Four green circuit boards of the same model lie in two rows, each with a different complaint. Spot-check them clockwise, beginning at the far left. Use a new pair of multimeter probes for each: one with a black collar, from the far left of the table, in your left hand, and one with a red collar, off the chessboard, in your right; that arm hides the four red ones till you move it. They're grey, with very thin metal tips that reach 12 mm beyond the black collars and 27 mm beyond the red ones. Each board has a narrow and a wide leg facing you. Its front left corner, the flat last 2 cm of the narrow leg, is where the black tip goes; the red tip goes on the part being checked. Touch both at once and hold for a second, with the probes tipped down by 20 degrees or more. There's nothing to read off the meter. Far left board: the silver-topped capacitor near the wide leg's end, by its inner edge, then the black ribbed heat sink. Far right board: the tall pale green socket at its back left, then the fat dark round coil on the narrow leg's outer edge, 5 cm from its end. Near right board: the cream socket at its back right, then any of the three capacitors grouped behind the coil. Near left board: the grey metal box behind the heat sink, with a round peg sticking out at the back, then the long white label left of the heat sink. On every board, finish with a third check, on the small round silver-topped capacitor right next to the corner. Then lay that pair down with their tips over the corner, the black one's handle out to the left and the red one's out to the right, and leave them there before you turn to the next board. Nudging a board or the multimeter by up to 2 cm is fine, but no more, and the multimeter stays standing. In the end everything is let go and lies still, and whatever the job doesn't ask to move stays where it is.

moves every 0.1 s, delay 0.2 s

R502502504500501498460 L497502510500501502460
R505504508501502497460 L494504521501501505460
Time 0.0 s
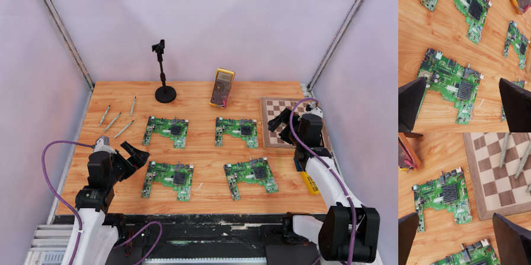C558 R579696382499548588585546476094 L445700349521549585573434520093

R508507513501503494460 L491506535502502508460
R511507518502504492473 L489503545505504511473
R513504521504505490478 L487496552509505512478
R511499519506504491490 L489486546512505511490
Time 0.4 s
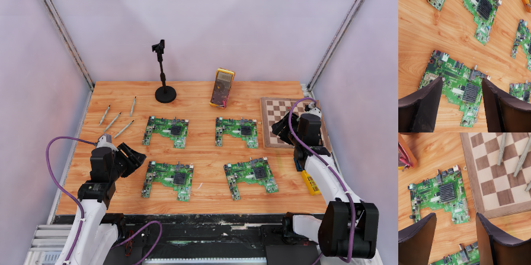C558 R580699383500550586586545474045 L444706353520555581575438524044

R510495521507504490500 L489477551516505511500
R510494522507504490500 L489474554517506512500
R511497524507505489500 L486475560516506513500
R510496521506505491500 L488477552514505511500
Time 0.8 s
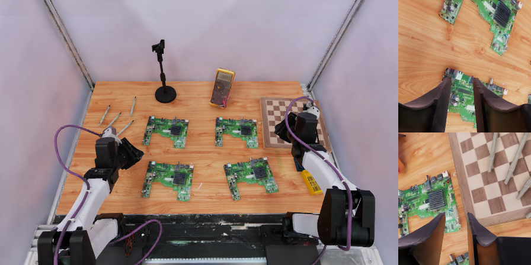C558 R582703386506550586588539471029 L441712362517559579581446523028

R511492523508505490500 L487481551513505511500
R512490524508505490500 L487481551514505512500
R512491527508505489500 L485479559515505513500
R510490524508504491500 L487481551513504511500
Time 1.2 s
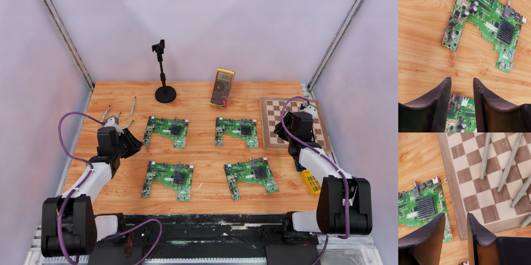C558 R585707391512550586589532469029 L438714376516558580587453517028

R510489524508505490500 L486482550513504512500
R511488525509505490500 L485482551512504513500
R512490527508505489500 L483484558512504514500
R510490524508505491500 L484485550511503512500
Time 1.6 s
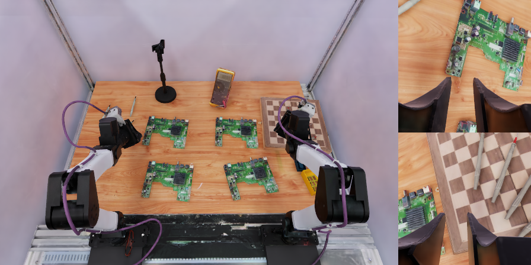C558 R588710395518548586590526466029 L435715387515557581591460511028

R510489523508505490500 L483486549511503512500
R510488524508505490500 L483486549511503513500
R511489527508505489500 L482486557511503514500
R510489523508505491500 L484486548510503512500
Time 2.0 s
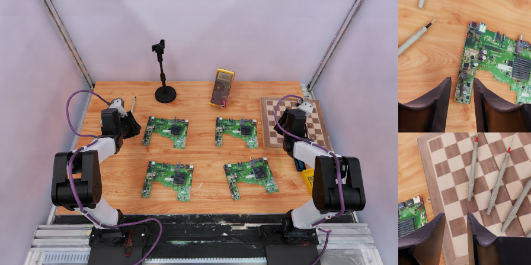C558 R590712399524545586591520464029 L432718399513556582595468507028

R510490522508505491500 L484487548510503512500
R510490523508505490500 L483488548510503513500
R511491526508505489500 L481489556510503514500
R508490523507505491500 L483489547509502512500
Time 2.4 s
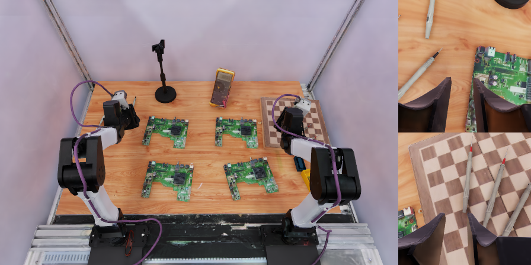C558 R593715404529542586591514462029 L429720411511554583597477503028

R509490522507505491500 L483490545509502512500
R509488521508505491500 L483490542508502512500
R508489522508505491500 L483490544508503512500
R507491519507505492500 L484491540507502511500
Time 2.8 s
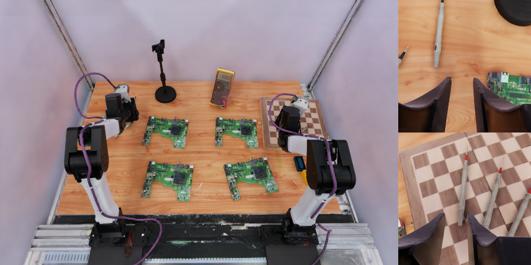C558 R595717408534540585591509460029 L427722421509553584599485500028

R506490517507504493500 L486492533506502509500
R504486514507504494500 L489490524506501507500
R504487513506503495500 L490492519504501506500
R503488512506503495500 L491494516504500505500
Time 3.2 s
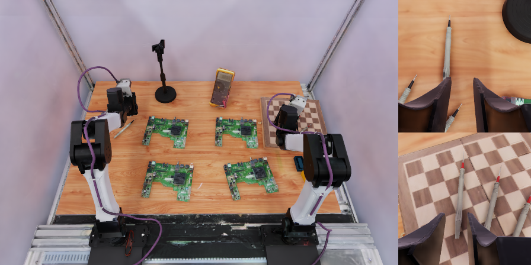C558 R597719412538536585591504458029 L424724432507551586600493496028

R503489512505503496500 L490494518504500505500
R503491511505503496500 L491496517503500504500
R502491511505503496500 L491495516503500504500
R502491511505503496500 L491494516503500504500
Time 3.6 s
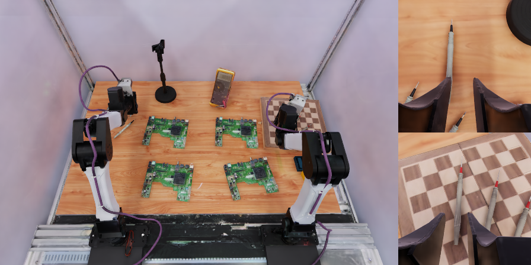C558 R598719413540535585590502457029 L423726434506552585600495495028

R502491510505503496500 L491494515503500504500
R501489509505503497500 L491493513503500504500
R500488508505502498500 L492492511503500503500
R500487508505502498500 L492490509503500503500
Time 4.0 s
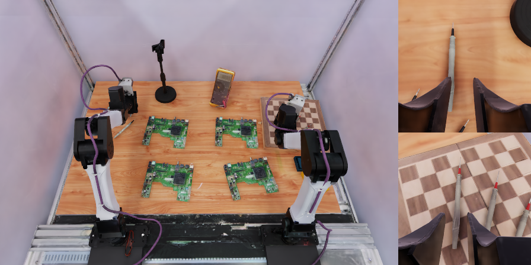C558 R599721414541534584590500456029 L423727436506552585600497495028

R500487508505502498500 L493489509503500502500
R500487508505502498500 L493489509503500502500
R500489507504502498500 L494489509503500502500
R500494504503501499500 L495490508503500502500
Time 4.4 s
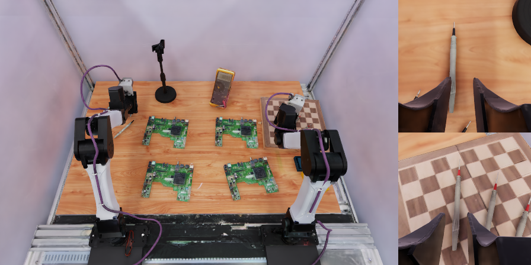C558 R599719415542532585590501455029 L422727436506552585600498495028

L497495505
hold
R500502499
R500502499
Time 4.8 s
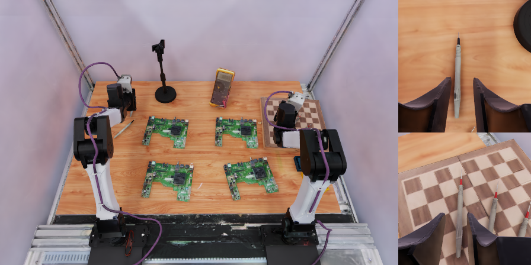C558 R599717416543529585589501455029 L421725438505550587600499494028

R500502499
R500502499
R500502499
R500502499
R500502499
R500502499
R501512500 L498506501
R501520501499501500500 L497512502
R502525501 L496516503
R502523501 L495517503501501500500
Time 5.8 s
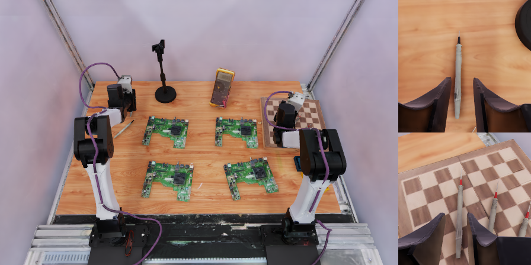C558 R599718416543529585589501454029 L421726438505550586600500495028

R503511501 L496510503
R503506501 L497506504503502500500
R503504500 L499504504503502500500
R503507499 L501506504503502500500
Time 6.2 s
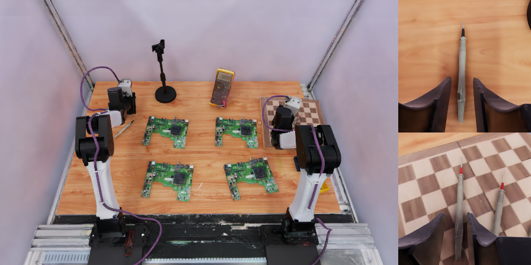C558 R599726417543531585589500455029 L419732438504552585600500495028

R503510498 L502508502
R503509498 L502507502502502499500
R503508497 L502506501
R504508497 L502507501
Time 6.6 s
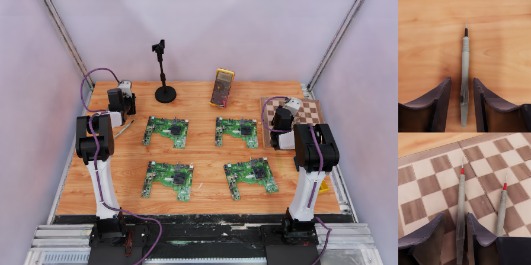C558 R599727418543530585589501455029 L418734439504551586600500496028

R503505497 L503505500
R503505496 L503504500
R503503496 L503502500
R503503496 L503502499
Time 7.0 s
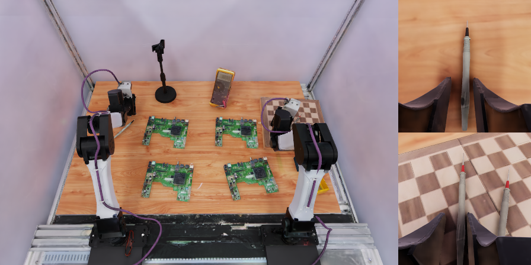C558 R599729418543530585589501455029 L418735439503551586600501496028

R503502496 L503502499
R503503496 L503502499
R503503496 L503503499
R503502497 L503504498
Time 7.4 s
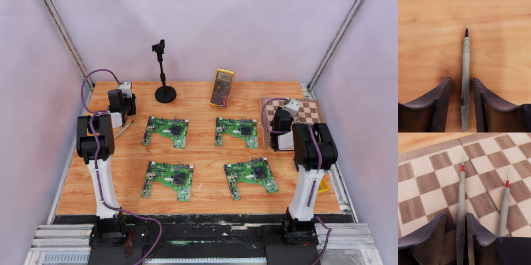C558 R599729418543529585589501455029 L418735440504550587600500495028

R503502498 L502505497
R502502498 L501505496
R501502498 L500505496
R500502498 L500504497
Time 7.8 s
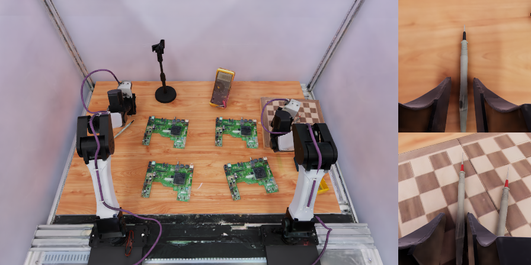C558 R599729417543529585589501455029 L419734440505549587600500494028

R500502499
R500502499
R501502499
R500502499
R500502499
R500502499
R500502499
R500503499
R500505499
R501505499
R500504499
R500504499
R500504499
R500504499
R500504499
R500504499
R500504499
R500504499
R500504499
R500504499
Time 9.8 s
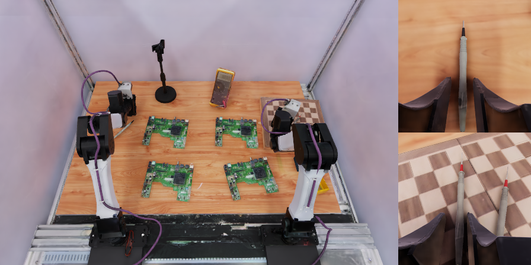C558 R599729417544529585589501454029 L419735439506549587600499494028

R499504499
R499504499
R499504499498500500472 L500500500500500500472
R499504499498500500472 L500500500500500500472
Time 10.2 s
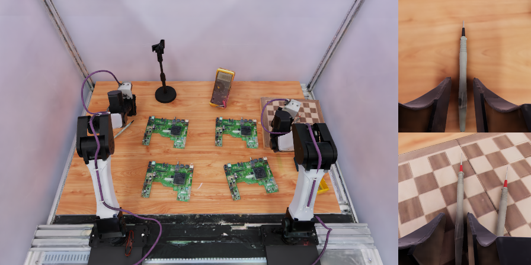C558 R599729417544528585589501454029 L419735439506549587600499494028

R497504499499499501482 L500500500500500500483
R497503500499499501491 L500500500500500500491
R497503500499499501491 L500500500500500500491
R497503500499499501491 L500500500500500500491
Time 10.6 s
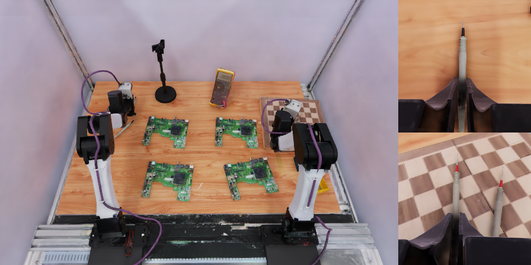C558 R600729417546528584588500452011 L419735439506549587600499493010

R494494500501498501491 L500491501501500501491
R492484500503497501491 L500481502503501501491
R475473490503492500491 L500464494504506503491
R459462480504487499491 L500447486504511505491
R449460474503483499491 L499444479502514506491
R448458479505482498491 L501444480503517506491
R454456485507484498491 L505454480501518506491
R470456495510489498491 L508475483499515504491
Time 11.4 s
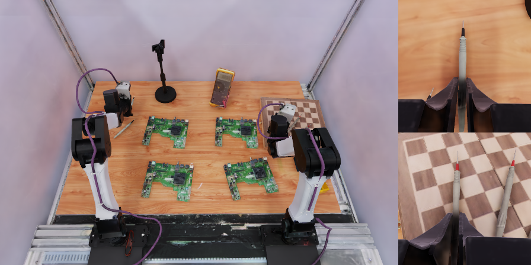C558 R590729408536534587593498462011 L417728434509551586599503487010

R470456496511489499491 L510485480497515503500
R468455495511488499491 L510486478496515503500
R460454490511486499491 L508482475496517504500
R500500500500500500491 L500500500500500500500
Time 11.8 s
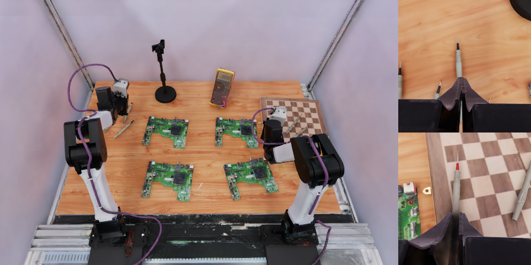C558 R580728402526539589596495474011 L417723429517553583597507475000

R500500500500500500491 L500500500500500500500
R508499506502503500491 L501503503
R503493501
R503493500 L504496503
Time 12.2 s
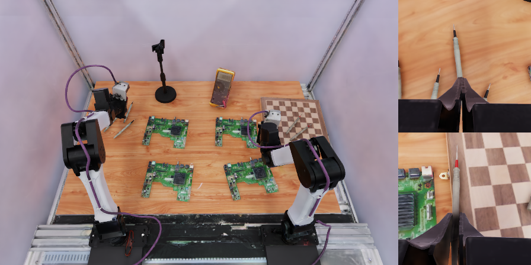C558 R575729399521541589598494480011 L416725425520557579595508470000

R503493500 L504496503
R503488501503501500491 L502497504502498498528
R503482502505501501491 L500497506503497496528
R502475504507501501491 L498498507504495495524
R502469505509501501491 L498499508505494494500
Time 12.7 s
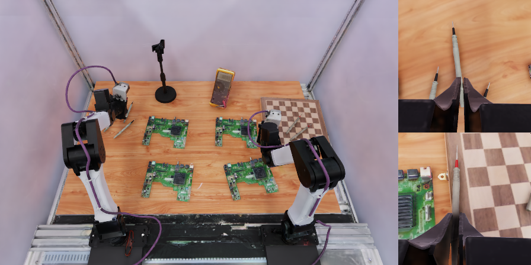C558 R575729399521541589598494480011 L416725425520557580595508471015

R501465506510501502491 L498501508505494494500
R501461509512501502491 L498501508505494495500
R501458511513501502491 L498499508505495496500
R500456513515501503491 L497498507505495496500
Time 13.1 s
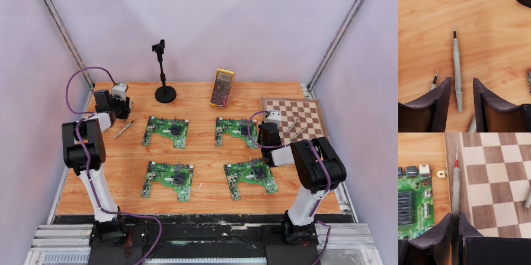C558 R575729398521542588598493480011 L416725426519554582597504475028

R500453514516501503491 L497497507504496496500
R499451516518501503491 L497498507504496496500
R499448517518501503491 L496498506504496497500
R499450517518501503491 L496498505503496498500
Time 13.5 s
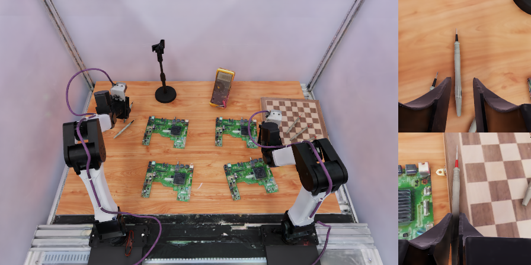C558 R575729397521543588598493480011 L416726428518552584598501479028

R500451516518501503491 L496498504503497498500
R500453516517501503491 L497498504502498499500
R500455516517501503491 L497498503
R499455516517501503491 L497499503
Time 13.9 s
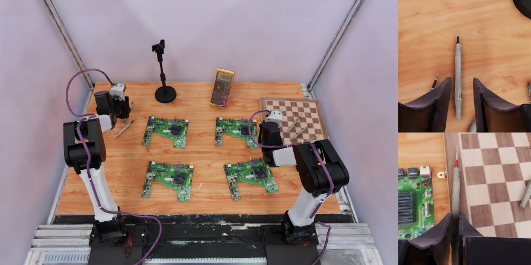C558 R575727397521542588598493480011 L416725428517550585598500481028

R499455516517501503491 L497499503
R499457515516501503491 L498499502
R500465514514501502491 L498499501
R500477511510501501491 L499498501
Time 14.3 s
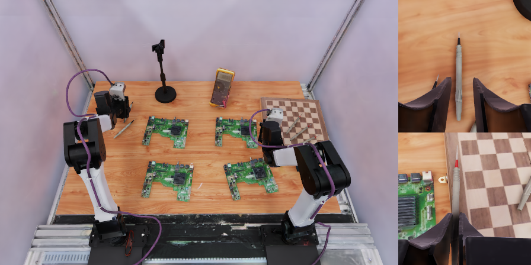C558 R575723398520539590598495480011 L416726429516549585598499482028

R500487508506500501491 L500498501
R500493505504500500491
R500496503
R500498502
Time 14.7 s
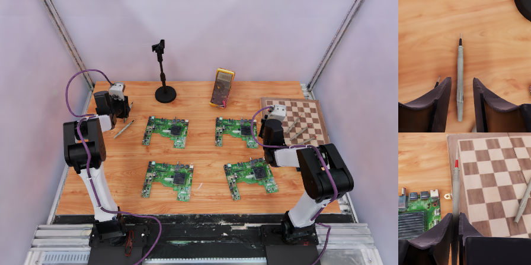C558 R575716401520530593598499480011 L415725429516549586598499482028

hold
R501502500
R500503500
R500503500
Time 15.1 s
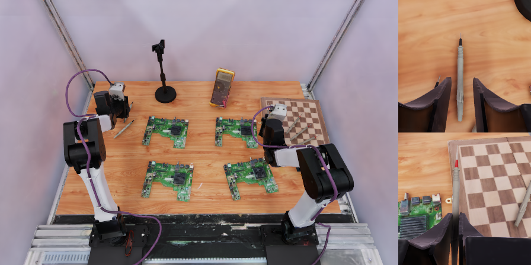C558 R575715401519528594598499480011 L415725429516549586598499482028

R500503500
R501503500
R501503500
R500502500
R500503500
R500503500
R500503499
R500503499
hold
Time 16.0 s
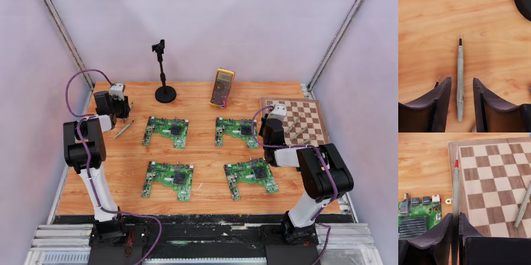C558 R575715401520528594598499480011 L415725429516549586598499482028

hold
hold
hold
hold
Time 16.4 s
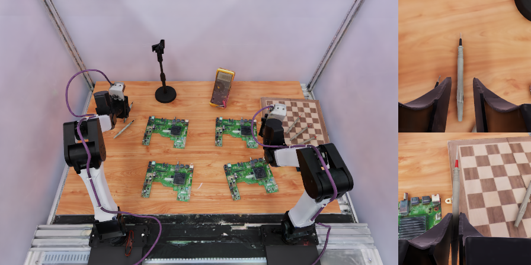C558 R575715401520528594598499480011 L415725429516549586598499482028

hold
hold
L499507501
L499513502
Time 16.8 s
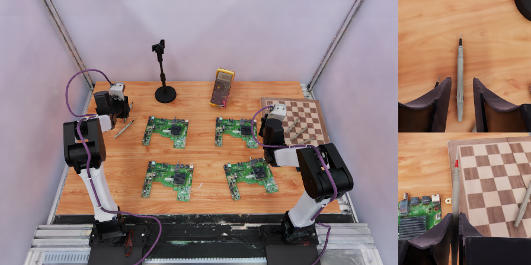C558 R575715401520528594598499480011 L415725429516549586598499482028

L498518503
L498516503
L498513503
L498508504
L498507504503499501500
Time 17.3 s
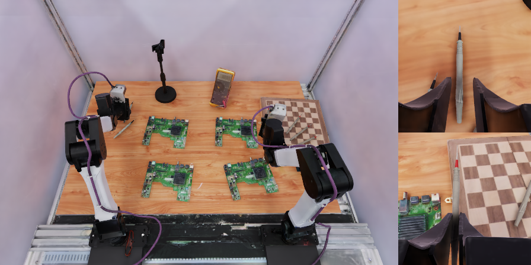C558 R575716401520529594598499480011 L415731429516551584598498482028

L498510503
L499511502
L500512501
L500512501
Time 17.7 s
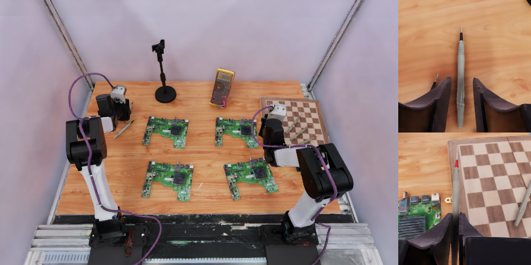C558 R575716401520529594598499480011 L415732430515550585599499483028

L500510500
L500509499
L501506499
L501506499
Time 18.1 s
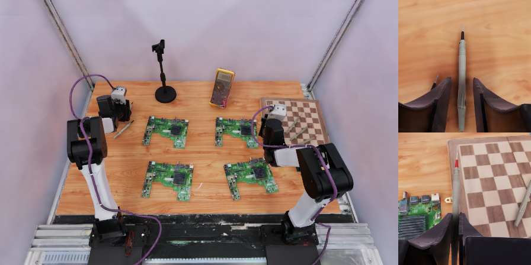C558 R575716401520529594598499480011 L415734430515550585599499483028

L501506498
L501506498
L501507498
L501508497
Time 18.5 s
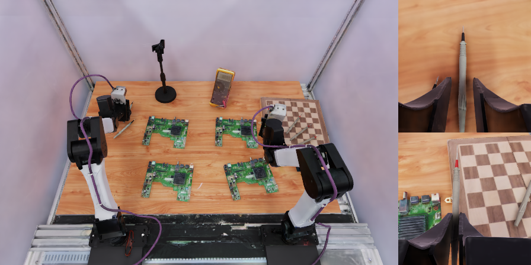C558 R575716401520529594598499480011 L414733431515549586599500483028

L501507496
L500504497
hold
hold
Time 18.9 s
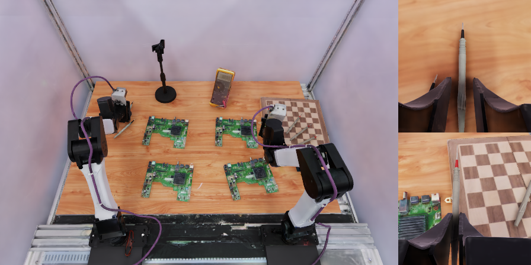C558 R575716401520529594598499480011 L415735430515549586599500483028

hold
L500500500
L500501500
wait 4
L501501500500500500472
L501501500500500500472
L500501500500500500483
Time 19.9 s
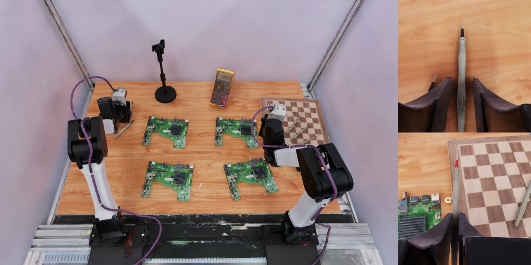C558 R575716401520529594598499480011 L415735430515549586599500483017

L499501500500500500491
L500501500500500500491
L500501500500500500491
R493496495500498499491 L500491501501501500491
R487492489500496498491 L499481501503501501491
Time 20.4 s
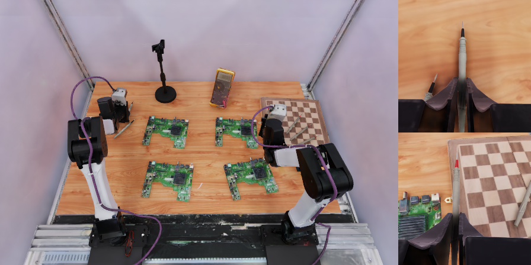C558 R575716401520529594598499480011 L415735430515549586599500483010

R476490481499493496491 L500467498503504502491
R466486473499489494491 L501453495504507503491
R461483471500487493491 L501440492505509505491
R462484470499486492491 L501440486503513506491
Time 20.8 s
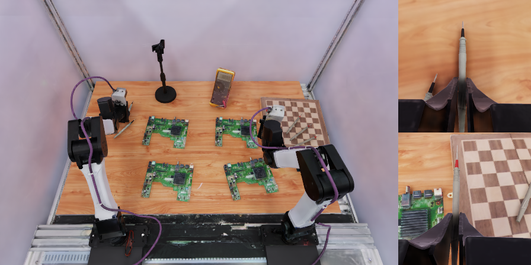C558 R571716398517530594598497483011 L415735430515549586599500483010

R463489470497487492491 L502450479500515507491
R464493470496487491491 L504466474496517507491
R463494471495486491491 L506477470493519507491
R463497471494485491491 L508481468492520507491
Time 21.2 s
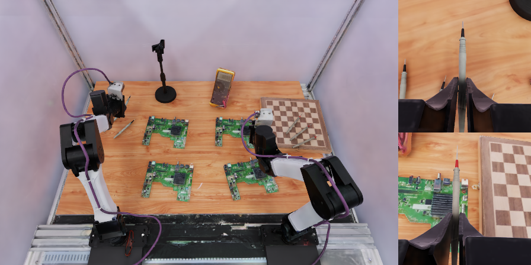C558 R557711390503530595600490499011 L414720426521548585596506473010

R467497474495486492491 L508480470493519507491
R465496477494485492491 L509475471494520507491
R462493479495484492491 L509471472495521507491
R465491484496485494491 L508470476496519506491
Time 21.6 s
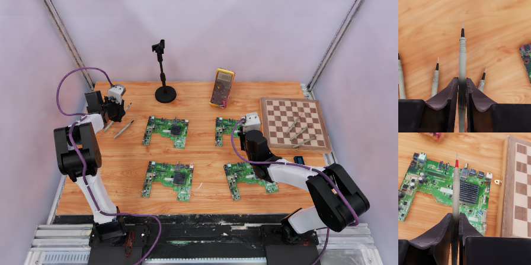C558 R547711383493535594598484513011 L415721418529557577591508460010

R460487486496483495491 L509470474496520506491
R457486487495482495491 L510472471494522507491
R460486488495483496491 L510474474495519505491
R456488488494481496491 L511473472495520506491
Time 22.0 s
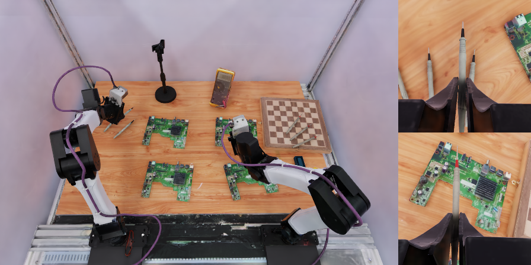C558 R537711378484541590594478527011 L416718412536564567584510446010

R456494487492480495491 L512473468494521506491
R463498488492482495491 L511473473495518504491
R458499487491480495491 L513471472495520504491
R457499487490479494491 L516472469493521505491
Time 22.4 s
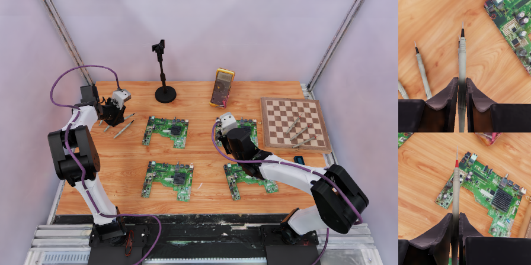C558 R524706376470545584587476543011 L417716404541573554572511431010

R461498488492482495491 L515474472494519503491
R457497488491480495491 L516475469493520504491
R456499486490479495491 L519479466492521505491
R463499489491482496491 L519481470493518504491
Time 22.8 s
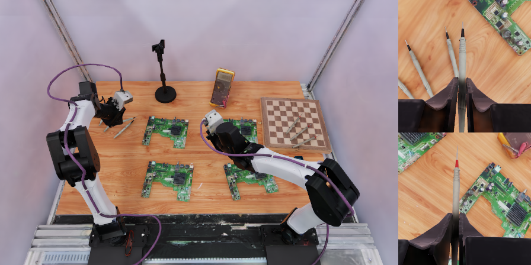C558 R515705375462552577580476556011 L418713400544578545562510422010

R460503487490480495491 L519485468491519505491
R460507485488479494491 L517489466489520505491
R465506487490482495491 L514489471491516504491
R471514487490484495491 L513500473490514503491
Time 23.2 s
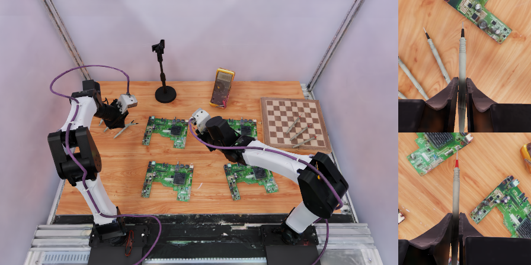C558 R503705375454560565568477570011 L422711393546583531547506412010

R481521486490487494491 L511511475489512502491
R483522489490489495491 L510516476488511502491
R483520491491490496491 L510518477488510501491
R485514491493491497491 L509514478489508500491
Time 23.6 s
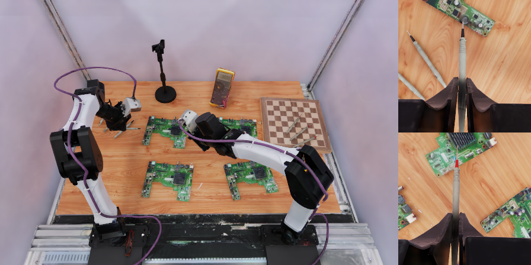C558 R497709374451567556560479577011 L424712389546586522538504407010

R487508491495492499491 L508511480491506499491
R488505490497493500491 L507509481492505499491
R489505489497494500491 L507509482492504498491
R489506489497494500491 L508510483492504498491
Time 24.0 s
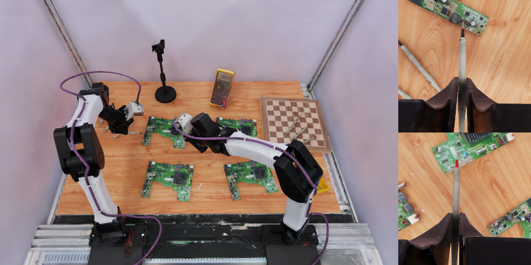C558 R495715373452573549556481581011 L425717387545588515533500405010

R489508489497494500491 L508510484492504498491
R490508490497495500491 L508509485492503498491
R490504491498495501491 L507506486494503498491
R490502492498495501491 L507502487495503498491
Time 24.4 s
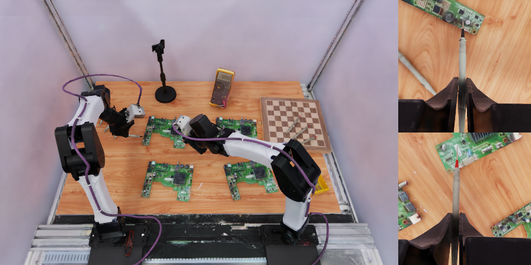C558 R495718372453574548554482582011 L425720386546588512532496405010

R491499492498496502491 L506500487495503498491
R491499493498496502491 L506498488496503499491
R491499493499496502491 L506498488496503499491
R491498493499496502491 L506498489496503499491
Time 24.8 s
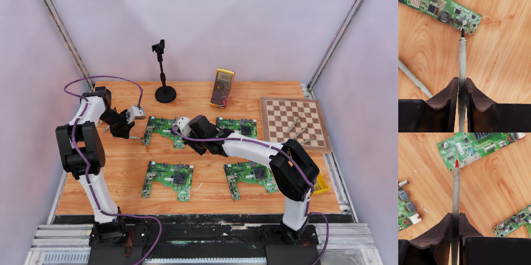C558 R495718372453574547554482582011 L425721386546588511531495405010

R492499494499496501491 L506498490496502498491
R494499496499497501491 L505498490496502498491
R497499499 L503498492497501499491
R499498500 L502498496
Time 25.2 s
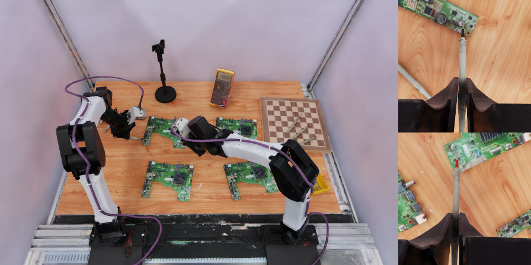C558 R493718370450575545551484584011 L426721384546588508530493405010

R500498501 L502498499
L501498501
L501498502
L500498502
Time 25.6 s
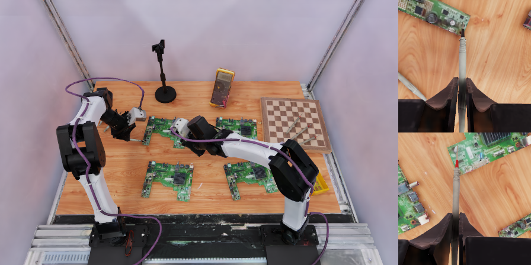C558 R492718370450574544551484585011 L427721382547588506529491405010

L500498502
L500498502
L500498502
L500498502
L500498502
L500498502
R500500501 L498498504
L496499505502499500491
R499502501 L495500505
R499505501 L494501506502498501491
R499505501 L496505505501499501491
R500504501 L496508505500499500491
R499503501 L496511504499499500491
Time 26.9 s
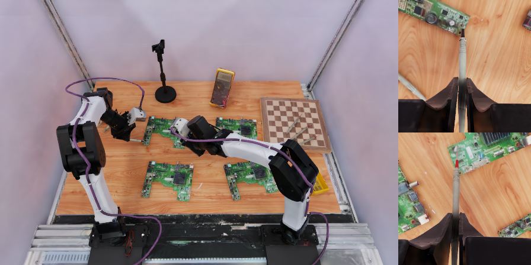C558 R492719370450575544550484585011 L427721383547588506529491405010

R499502501 L496514503498499500491
R499502501 L497514503
R499502501 L497513502497499500491
R499502501 L497512501497499500491
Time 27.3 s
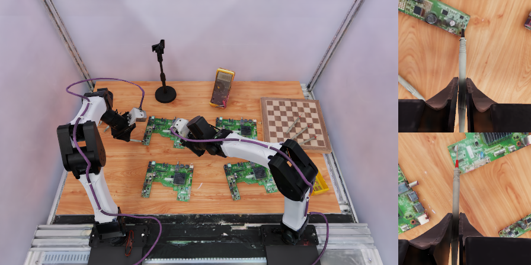C558 R492719370450575544550484585011 L427722383547588505529490405010

R499502501 L497511501
L496509501
L496506502
L497505502
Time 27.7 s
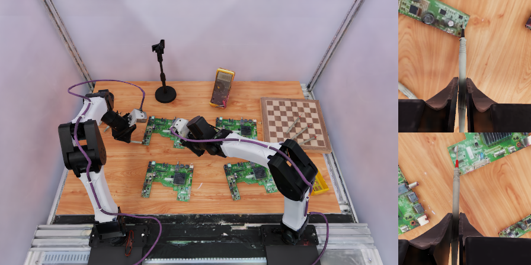C558 R492719370450575544550484585011 L427724382547588503529488405010

R502502499 L497505502
R502502499 L497505502
R502502499 L497505502
R502502499 L497503502
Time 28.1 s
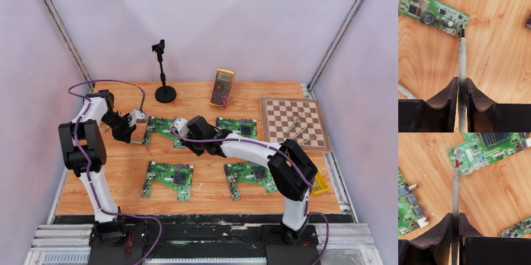C558 R492719371449574544551484585011 L427725382547588503529487405010

R502502499 L497502502
R502502499 L497501502
L497501501
L497501501
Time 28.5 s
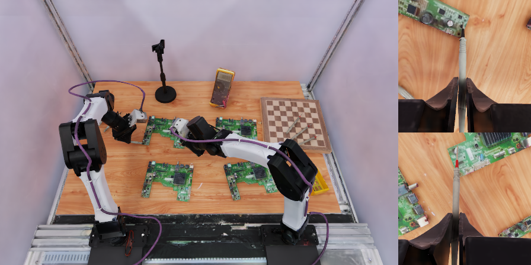C558 R492719371450574544551484585011 L427725383547588502529487405010

L498501500
L498501500
L498501500
L498501500
L498501499
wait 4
R500500500
R500501501 L499501499499501502491
R500504501499500499491
R500507501
R500508501
R500508501499500498491
R500506501
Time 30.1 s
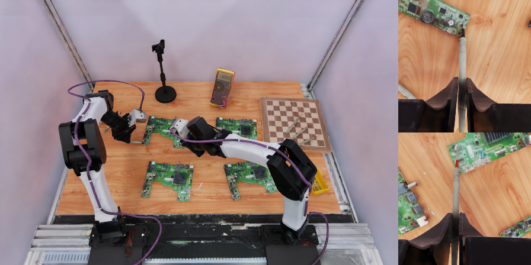C558 R492720370450575544551484585011 L426725383547588503529487405010

R500504501
R500502501
hold
hold
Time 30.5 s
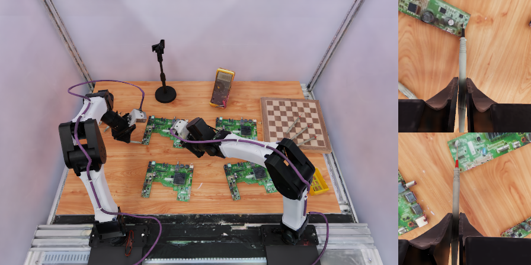C558 R492722370451576543550484585011 L426725383547588503529487405010

R499501501
R499502501 L499500500
hold
hold
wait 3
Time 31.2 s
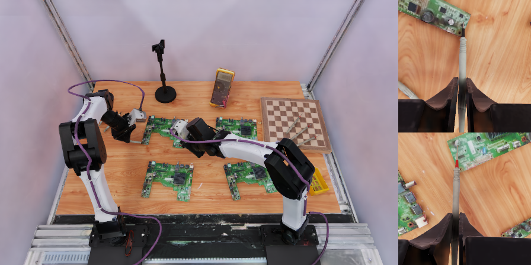C558 R492722371451576543550484585011 L426725383546589502529487405010

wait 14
R501501499
R501502499499500500491 L500500499499500501491
hold
R501501499
hold
R501502499
hold
hold
hold
hold
hold
hold
hold
hold
hold
hold
hold
R499486501502500502491
R497471503505500505491
R497466504506500506491
R496462504506500507491
R496460517508499506491
R494459531509497504491
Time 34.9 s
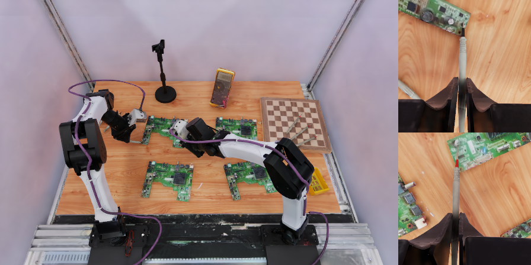C558 R492722371451576543550484585011 L425725383545589502529487405010

R492461542510496503491
R491466546510495502491
R494481537507495499491
R496490526505494497491
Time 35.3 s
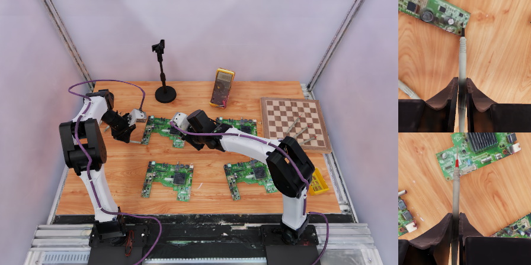C558 R491714381449572548550480584011 L425725383545589502529487405010

R495489521504495498491
R493483518505495499491
R493481515505496501491
R494483512505497501491
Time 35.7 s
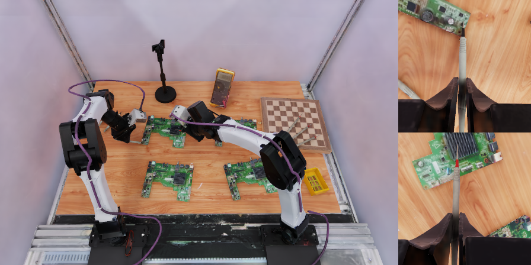C558 R491717387451574546546477586011 L425725383545589502529487405010

R495487510504498501491
R496490511503498501491
R496491512503499501491
R495490512503499501491
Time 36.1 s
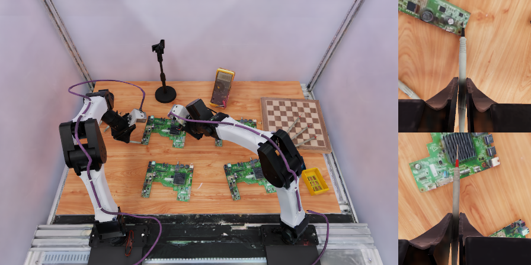C558 R491717388451575545543476587011 L425725383545589501529487405010

R495487510504499502491
R494484508504499503491
R494482507505499503491
R494481507504499503491
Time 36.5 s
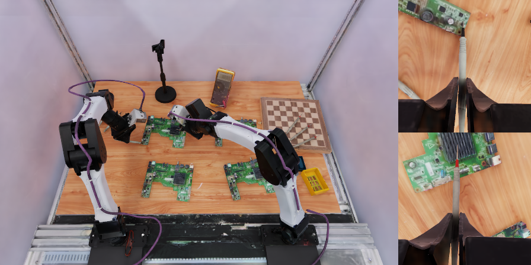C558 R491720390453577544542476587011 L425725383545589501529487405010

R494481507504499503491
R494481507504499503491
R494483506504499503491
R496488504503500503491
R498491502502500502491
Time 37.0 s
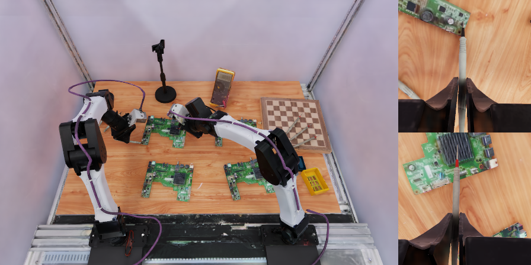C558 R490718391452575545542475587011 L425725383545589501529487405010

R498492502
R498492502
R498492502
R498492502
R498492502
R499492502
R499493502
R499493501
R499494501
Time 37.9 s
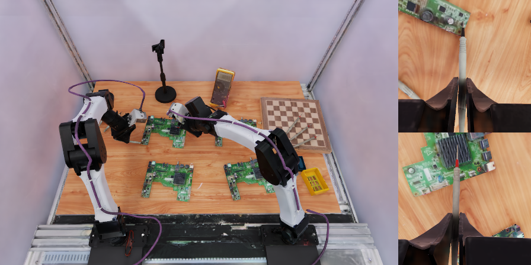C558 R490717391451575545542475587011 L425725383545589501529487405010

R500495500
R500497500
hold
R501502499
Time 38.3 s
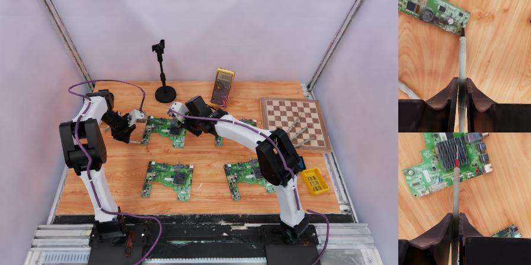C558 R490715392450574546542474587011 L425726383545589501529487405010

R501503499
R501503499
R501503499
R501503499
R501503499
R501503499
R501503499
R502504498
R503504497499500498491 L500500501500501501491
R503510496498500498491
R504514496497500497491
R504518496496500497491
R504521496496500496491
R504523496495500496491
R504526495495500495491
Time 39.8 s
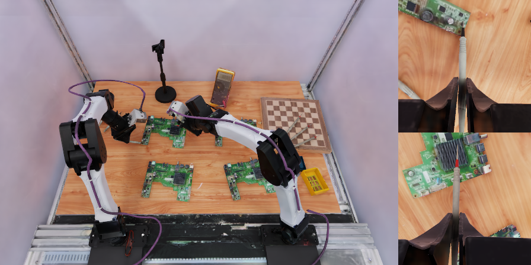C558 R490715392450573546542474587011 L425725383544590501529487405010

R504528495495500495491
R505530495494500495491
R505531495494500495491
R505531495494500495491
R505531495494500495491
R505531495494500495491
R505530495494500495491
R505527495495500495491
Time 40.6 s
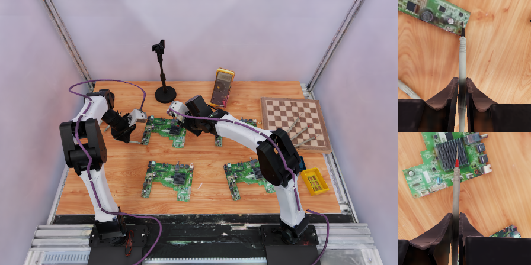C558 R490716392450574546542474587011 L425725383544590501529487405010

R504518496497500496491
R503507496
R501500498
R502500499
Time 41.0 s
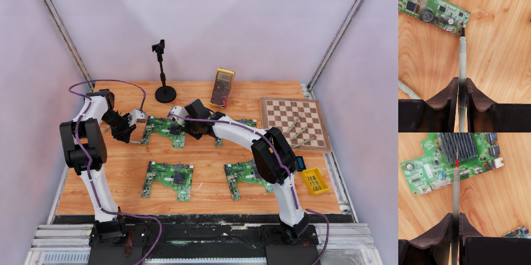C558 R491722391453577543541476588011 L425725383544590501529487405010

R502500499
R502500499
hold
R502500499
R502500499
R502500499
hold
hold
hold
R502501499
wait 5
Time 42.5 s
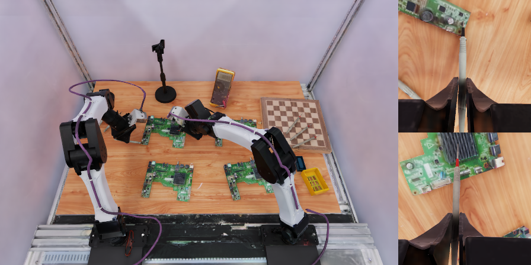C558 R491723391453577543541476588011 L425726383544590501529487405010

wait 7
R499484501502501502491
R498470503504501505491
R497465504505500505491
R493462507507500507491
R479462507509498508491
R468465505511496508491
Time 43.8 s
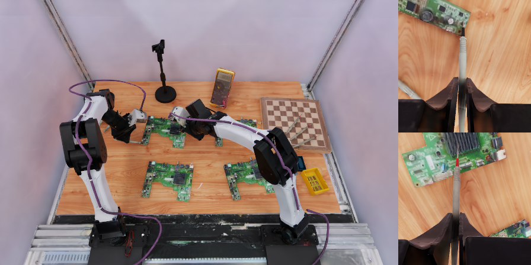C558 R493721389455579542541477588011 L425726383544590501529487405010

R455469501511493507491
R441469497512491506491
R439471498512490506491
R440482498511491505491
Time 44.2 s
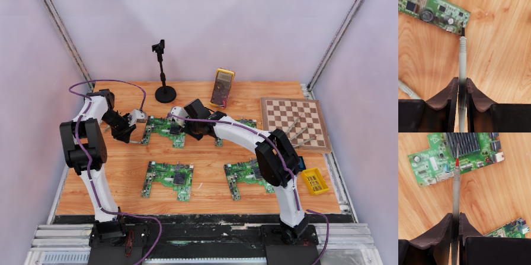C558 R490717387454578543539474588011 L425726383544590501529487405010

R446495497508491502491
R451500498507493501491
R452499498507493501491
R456497499507493502491
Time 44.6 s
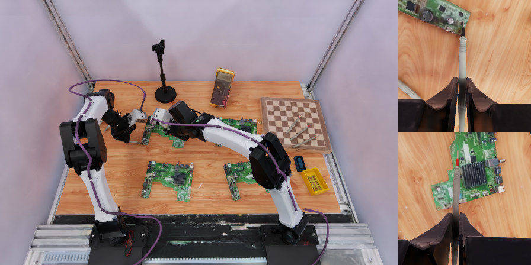C558 R475713383450575543529468590011 L425726383544590501529487405010

R460496501507494503491
R464497502506495503491
R468498503505496504491
R471497503505497504491
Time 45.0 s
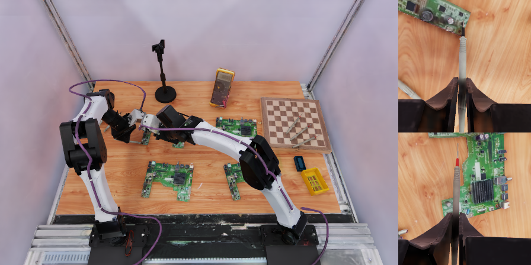C558 R468714381450575542524465591011 L425726383544590501529487405010

R474498503504497504491
R476499503504497504491
R476501503504497505491
R476502502503497505491
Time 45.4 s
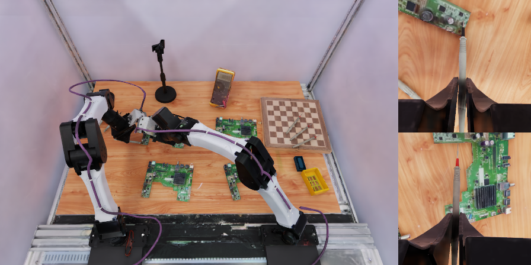C558 R465716380450576542521464591011 L425726383544590501529487405010

R476502502503497505491
R476501502503498505491
R477498503504498506491
R477494504504498506491
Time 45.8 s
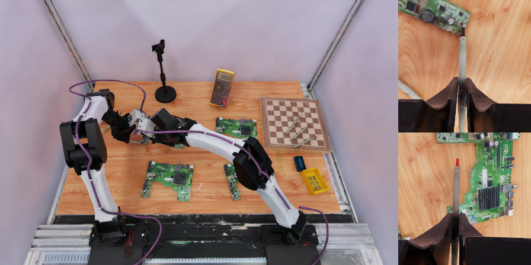C558 R464718380451577541520464591011 L425726383544590501529487405010

R478493505504498507491
R478493505504498507491
R478493505504498507491
R479493505504498507491
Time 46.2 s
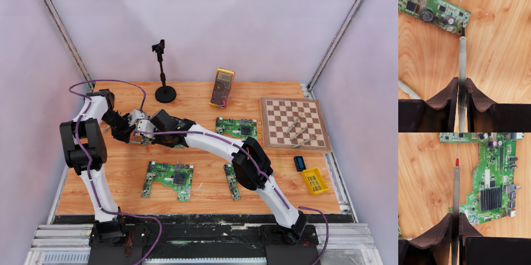C558 R464718379452578541519464591011 L425726383544590501529487405010

R483493504504499506491
R489494504503499505491
R494494504502500503491
R497496503
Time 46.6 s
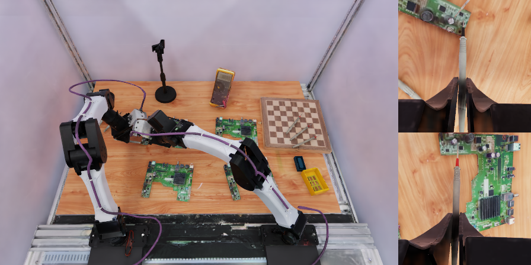C558 R459718380448574542520463591011 L425726383544590501529487405010

R500499502
R502501501
R503503499
R503503499
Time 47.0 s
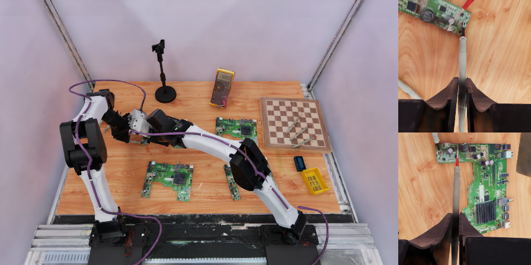C558 R458716381446572543521462590011 L425726383544590501529487405010

R503503499
R503503499
R503503499
R503503500
R502503499
R502503499
R503502499 L500500500499500501491
R504501498
R504502498
R504504497498500498491
R504506498
R503507498498500498491
R502509499
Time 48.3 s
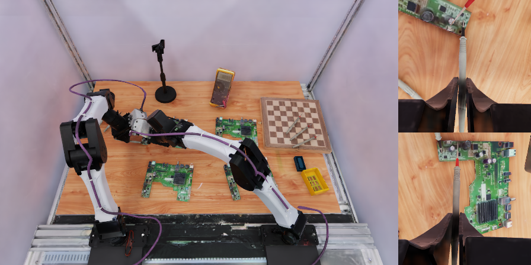C558 R459717380447573543520462590011 L425726383543590501529487405010

R502512499498500498491
R502513499498500497491
R502513499498500497491
R502510499
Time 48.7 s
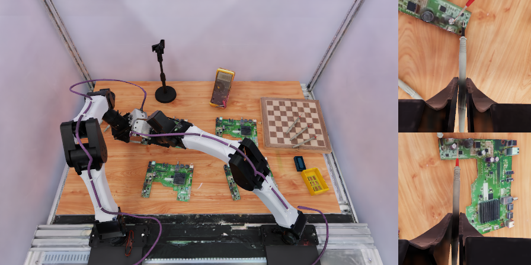C558 R459719380448574542520463591011 L425726383543590500528487405010

R501506499
R501502500
R501502500
R501503500
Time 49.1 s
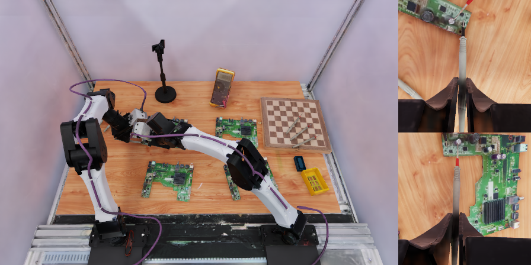C558 R459722380449576541519463591011 L425726383543590500529487405010

R501503500
R501502500
R501502500
R501502500
R500502500
R501502500
R501502500
R500502500
R501502499
R501502499
R501502500
R501502499
L499500499
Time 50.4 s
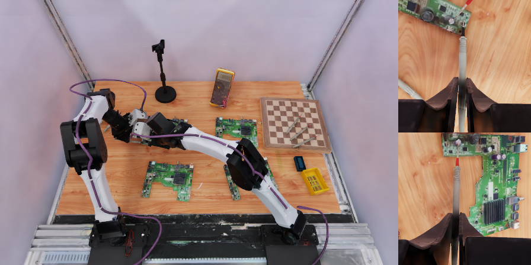C558 R459722380449576541519463591011 L425726383543590500529487405010

hold
hold
L499500499499501501491
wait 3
L500501500
hold
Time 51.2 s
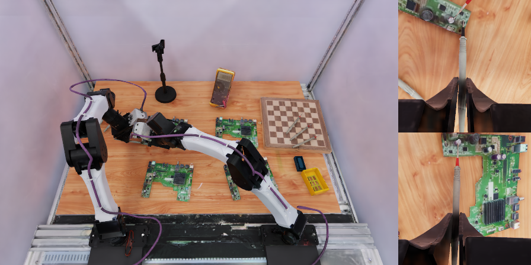C558 R459722380449576541519463591011 L425725383543590500529486405010

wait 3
R499485501501500502491 L500489502504500500491
R498470502503500505491 L499478505508500501491
R498465502504500506491 L498474504508500502491
R497461503504500506491 L496471502509499502491
R499461503503500511491 L496464503512500499491
R501460503502500516491 L497460504514500495491
R504464502500499523491 L495469503514502488491
R501467504498500529491 L494479502513503482491
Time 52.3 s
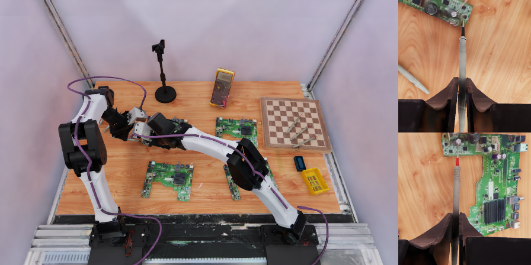C558 R461723379448575541519464591011 L424720384539592504528492404010

R493464509499500536491 L494491501511504476491
R486460510499500540491 L498498501510506473491
R483461509500499541491 L504503500510507471491
R481461508500499541491 L507507501509508470491
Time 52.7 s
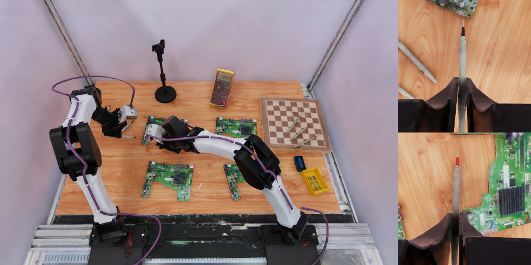C558 R468729377438571535525476594011 L418717383551586511527497404010

R480461507500499539491 L508503503510507471491
R480461506500498536491 L508500505510506472491
R480466505500498531491 L508498507510504476491
R480471506501498527491 L508498506509502478491
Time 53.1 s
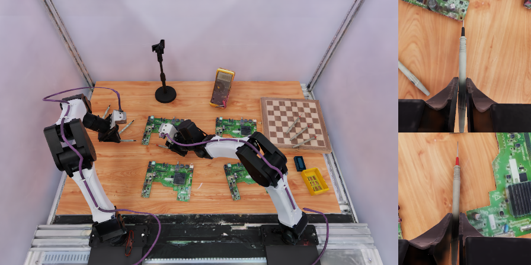C558 R470734377424556532532491594011 L417724381569572507519492402010

R480471506503498522491 L508494505507500483491
R483481505502498516491 L508495505505499486491
R486487504502498512491 L507497506504498489491
R488485505503499510491 L506495507504497491491
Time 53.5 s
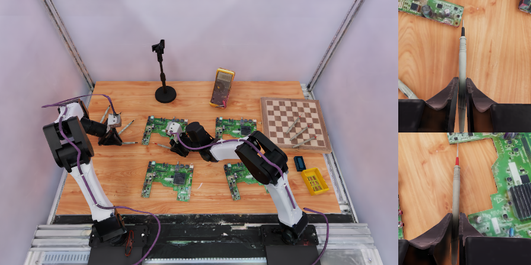C558 R469734377417546531534498594011 L417727381578563506514491401010

R489487505503499509491 L504498508504497492491
R489487506504499508491 L504498509505496493491
R490490506504499508491 L503500510505496493491
R491492505503499507491 L503500510505496494491
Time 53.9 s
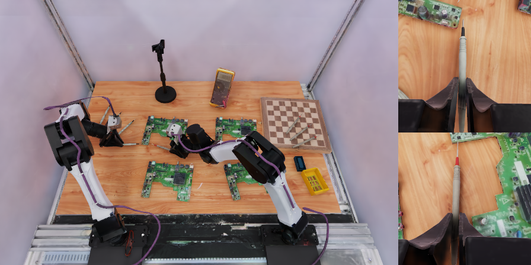C558 R468736377415544530533500594011 L418730381580560504513490401010

R492492504502499506491 L503499510506496494491
R494495503501499505491 L502499511506496495491
R495498503501499504491 L503500511506496495491
R495501503501500504491 L503502511505496494491
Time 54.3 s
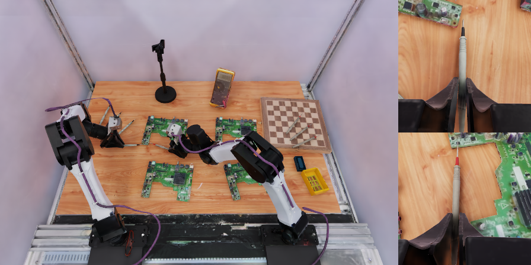C558 R467736378414541530533499594011 L418732381580560504513489401010

R496501502501500503491 L504502510505496494491
R497501502 L504499509505496494491
R498501501 L504495509505496495491
R498501500 L504493508505496494491
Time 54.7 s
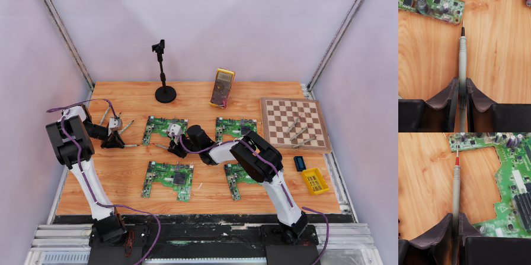C558 R466736378413538530533499595011 L418734382580559504513490401010

R498501500 L504493508505496495491
R498501500 L504493508505496494491
R498501500 L504493507505496495491
R498501500 L503493504503497496491
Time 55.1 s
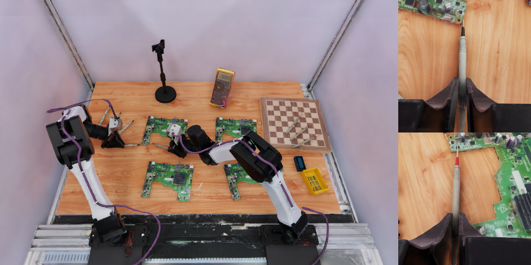C558 R466735378413538531533499595011 L418734383581559506513491401010

L501494502502498497491
L499494502
L499495502
L499496501
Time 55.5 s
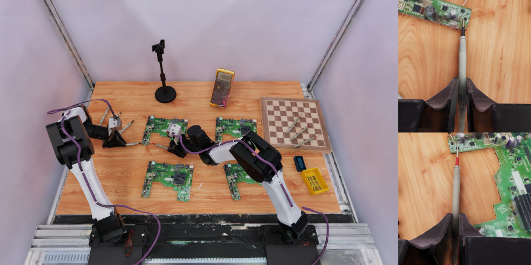C558 R466735378412537531533499594011 L419734383583555509515492401010

L500496501
L500497500
L500497500
L500497500
L500497500
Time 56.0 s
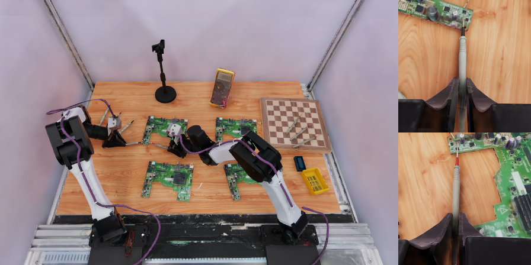C558 R466735379412537531533499594011 L419734384583554510516493402010

L500498500
hold
hold
hold
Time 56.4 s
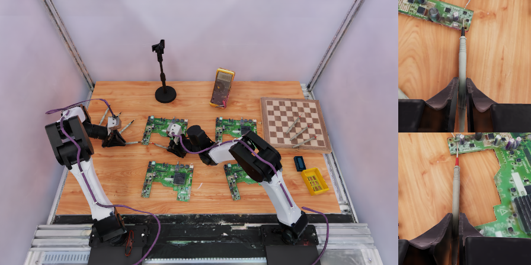C558 R465735379412537531533499594011 L419733384583555510516494401010

L500503500
L499506500
L499507501
L499506501
L499506501
L499506501
L499506501
L499506501
L499506501
L499506501
L499506500
L499506500
L499506500
L499505500
L499504500
L499501500
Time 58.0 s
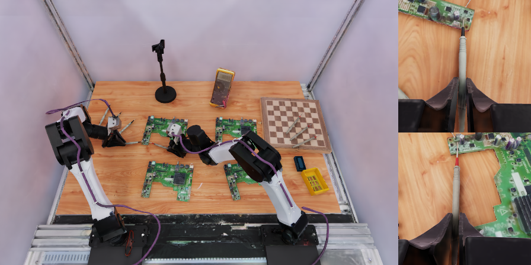C558 R465735379412537531533500594011 L419734384583555510516493402010

hold
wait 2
R501501499499500500514 L500499499500500501514
R501501499499500500513 L500499499500500500513
R501501499499500500512 L501499500500500500511
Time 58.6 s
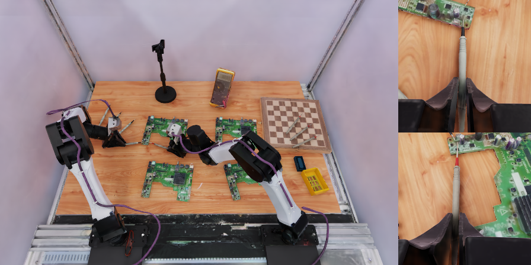C558 R465735379412537531533500594011 L419735384583555510516493401010

hold
R501501499
hold
R501501499
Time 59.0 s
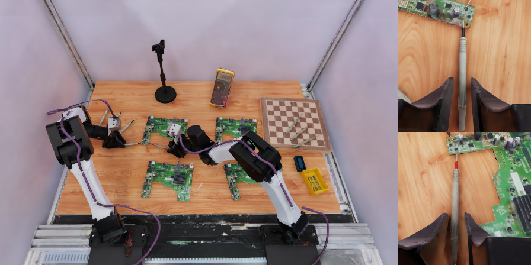C558 R466735379412537531533499594022 L419735384583555510516494401022

R501494499 L500492499
R501487499 L500485499
R502472501501501501506 L500479500501499501506
R503457503504502504506 L500473502503499501506
R502455506505502505505 L500473502503499501505
R509445512508507508500 L499471503503498502500
R516435520511511511500 L499471504503498501500
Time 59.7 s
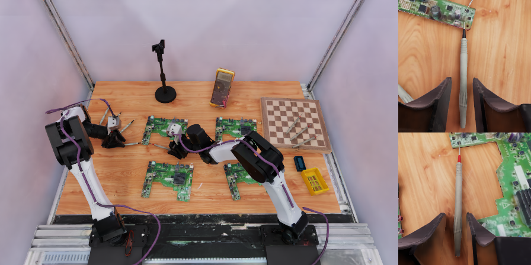C558 R468735376414543529533503594028 L418732385582556511516496401028

R523425525514515513500 L500470504504497501500
R513425528515514515500 L500475503503497501500
R503431530516511515500 L501480502502498500500
R494440527515507515500 L501486501
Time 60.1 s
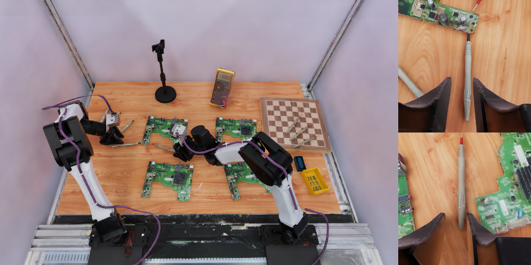C558 R475733374417546532538503592029 L418727386581557513517499401028

R507445526515511514500 L501487503501496499500
R521442528515516514500 L501483505502494500500
R530437531516520514500 L501480507503493500500
R518431534518517516500 L502481506504494500500
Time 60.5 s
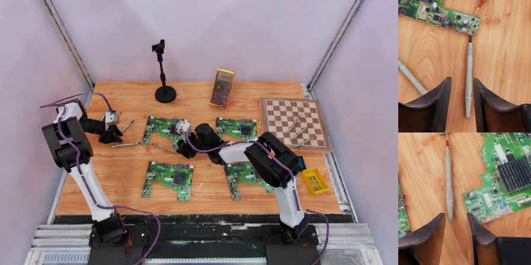C558 R480732375421547539545503589029 L417725387580558515519499402028

R503429535519512517500 L502486504503496499500
R508435533518514516500 L503491504502495498500
R521441530517517515500 L504493505502493497500
R531441531517521515500 L504492506502492497500
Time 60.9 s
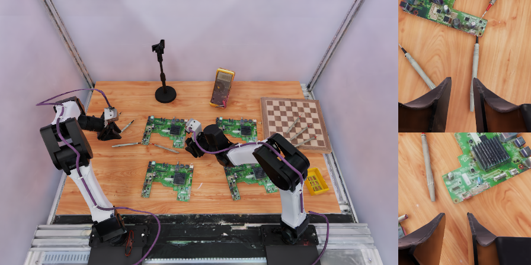C558 R488728378425546548555501584029 L417721388578559520523503403028

R521437532518517515500 L504490506503493497500
R506435533519512516500 L504488507504495497500
R510437532519514515500 L504490507504495496500
R522442530518517514500 L505491507504494496500
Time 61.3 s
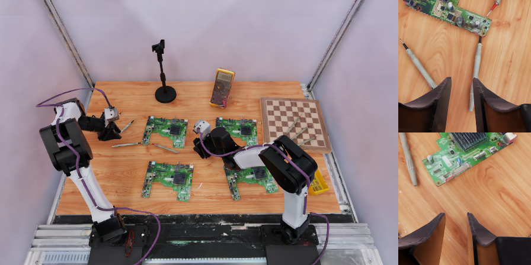C558 R497729379433546557565500576029 L416721389577560524528502404028

R533443531518521514500 L505491508504492496500
R538440534519523514500 L504489509504491496500
R525438534519519515500 L503488509505493496500
R526440533519519514500 L503489510505493495500
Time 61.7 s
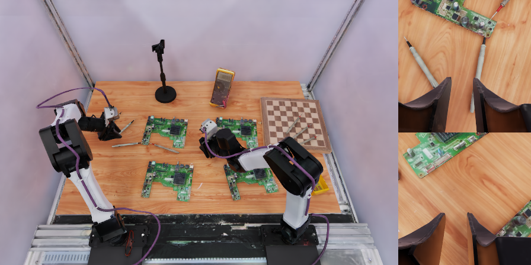C558 R505729380440546565573498569029 L416722390575559528533502406028

R527441533519519514500 L504491509505493495500
R536444532519522513500 L503492509504492495500
R540443533519523513500 L503490510505492495500
R542442534520524512500 L501488512506492495500
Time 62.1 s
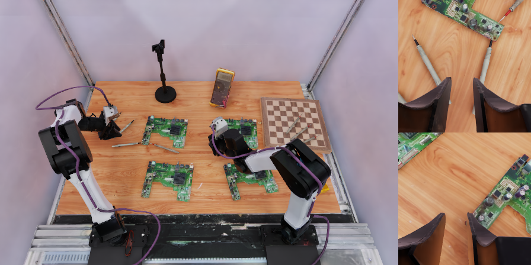C558 R517728383452545575583497555029 L416722391574558534540502408028

R542442534520524512500 L501489512506492495500
R543444533520524511500 L501489511506492495500
R543445532520524511500 L501489511506492495500
R545446531520524511500 L501489511507492494500
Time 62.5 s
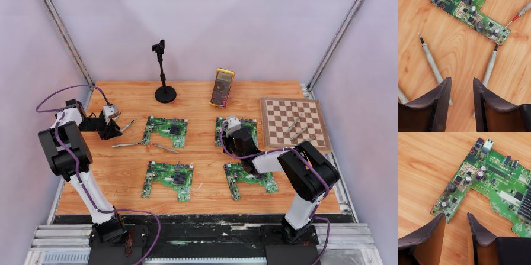C558 R531727387467544583592496538029 L416721393572557540547503412028

R546447531521525510500 L500488512507492494500
R545447530521524510500 L499488512507492495500
R546447530521524509500 L498488512508492495500
R547447530521524509500 L497487512508492495500
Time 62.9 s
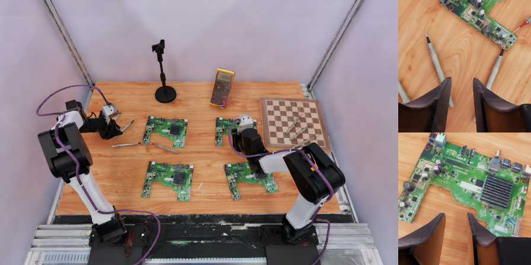C558 R545727390485544589598495520029 L416722395570555546554502416028

R546447529521524508500 L497487512508492495500
R548448528521524508500 L496487513508492495500
R549450527520524507500 L496487512508492495500
R549451527520524506500 L496487512508493496500
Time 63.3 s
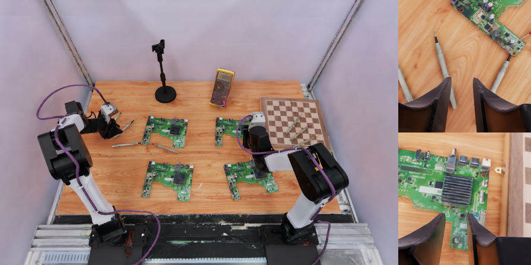C558 R557726393500542591600495503029 L415722397567553552560503420028

R550451527520525506500 L496486512508493496500
R550452528520525505500 L496486512508493496500
R549452529520524504500 L496487511508492496500
R550455529519524504500 L496488511507492497500
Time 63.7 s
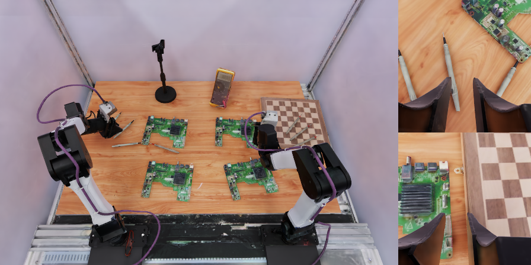C558 R571725395517541590598495483029 L414722399565550558566502424028

R552460527518524503500 L495489511507492497500
R551465525516524502500 L494489512507492498500
R550469524515523502500 L495493511506492499500
R546470523515522501500 L495496510505492499500
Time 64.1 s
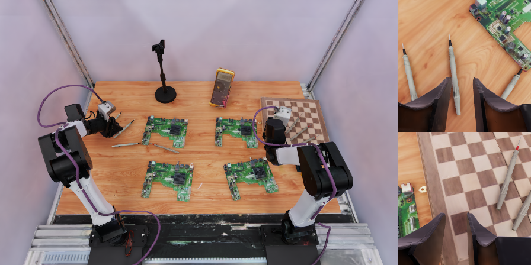C558 R584722398534538586593496464029 L414722401562546563571501429028

R541470522515520501500 L495497509505493500500
R536470521515518500500 L495497508504494500500
R530468520516515500500 L495497508504495501500
R525470519515513500500 L496498506504496501500
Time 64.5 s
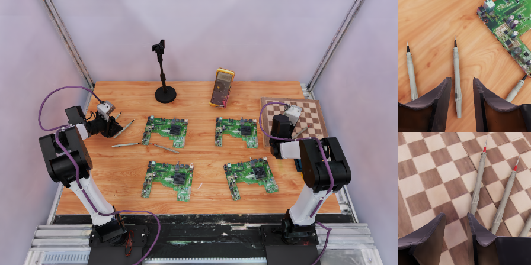C558 R597724400549540577585495448029 L413723402559544568576499435028

R521472518515511500500 L497500504503497501500
R519473518514510499500 L498502503502498501500
R517473518514509499500 L498503503
R517472519515509499500 L498504503502498501500
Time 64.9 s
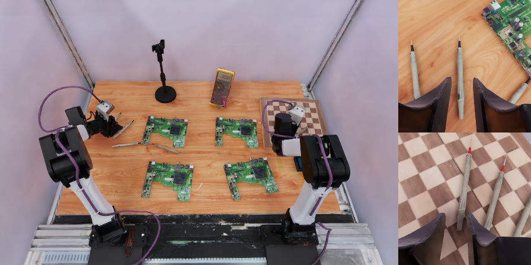C558 R601726401554541574582494444029 L412723403557544569577499437028

R517472519515509499500 L498505503
R517471519515509499500 L499506502501499500500
R515469519516508499500 L499506502
R513467519516507499500 L499506502
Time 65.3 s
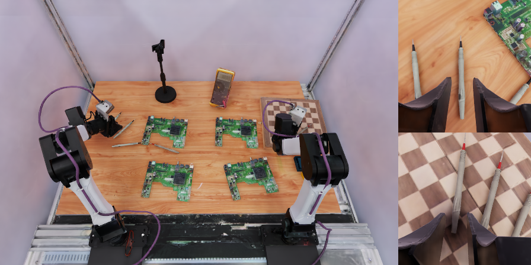C558 R603728400556542571581493441029 L412723403557544570578499437028

R511466520517506499500 L499505502
R511466520517506499500 L499505502
R511465520517506499500 L499504502
R511465520517506499500 L499504502
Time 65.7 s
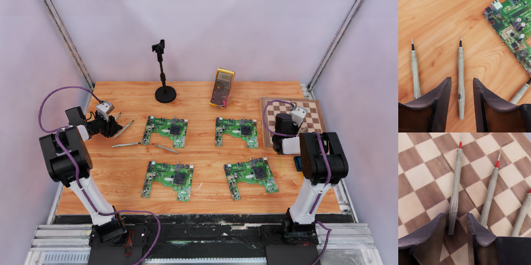C558 R603729400557543571580492440029 L412724403557544570578499437028

R509467519516505499500 L499502501
R506472516514504499500
R503478512511502499500
R501484509509501499500
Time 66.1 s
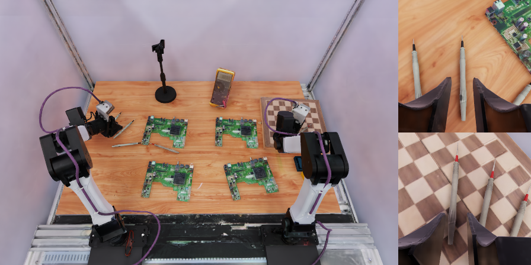C558 R606725403560538570577495437029 L412724404556543570578500437028

R499488507507500500500
R499492505504499500500
R499496502
hold
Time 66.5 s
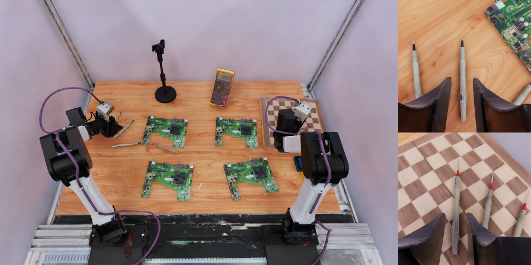C558 R607721405562532572576500435029 L412725404556543570578500438028

hold
hold
R501507502 L500509500500499500500
R503512504499500500500 L500516500500498500500
R504516505 L500521501
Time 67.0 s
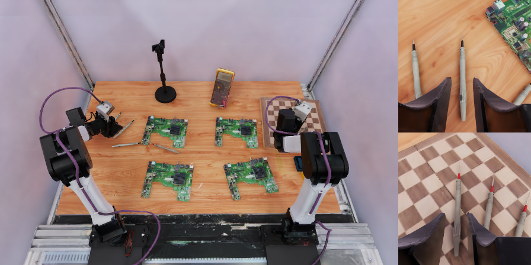C558 R607720405562531572576501435029 L412725404556543570578500438028

R503518505 L499518502500497501500
R501519503 L498512504
R500516503 L498507505
R500515504 L499507506
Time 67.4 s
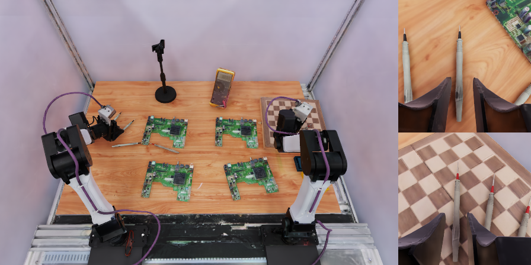C558 R608723406562531572575501434029 L412731402555544571579498439028

R500516503 L500510505
R500516502 L501510503
R499514502 L501508503
R499513502 L501507503
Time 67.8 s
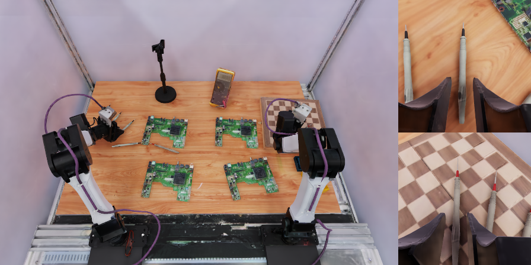C558 R608726407562531572575501434029 L411733403554544572580499440028

R499512501 L501504503
R499511500 L502503502
R499509500 L502502502
R499509500 L502501502
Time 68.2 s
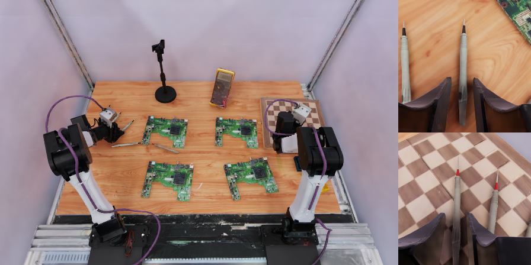C558 R608727407563530572575501434029 L411735403554544572580499440028

R499510500 L502501502
R499510500 L502501502
R499509500 L502501501
R498506500
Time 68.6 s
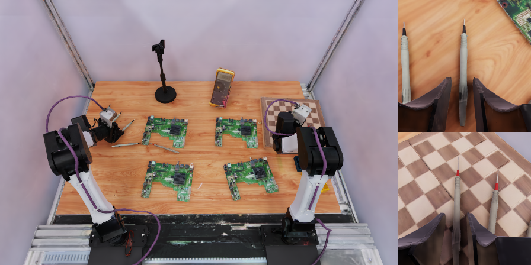C558 R608728407563531572575501434029 L412735404554543572580500440028

R499502500
hold
hold
R499501500500500500472 L500501500500500500472
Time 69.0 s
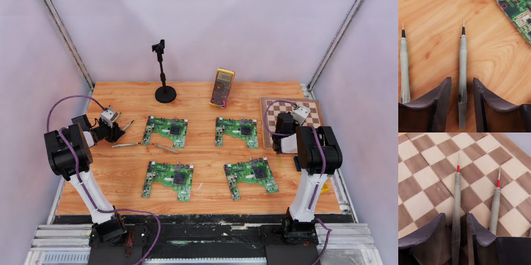C558 R608729407562531572576501435029 L412735404554543572580500440028

R499501500500501500472 L500501500500500500472
R500501499500501500483 L500501500500500500483
R501501499500501500491 L500501499500500500491
R502501498500501500491 L500501499500500500491
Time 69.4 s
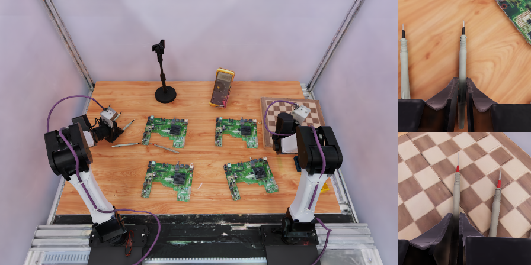C558 R608729408562531572576501435011 L412735404554543572580501440010

R501501499500501500491 L500501499499500500491
R500490500501500500491 L500493500500500500491
R499479501503500500491 L500485501501500500491
R491460499504493499491 L504469502503501502491
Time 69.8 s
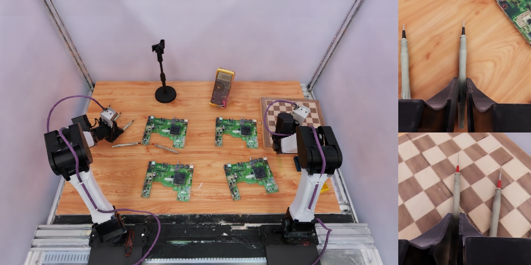C558 R608729408562531572576501435011 L412735404554543572580501440010

R482442497505486498491 L508453502505502504491
R475439494503480497491 L518443500506504506491
R470450491501476497491 L526440499506505507491
R472476491496479497491 L524454497504505506491
R470496488491478496491 L529470492501505506491
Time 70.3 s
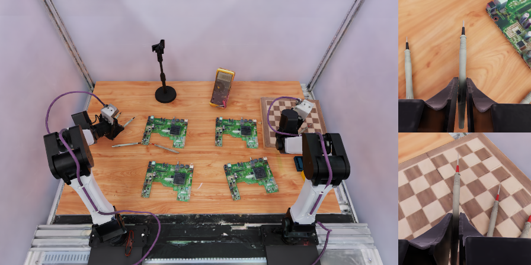C558 R605712407553525581583504445011 L416724404554543572578506438010

R468501487490476496491 L532481488498505507491
R470498488492478496491 L528485488498504506491
R469490490494477497491 L532483487499505507491
R468488491495476496491 L533483487499505507491
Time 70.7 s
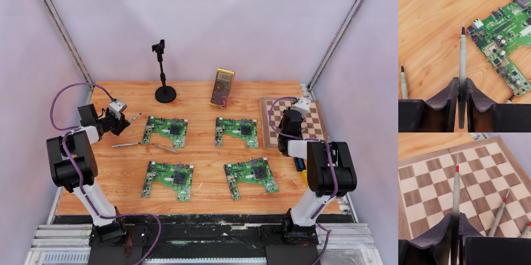C558 R598713404538531587592497461011 L427719402557546568574508433010

R471491491494478497491 L527486488499504507491
R470493490494477496491 L532486487499506507491
R468493490493476496491 L532486487499505507491
R472493491494479497491 L527487488499504507491
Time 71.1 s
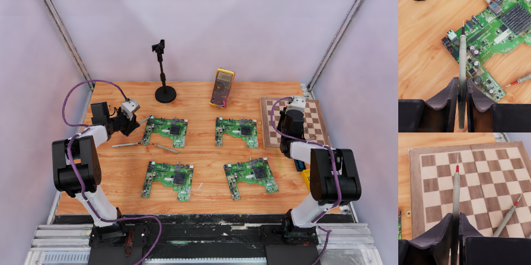C558 R593710403525534591597494476011 L436717400558550564570510429010

R470490493495477497491 L532486487499505507491
R469487495495476497491 L533486487499505507491
R472484498497478497491 L527487489499504506491
R471480500497477497491 L530485489499504506491
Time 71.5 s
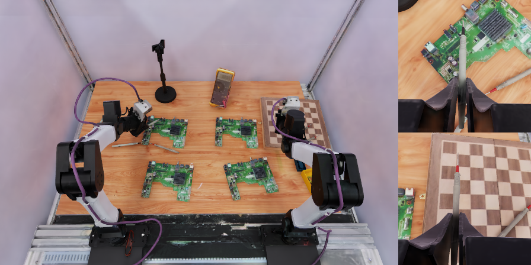C558 R587712401509541591599490495011 L447716396559555559564511424010

R469479500497476497491 L531482491499503506491
R473481499498478497491 L527480494500503505491
R471482499497477497491 L532476495501503505491
R468484498496476497491 L532473497502503505491
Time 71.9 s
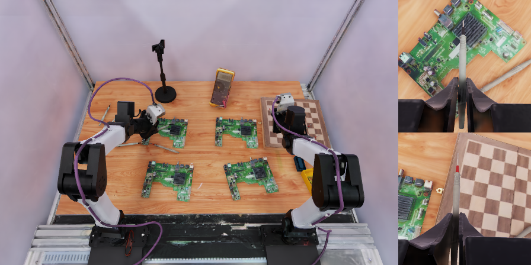C558 R581710402493546589598488514011 L458717391559562551558511419010

R471484499497478498491 L527473499502502504491
R468486500496477498491 L532472498502503504491
R466493498494475497491 L533473498501502504491
R468497498493478497491 L527476499501502503491
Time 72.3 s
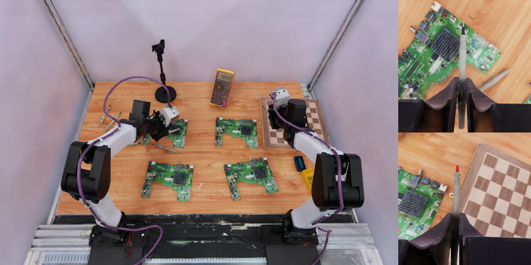C558 R575705403478549585593485533011 L470716388559567545551512415010

R465498498493476497491 L533478497500503504491
R464498498492475498491 L533483496499503504491
R468498498493478498491 L528486497499501504491
R466498498492476498491 L533487494498503505491
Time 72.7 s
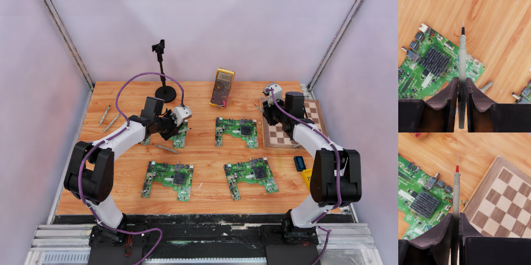C558 R568704405466553578586484548011 L480712386559569542547514413010

R463500496491475498491 L533488494498502505491
R466500496492477499491 L529487498498502504491
R464504496491477499491 L532490496498502505491
R463509494489476498491 L533492494496502506491
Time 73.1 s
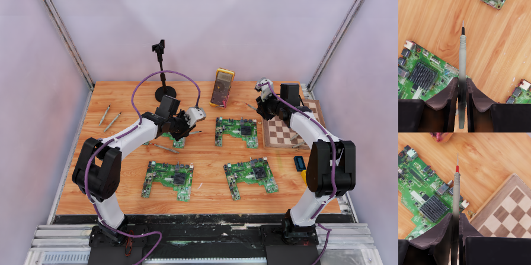C558 R561702409455558567575484564011 L491712383557573537541513410010

R466508495490478499491 L529492496497502505491
R469517493490480499491 L525498495496502505491
R475523488489483500491 L516503496496501505491
R479524489489485500491 L513505498496500505491
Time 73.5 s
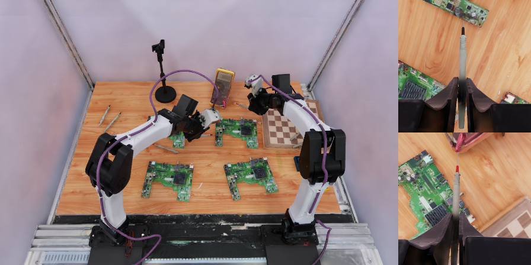C558 R553705412445565553560487579011 L503713380555578530535511407010

R480520490490487501491 L513504498497500504491
R482513490492489502491 L511499499498500503491
R483508489494491503491 L507495501
R485505489496492503491 L504492504500499501491
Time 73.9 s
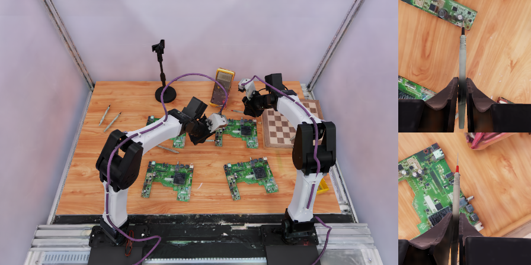C558 R550713412443571542553493585011 L507719378550583524533508406010

R485505489496493503491 L502492504
R485505489496494503491 L503493505
R485506489496494503491 L503494504500499500491
R485505490496494503491 L503494504
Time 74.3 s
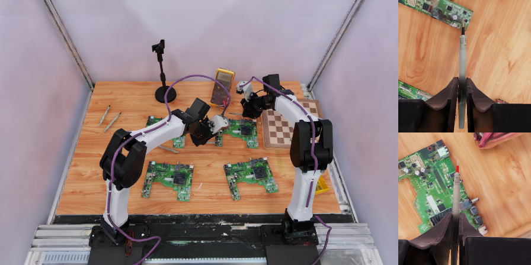C558 R549716412442572538551495586011 L507720378548584523533507406010

R486504490496494503491 L504493504
R487501491497495503491 L504490504
R487498491497495504491 L504488504
R488495491498496504491 L504487504
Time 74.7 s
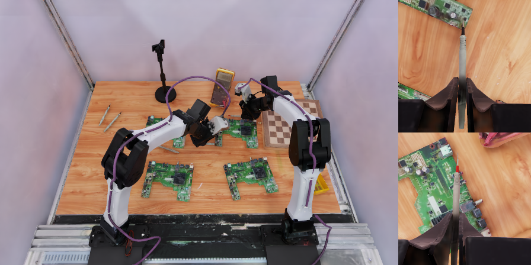C558 R548719411442573536550496587011 L507722378548585522533506406010

R488495491498496504491 L503487505
R488495491498496504491 L503487505
R489496492498496503491 L503488504
R493496494499497502491 L502491503
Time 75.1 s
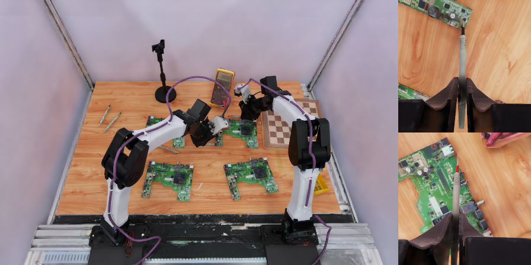C558 R547719411440572535548498587011 L507721378548585523533507406010

R497496497 L500495501
R500496500 L500496500
R501496501 L500497500
R501496502 L500497500
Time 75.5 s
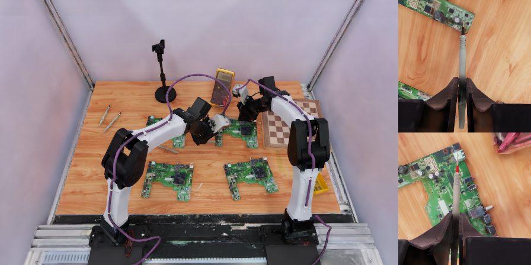C558 R545719409438572532546501589011 L508720379548585523533507406010

R501496502 L501497500
R501496502 L501497500
R501497501 L501497500
R501497501 L500497501
R501497501 L500497501
R501497501 L500497501
R501497501 L500497501
R504498501 L501499501
R506500501500502500491 L502501502
R507499501 L501504502500500500491
R507500501 L501507501499500501491
R506499501 L501510501
R505500501 L501513501498500502491
R505500501 L500515500497500502491
R505499501 L499517499497500503491
R505499501 L499518498496501503491
R504499500 L498519498496500503491
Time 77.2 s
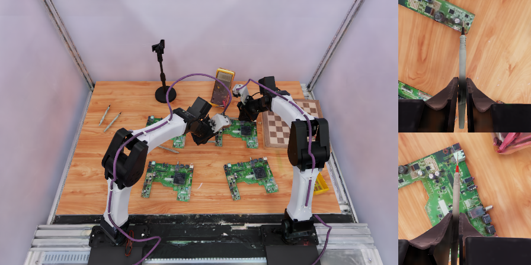C558 R545719409438571532546500589011 L508719379548584524533507406010

R502499500 L499518498496501503491
L499517498497501502491
L499517498497501502491
L499517498497500502491
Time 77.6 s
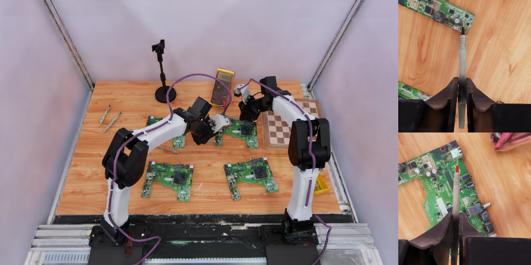C558 R546719409438571533547500588011 L508720379548585523533507406010

L499516498497500502491
L499511498
L499505499
hold
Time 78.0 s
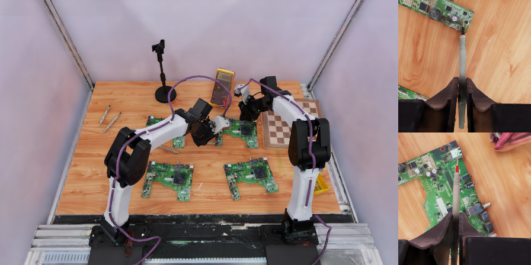C558 R546718409438571533547500588011 L508723379546586521533506406010

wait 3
R498502498 L500499499
R496502498499499500491 L499498499
R496505497
R497508497498499499491
R498510497
R498511497497499499491 L500498500
R498513497496500499491 L500498500
R498513497497500499491 L500498500
R497513498497500499491 L500498500
R498512498
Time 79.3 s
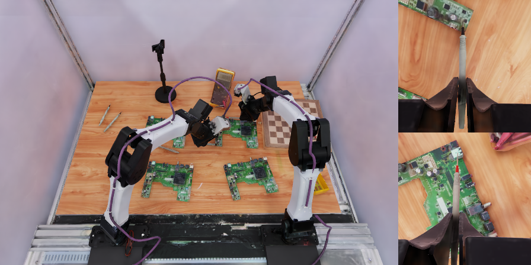C558 R546718409438572532547500588011 L508724378546586521533505406010

R498512498
R497512498
R497512498
R498512498
R498512498
R499512499
R500511499
R500508499
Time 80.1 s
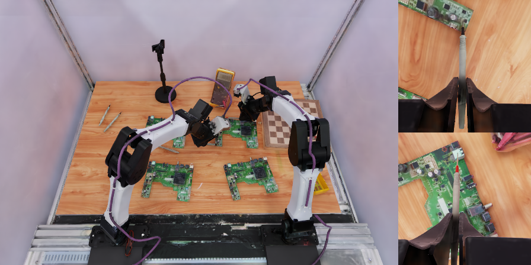C558 R546719409438572532546501589011 L508724378546586521533505406010

R501505500
R501505500
R501504500
R500504500
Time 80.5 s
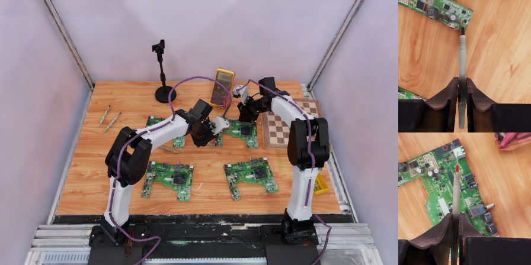C558 R546720409438572531546501589011 L508724378546586521533505406010

R500504499
R501503499
R501503499
R501502499
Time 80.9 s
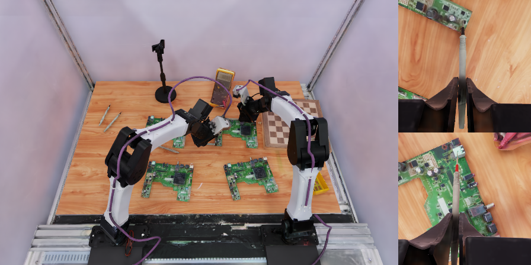C558 R545720409438572531547501588011 L508724378546586521533505406010

R501502499
R501502498
R501501498
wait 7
L499501499
R500501498 L499501499500500501491
L499501499
hold
hold
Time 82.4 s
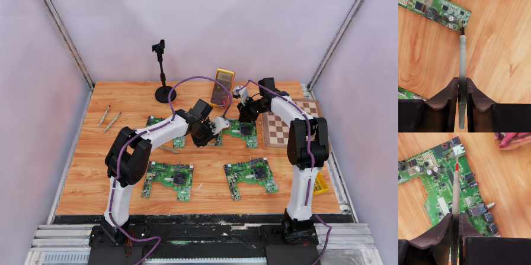C558 R546721409438572531547502588011 L508724378546586521533505406010

hold
L499501499
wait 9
R500500500
hold
hold
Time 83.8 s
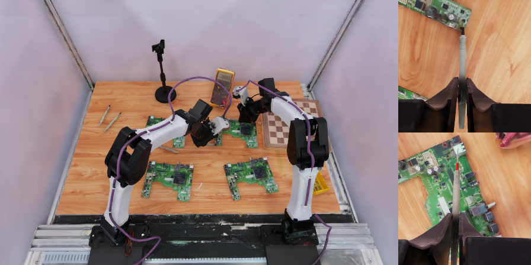C558 R546721409439573531547502588011 L508724378546586521533505406010

L500500499500500501491
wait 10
R500501500 L499500500
hold
hold
hold
hold
hold
hold
L500500500501500501491
hold
hold
hold
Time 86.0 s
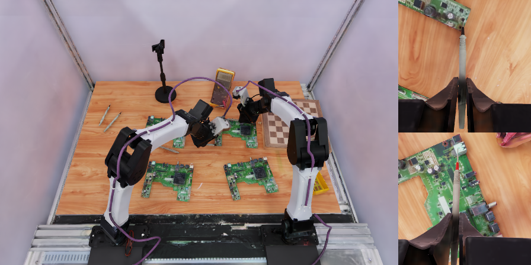C558 R546722408439573531547502588011 L507724378545587521533506406010

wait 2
R500485503503500501491
R500470504507500501491
R500466505508500501491
R500461506509500502491
R496460498509498502491
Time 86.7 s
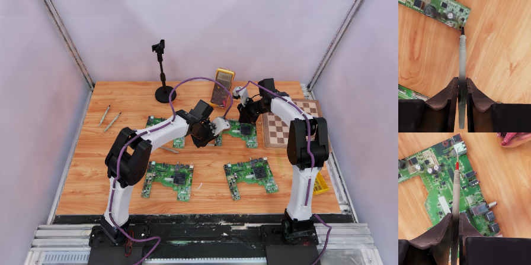C558 R546722408439573530547502588011 L507724378544587522533507406010

R493461490509496502491
R489464476507494501491
R486466471506493500491
R486469474506493500491
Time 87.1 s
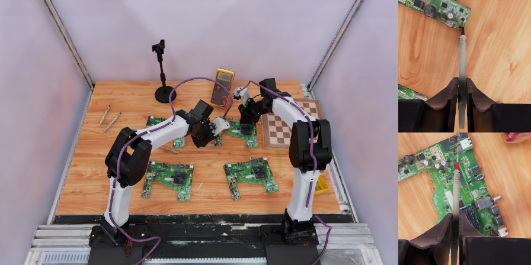C558 R546719403440574529546503589011 L507724378544587522533507406010

R490476480505494500491
R494484486504495500491
R496488490503496500491
R496488493504497501491
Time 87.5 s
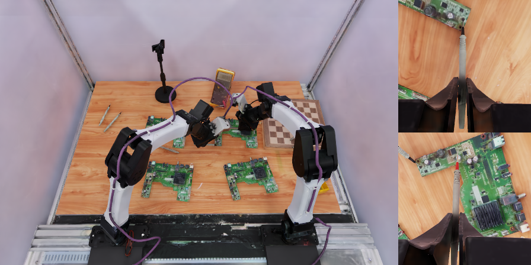C558 R543717392440577523541504591011 L507724378544587522533507406010

R495485496505497501491
R495482500506497502491
R494481505507498503491
R493482507507498503491
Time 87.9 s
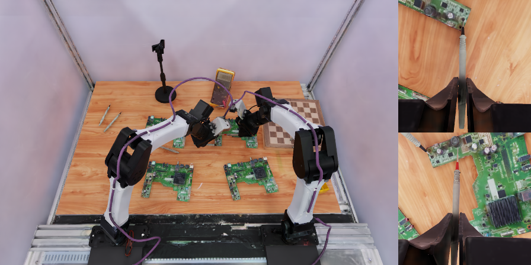C558 R543720388441579519540508591011 L507724378544587522533507406010

R493485506506498503491
R492486507506497503491
R492487508506498503491
R493486508506498503491
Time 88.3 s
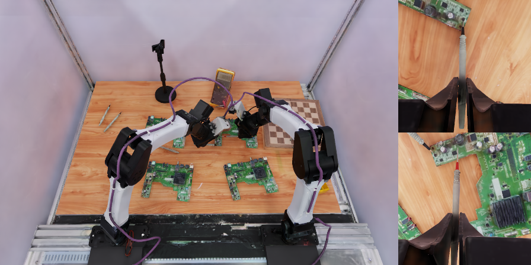C558 R543721387442579517539509592011 L507724378544587522533507406010

R494486508506498503491
R495486509506498503491
R495486509506499503491
R495486509506499503491
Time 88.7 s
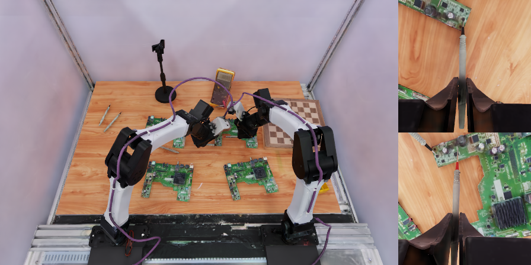C558 R542721386442579517538508592011 L507724378544587522533507406010

R495486509506499503491
R495486509506499503491
R495487509505499503491
R495487507505499503491
R496489506504499502491
R497492504503499502491
R498496503
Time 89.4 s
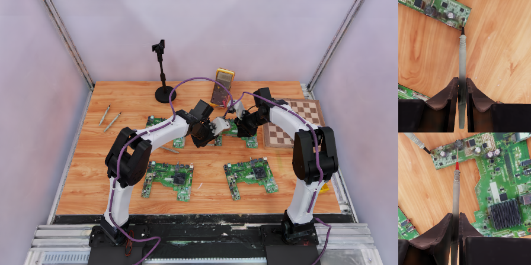C558 R542719388440578520538506592011 L507724378544587522533507406010

hold
hold
R500502499
R500502499
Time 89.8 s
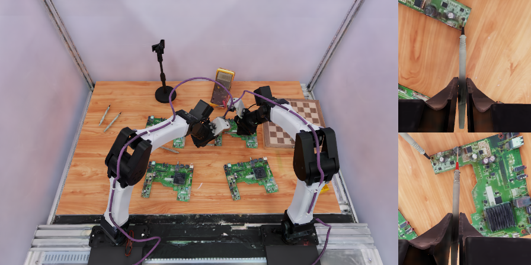C558 R541717389439577521537504593011 L507724378544587522533507406010

R500502499
hold
R501502500
R500502499
R501502500
hold
R502502500 L500500500
R504502500499501500491 L500499500
R504505500498501499491
R504508500497501499491
R504509499497501499491
R504512498496501499491
R504515497495501499491
R504517497495501499491
R504518497494501499491
R504517497494501499491
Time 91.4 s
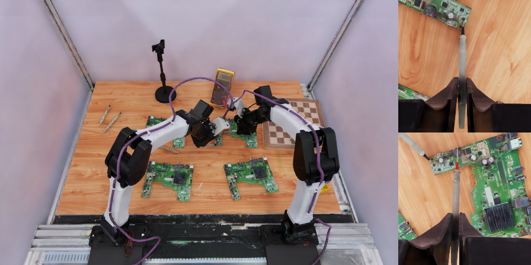C558 R541717389439576521537504593011 L507724378544587522533507406010

R504515497495501499491
R504513497495501499491
R504511498496501499491
R504511498496501499491
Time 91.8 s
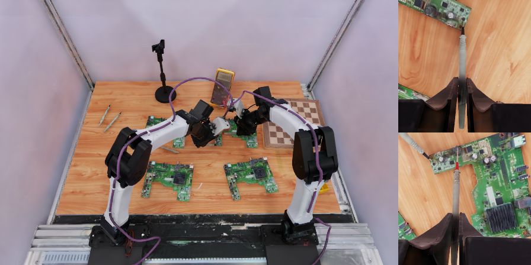C558 R541718389439577520537505593011 L507724378544587522533507406010

R504511497496501499491
R504507497497501499491
R503503498
R502503498
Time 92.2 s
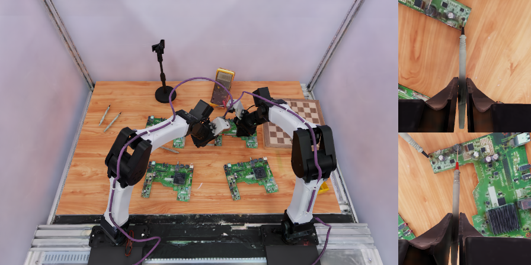C558 R541720389440578518537507593011 L507724378544587522533507406010

R502503497
R502503497
R502503497
R501503497
R501503497
R501503498
R502503498
R502502498
R501502498
R501502498 L500499500
R501501498
R502501498 L500499500
R501501498
hold
L500500500
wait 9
R501501500 L499500499500500501491
hold
hold
L499501499
hold
hold
hold
hold
hold
hold
hold
hold
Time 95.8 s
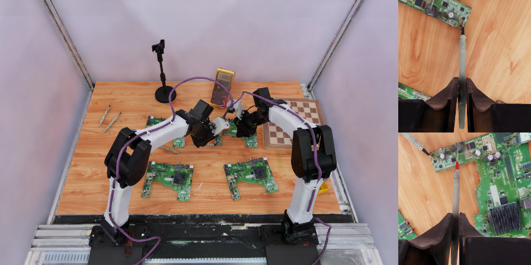C558 R541721388440578517537508593011 L507723378544587522533507406010

hold
hold
hold
L499500499500500501491
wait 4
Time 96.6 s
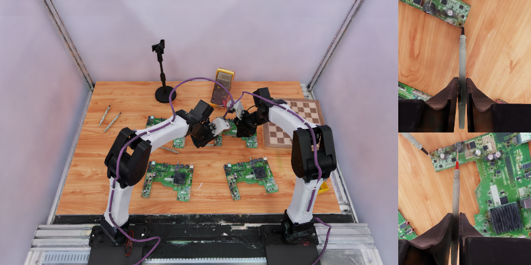C558 R541721388440578517537508593011 L507724377543588522533507406010

L500500500
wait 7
L501485502503500498491
L503471504506500495491
L502467502506500495491
L500469500505500495491
L502486502501500497491
L503502504498501498491
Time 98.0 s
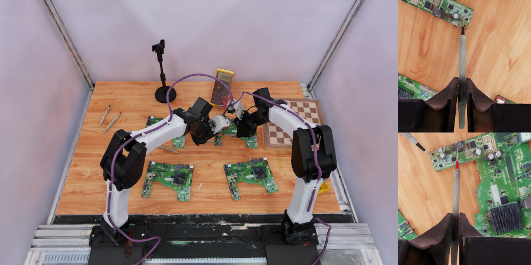C558 R541721388440578517537508592011 L507716378546585526534511406010

L505511506496501499491
L506512508496501498491
L507514508496501498491
L507514507496501498491
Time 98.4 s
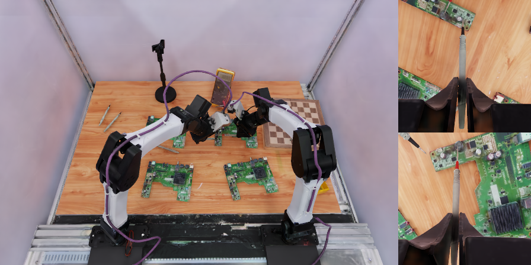C558 R541721388440578517537508592011 L507713378547584528533512407010

L506513508496501498491
L506512508497501498491
L506509509497500498491
L505506509
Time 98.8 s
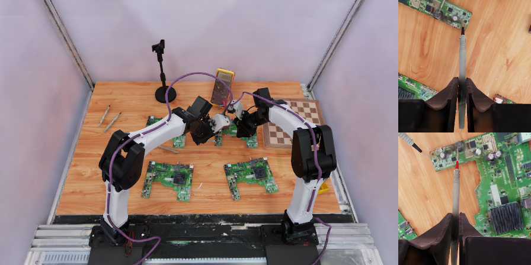C558 R541721388440578517537508592011 L507717377547585525533509406010

L505504509
L505504508
L505505508
L504505506
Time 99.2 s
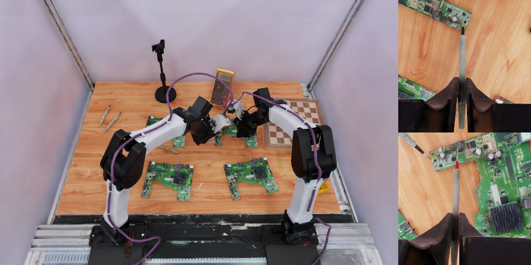C558 R541721388440578517537508592011 L508717378547585524533509406010

L502504503
hold
L502498501
L501498501
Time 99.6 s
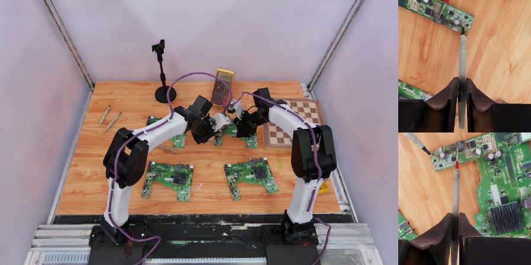C558 R541721388440578517537508592011 L508719379547585523533507406010

hold
hold
hold
R500500501 L498501500
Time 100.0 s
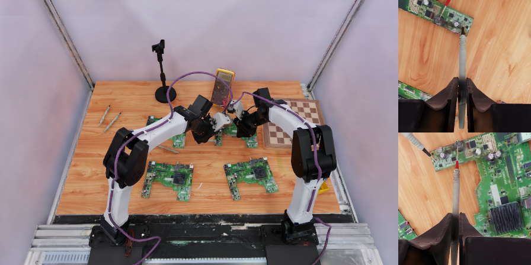C558 R541721388440578517537508592011 L509718380548585523533507406010

R500501501 L497501500
L497505500499500502491
L497509499
L497512498498500503491
L497513498498500503491
L497514498498500503491
L497512497498500503491
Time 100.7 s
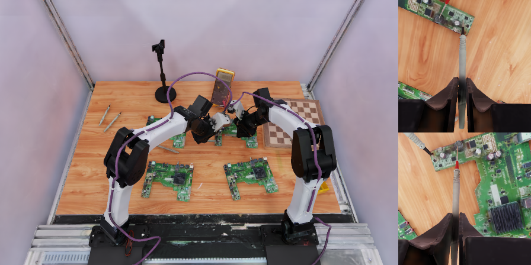C558 R541721388440578517537508592011 L508720380547585522533506406010

L497512497498500503491
L497509497498500503491
L497508497
L497505497
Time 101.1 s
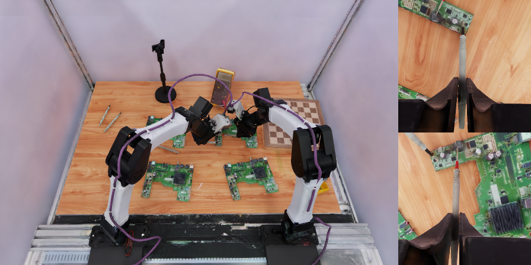C558 R541721388440578517537508592011 L508722379546586521533505406010

L497504498
L497503497
L497503498
L497503498
L498503498
L498502499
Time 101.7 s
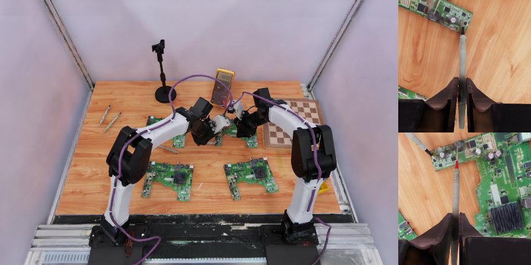C558 R541721388440578517537508592011 L508723379546587520533504406010

L499502500
L499501500
hold
hold
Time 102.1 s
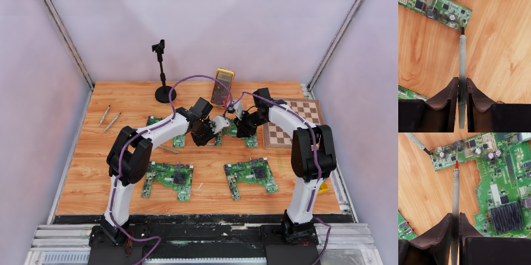C558 R542721388440578517537508592011 L508723379545587519533504406010

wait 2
R500500500 L500499500
R500501500 L500497500499500499491
L499497500
L500497500
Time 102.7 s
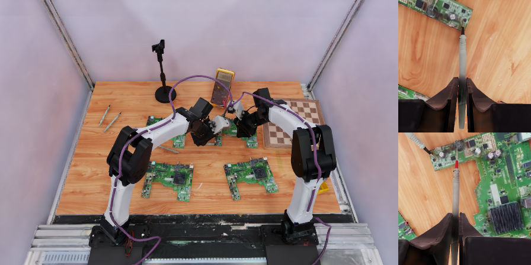C558 R542722388440578517537508592011 L507724379544587520533504406010

L501497500
L501497500
L501497500
L501498500
L501498500
L501498500
L501498500
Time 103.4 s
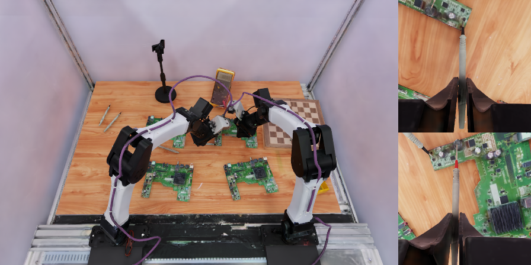C558 R542722388440578518537508592011 L507724379544588519533504406010

L502498501
L502498501
L502498501
hold
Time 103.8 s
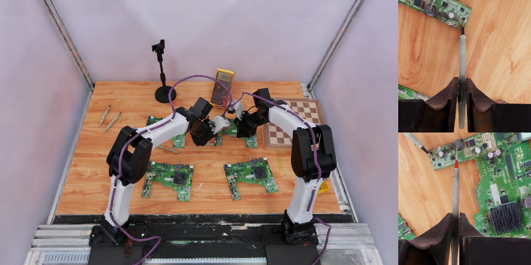C558 R542722388440578518537508592011 L507723379545587519533503406010

hold
hold
L499501499
R500500499499500500491 L499501499500500501491
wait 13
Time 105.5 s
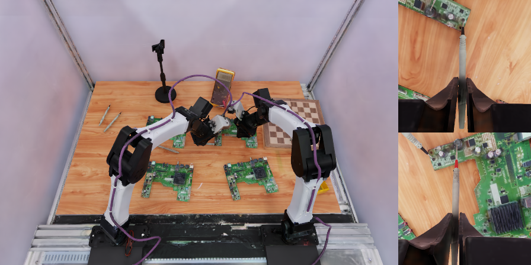C558 R542722388440578517537508592011 L507723379545587518533503406010

hold
R500500500 L498501500501500502491
R500501500 L498502499
L498502499
L499501499
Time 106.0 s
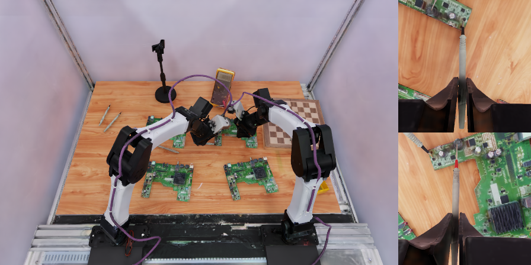C558 R542722388440578517537509592011 L507723379544588519533504406010

L499501498
L500501498
L500501498
L500501498
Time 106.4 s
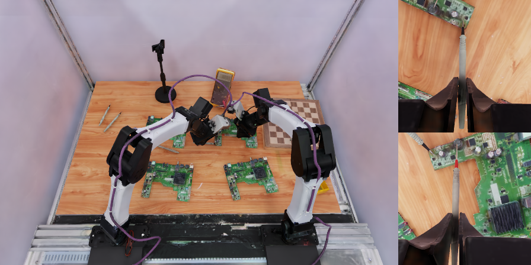C558 R542722388440578517538509592011 L506723379543588520533505406010

L500501498
L500502498
L500502498
L500502498
hold
hold
hold
L500500499
R500501500 L500499499
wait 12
L500501499500500501491
R500501500499500500491 L500502499
L500502499
L499502499
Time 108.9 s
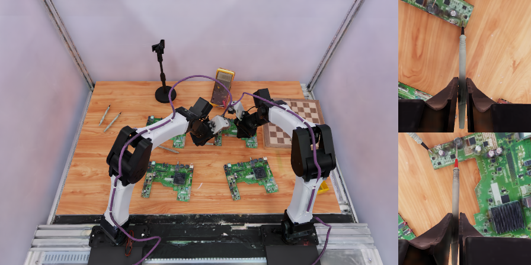C558 R542723388440578517538509592011 L506724379543588520533505406010

L499502499
L499502499
L499502499
L499502499
L499502500
R499498501 L499502499
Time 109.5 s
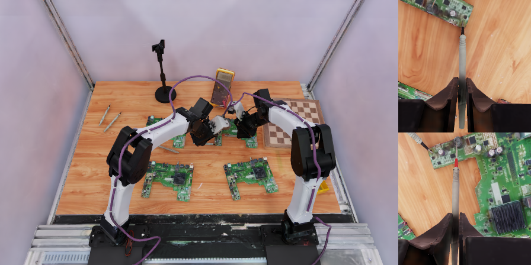C558 R542723388440578516538510592011 L506724379543588520533505406010

R499497501 L499502499
R499497501
R499497501 L499502500
R499497501
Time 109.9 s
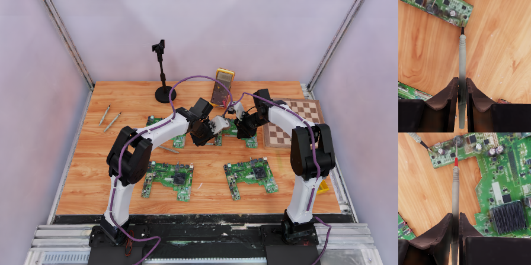C558 R542723388440579516538510592011 L506724379543588520533505406010

R499497501
R499497501
R499497501
R499498501
R499498501
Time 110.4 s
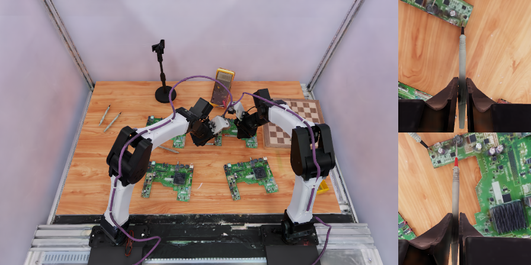C558 R542723388441579516538510592011 L506724379543588520533505406010

R499498501
R499498501
R499498501
R499498501
R499487503504500501491
R500476504507500502491
R499472505508500502491
R499468505509500502491
R500470501505499501491
R500474497500498500491
R502481493493498498491
R503488489489497496491
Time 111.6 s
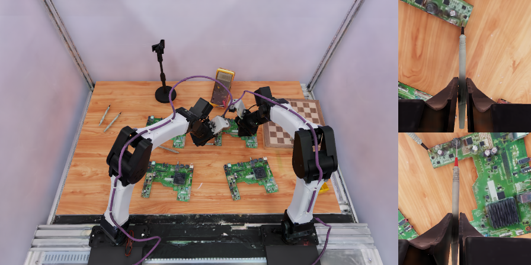C558 R543719389441579519538507592011 L506724379543588520533505406010

R504498486487497496491
R503510484487497497491
R501515484489497498491
R498512488492497499491
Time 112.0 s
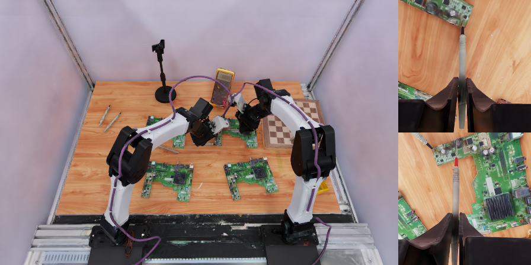C558 R544714388444582513538511592011 L506724379543588520533505406010

R496509493495498500491
R495507496496498501491
R496504498498498501491
R497502499
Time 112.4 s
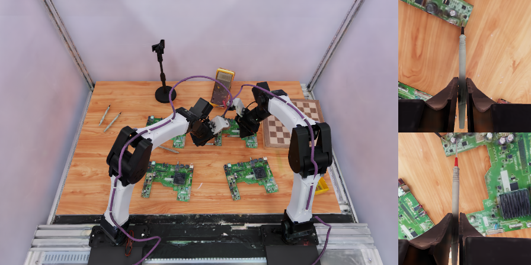C558 R544718385446584505537518591011 L506724379543588520533505406010

R497501499
R497500500
R496500500
R497500500
R497500499
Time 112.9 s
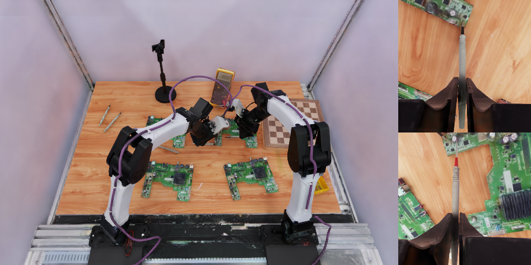C558 R544718385446584504536519591011 L506724379543588520533505406010

R498500499
R498500499
R498500499
R498500499
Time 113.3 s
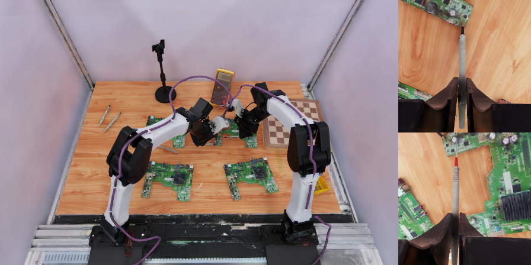C558 R544719385446584504536519592011 L506724379543588520533505406010

R498499499
hold
hold
hold
hold
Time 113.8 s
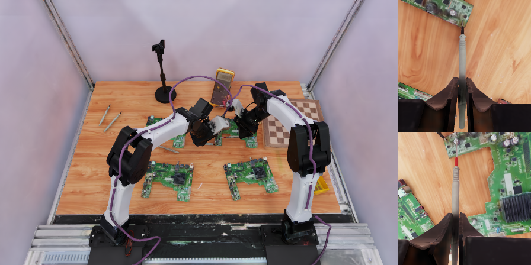C558 R543718385445583503535519592011 L506724379543588520533505406010

hold
R500501499
R500502499499500500491 L500501500
R500505498498500500491
R500508498497500499491
R501510498496500499491
R501508498497500499491
R501506499
R501504500499500500491
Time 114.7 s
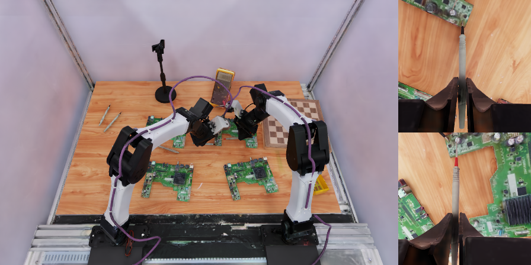C558 R543721384445584500535523591011 L506724379542588520533505406010

R501503500
R501503500
R501502500
R501502500
R501502501
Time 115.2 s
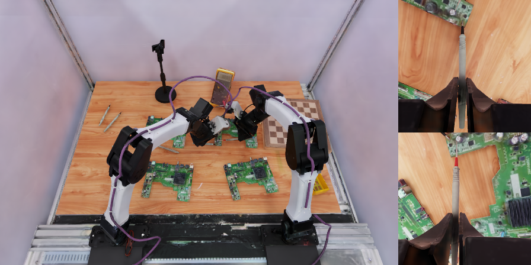C558 R543722384445584500535523591011 L506724379542588520533505406010

R501502501
R501502501
R502502501
R502501501
R502501501
R502499501
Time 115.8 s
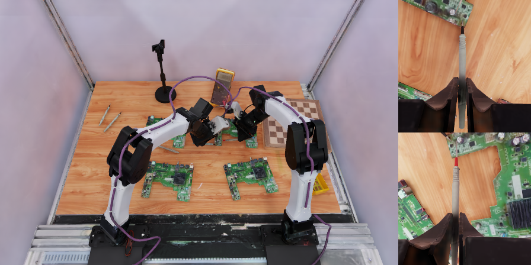C558 R543723383445583499535525591011 L506724379542588520533505406010

R502498501
R502498501
R500487502504500500491
R498476503508500500491
R498472504509500501491
R498469505510500501491
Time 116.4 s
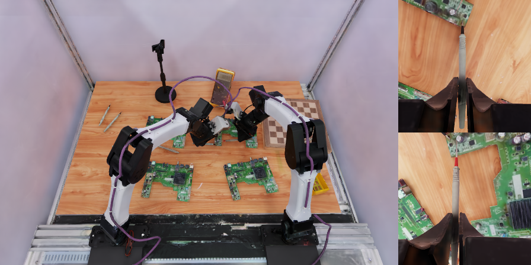C558 R543723383445584499535524591011 L506724379542588520533505406010

R497476504508500501491
R496486503505499501491
R496492502504499500491
R498495503503500500491
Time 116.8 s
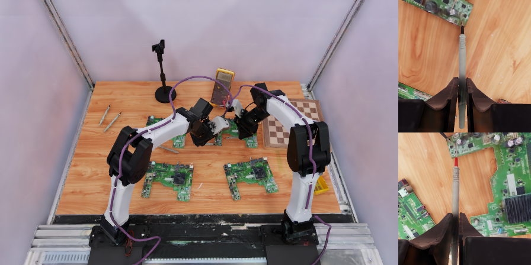C558 R543718384445583502535520592011 L506724379542588520533505406010

R499498503502500500491
R501500503
R501500503
R501500503
R501500503
R501500503
R501500502
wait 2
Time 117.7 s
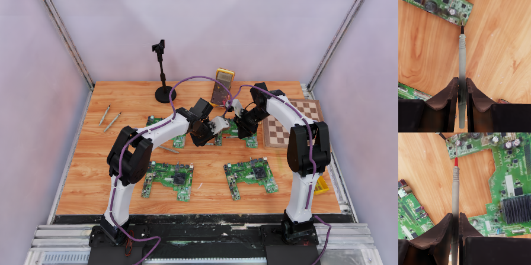C558 R543718385445583503534519592011 L506724379542588520533505406010

hold
hold
hold
hold
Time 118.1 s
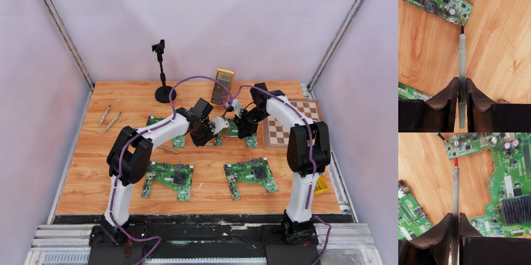C558 R543719385445583504534519592011 L506724379542588520533505406010

R500498500
R500500499499501500491 L500501499500499501491
R501501499498501500491 L500502499
R501504498497501499491
R501507498496501499491
R500509497496500499491
R501511497495501499491
R501513497495501499491
R501513497495501499491
R500512497495500499491
R500511497495500499491
R500510497495501499491
R501509497496501499491
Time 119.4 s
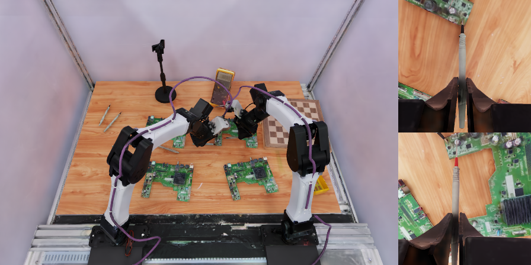C558 R543720385445584503534519592011 L506725379542589520534505406010

R501508498496501499491
R501507498496500499491
R500505498497500500491
hold
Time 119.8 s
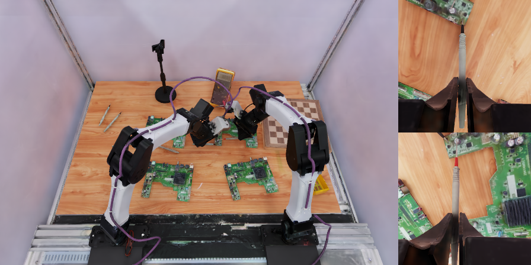C558 R543722384446584501535521591011 L506725379541589520534506406010

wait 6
L500501500
hold
hold
L500501500500501501491
hold
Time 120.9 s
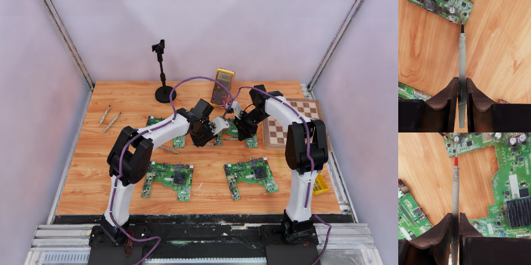C558 R543722384445584500535522591011 L506725379541589520534506406010

hold
hold
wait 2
L501498500
L501497500
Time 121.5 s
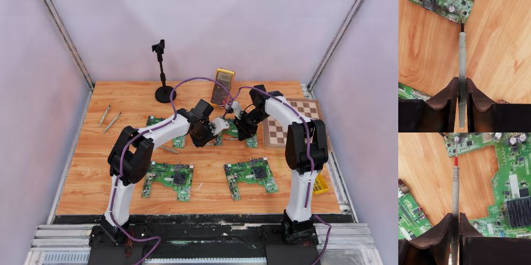C558 R543722384445584500535523591011 L506726378540589520534506406010

L501497500
L501497500
L501497500
L501497500
L501497500
L501497500
L501497500
L501497500
L501497501
L501498501
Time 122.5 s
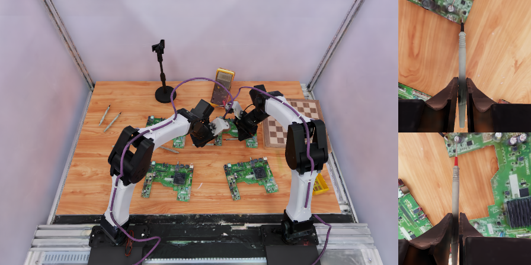C558 R543722384445584500535523591011 L506726378540590520533506406010

L501498501
L501498502
L501498502
R500488502504500500491 L502484503504499497491
R499476504507500501491 L503471504506499495491
R499473504508500501491 L502466503506499494491
R499469505509500502491 L500462501507499494491
R499466505513500505491 L500462503508500490491
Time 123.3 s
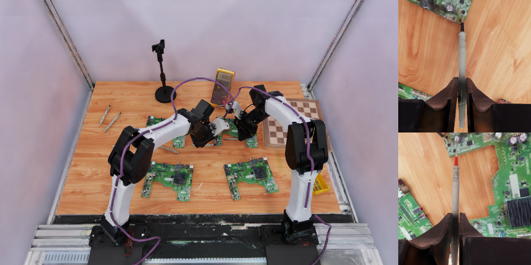C558 R543722384446584500535523591011 L506725378540590519533506406010

R500465505516500508491 L499466505509500487491
R502473502520499512491 L497478505508502483491
R502483502523498517491 L496488508509503479491
R500491504525496520491 L496492514510503475491
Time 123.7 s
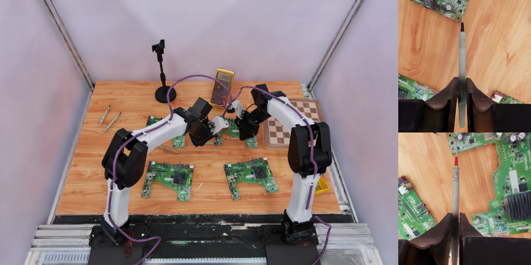C558 R545718382445583505536518592011 L505720375545587520532506405010

R496494509527495523491 L499491517512503473491
R493492514529494524491 L505486519513504471491
R491490516531494524491 L508483519515505470491
R491489516530494523491 L509481519515505471491
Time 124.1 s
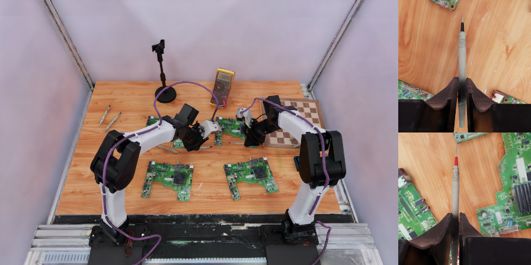C558 R549724377434574514535513593011 L500726374558579519532500405010

R490490516529494522491 L508481519515505473491
R489493515524494519491 L509482518514504476491
R489496513519494516491 L509484516512504478491
R489492513515494512491 L508485514510503483491
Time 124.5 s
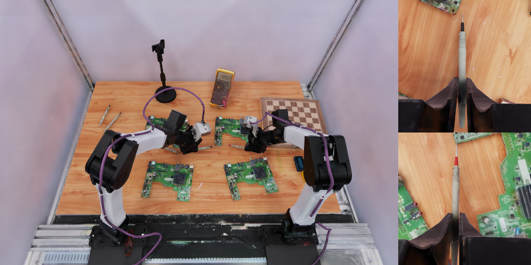C558 R550730376425562522533507594011 L499729375571567520530497405010

R490498509510495509491 L506491511507502487491
R491501504506496507491 L503498508504500491491
R492502502505496506491 L501504506503500493491
R493502502505496505491 L499507507502499494491
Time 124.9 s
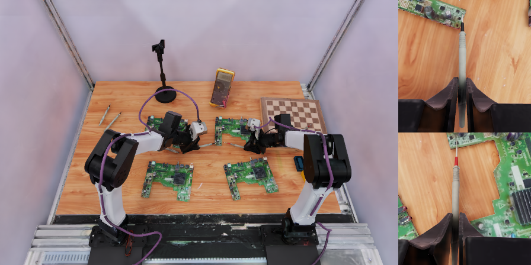C558 R550732378420554526532502595011 L501728377579557521526500404010

R493499503506497505491 L499505509503499495491
R493497503506497505491 L499502509504498495491
R493495503506497505491 L500498508504498495491
R493495504506497505491 L500497509504498495491
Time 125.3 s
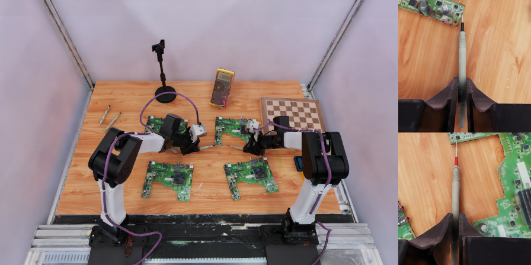C558 R550735378420554525532503595011 L501733377580557520526498403010

R493496504506497505491 L499499509504499495491
R493498503506497505491 L499501509503499495491
R494498502505497505491 L499500508503499495491
R494498501504497504491 L499496508504498495491
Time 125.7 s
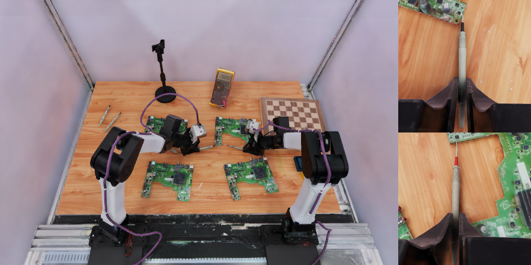C558 R549736379419553526531502595011 L502735378580556520526498403010

R495498500503498504491 L498495507503498496491
R495498499503498503491 L498495506503498497491
R495498499503498503491 L497495506503498497491
R496498499503498503491 L497496506503498497491
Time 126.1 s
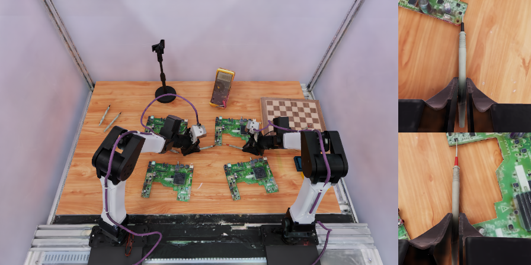C558 R549736379419552526531501595011 L502735378581555521525499403010

R496498499502498503491 L498495505502498497491
R497498499502498502491 L498495505502499498491
R497498499 L499496503
R498498500 L501496502
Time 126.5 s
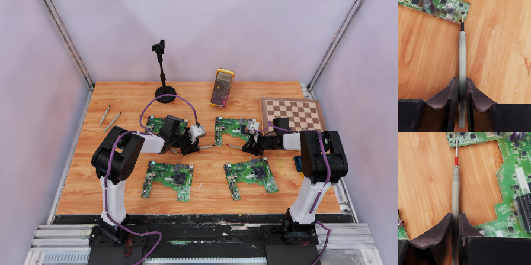C558 R548736379418550526530500595011 L501735379581554522527499404010

R499498500 L502497500
R499498500 L502497500
R499498500 L501497499
L501498499
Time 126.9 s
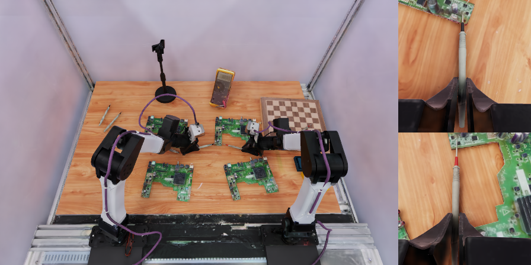C558 R548736379417549526529500596011 L501735380582553523527500404010

L501498499
L501498499
L501498500
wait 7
R500499501500500500514 L500499500500500500514
R500499501500500500513 L500498500500500500513
R500499501500500500512 L500499500500500500511
hold
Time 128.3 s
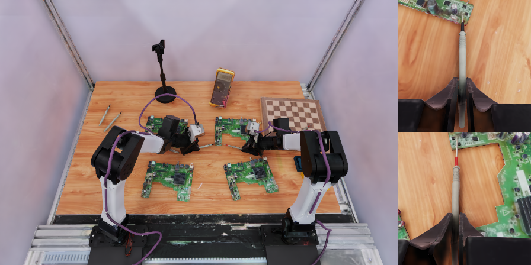C558 R548736378417549525529500596022 L501735380582553523527500404022

hold
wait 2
R500492502 L500492500
R500485502 L500485500
R501469505503502500506 L499476503502499498506
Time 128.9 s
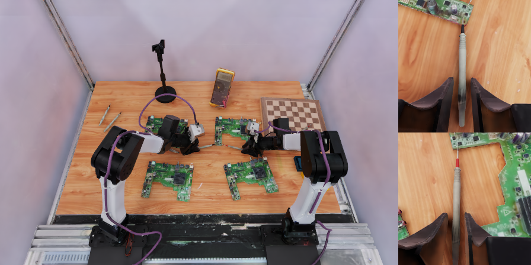C558 R548736378417549525529500596023 L501734380582553523527500404022

R503453508507503500506 L499469507505499497506
R511443513509511500500 L490467512506497497505
R519443517508518501500 L480467515507494497500
R527459516503526501500 L467475518505492497500
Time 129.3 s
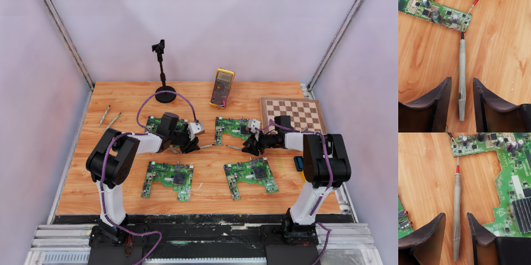C558 R548726379417548528530496595028 L501726380583550525527503404028

R533478515500530501500 L460483518504490498500
R536494514497533501500 L456496514501490499500
R537499516497534501500 L455505510499491500500
R538497518498535500500 L455507510499491500500
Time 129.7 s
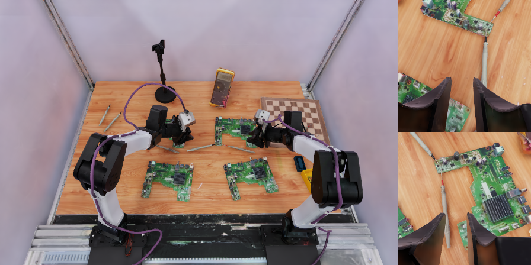C558 R552715381421544543545493589028 L492717386582545535536508407028

R539494520500535500500 L455507510500491500500
R540493520501536500500 L455507510500492500500
R542494520501536501500 L456507510500492500500
R543495519501537501500 L456506511500492500500
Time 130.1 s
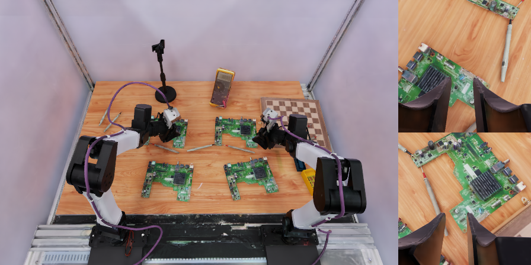C558 R560715383437547562569498572028 L476717391577545545547507412028

R544494519502537501500 L456507509500492500500
R544493518503537500500 L457507508500492500500
R544492517503537500500 L457508508500492500500
R545491517503537500500 L456508508500492500500
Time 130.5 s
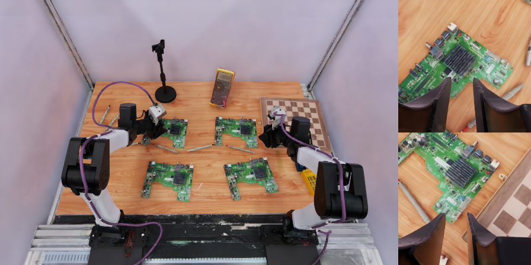C558 R567716386453549574585501553028 L463716395573543553555507417028

R546491516503538501500 L456508509499492500500
R547492515503538501500 L456509510499492500500
R547491514504539500500 L457509512499492499500
R548490514504539500500 L457509514499492499500
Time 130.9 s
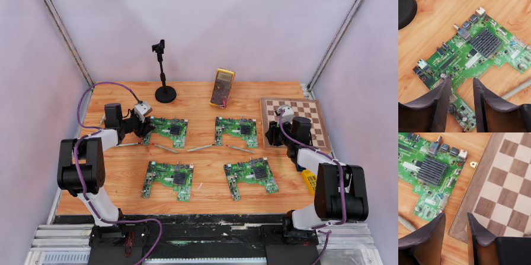C558 R577717389477551583597503525028 L447716398567542561565507424028

R547489514505538500500 L456509517499492499500
R546489515505538500500 L455509517499491500500
R545488516505538500500 L455509517499491500500
R545491515504538500500 L455509516499491500500
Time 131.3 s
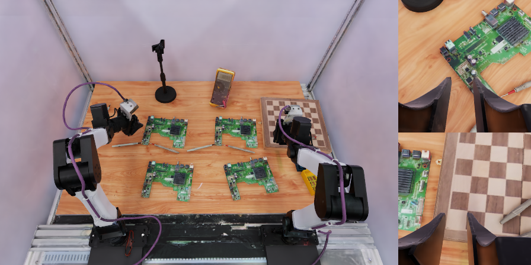C558 R585717390499553585600504499028 L435716402561541567572507431028

R544494512502538500500 L455510516499492499500
R544496509501538500500 L455511516499492499500
R544497507501538499500 L455512516498491499500
R544499505501538499500 L455513515498491499500
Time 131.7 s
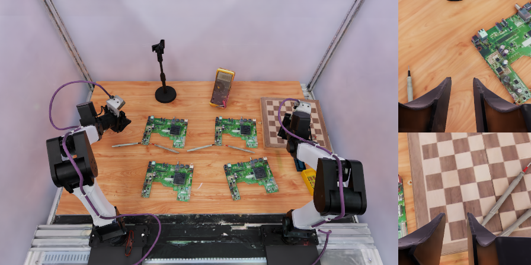C558 R594715394522552582596505472028 L421716406554540574579507439028

R542500503500536499500 L458514514498491498500
R535500501500530498500 L468514510497493498500
R532501499500527498500 L474517508496494497500
R530502497500525497500 L478518508496495497500
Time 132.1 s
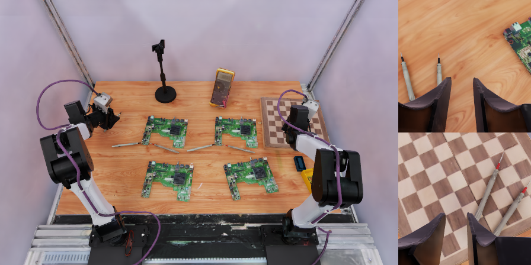C558 R602716397542555573585506447028 L408716410547540579584507446028

R529502498500524497500 L479518508496495497500
R528502498500522497500 L480520506496495497500
R526500497501519496500 L483518505496496497500
R524502496501517496500 L488518504496497497500
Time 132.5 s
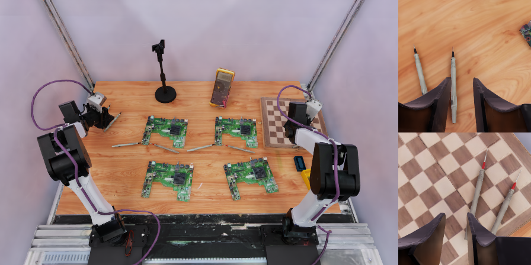C558 R606717398551557564576505435028 L402718412544540580586506450028

R523503496500516496500 L490518504496497498500
R523504497500515496500 L492520502496498497500
R523505498500514495500 L492521502495498497500
R522505497499514495500 L491521502495497497500
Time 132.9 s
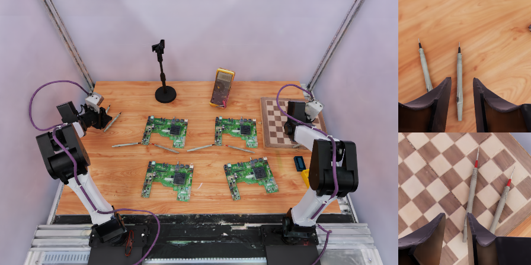C558 R608719398556559559570504429028 L399720413543541581587504451028

R521502497500513495500 L493518502496498498500
R520499498501512495500 L495515501497498498500
R519496497502511494500 L495513501497498499500
R519495498502510494500 L495513502497498499500
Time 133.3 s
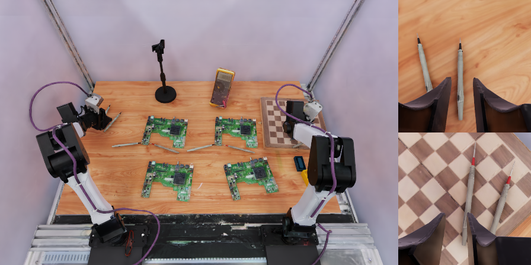C558 R609721398557561555568502426028 L398723413543542580588502452028

R519495498502510494500 L495513502497498499500
R518495498502509494500 L495513502497498499500
R516496498502508495500 L496512501497498499500
R512497498502506496500 L496508500
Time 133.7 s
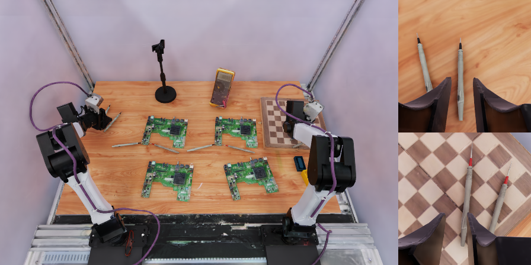C558 R610721397559560553566502425028 L398723413543542580588502452028

R508496500502504497500 L496503500
R505496501502503498500 L497499501
R502497502 L498499501
R500498502
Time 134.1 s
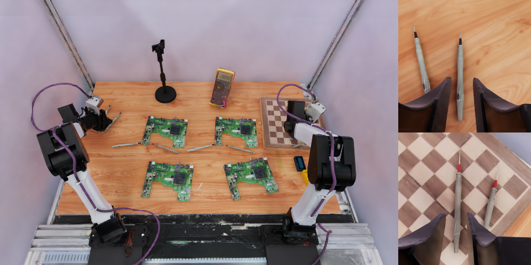C558 R613721396565558550561500421028 L397726413542543579588500453028

R499499502
hold
hold
hold
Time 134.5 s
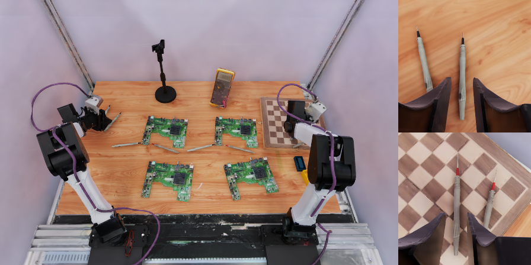C558 R614720397566557550560501420028 L397726413542544580589500454028

R504507505 L501507501
R508512508 L501512502
R510516510500500500500 L501516502
R509514507 L501515503
R504510506 L501513503
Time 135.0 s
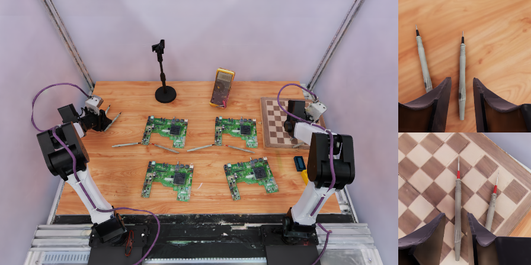C558 R615722398566556549559501419028 L397727413542544579589499454028

R501507506 L501510503
R500507506 L501511502
R500510504 L501512501
R499511503498497501500 L502512501
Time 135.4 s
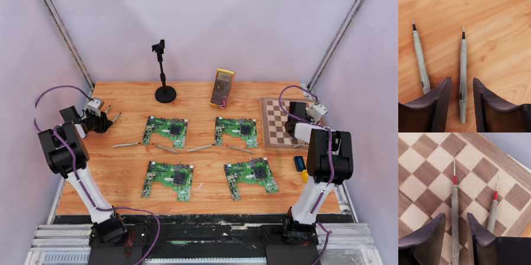C558 R618726400567556549558502418028 L397731414542544579589499454028

R499510502498497501500 L503512500
R498509501498497501500 L503512499
R497505501499497501500 L503510499
R497503501499497501500 L503508498
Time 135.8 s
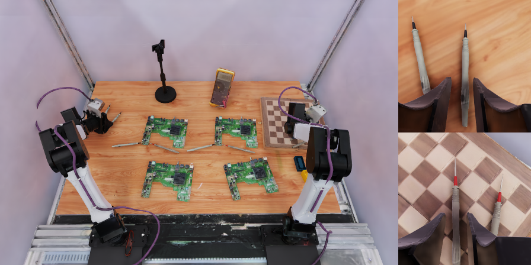C558 R618728400567556548557501418028 L396733414541544580589500454028

R497503501499497501500 L504507497
R497503500499497501500 L503506497
R497503500499497501500 L504507497
R497503499498497501500 L504507497
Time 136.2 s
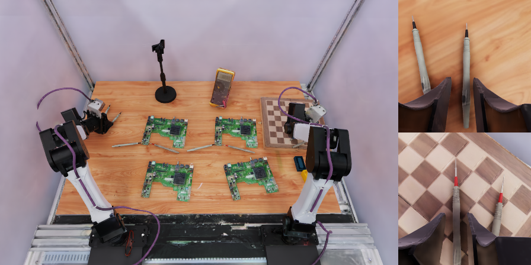C558 R619729401568556548557502418028 L396734415541544580589500454028

R497504499498498501500 L504507497
R498503498 L502506497
R498503498 L501503498
R499503498
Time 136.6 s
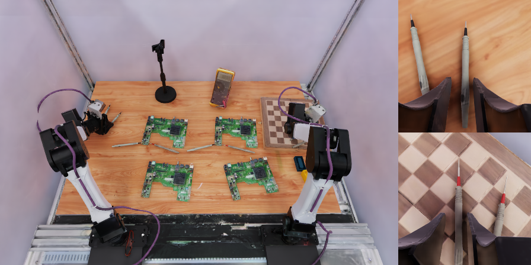C558 R618729401566556550559502419028 L396735414541544580589500454028

R499502497
R500502497
R500502497
R500502497 L501501499
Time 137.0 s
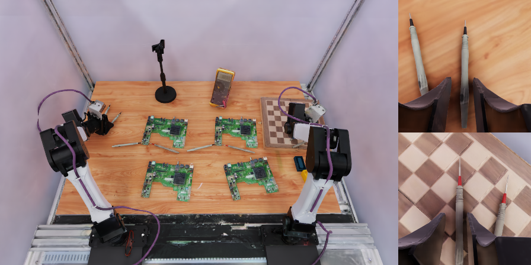C558 R618729401566556550559502420028 L396735414541543580589501454028

R500502497
R500502498
R500502498
hold
hold
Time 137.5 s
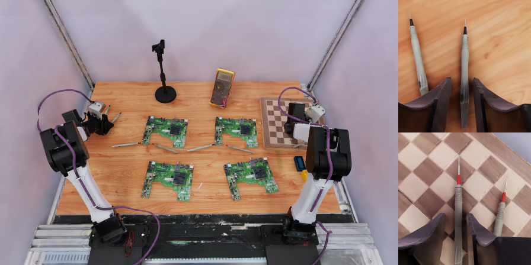C558 R618729401566557549559501419028 L396735414541543580589501454028

R500501499500500500472 L501501499500500499472
R500501499500500500472 L501501499500500499472
R500501499500500500483 L501501499500500500483
R500500500500500500491 L501501500500500500491
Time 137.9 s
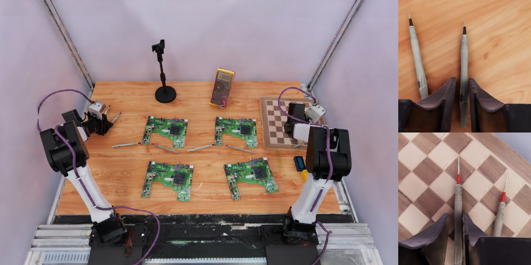C558 R618729401566557549559501419014 L397735414541543580589500454014

R500500500500500500491 L500501500500500500491
R500500500500500500491 L500501499500500500491
R500489500502499499491 L500491500501500501491
R499478501503499499491 L501481501502500501490
R495460495504492499491 L510463494504502504491
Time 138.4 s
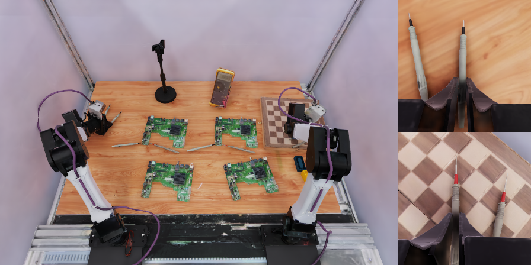C558 R618729401566557549559501419010 L397735414541543580589500454010

R491442489504485498491 L519445487507504507491
R489439486504481498491 L528441481508506509491
R489445490504479497491 L532442483510508511490
R488464489500479497491 L533456482508509511491
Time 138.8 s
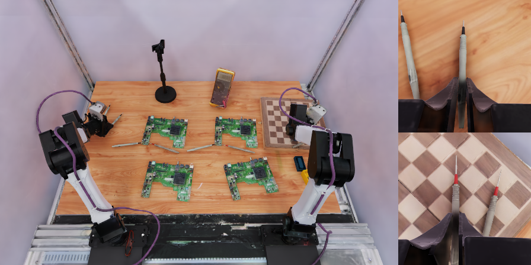C558 R616724397563557553565500424010 L400731410542544579588500453010

R487483486495478498491 L534474477504508509490
R487487486495478498491 L534482474502508509491
R487483487496478498491 L534482474502508509491
R487480488498478498491 L534480475504508509491
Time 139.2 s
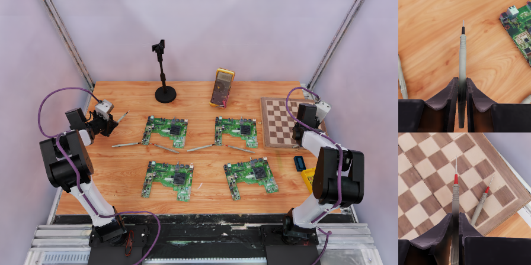C558 R613715391551558563579497438010 L412721401546544577583509445010

R487480489498478498491 L534481476504508509491
R487482489497478498491 L534484475504508509491
R487484489497478498491 L534486475503507509491
R486485489497478498491 L533486475503507509491
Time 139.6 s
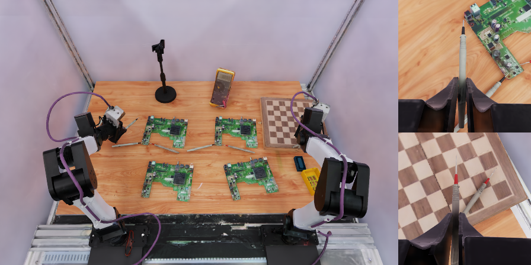C558 R611713386542561568587494452010 L423718393550546574578513439010

R486486488497478498491 L533487475503507509491
R486485488497478498491 L533487475503507509491
R487485489497478498491 L533489475502507508491
R487485489497478498491 L533490475502506508491
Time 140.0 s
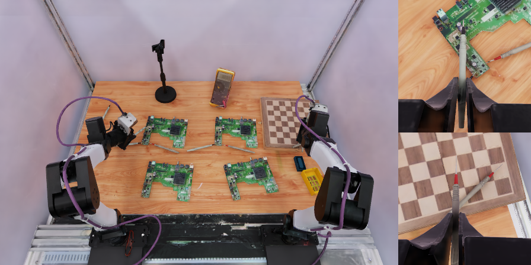C558 R609712382530564570595490469010 L434716384553549569572517433010

R486486489496478498491 L532490475502506508491
R486485490497477499491 L532491474502506508491
R486483491497477499491 L531491475501505508491
R487480494498478499491 L531491475501505507491
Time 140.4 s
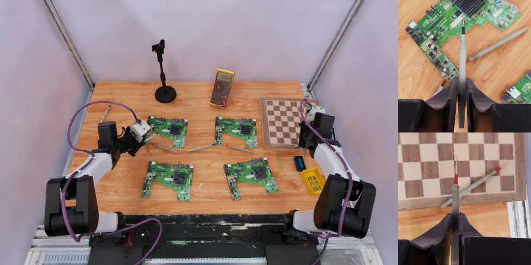C558 R607712377518569570598488487010 L446715375556552565564522427010

R487476496500477498491 L532492474500504507491
R487475498501477498491 L531493474500503506491
R487475497500477498491 L531494474500503506491
R487475498500477498491 L530494475500502506491
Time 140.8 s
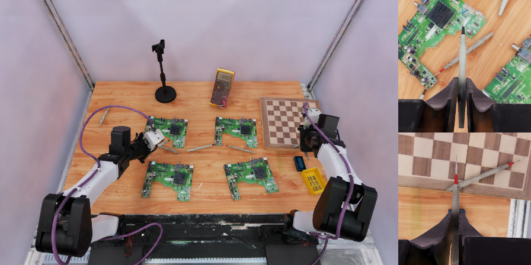C558 R604712372504575566599487508010 L460713365559556558554527420010

R487476498500478498491 L529494476500501506491
R486478497499478499491 L530493476500501506491
R486481496499478499491 L529492477500501506491
R486481496498478500491 L529491479500501505491
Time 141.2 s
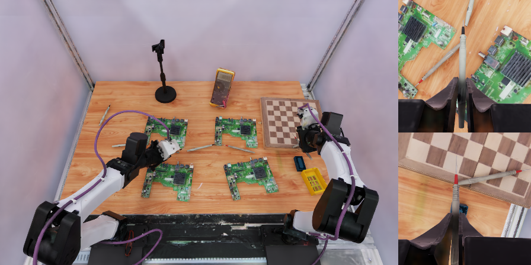C558 R602709370495578563596486525010 L470713357560560553546529416010

R485484497498477500491 L530488481501500505491
R485486497497477500491 L533482484503500504491
R484487497496477501491 L536479486504500503491
R483488496496478501491 L537478487504500502491
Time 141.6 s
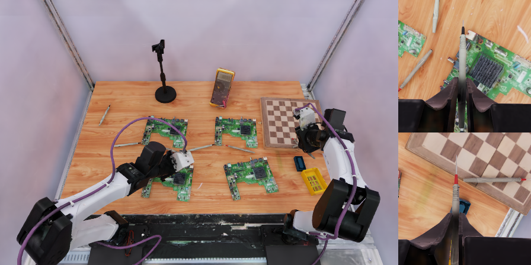C558 R600707368486581557589486542010 L480715346559566546537529412010

R483488496496478501491 L536479487504500502491
R482488496496478501491 L537478486504500502491
R481490496496478501491 L538479485504501502491
R479491497496477502491 L540479485503501502491
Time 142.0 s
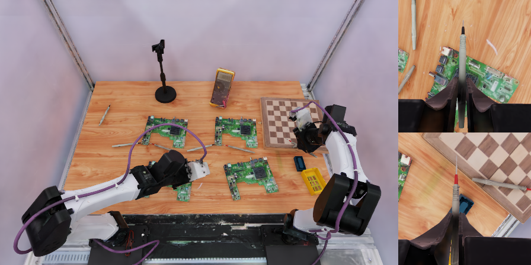C558 R598706366478584549580488558010 L492714338558570542528531409010

R478493496496478502491 L540480485503501502491
R477496497495478503491 L540482484503501502491
R476499497494478503491 L540484483503501502491
R476502497494478503491 L540486482502501502491
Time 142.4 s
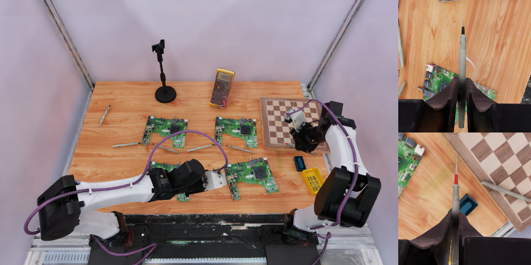C558 R595706365471588538568491572010 L503714330556574538519532407010

R479511496494481504491 L537491484502501503491
R482516496494484504491 L533495487502500503491
R484517497495487505491 L527496490502500503491
R485517497495489505491 L523495493502500502491
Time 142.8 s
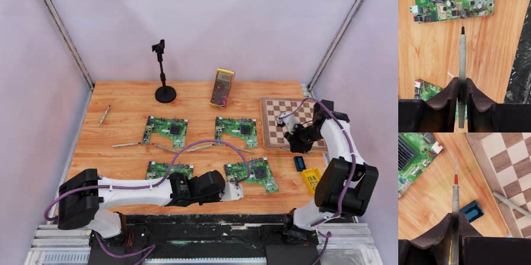C558 R591711364465591524553498585010 L515716321553578533511533406010

R485515496496491505491 L521492496502499500491
R486509497497493505491 L517488499503499498491
R487507499499495504491 L514489501503498498491
R488505501500496504491 L512490502503498498491
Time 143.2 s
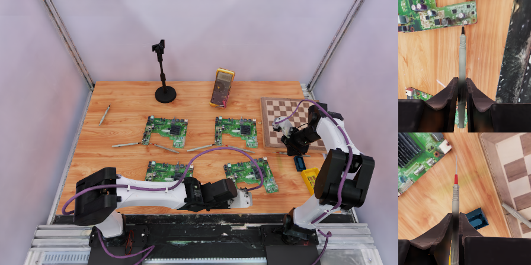C558 R590717363463592516547504588010 L520719318549582531507532406010

R488506500499496504491 L512491503503498498491
R488507501499496504491 L512491503503498498491
R488508501499497504491 L512491503503499498491
R489508500499497504491 L512490503503499498491
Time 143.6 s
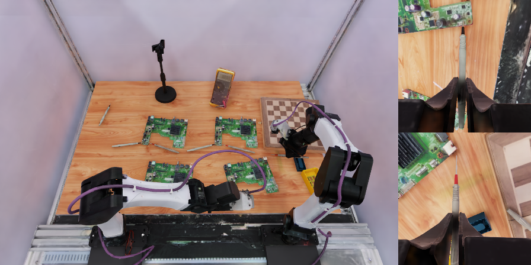C558 R589719362462592514545505589010 L520722317546583531506532406010

R490504501500497504491 L512488503503499497491
R490501502501498504491 L512486504503499496491
R490499502501498504491 L512484504503499496491
R490498501501498504491 L512484504503498496491
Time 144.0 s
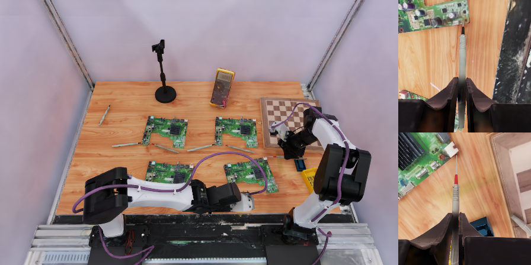C558 R588722362462592512545506589010 L520723317545584531505532405010

R490497501501498504491 L512483504503498495491
R490497501500498504491 L512484504503498495491
R491497501500498504491 L510485503503499496491
R493497500500499503491 L506490503502499497491
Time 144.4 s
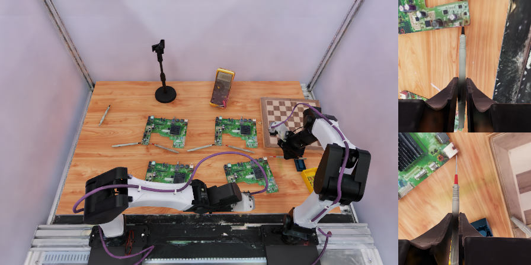C558 R588722362462591513544506590010 L521723317545583532506533406010

R496498500 L503494502
R498498499 L500497501
hold
hold
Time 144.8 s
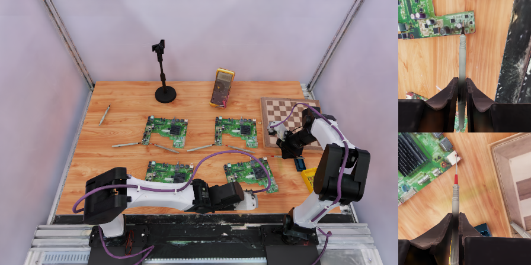C558 R586722363459590513543507590010 L523720318547582534507534406010

hold
R501499501
R501499501
R501499502
R501499502
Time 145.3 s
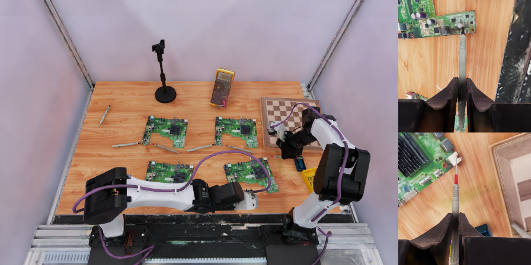C558 R586722362459590512543507590010 L523720318547581534507535406010

R501499502
hold
hold
hold
hold
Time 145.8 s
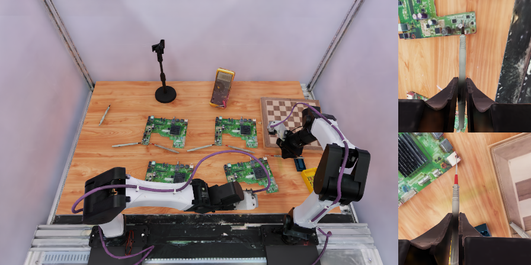C558 R586721363459590513543507590010 L523719318548581534508535406010

hold
R503499498 L500502499
R506498495499502500491 L501503498499501501491
R506498495 L500506498
R506498495 L500509498499501503491
R505498497 L499512498499501503491
R505498497 L499515497499501504491
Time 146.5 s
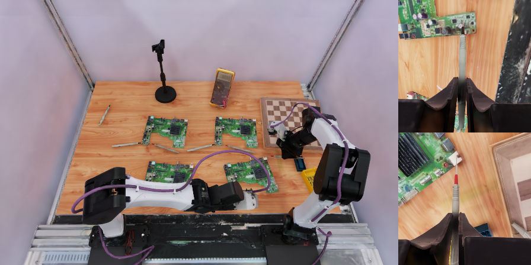C558 R586721362458590512543508590010 L523719318548581534508535406010

R505498497500502500491 L499516497498501505491
R505498498 L498518497498501505491
R505498498 L497518497498501506491
R504498498 L497515497498501505491
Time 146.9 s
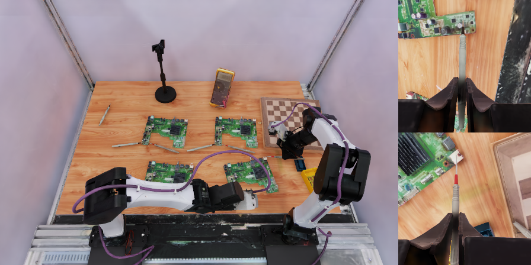C558 R586721362458590512543508590010 L523721318546582534507534406010

R503498499 L498513497499501504491
R502498499 L498512498499501504491
L499511498499501503491
L499511498499501503491
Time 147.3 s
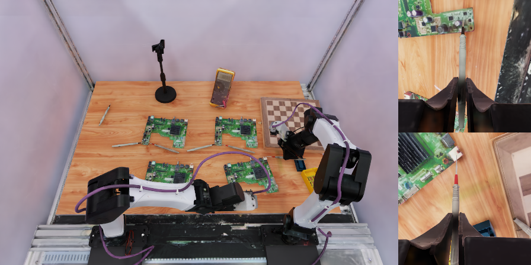C558 R587721361458590512545509589010 L522722318545583534507534406010

L499511498499501503491
L499510498499501503491
L499506498
L500502498
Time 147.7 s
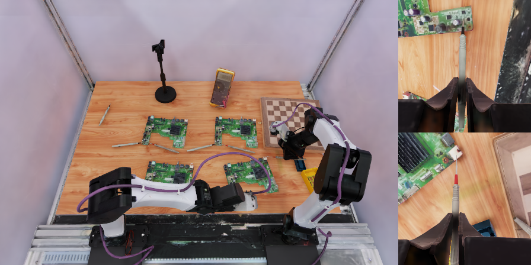C558 R587721361458590512545509589010 L522723318544583533506534406010

L500501498
hold
hold
hold
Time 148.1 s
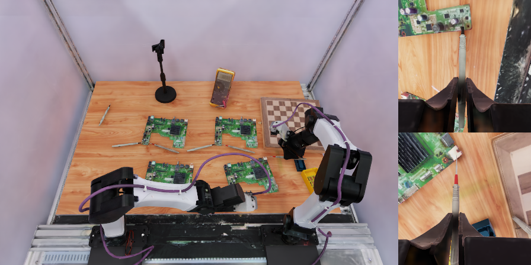C558 R587721361459590513545508589010 L522724318543584533506534406010

L500502499
R500502499 L499503500499500500491
R500505498498500500491 L499503500
R499507498497500501491 L499502500
R499510497496500501491 L499502500
R499512497495500501491 L499503500
R499514496494500501491 L499502500
R499513496494500501491 L499502500
R500512496495500501491 L499502500
R500510497496500501491 L499502501
R500509497496500501491 L498502501
R499509497496500501491 L498502501
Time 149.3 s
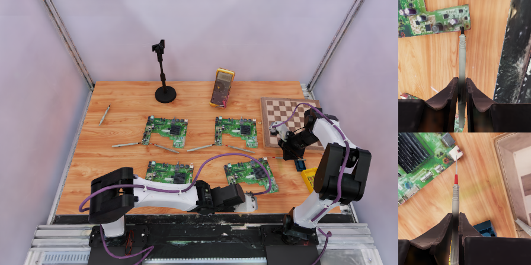C558 R587722361458590511545510589010 L522724318544584532505533406010

R499509497496500501491 L498502500
R499508498497500501492 L498502500
R500505498 L498502500
L498502500
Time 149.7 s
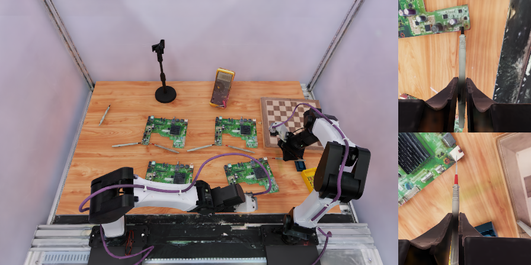C558 R587724361458590509544512589010 L522724317544584532505533406010

L498502500
L498502500
L497501501
L497501501
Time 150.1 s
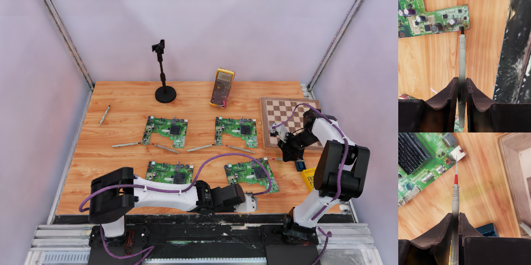C558 R587724361458590508544513589010 L523724317544584532505533406010

L498501500
L498501500
L498501500
L498502500
R499500501 L498502500
L498502500
L497502500
L498502500
L498502500
L498502500
L498502500499500501491
L498502500
L498502500
L498502500
L498502500
L498502500
L498502500
L498502500
L498501500
L498501500
L498501500
L498501500
hold
R500501499499500500492
R500503499 L499501500
R500503499
R500503500
R500502499
R500502499 L500501500
R500502499
R501502499 L500501500499500500491
R501502499
R501502499
R500502500
hold
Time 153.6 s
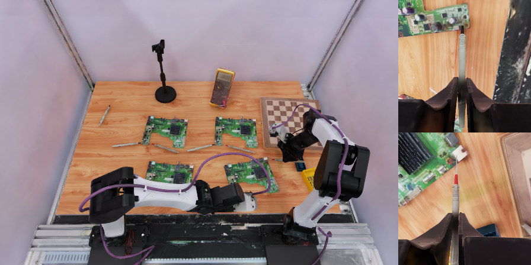C558 R587724360457590508544513589010 L522725318544584531505532405010

R501502500
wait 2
R501502499
R501502499498500499491
R500502499
hold
L500500499
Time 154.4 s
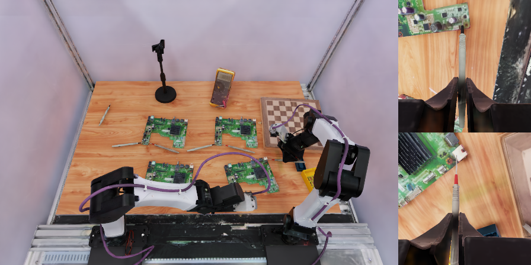C558 R587725360457590507545514588010 L522725318544584531506532405010

hold
L500500499
hold
L500500500
L500500500
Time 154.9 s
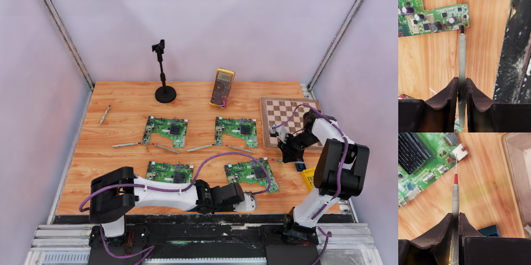C558 R587725360457590507545515588010 L522725318544584531506532405010

hold
hold
hold
hold
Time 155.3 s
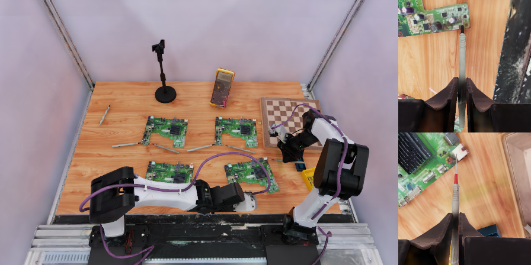C558 R587725360458590506545515588010 L522725318544584531506532405010

R501491503504500499491
R501483505508500499491
R502480506509500498491
R502478507510500498491
R495468504512499498491
R488461501512498499491
R475464493509497500491
R465472485505496501491
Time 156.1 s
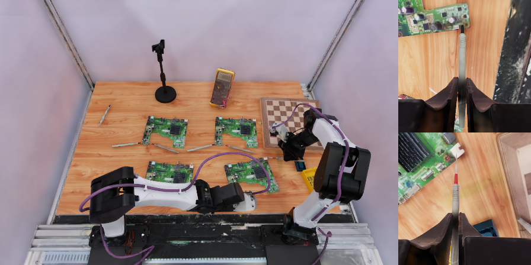C558 R587722361460591511544509589010 L522725318544584531506532405010

R459483478501496501492
R468491478
R470494477497499502491
R469493479498500502491
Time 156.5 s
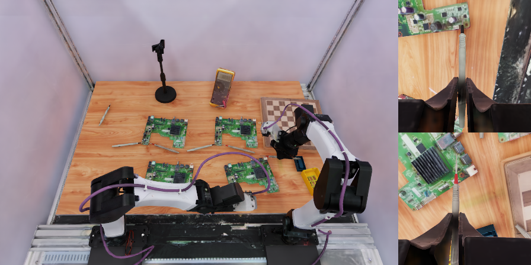C558 R575715356460591511537505593010 L522725318544584531506532405010

R462493476497498502491
R469493479498499502491
R473496482498501502491
R478501482497502502491
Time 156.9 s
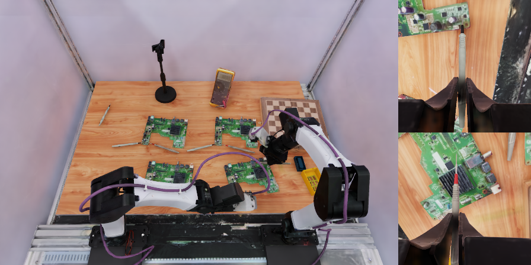C558 R564714351460591505532509594010 L522725318544584531506532405010

R477504482496501502491
R479503487498500502491
R483500493500501502491
R486500495
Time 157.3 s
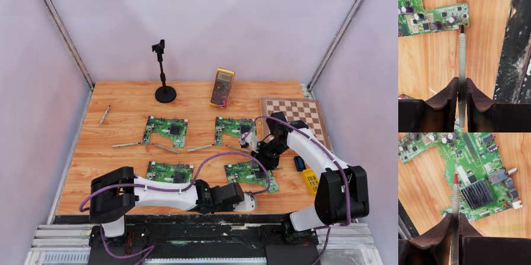C558 R559716345460592498531515594010 L522725318544584531506532405010

R490503497500502502491
R494505498
R496506500500502502491
R497508500499501502491
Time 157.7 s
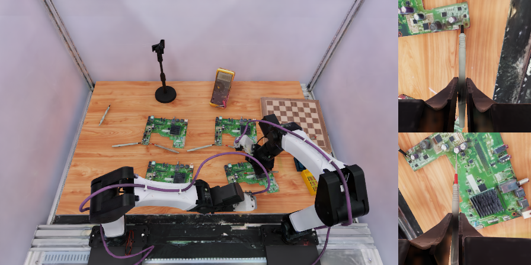C558 R555717343461592496531517594010 L522725318544584531506532405010

R497509499
R497508500499500502491
R497505500
R497502501
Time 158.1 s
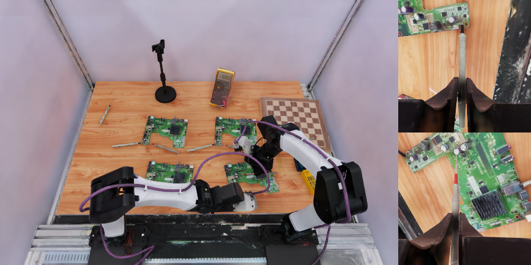C558 R555720342461592494531520593010 L522725318544584531506532405010

R497500501502500503491
R497499501502501503492
R497499501502501503491
R497499501502500503491
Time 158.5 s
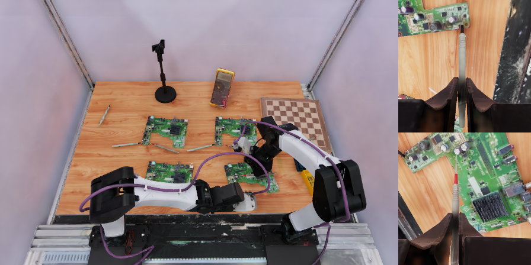C558 R555721342462592493531520593010 L522725318544584531506532405010

R497498501502500502491
R497497501
R497496501
R497496500
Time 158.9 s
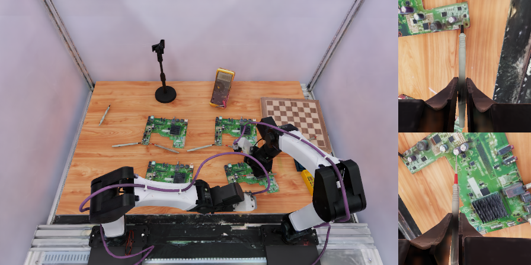C558 R555721342462592493531520593010 L522725318544584531506532405010

R498497500
R498498499
hold
hold
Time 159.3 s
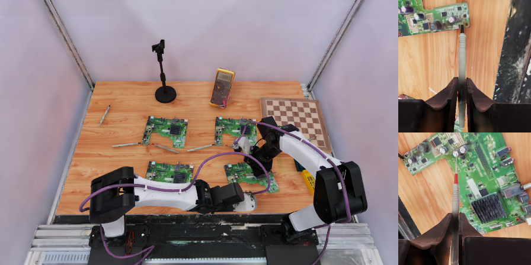C558 R554720343460592495531519593010 L522725318544584531506532405010

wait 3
R503501500499501500491 L500501500
R505501500498502500492 L500502500499500500490
R505504499497502500492
R505507498496502499491 L499502500
R504508497495501499492 L499502499
R504510497494501498492 L499502500
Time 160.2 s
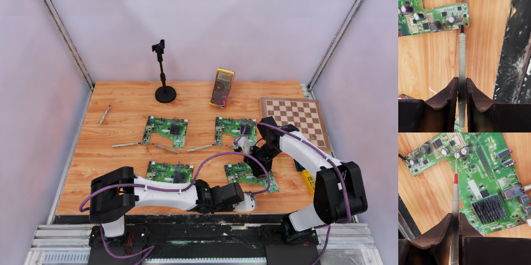C558 R554720342460591494531519593010 L522725318544584531505532405010

R504511497494501498492 L499502499
R504510498494501498491 L499502499
R504507499496501499492
R504506499496501499491
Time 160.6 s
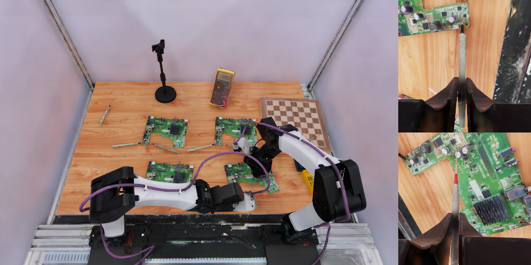C558 R554722342460591492531522592010 L522725318544585530506531405010

R504505499497501499492
R504505499497501499491
R503504499497501499491
R503503499
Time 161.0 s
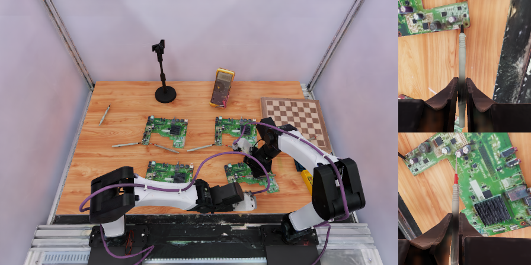C558 R554722342460591491532523592010 L522725318544585530506531405010

R503502499
R504502500
R503501500
R503501500
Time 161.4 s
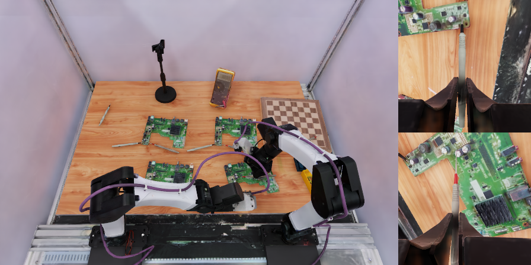C558 R554723342459591490533525591010 L522725318544585530506531405010

R503501500
R502501500
R502501501
R502501501
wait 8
L500500501
hold
L500500500
hold
hold
hold
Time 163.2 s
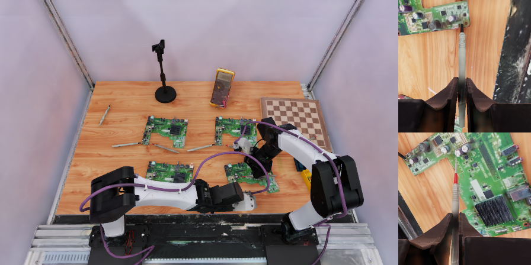C558 R555723342460591489533525591010 L522726318544585530506531405010

hold
L500501500
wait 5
R500492503505500501491
R498484505509500502491
R498481505510500503491
R494480505509500505491
R487475497508498510491
R484471491508497511491
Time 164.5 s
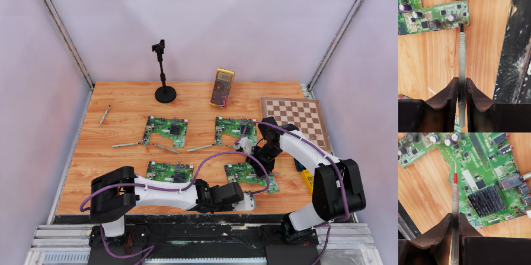C558 R558721344467594497534515593010 L522726318544585530506531405010

R481473475506493511491
R479478463504490510491
R479488458500489509491
R481499463496492508491
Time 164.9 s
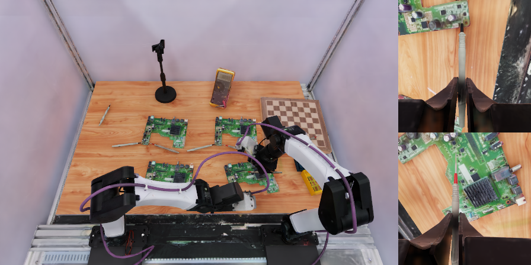C558 R558716342467594503532508594010 L521726318544585530506531405010

R483505471494494507491
R483508476493496507491
R483506479494497507491
R482504482494498508491
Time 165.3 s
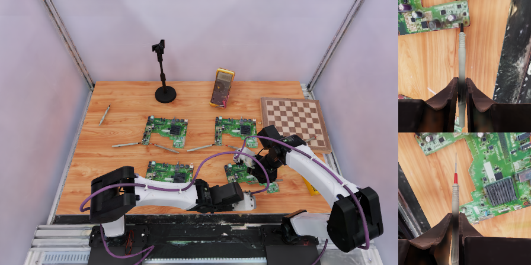C558 R557717333469595500524508597010 L521726318544585530506531405010

R482502485495499509491
R482502488495500510491
R482504490495500510491
R482505491495500510491
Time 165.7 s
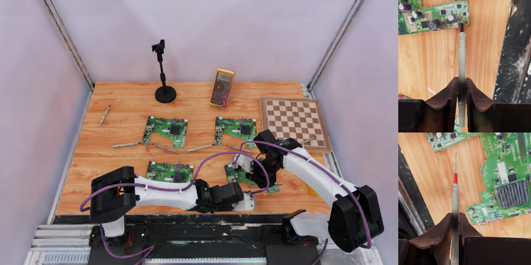C558 R557719329472596495521511597010 L521726318544585530506531405010

R481506491495500510491
R481504492495500510491
R480501494496500510491
R480499495497501511491
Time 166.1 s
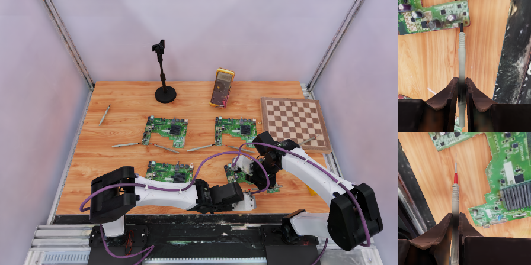C558 R558722328474596493521513597010 L521726318543585530506531405010

R481498495497501511491
R481497495498501511491
R481497494497501511491
R482497494497500511491
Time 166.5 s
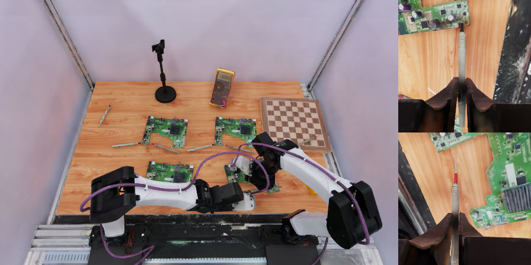C558 R557722328474596493521513597010 L521726318543585530506531405010

R483497494497500510491
R486497495498500509491
R489497495498500507491
R492496497499500506491
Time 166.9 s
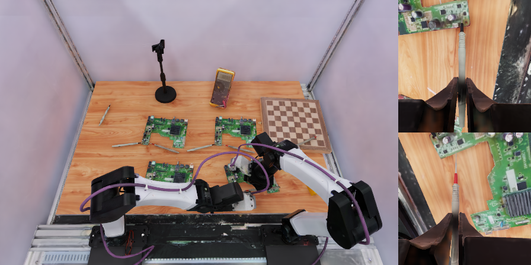C558 R555722328470595492521515597010 L521726318543585530506531405010

R495497498499500504491
R498498499
hold
hold
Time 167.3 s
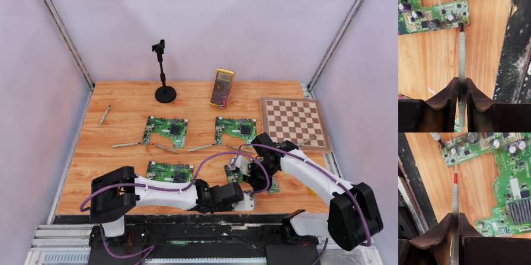C558 R553721326465593491520517596010 L521726318543585530506531405010

hold
R502500501
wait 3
R502501500 L500500501
R503501500499500499491 L500501501499500500491
R503504499498500498491
R504506498496500497491
R503508497495500496491
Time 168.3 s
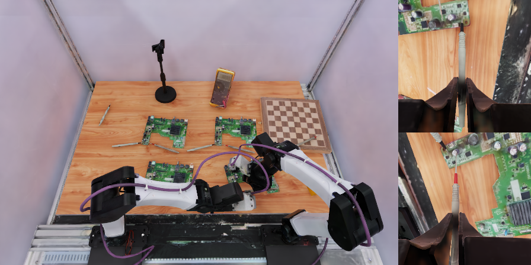C558 R552721326464593490520518596010 L521726318543585530506531405010

R504510496494500496491
R503509496494500496491
R503507498496500497491
R503505498497500497491
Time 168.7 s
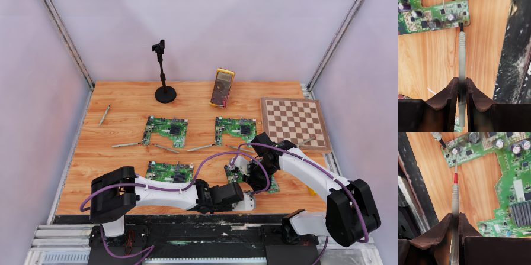C558 R553723326465593488521521596010 L521726318543585530506531405010

R503503499498500498491
R502503499
R502503499
R502503499
R502503499
R502502499
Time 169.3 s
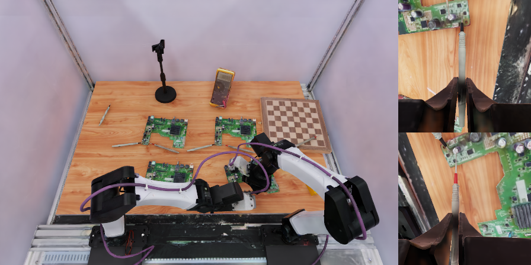C558 R553724326466593486522522595010 L521726318543585530506530405010

R502501499
hold
hold
hold
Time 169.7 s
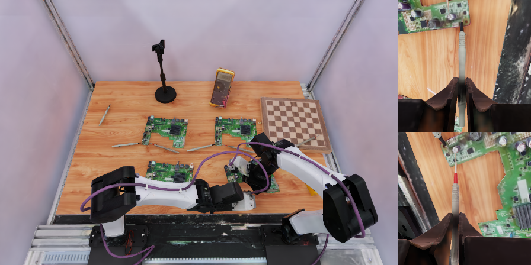C558 R553724326467593485522523595010 L521726318543585529506530405010

hold
hold
hold
hold
hold
hold
L500500500
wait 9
R500501500
R500501500499500500491 L500501500
hold
hold
hold
hold
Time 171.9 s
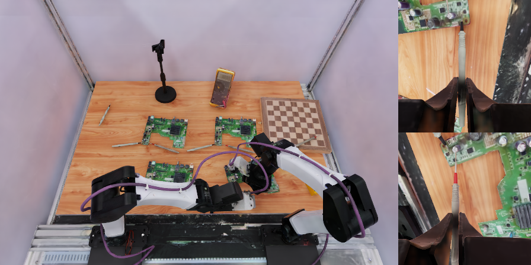C558 R553724325467593485522523595010 L521727318543585529506530405010

hold
R500501500
hold
hold
hold
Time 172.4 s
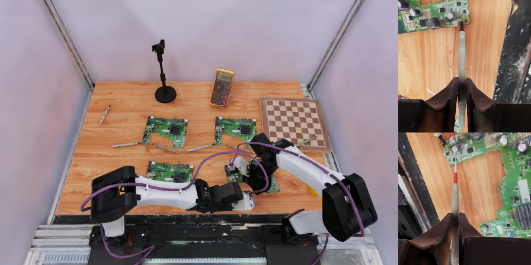C558 R554725325468593484522524595010 L521727318543585529506530405010

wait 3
R498492503505500502491 L502489501500500496491
R497485506510500504491 L505478501501500493491
R497482507511500505491 L504474500501500492491
R496482508511501506491 L504471500501500492491
R498479505511500507491 L505466504502498487491
R499475504512499509491 L507462507503496482491
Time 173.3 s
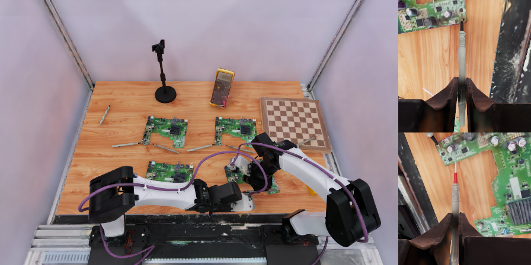C558 R554722327466593490521518596010 L520727316544586526504527404010

R504481501515496515491 L506468508501492475491
R507489497516493520491 L510473509499489469491
R508502493515490524491 L513479510497487464491
R505508493516486526491 L518480511496485462491
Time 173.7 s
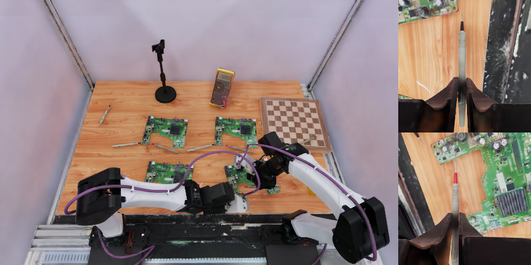C558 R556717328459591501521508598010 L516726313549584522505522403010

R499510495516485526491 L525476512496485461491
R495511497517484526491 L530470512497486461491
R490516497512485522491 L530470513498487464490
R487520497508487519491 L528470513499487467491
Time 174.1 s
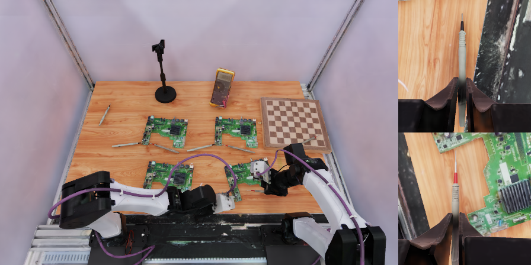C558 R562722325443582508517502599010 L511732311562576520517512402010

R486514500506490514491 L527467514500489472491
R487512503505494511491 L525471515501490477491
R490509506506497509491 L524476516501491482491
R491507505504498508491 L521479516502492485491
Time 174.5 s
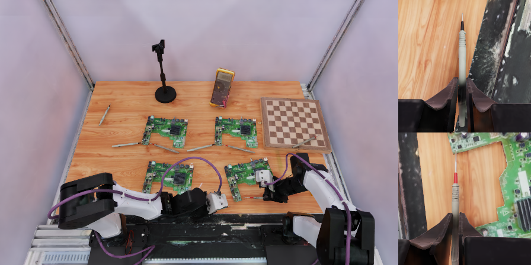C558 R562730321432573502507503600010 L512733310573565520525502403010

R492505504503499507491 L518484517503492487491
R492501506504499506491 L517484518504493487491
R492500506505500506491 L516486519504493488491
R492501504504500505491 L514487519504493489491
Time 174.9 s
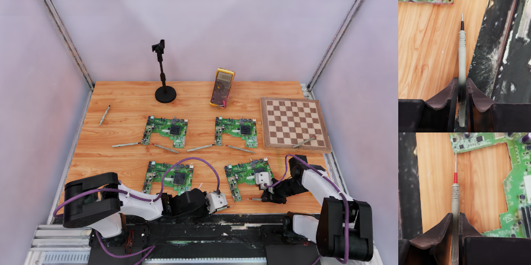C558 R561734322431572501505503600010 L514735310576562520526500403010

R492500503503501505491 L513486518504493491491
R492499503503501505491 L511489517504493492491
R493499503502501506491 L509492516503493493491
R493500503502501506491 L508495517503493494491
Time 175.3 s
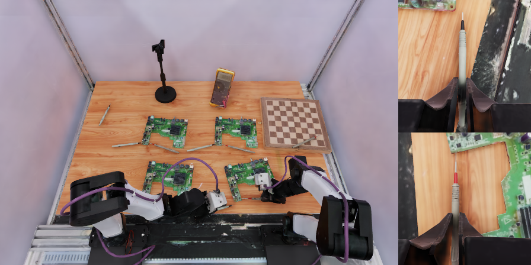C558 R561735322431572502504501600010 L515735311578559521526499404010

R493499502501501506491 L505495516503493495491
R492498502502500505491 L503496515503493497491
R492496503502500505491 L501496514502493498491
R492496502502501505491 L501496514502493499491
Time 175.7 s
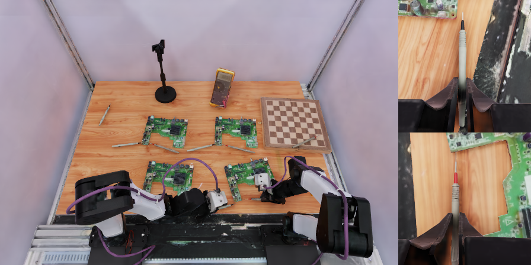C558 R561736322431572502504502600010 L517735312580556521526499404010

R493496502502501505491 L501496514502493499491
R493496501502501505491 L501496514502493499491
R494495502502501505491 L501496512502494499491
R495496502502501504491 L501496511502494499491
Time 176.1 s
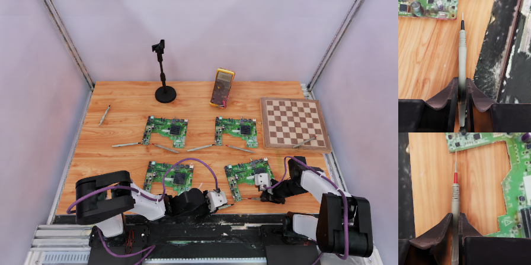C558 R561736322430571502504501600010 L517735312580555521527499404010

R497497502 L501496510502495499491
R498498501 L501496508502496499491
L502496505
L502496502
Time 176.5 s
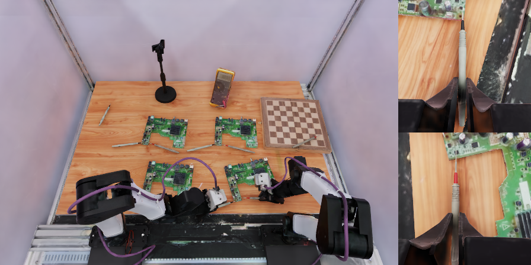C558 R559735323427568504505499600010 L517735314579555525531499405010

L503496501
L503496500
L503496500
L503496499
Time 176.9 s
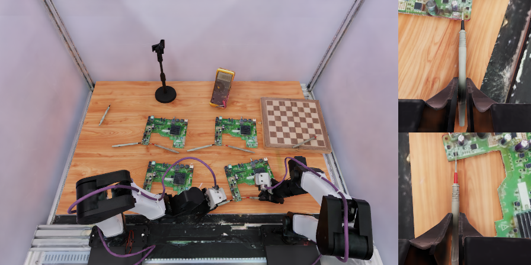C558 R559735323427568504505499600010 L517735315579555527533500406010

L503496499
L503497499
L503497499
L503497499
L503497499
R501501500500500499514 L503497499500502499514
R501501500500500499513 L503497499500502499513
R501501500500500499512 L503497499500502499511
L503497499
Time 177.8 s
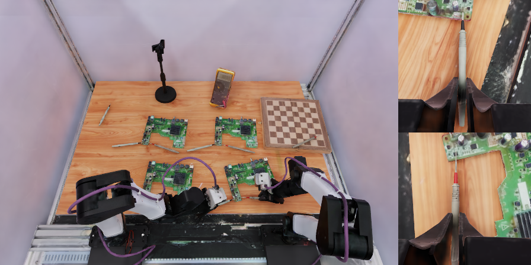C558 R559735323427568504505499600022 L517735315579555527533500406022

L502497499
L502497499
L502497499
R501494500 L502490500
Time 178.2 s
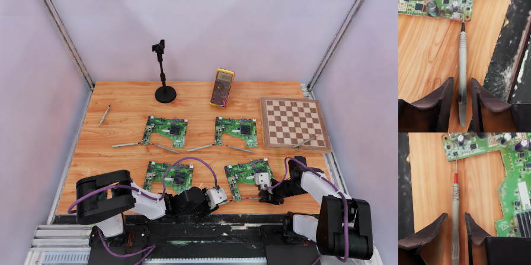C558 R559735323427568505506499600022 L517735315579555527532501405022

R501487499 L502483500
R502471504502501499506 L500471504501499496506
R504457509505503499506 L498463507502498494506
R508454515506509500505 L487467516501496495505
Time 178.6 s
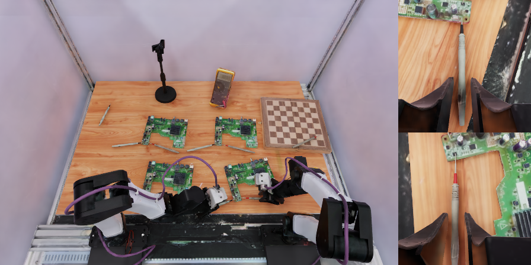C558 R559733323427568506506498600023 L517733315579555527532500405023

R511459514505515501500 L477474522500494497500
R511471509501516502500 L475484521500494499500
R510478510500517503500 L470494520499494502500
R510482513500518504500 L466503518498495504500
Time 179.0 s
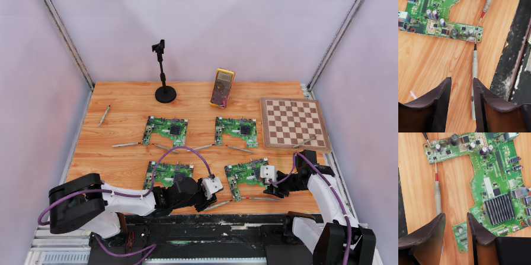C558 R563720329430568521516486598028 L514718323582546534539499408028

R509484515501517504500 L465509517497496505500
R511485519503518504500 L461513518496495505500
R512486522505519504500 L461515516496496506500
R511488522505518504500 L464516513496497506500
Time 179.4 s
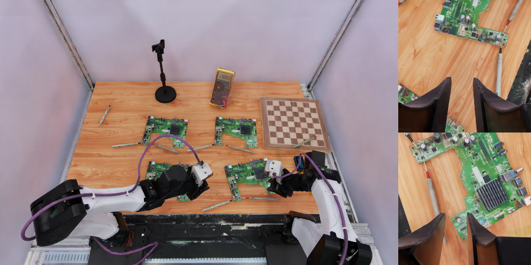C558 R565718330433567531531488594028 L507714331580544540545499411028

R512491523505519504500 L463516513496497506500
R512495522504519504500 L463516513495497505500
R512497520503518504500 L466517511495497505500
R515496522504519503500 L465517512495497505500
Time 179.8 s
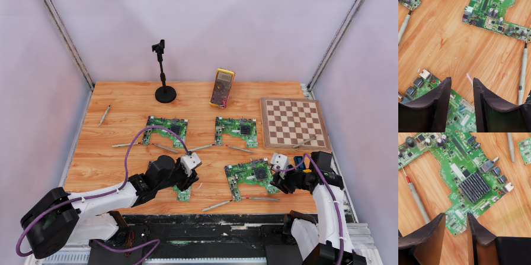C558 R569715335438564546550486586028 L496714340576546546553499415028

R517496523505521502500 L466517512495497505500
R517497522505520501500 L469516511495498504500
R518496523505521501500 L468513514495497504500
R520495525505522501500 L470511514495498503500
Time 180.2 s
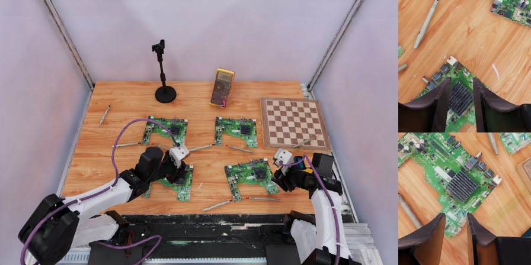C558 R572715339445561558564486575028 L484715348570549552560499420028

R519495524505521501500 L474508514496498502500
R520495525505521501500 L474505518497497502500
R520494526506522501500 L474504519497498502500
R519493524506520500500 L476503519497498501500
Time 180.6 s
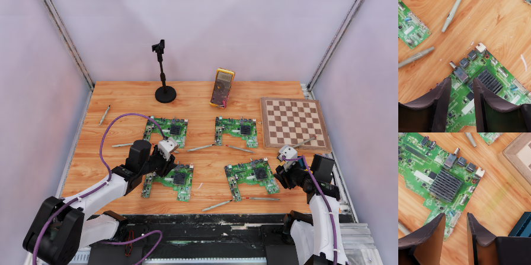C558 R575716343455559567577487563028 L475717354565552555565498424028

R519492525507521500500 L474504520497497501500
R521491526508522500500 L474504519497498501500
R520491525508520500500 L477504518497498501500
R521490525508522500500 L475503520497497501500
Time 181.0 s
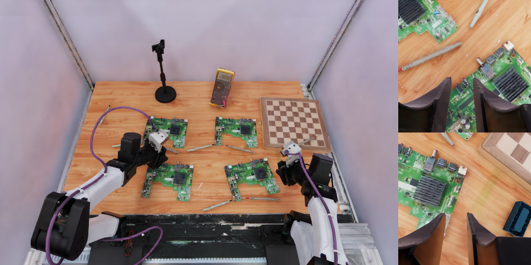C558 R579717347467558574587488548028 L466717362561554558570498429028

R521489527508523500500 L475504520497497501500
R520490525508521499500 L476504518497497501500
R522490526508522499500 L474505520497497501500
R524490525508524500500 L474504520497497501500
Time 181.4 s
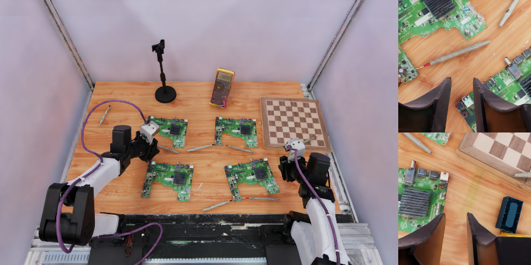C558 R583716352481554582595488530028 L455717371554556563576499435028

R522489524508522500500 L476504519497497500500
R522487525509523500500 L475505520496496500500
R523487525510524499500 L474505521496496500500
R522486525510522499500 L477505519496497500500
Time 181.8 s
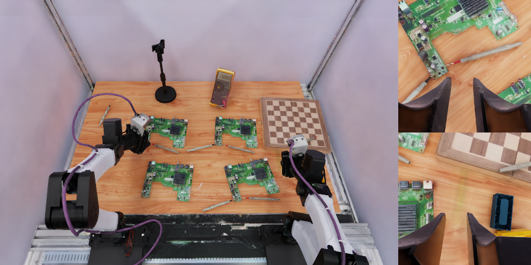C558 R586718356494555583598490514028 L446717378550557565580500439028

R523486525510524499500 L474506520496496500500
R525485525511525499500 L474506520496496500500
R522483525511523499500 L477506518496496500500
R524480526512524499500 L475506520496495500500
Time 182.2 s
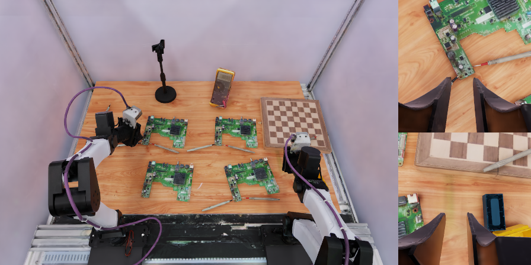C558 R590719360509554584599491496028 L437717386544559568583500445028

R524477528513525499500 L474506520496495500500
R523475528513523498500 L475506519496495500500
R523473530514524498500 L472508521496494500500
R524472530515525498500 L471509521496494500500
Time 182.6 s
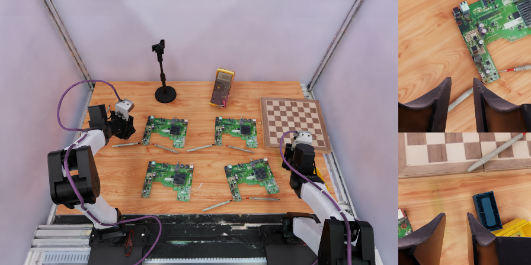C558 R595721363526554580596491475028 L426716396539560570587501451028

R522473528514523499500 L474509519496494501500
R522474528514524499500 L471509520495493501500
R523475527514525499500 L470509520495493501500
R520477526513523498500 L472508520495493501500
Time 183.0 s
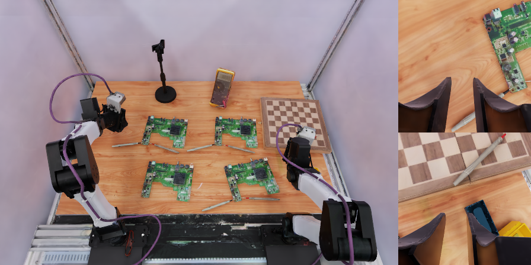C558 R599720368540551576590492457028 L418716403534561572590501457028

R521479525512524498500 L469511520495492501500
R521480524512525498500 L468513520494492501500
R520480523512524498500 L472512518494492501500
R521483521511524498500 L469513519494491501500
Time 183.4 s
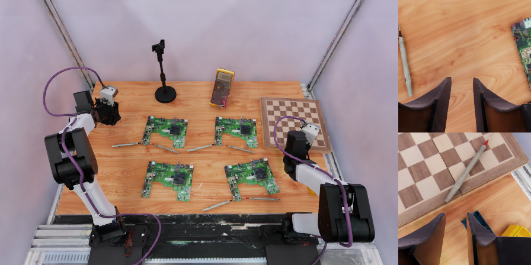C558 R603719373552549570582494443028 L409716411529561574592502462028

R521485519510525499500 L469514519493491500500
R520487517508523498500 L471514518493492500500
R519490515507523498500 L472518516493491499500
R518493510505521498500 L477520510492492498500
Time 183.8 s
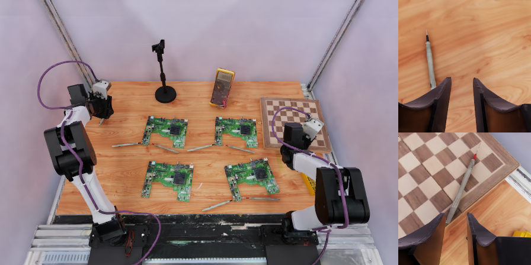C558 R607718379564546561570499428028 L399717420523563575595504468028

R517495508504520497500 L481520508492492498500
R515495507504517497500 L484518507493493498500
R515494505503515496500 L487516505494494498500
R512493504503512496500 L492514501494495498500
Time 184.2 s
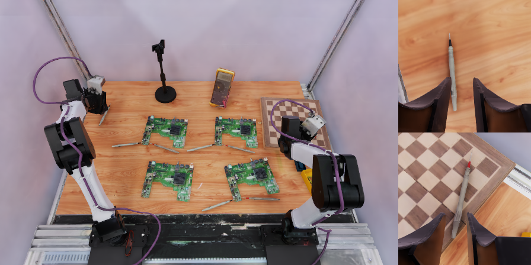C558 R610719382573546551556502417028 L391719426517565574596504474028

R512494503502511496500 L494516499494495498500
R511495503502510496500 L496517498494496497500
R511497503501510496500 L496519499494496497500
R512498503500509495500 L495519499494496497500
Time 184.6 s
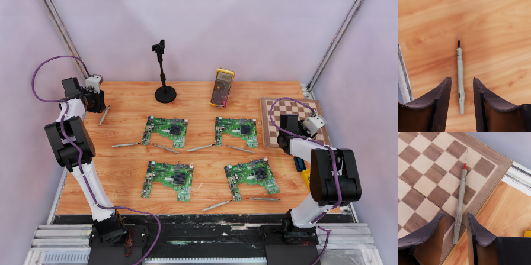C558 R611720383576547546551503414028 L389720428516566573597504476028

R512498504500509495500 L495520499494496497500
R512497504501509495500 L496518498495496497500
R511495503501508495500 L497515498495496498500
R510492502502507495500 L499513496496496498500
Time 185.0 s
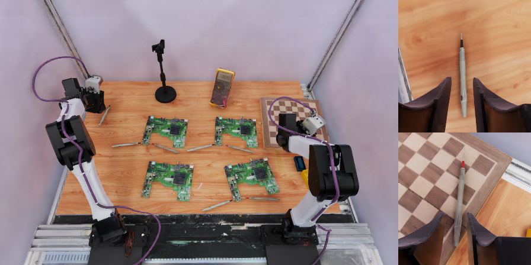C558 R612722384577548543548502412028 L387723428516568572597503476028

R510491502502506495500 L499510497496497498500
R510490502502506495500 L500510497497497498500
R510490503502505494500 L500510497497497498500
R508491502502504495500 L500510497497497498500
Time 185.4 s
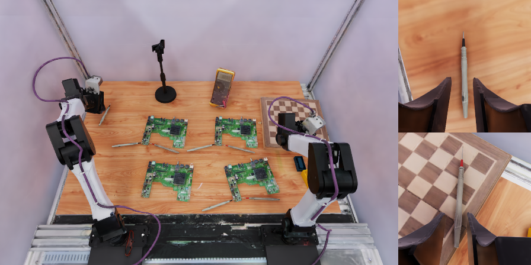C558 R612722384578548541546501411028 L387724428515569571597502477028

R506495500501503496500 L500510497497498498500
R504497500501502497500 L501509497497498498500
R502498502 L501506498
R501498502 L500502499
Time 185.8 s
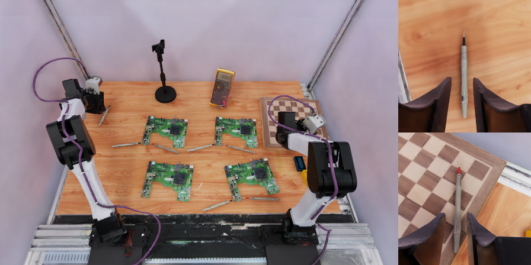C558 R614721384581544538543500410028 L387726428515569570598501479028

R500498503 L500498500
R499498503 L500498500
R499499502 L500498501
L500497501
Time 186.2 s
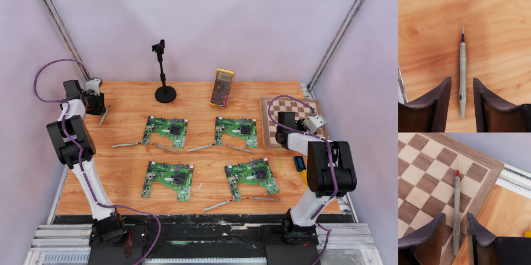C558 R614720384582543538542501409028 L387727427515571569598499480028

L500497501
L500497501
L500498501
hold
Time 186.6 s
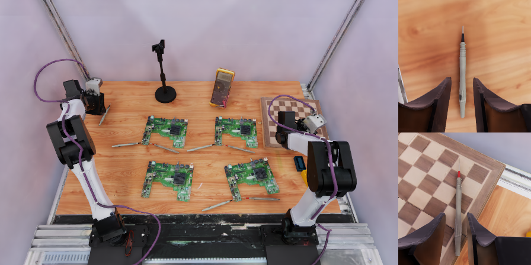C558 R614720385582543538542501409028 L387727428515571569598499480028

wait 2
R501508500 L500506500
R502514501 L500513500
R503519502 L500518500
R502518499 L500518500
R501518497 L501521498
R500516496 L502523497
R499517497 L502523497
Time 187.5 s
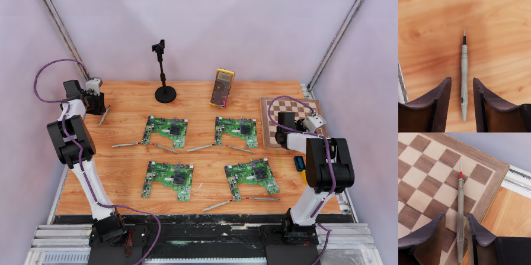C558 R615723386582542538542502409028 L386728428514570570598500480028

R500519496497499502500 L501523497
R499518495497499502500 L502522497
R499517495 L502521497
R498516495 L502520497
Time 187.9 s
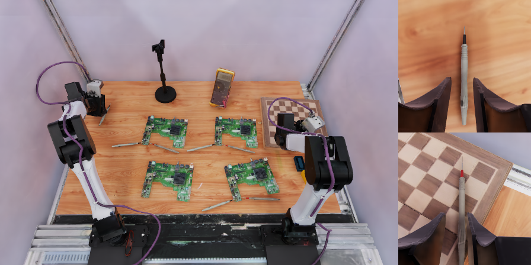C558 R615725386582542538541502409028 L386731428514570570598500480028

R497515495 L502518497
R497513494 L502516496
R497511495 L502514496
R498511495 L502513496
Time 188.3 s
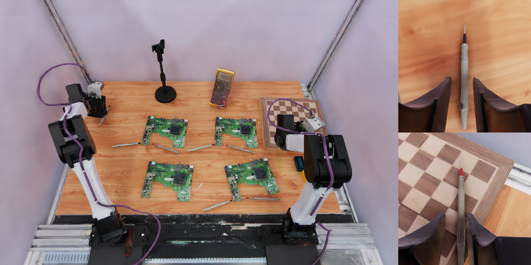C558 R616727386582542538541502409028 L386733429514570570598500480028

R498511494 L502513496
R498511494 L502514496
R498510495 L502512496
R498506498 L501508498
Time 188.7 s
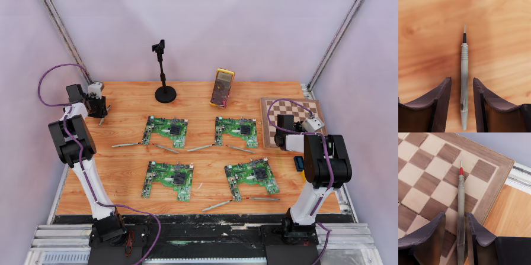C558 R616727386582542538541502409028 L386734428514570570598500480028

R499503500 L500503500
L500500500
hold
hold
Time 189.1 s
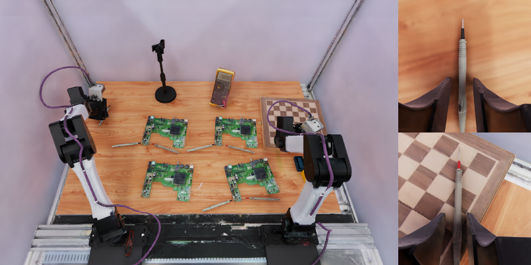C558 R615729385581544538542501409028 L387736428514570570598500480028

hold
R500500499500500500472 L501500499500500500472
R500500499500500500472 L500500499500500500472
R499500499500500500483 L500500499500500501483
R499500499500500500491 L500500499500500501491
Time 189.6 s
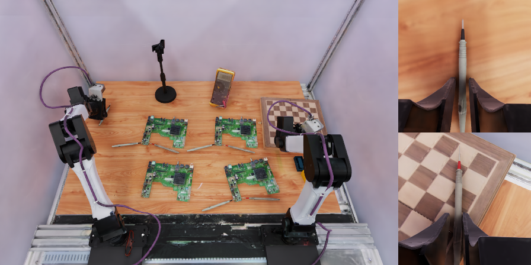C558 R615729385581544538542501409011 L387736428515570570598500480010

R499500499500500500491 L500500499500500500491
R500500499500500500491 L500501498499500500491
R499489499501500500491 L500493499500500501491
R497479500503499500491 L500485500501500501491
R483461494504493500491 L501469497502501502491
R471444489506488500491 L502453494504502503491
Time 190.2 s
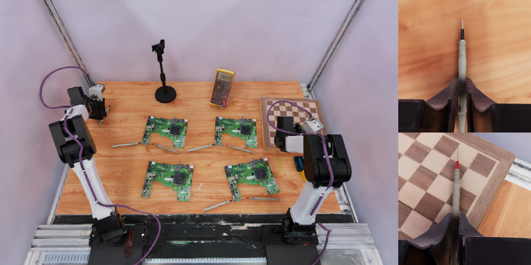C558 R615729385581544538542501409011 L387736428515570570598500480010

R460445485505484499491 L504445488503504504491
R456457484502481499491 L506439485504506505491
R458476479497481498491 L507441483504507505491
R459491475492481498491 L511455475501509504491
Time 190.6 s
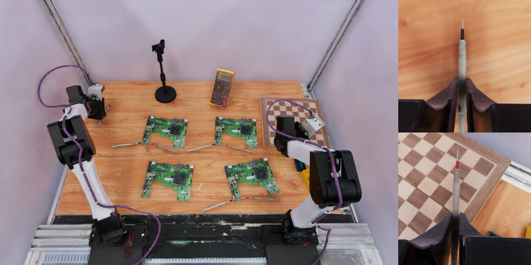C558 R607716382576541550552507415011 L388730425515570570598501479010

R458491475493481498491 L514466469498510503491
R461489478494482498491 L515473467497511503491
R462490477495481498491 L517475465496512502491
R462492477494481497491 L518474464497513502491
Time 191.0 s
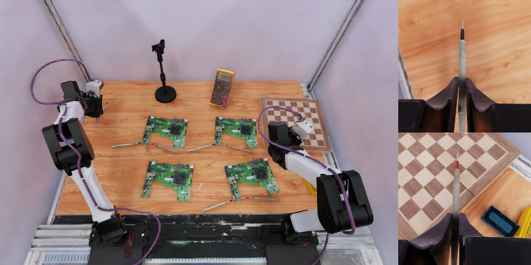C558 R593712374564543563569503428011 L390720417516572568596505472010

R465495478494482497491 L517475467497512501491
R463494479494482497491 L518477464496513501491
R463495477493481498491 L520479463496513501491
R467495479494483498491 L520483465496512501491
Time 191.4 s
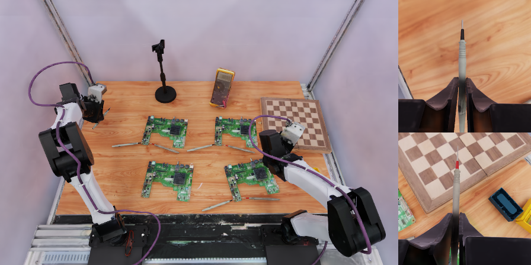C558 R581710368552545573582500442011 L394717407520576562593506463010

R467495478494482498491 L521483462495513501491
R466495478493481497491 L522481462495514501491
R469496480494483497491 L521483466496512500491
R467495481494482497491 L524483462495513500491
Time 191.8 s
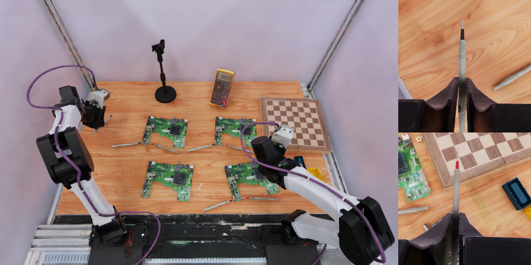C558 R570709362537549579591497459011 L398715397523580555588506454010

R464492482495481498491 L526484460494514500491
R468490486496483499491 L523486465495512500491
R464486487497482500491 L525486463494513500491
R462483489497481500491 L527486460493514500491
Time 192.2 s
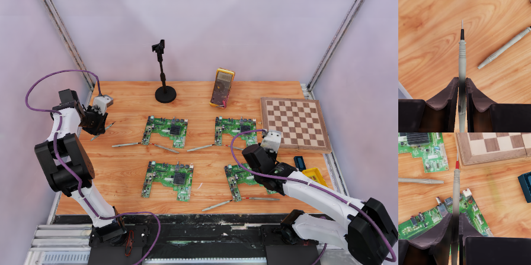C558 R560711355523554581597491478011 L402713386527584547584504446010

R465483491498483500491 L525488465494513500491
R462483491497482500491 L526488461493513501491
R461485490496481500491 L526488459493513501491
R464486491497482500491 L523490463493512501491
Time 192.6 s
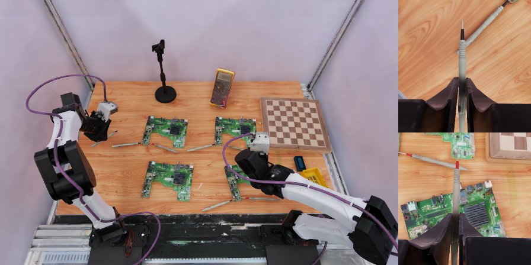C558 R550709351510557581599490494011 L407711377530586540578502437010

R461487491496481500491 L524489460492512502491
R459487491496479499491 L524490458491513502491
R462487493497482500491 L522492461492511502491
R458487494497480500491 L523491458491512502491
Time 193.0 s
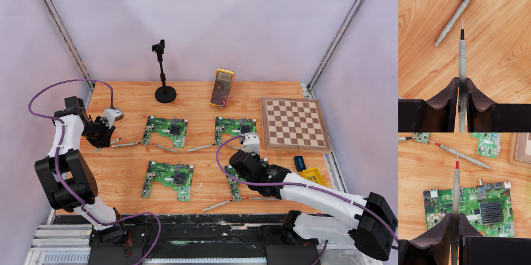C558 R540708348496562579599490513011 L413709367532589532571500430010

R456487494496479501491 L523491456491513502491
R460486496497481501491 L521492461491511501491
R455485495497479502491 L523493458490512501491
R451484495497477502491 L524494455489512502491
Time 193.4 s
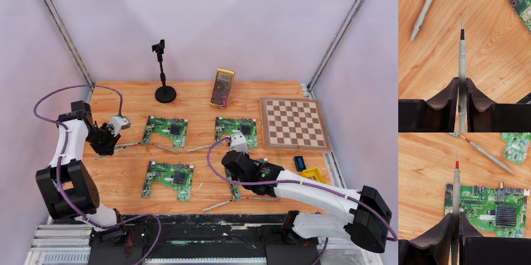C558 R532707346485566574595489528011 L418708358532591524564498423010

R455484497498480503491 L521495460490511502491
R451485498498478503491 L522496456489511502491
R449486497497477503491 L521497455489511502491
R452486498498480504491 L519499459489510501491
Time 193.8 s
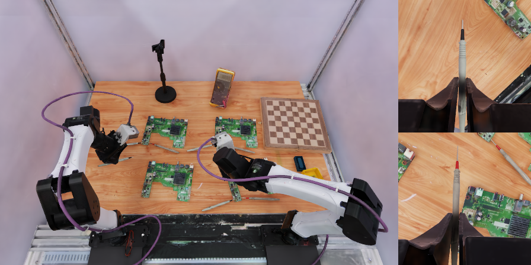C558 R522707344474570566589490545011 L424707349532593515556494417010

R448489500498479504491 L520504458488510501491
R447493501497478504491 L519510458487510502491
R452492502498480504491 L517511462488509502491
R456499502498482503491 L513513468489506501491
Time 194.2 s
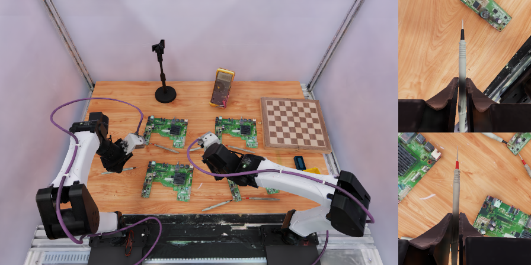C558 R512708343465575556579492561011 L429709339531595505548489413010

R463503501498485503491 L507512477491503501491
R465505502498486503491 L506514481491501501491
R467504502499488503491 L506513486493501501491
R470500503500490504491 L506511490494501501491
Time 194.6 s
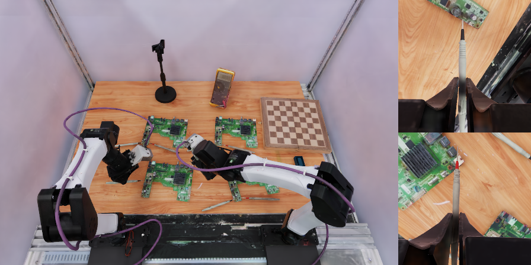C558 R502714343459580544568494573011 L433715330530595492541480411010

R475492504502492506491 L504506493495500500491
R477491503502494506491 L503504495496500500491
R480491503502495506491 L502503495497500500491
R481494502502496505491 L502504494496500500491
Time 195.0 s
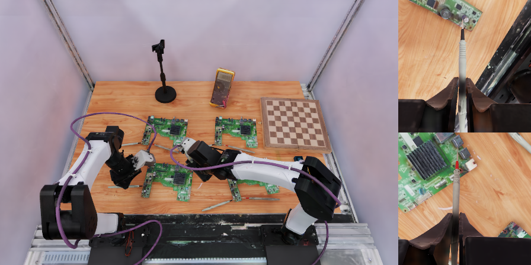C558 R499718342458582539564496577011 L434718329529595490540478411010

R482496502502496504491 L502504493495500500491
R482497502502496504491 L502504494496500500491
R483497501502496504491 L502504494496500500491
R483496500502496504491 L502502494496500500491
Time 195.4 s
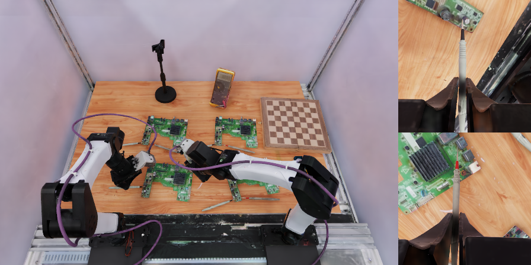C558 R498720342458582538562496578011 L434720329529595489540477411010

R484493500503497504491 L502500495496500500491
R485492500503497504491 L503498495496500500491
R486491501503497504491 L503498495497500500491
R487491502502497504491 L502497495497500500491
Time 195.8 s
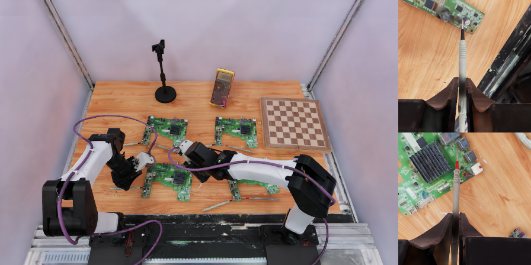C558 R497721342457583537562497579011 L434722329529595488540477411010

R487492502502498504491 L502497494497500500491
R488492502502498504491 L502497494497500500491
R489492502502498503491 L501497494497500500491
R492493502502499503491 L501497495
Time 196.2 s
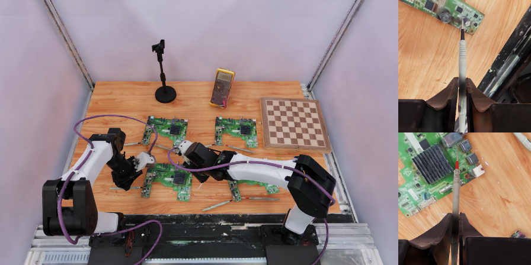C558 R496721342456582537561497579011 L434722328529595488540476411010

R495495501 L500498497
L500498499
hold
L500498502
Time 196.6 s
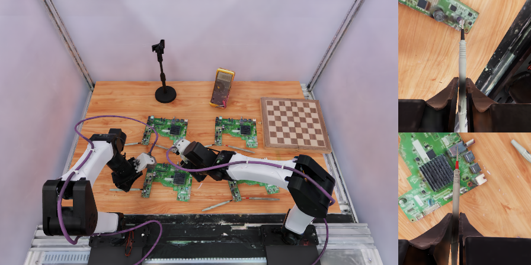C558 R493719343453580538560497580011 L435721327529595485540474412010

L500499503
L500499503
L500499503
L500499503
L500499503
L500499502
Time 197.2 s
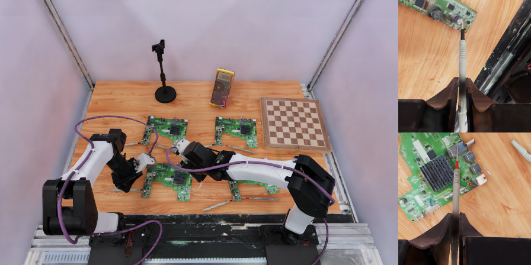C558 R493719343453580538560497580011 L435721327529594485540474412010

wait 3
L498502499499499500491
L496503498497498501491
L496507496494498501491
R501502499 L497510495491499501491
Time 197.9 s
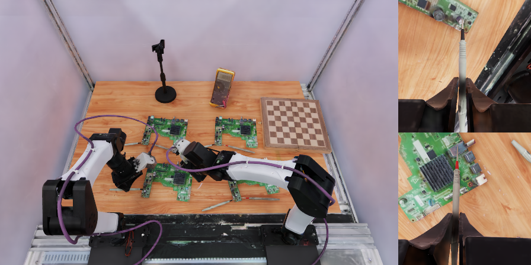C558 R493719343453580538560497580011 L435721327529594485540474412010

R501503499499500499491 L497511494491499501491
R501503499 L497510495492499501491
R502504500 L497508495493499501491
R502504500 L497508495493499501491
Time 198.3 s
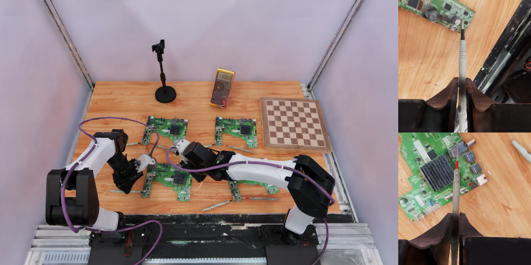C558 R493719342453580538560497580011 L435724325529593476540466415010

R502504500 L498508495492499501491
R502504500 L498506496495499501491
R502504500 L498503498497499501491
R502504500 L498501499
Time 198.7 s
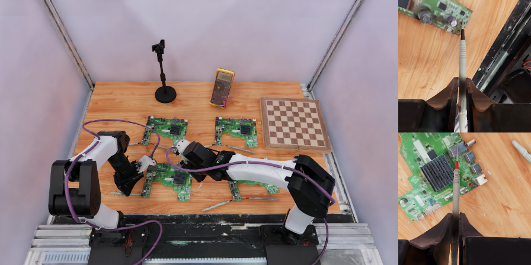C558 R493719342453580538560497580011 L434726324529591470540460417010

R502504500 L498501499
R502504500 L498501499
R501504500 L498501499
R501503500 L498501499
R501502500 L498501499
L498501499
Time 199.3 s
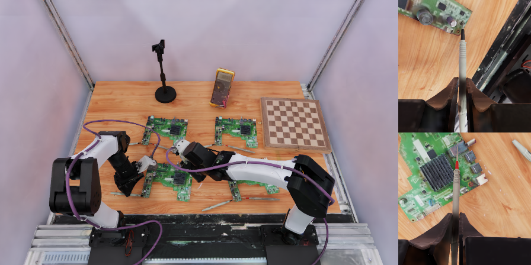C558 R493719342453580538560497580011 L434727324529591469540459418010

L498501499
L498501499
L498501499
hold
hold
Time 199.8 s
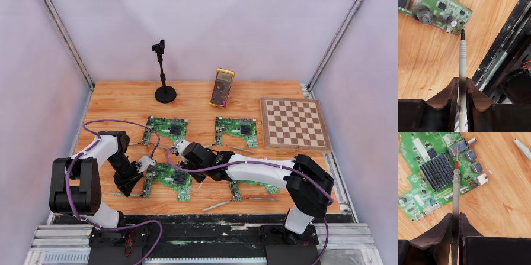C558 R494720342454580537560497580011 L434727324529591469541459419010

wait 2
R502501501
R502501502 L500501500500501501491
R502504502500501498491
R502507501499500498491
R502507501
R502507501499500498491
R501506500
R501505500
R501504500
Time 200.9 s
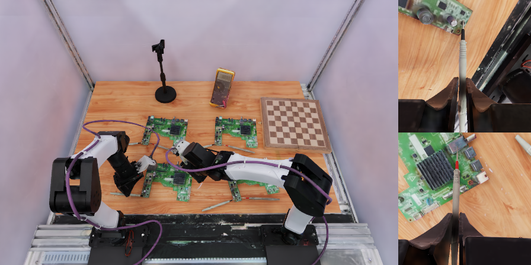C558 R494722342455581537560497580011 L434727324529591469541459419010

R501504500
R500504500
R500504500
R500504500
R500504500
R501504500
R501503499
R501502499
R502502499
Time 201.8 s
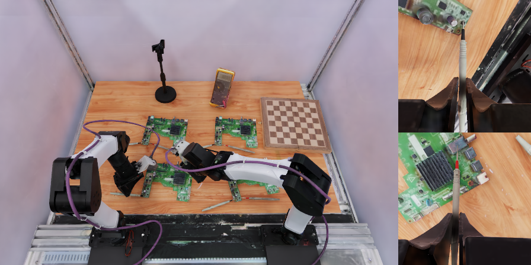C558 R494722343455581537560497580011 L434727324528591469541459418010

R502502499
R502502499
R502502499
R502502499
R502502499
R502501499
R501501499
hold
hold
R501500499 L499501500500501500491
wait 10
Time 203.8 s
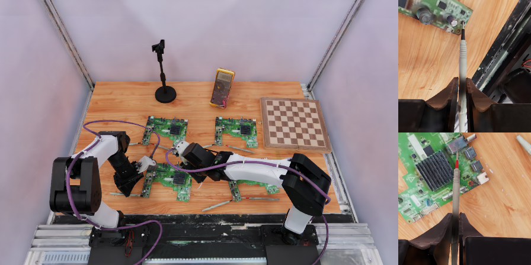C558 R494723343455581537560497580011 L434727324528591468541459418010

hold
hold
R499488501502500502491
R496477502504500505491
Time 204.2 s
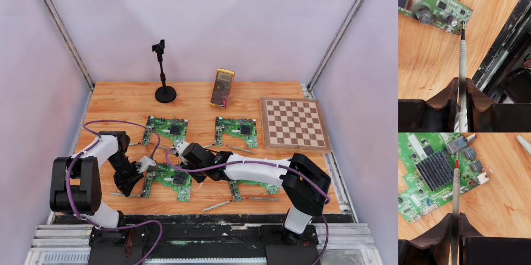C558 R494722343455582536560497580011 L434727324528591468540459418010

R495473502504500507491
R495469504505501508491
R485468497505499509491
R474467490505497510491
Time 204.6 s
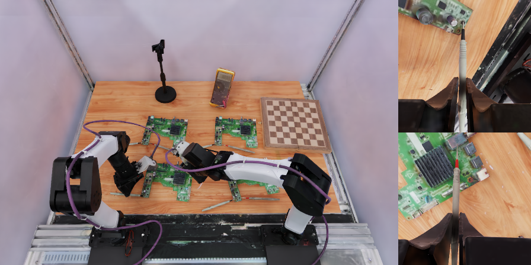C558 R496722341457583535559497580011 L434727324528591468540459418010

R466470486505495511491
R461472485505496511491
R464477490504497511491
R468482494503499509491
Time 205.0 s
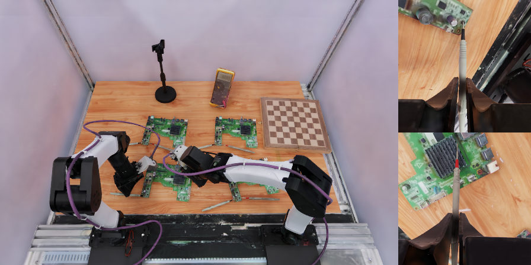C558 R494721337457585532556496583011 L434727324528591468540459418010

R471486497503500509491
R474485500503501509491
R476485501504501509491
R478485503504501509491
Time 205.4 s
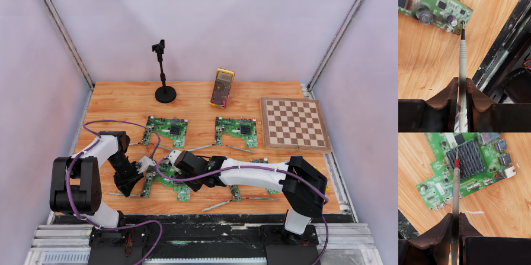C558 R490722332457585529553497585011 L434727324528591468540459418010

R478488503504501509491
R479490503504501508491
R480492502504500507491
R480492502504500507491
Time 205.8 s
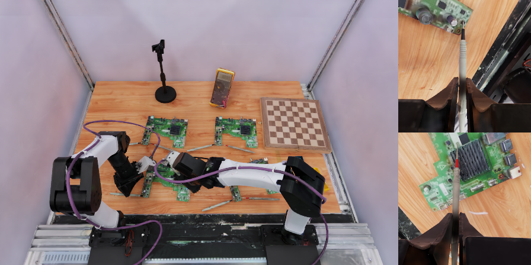C558 R489722331457586529553498585011 L434727324528591468540459418010

R482490503504501508491
R483489504504501508491
R483488504504501508491
R483488504504501508491
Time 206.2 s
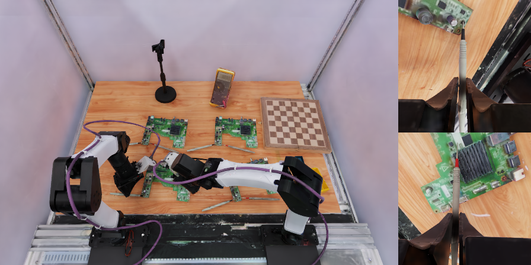C558 R489723331458586528552498585011 L434727324528591468540459418010

R483488504504501508491
R484488504504501508491
R485488506504501508491
R487489507504501507491
R490491506503501505491
R494493504502501504491
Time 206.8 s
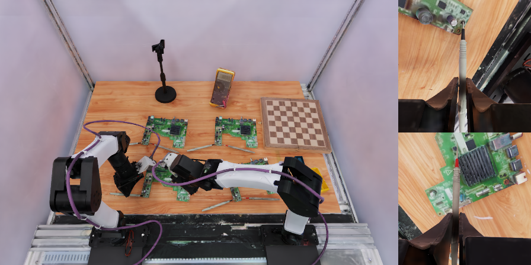C558 R487723331455585529552498585011 L434727324527591468540459418010

R496494502
R498495501
R500496500
R500497500
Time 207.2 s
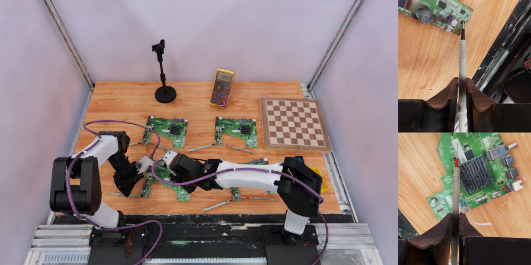C558 R485721332453582532553498585011 L434727324527591468540459418010

R500497500
R500497500
R500497500
R500497500
R500497500
R500497500
R501497500
R501498499
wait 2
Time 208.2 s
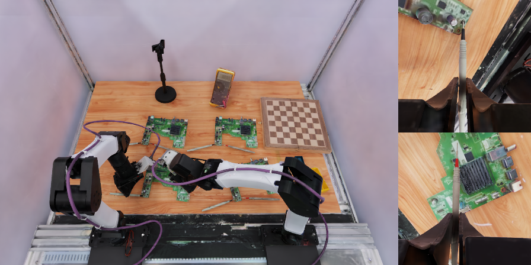C558 R484721332452582532553498585011 L434727324527591468540459418010

R502502499
R502503499
R502502498 L501501500500501500491
R503502497499499498491
R504506497499499497491
R503508497499499496491
R502509498499499497491
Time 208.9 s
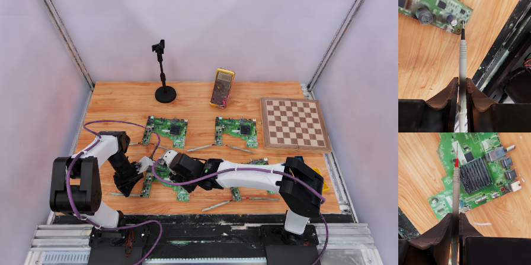C558 R485720332452582532553498585011 L434727324527591468540459418010

R502512498499499496491
R502514498498499496491
R502515498498499496491
R502516498498499496491
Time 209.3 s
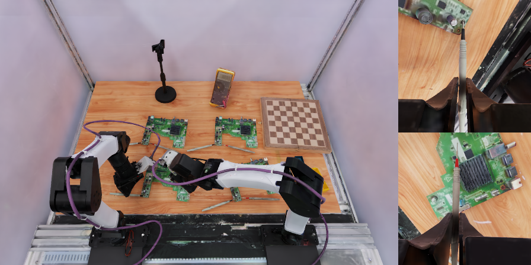C558 R485721332453582531553498585011 L434727324527591468540459418010

R502518498498499495491
R502518498498499495491
R502518498498499495491
R502516498498499496491
R502514498498499496491
R501512498499499497491
R501508498
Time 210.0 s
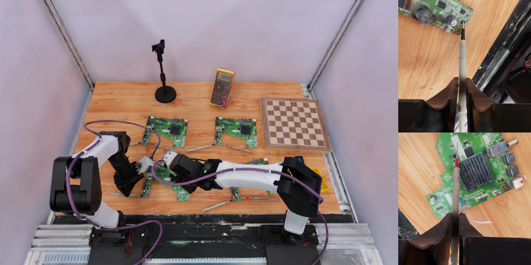C558 R485722332454583531553498585011 L434727324527591468540459418010

R500502499
R500502499
R500502499
R500502499
R500502499
R500502499
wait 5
L500501500500500501491
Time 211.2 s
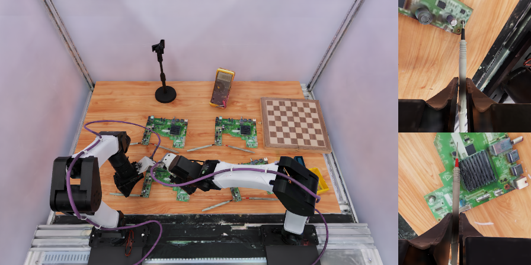C558 R485725331456584530553497585011 L434727324526591468540459418010

R501501499
hold
hold
L500501501500501500491
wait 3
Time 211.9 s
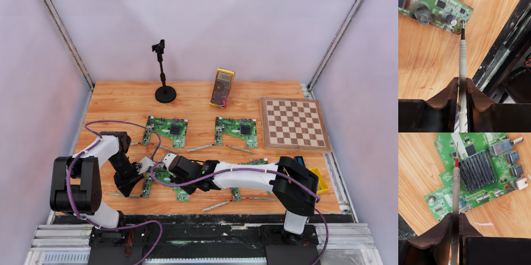C558 R485725331455584530553497585011 L433728324525591467540459418010

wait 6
R499488500501500503491
R496476501502500506491
R495472501502500507491
R495469502503500508491
R487463499504500509491
R481460496504499509491
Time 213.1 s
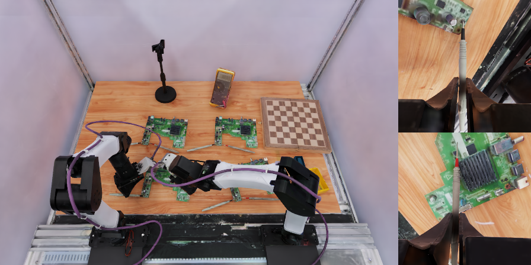C558 R485724331455584530552498585011 L433728324525591467539459418010

R469463489503498507491
R459464486502498505491
R457470487501499504491
R464485489500501500491
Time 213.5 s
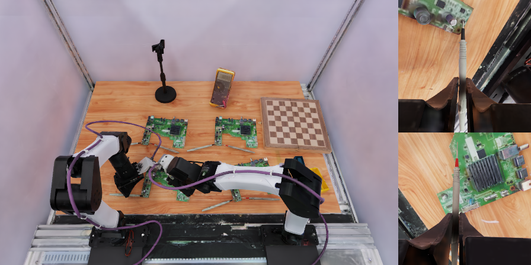C558 R479716326450582528548499588011 L433728324525591467539459418010

R476495492500502497491
R480495495500503497491
R481490498501503499491
R482488500502503500491
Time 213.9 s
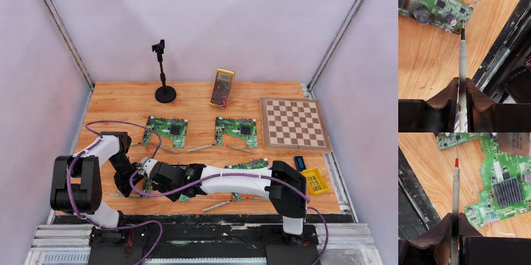C558 R470716321450583524544500590011 L433728324525591467539459418010

R485487502503504501491
R489491504503504501491
R491494505502504500491
R492496506502503500491
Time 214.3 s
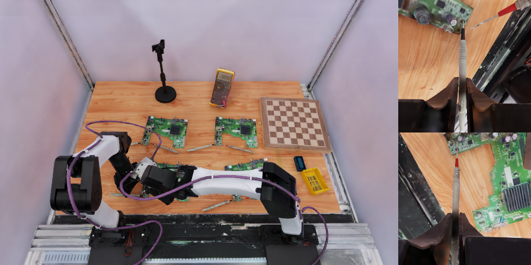C558 R466716318452585523543500590011 L433728324525591467539459417010

R491496506503503500491
R492496505503503501491
R492492505503503502491
R492489507503503503491
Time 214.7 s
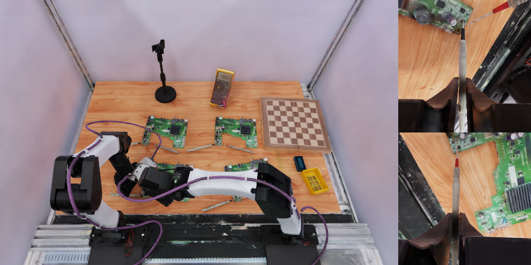C558 R466719317456587522543499590011 L433728324525591467539459417010

R492487508503504504491
R492487508503504504491
R492487508503504504491
R492487509503504504491
R492488508503503503491
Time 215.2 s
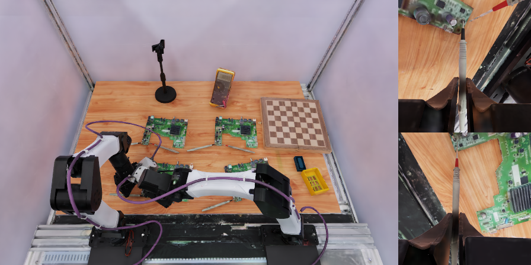C558 R466719317456587522543499590011 L433728324525591467539459417010

R495492506502502502491
R498496504
R501501502
R502502501
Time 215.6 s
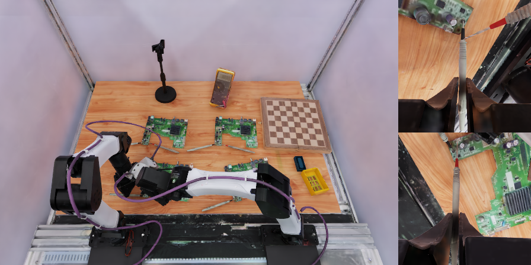C558 R463716318454585525545499589011 L433728324525591467539459417010

R501502501
hold
hold
hold
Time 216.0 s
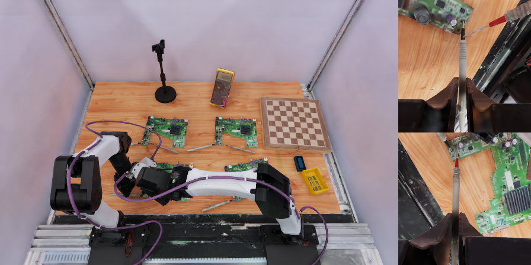C558 R464716319454585525546498589011 L433728324525591467539459417010

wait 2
R502501502 L500500500
R503503504500501499491 L499501501500500501491
R504506504
R503509502500501498491
R503510501
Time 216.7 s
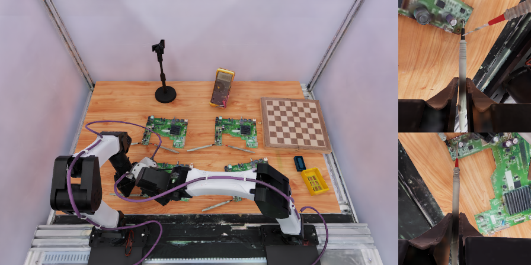C558 R464717319455585525546498589011 L433728324525591467539459417010

R503512500499500497491
R503512501499500497491
R503511500
R503509499
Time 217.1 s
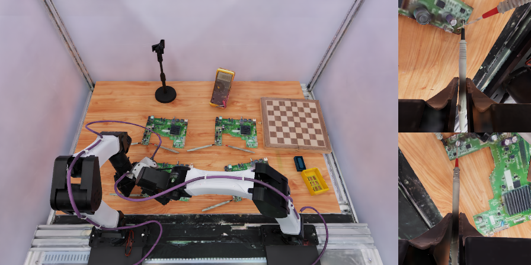C558 R464719319456586525546497589011 L433728324525591467539459417010

R502506499
R502504499
R502505499
R502504499
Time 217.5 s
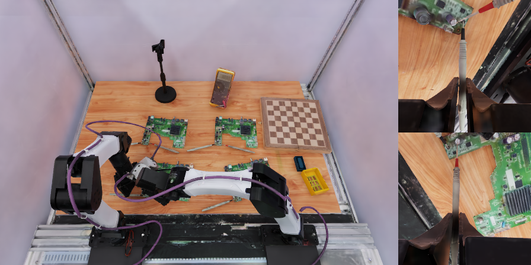C558 R464720319457587525546497589011 L433728324525591467539459417010

R502505499
R502505499
R502504499
R501503499
R502503499
R502502499
R502502499
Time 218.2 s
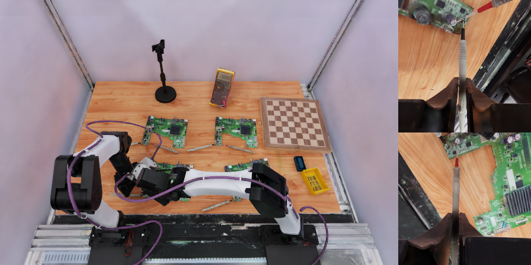C558 R464721319457587525546497589011 L433728324525591467539459417010

R502501499
R502501499
R502500499
R502500499
R502500499
R502500499
R502500499
R502500499
R502500499
R502500499 L500501500500501501491
R502500499
R502500499
R502500499
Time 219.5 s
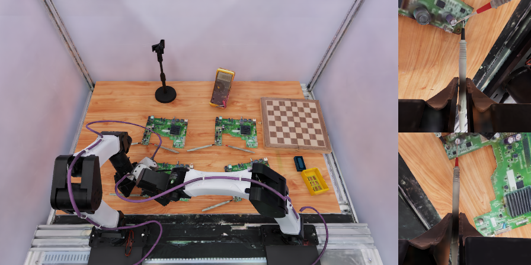C558 R464721319457587525546497589011 L433728324524591467539459417010

R502500499
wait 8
R499486500501500502491 L500492502506500500491
R497472500502500506491 L500483503511500500491
R496467501502500507491 L498480501512500501491
R491463503503500510491 L496479493508499501491
R488466505505500516491 L496474486504499499491
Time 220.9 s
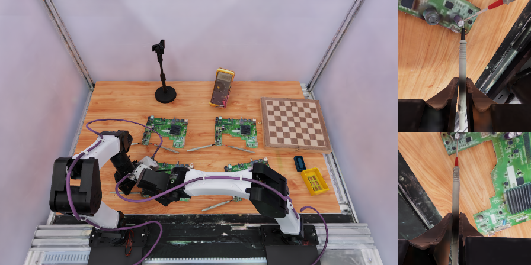C558 R466721319459588524546497589011 L433727327522594474538467414010

R487471504506499520491 L497470485503500497491
R489481504508497524491 L496472483505502492491
R484483506510495529491 L494477483507505487491
R478484507512494534491 L494487483508508482491
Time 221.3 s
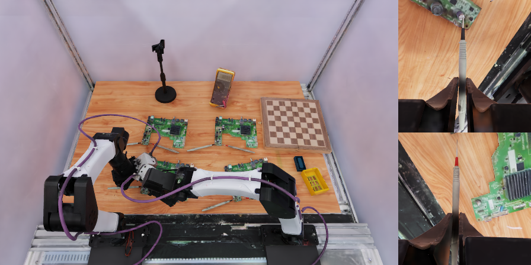C558 R473719317458587524546498589011 L432721329522597489538481410010

R472482509513494537491 L498497481507511478491
R467478510514494539491 L503505478506513476491
R464475511514493540491 L507507479507515474491
R463473511514494540491 L511505483509515475491
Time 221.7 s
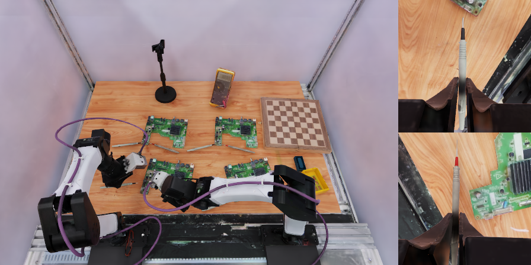C558 R479727316447581525541499591011 L426719329531595500535489407010

R463472510513494539491 L514504485509514475491
R465475510511495533491 L517506486507513477491
R468479509510496528491 L518509486504511477491
R469480509508497523491 L520510486501508480491
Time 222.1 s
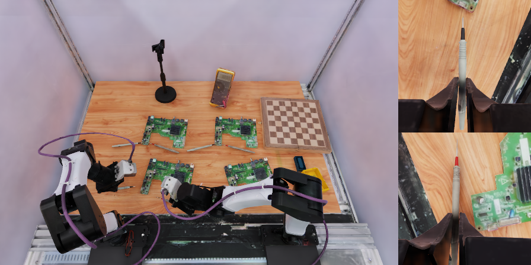C558 R480733316431568526536500593011 L423724328545589505524493403010

R473487508506498517491 L520511487499505483491
R475489507505499514491 L518509491500503487491
R476488507505499514491 L516507494500501490491
R477489507505500513491 L514504495500499491491
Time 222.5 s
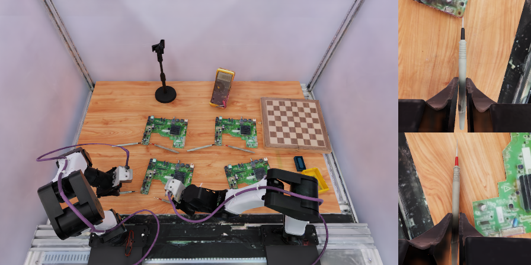C558 R478735316424560526533500594011 L424729325556583501515491402010

R480490506504500512491 L514503495500498491491
R482489506504500511491 L514499494499498491491
R484491506503500510491 L514499494499499491491
R484493505503500509491 L514499494499499492491
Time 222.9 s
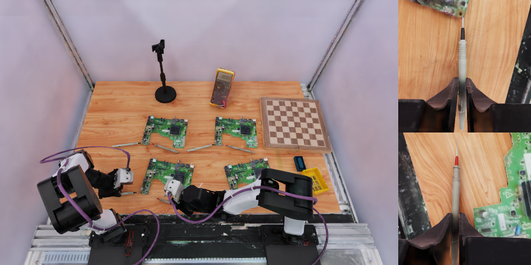C558 R476736317422557526532501595011 L425733326557582501514492401010

R484495505503500509491 L515501493498499491491
R486496505503500508491 L515500492498498491491
R488496505503501507491 L515497491498498491491
R490496504502501506491 L514494491498498492491
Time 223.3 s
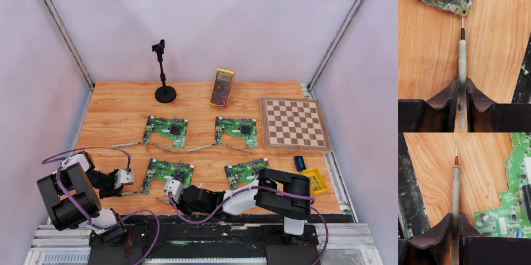C558 R475736317420554526532501595011 L424736327557582502514492401010

R490496504502501505491 L514494491498498492491
R491496504502501505491 L514494490498498492491
R491496504502501505491 L514494490498498492491
R491496504502501505491 L513494491498499493491
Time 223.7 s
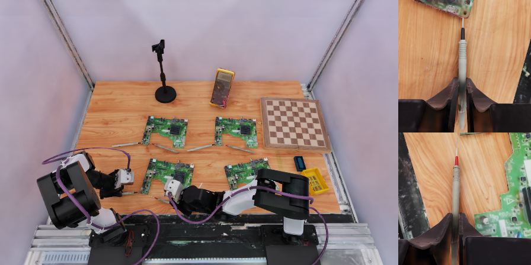C558 R474736317420553527532501595011 L425736327558582502514493401010

R493496504502501504491 L509493493498499495491
R495496503501501503491 L507493494498500496491
R497496503 L505495495498500497491
R498497502 L502497496
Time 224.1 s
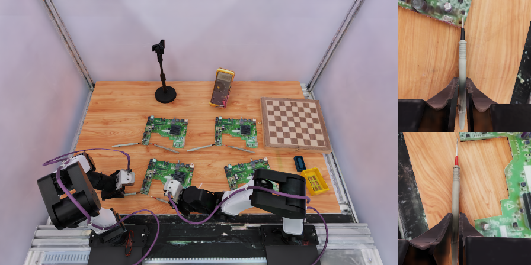C558 R473736317418551527532501595011 L427735326561579503515492401010

R498497502
R498497502
R498497502
R498497501 L498501502
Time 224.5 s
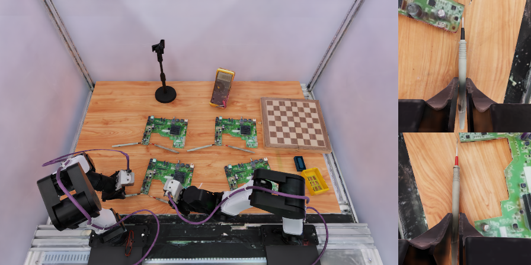C558 R472736318418550527532501595011 L429734324563577501515490402010

R498497501 L498501502
R498497501 L498501502
R498497501 L498501502
R498497501 L498501502
R498497500 L498501502
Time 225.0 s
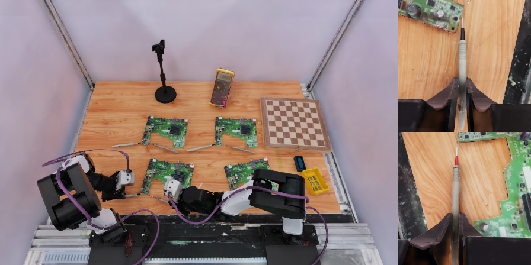C558 R472736318418550528532501595011 L429734324564577501515489402010

R498497500 L498501502
R497497503 L497500505
R495497506 L496500507
R494497508 L495500509
R494498507 L495500510
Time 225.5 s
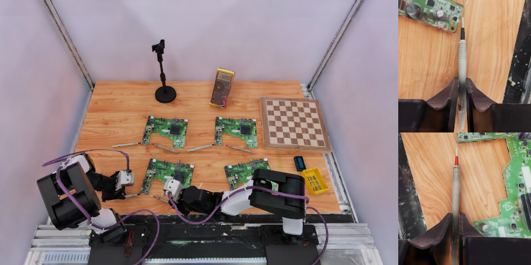C558 R472735319418550529533501594011 L428734325564577501515489402010

R495499505 L495500510
R496500502 L496500509
R496500499500497499491 L497500507
R497500496500496499491 L498500504
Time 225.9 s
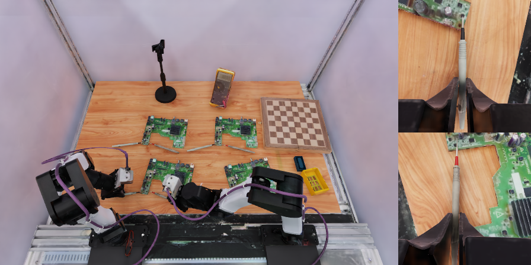C558 R471735322419549531536501593011 L427734327564577501515489402010

R498500495500496500491 L499500503
R499500496499497500491 L499500503
R499500496499497500491 L499500503
R499500496499497500491 L499500503
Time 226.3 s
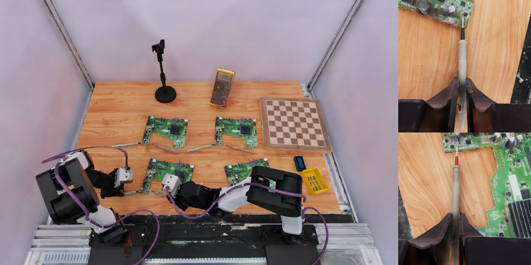C558 R471735323419549531535500594011 L427734327563577501515490402010

R499500497
R499499498
hold
hold
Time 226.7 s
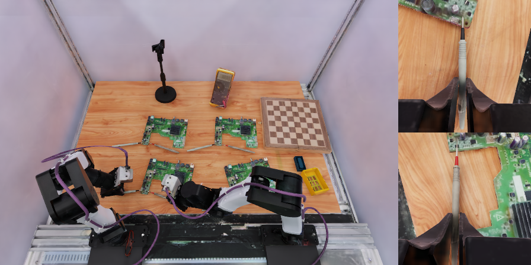C558 R470735322418550528533501594011 L427734328563578502515490402010

hold
R499498501
R499498501
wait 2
L500503499
L500505499
L500505499
L501505498
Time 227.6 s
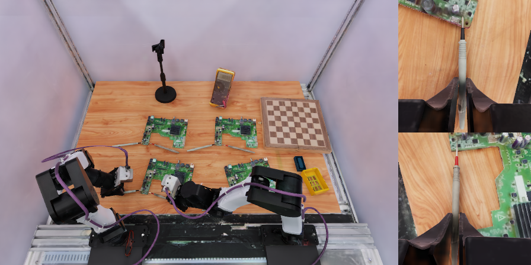C558 R470735321418550528533501595011 L427735328563578502515490402010

R500499500500500500514 L501504498499500500514
R500499500500500500513 L501503497499500500513
R500499500500500500512 L502503496499500500512
L502502496
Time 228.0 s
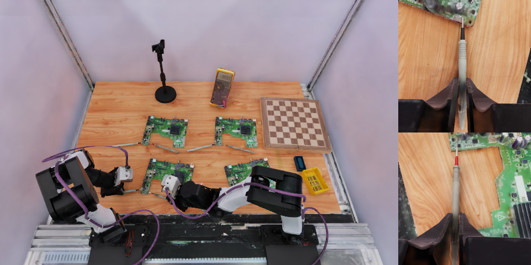C558 R470735321418550528533501595022 L426735329563578502515491402021

L502502496
L502502495
L502501496
R500493500 L501493497
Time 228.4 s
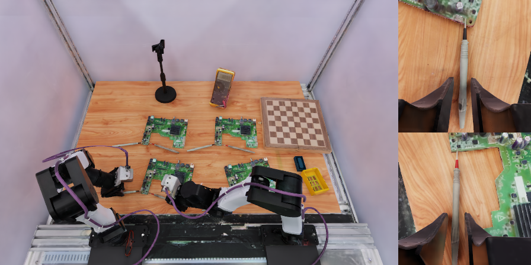C558 R470735321418550528533501595023 L426736329563578502515491402022

R500485500 L500486498
R500472502500501501524 L500478499499500500525
R500460504501501502524 L501472499498499500525
R504448515501504502518 L499464505497496501517
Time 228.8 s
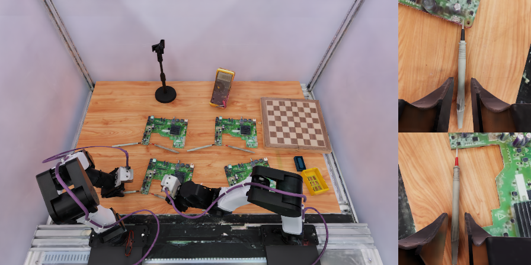C558 R471735321419552528533501595026 L427735328562578503515491402025

R510445525501507501500 L499459508497493502500
R516454530500508499500 L494462508497492501500
R517467526499507497500 L490469504497492499500
R516481518499506496500 L488478500496493497500
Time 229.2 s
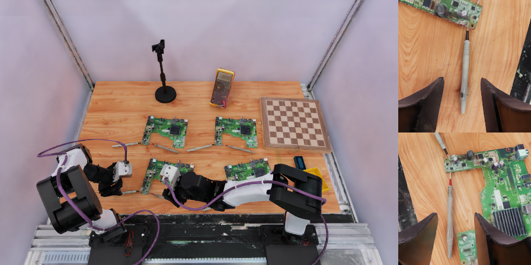C558 R470719326418547532536501593047 L426726331560580505518493402047

R514490513498504495500 L488482499497493497500
R511492508499503496500 L490485500498495497500
R508489509499503498500 L492486501499497497500
R506486508 L493487502500498498500
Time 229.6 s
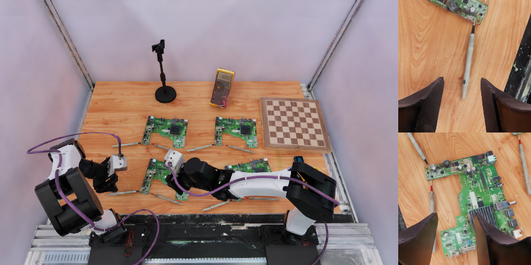C558 R474711334422550537543501590047 L423720332560579508526490404047

R505485507 L494489503
R504486506501502501500 L494489503501499498500
R503486505 L494489504
R503487505 L493489504501498498500
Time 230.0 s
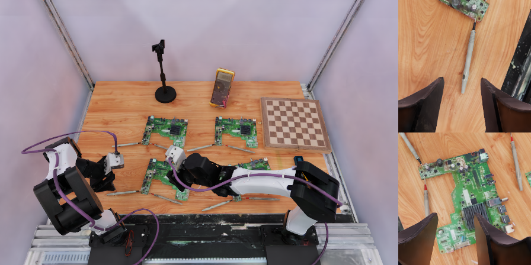C558 R476709337423551539545501589047 L421718332561579509528489405047

R503487505501501501500 L495490504
R502489504 L496491503
R500490501 L498493503
R500492500 L498493503
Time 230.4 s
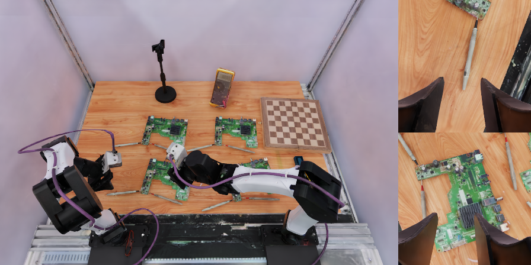C558 R477708338424551540547500589047 L420717332561579510530489405047

R500492500 L498494503
R499492500 L498494503
R499492500 L498495503
R499492500 L500496502
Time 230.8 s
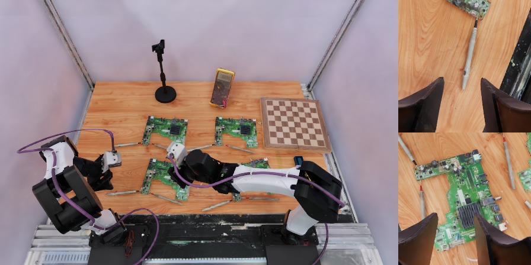C558 R477707338424551540547500588047 L420716332561579510530489405047

R499494500 L501497501
R499497500 L501498501
hold
hold
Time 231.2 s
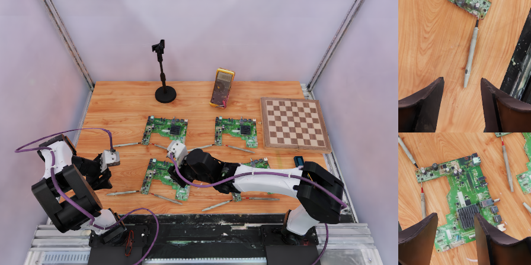C558 R477705338423550540547500588047 L419715333561578510529489405047

hold
hold
hold
hold
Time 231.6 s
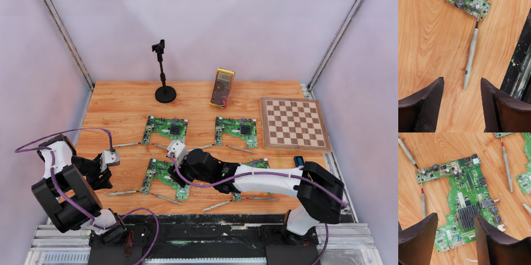C558 R477705338423550540547500588047 L419715333562578511529490405047

hold
hold
hold
hold
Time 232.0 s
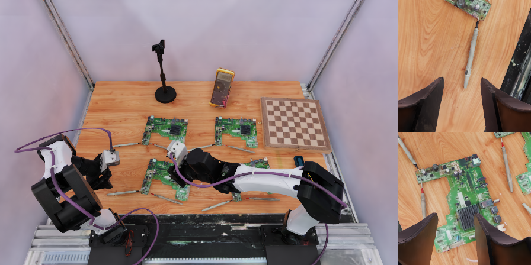C558 R477705338423550540547500588047 L419715333562578511529490405047

hold
hold
hold
hold
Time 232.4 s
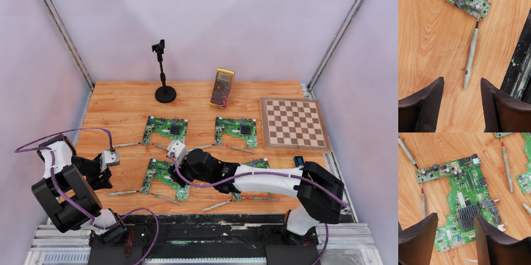C558 R477705338423550540547500588047 L419715333562578511529490405047

hold
hold
hold
hold
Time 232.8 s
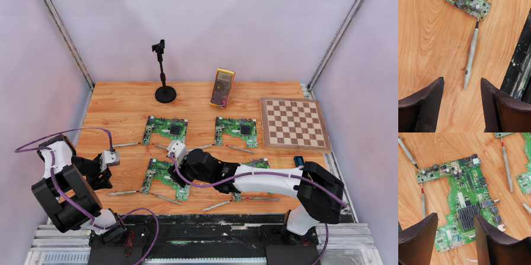C558 R477705338423550540547500588047 L419715333562578511529490405047

done
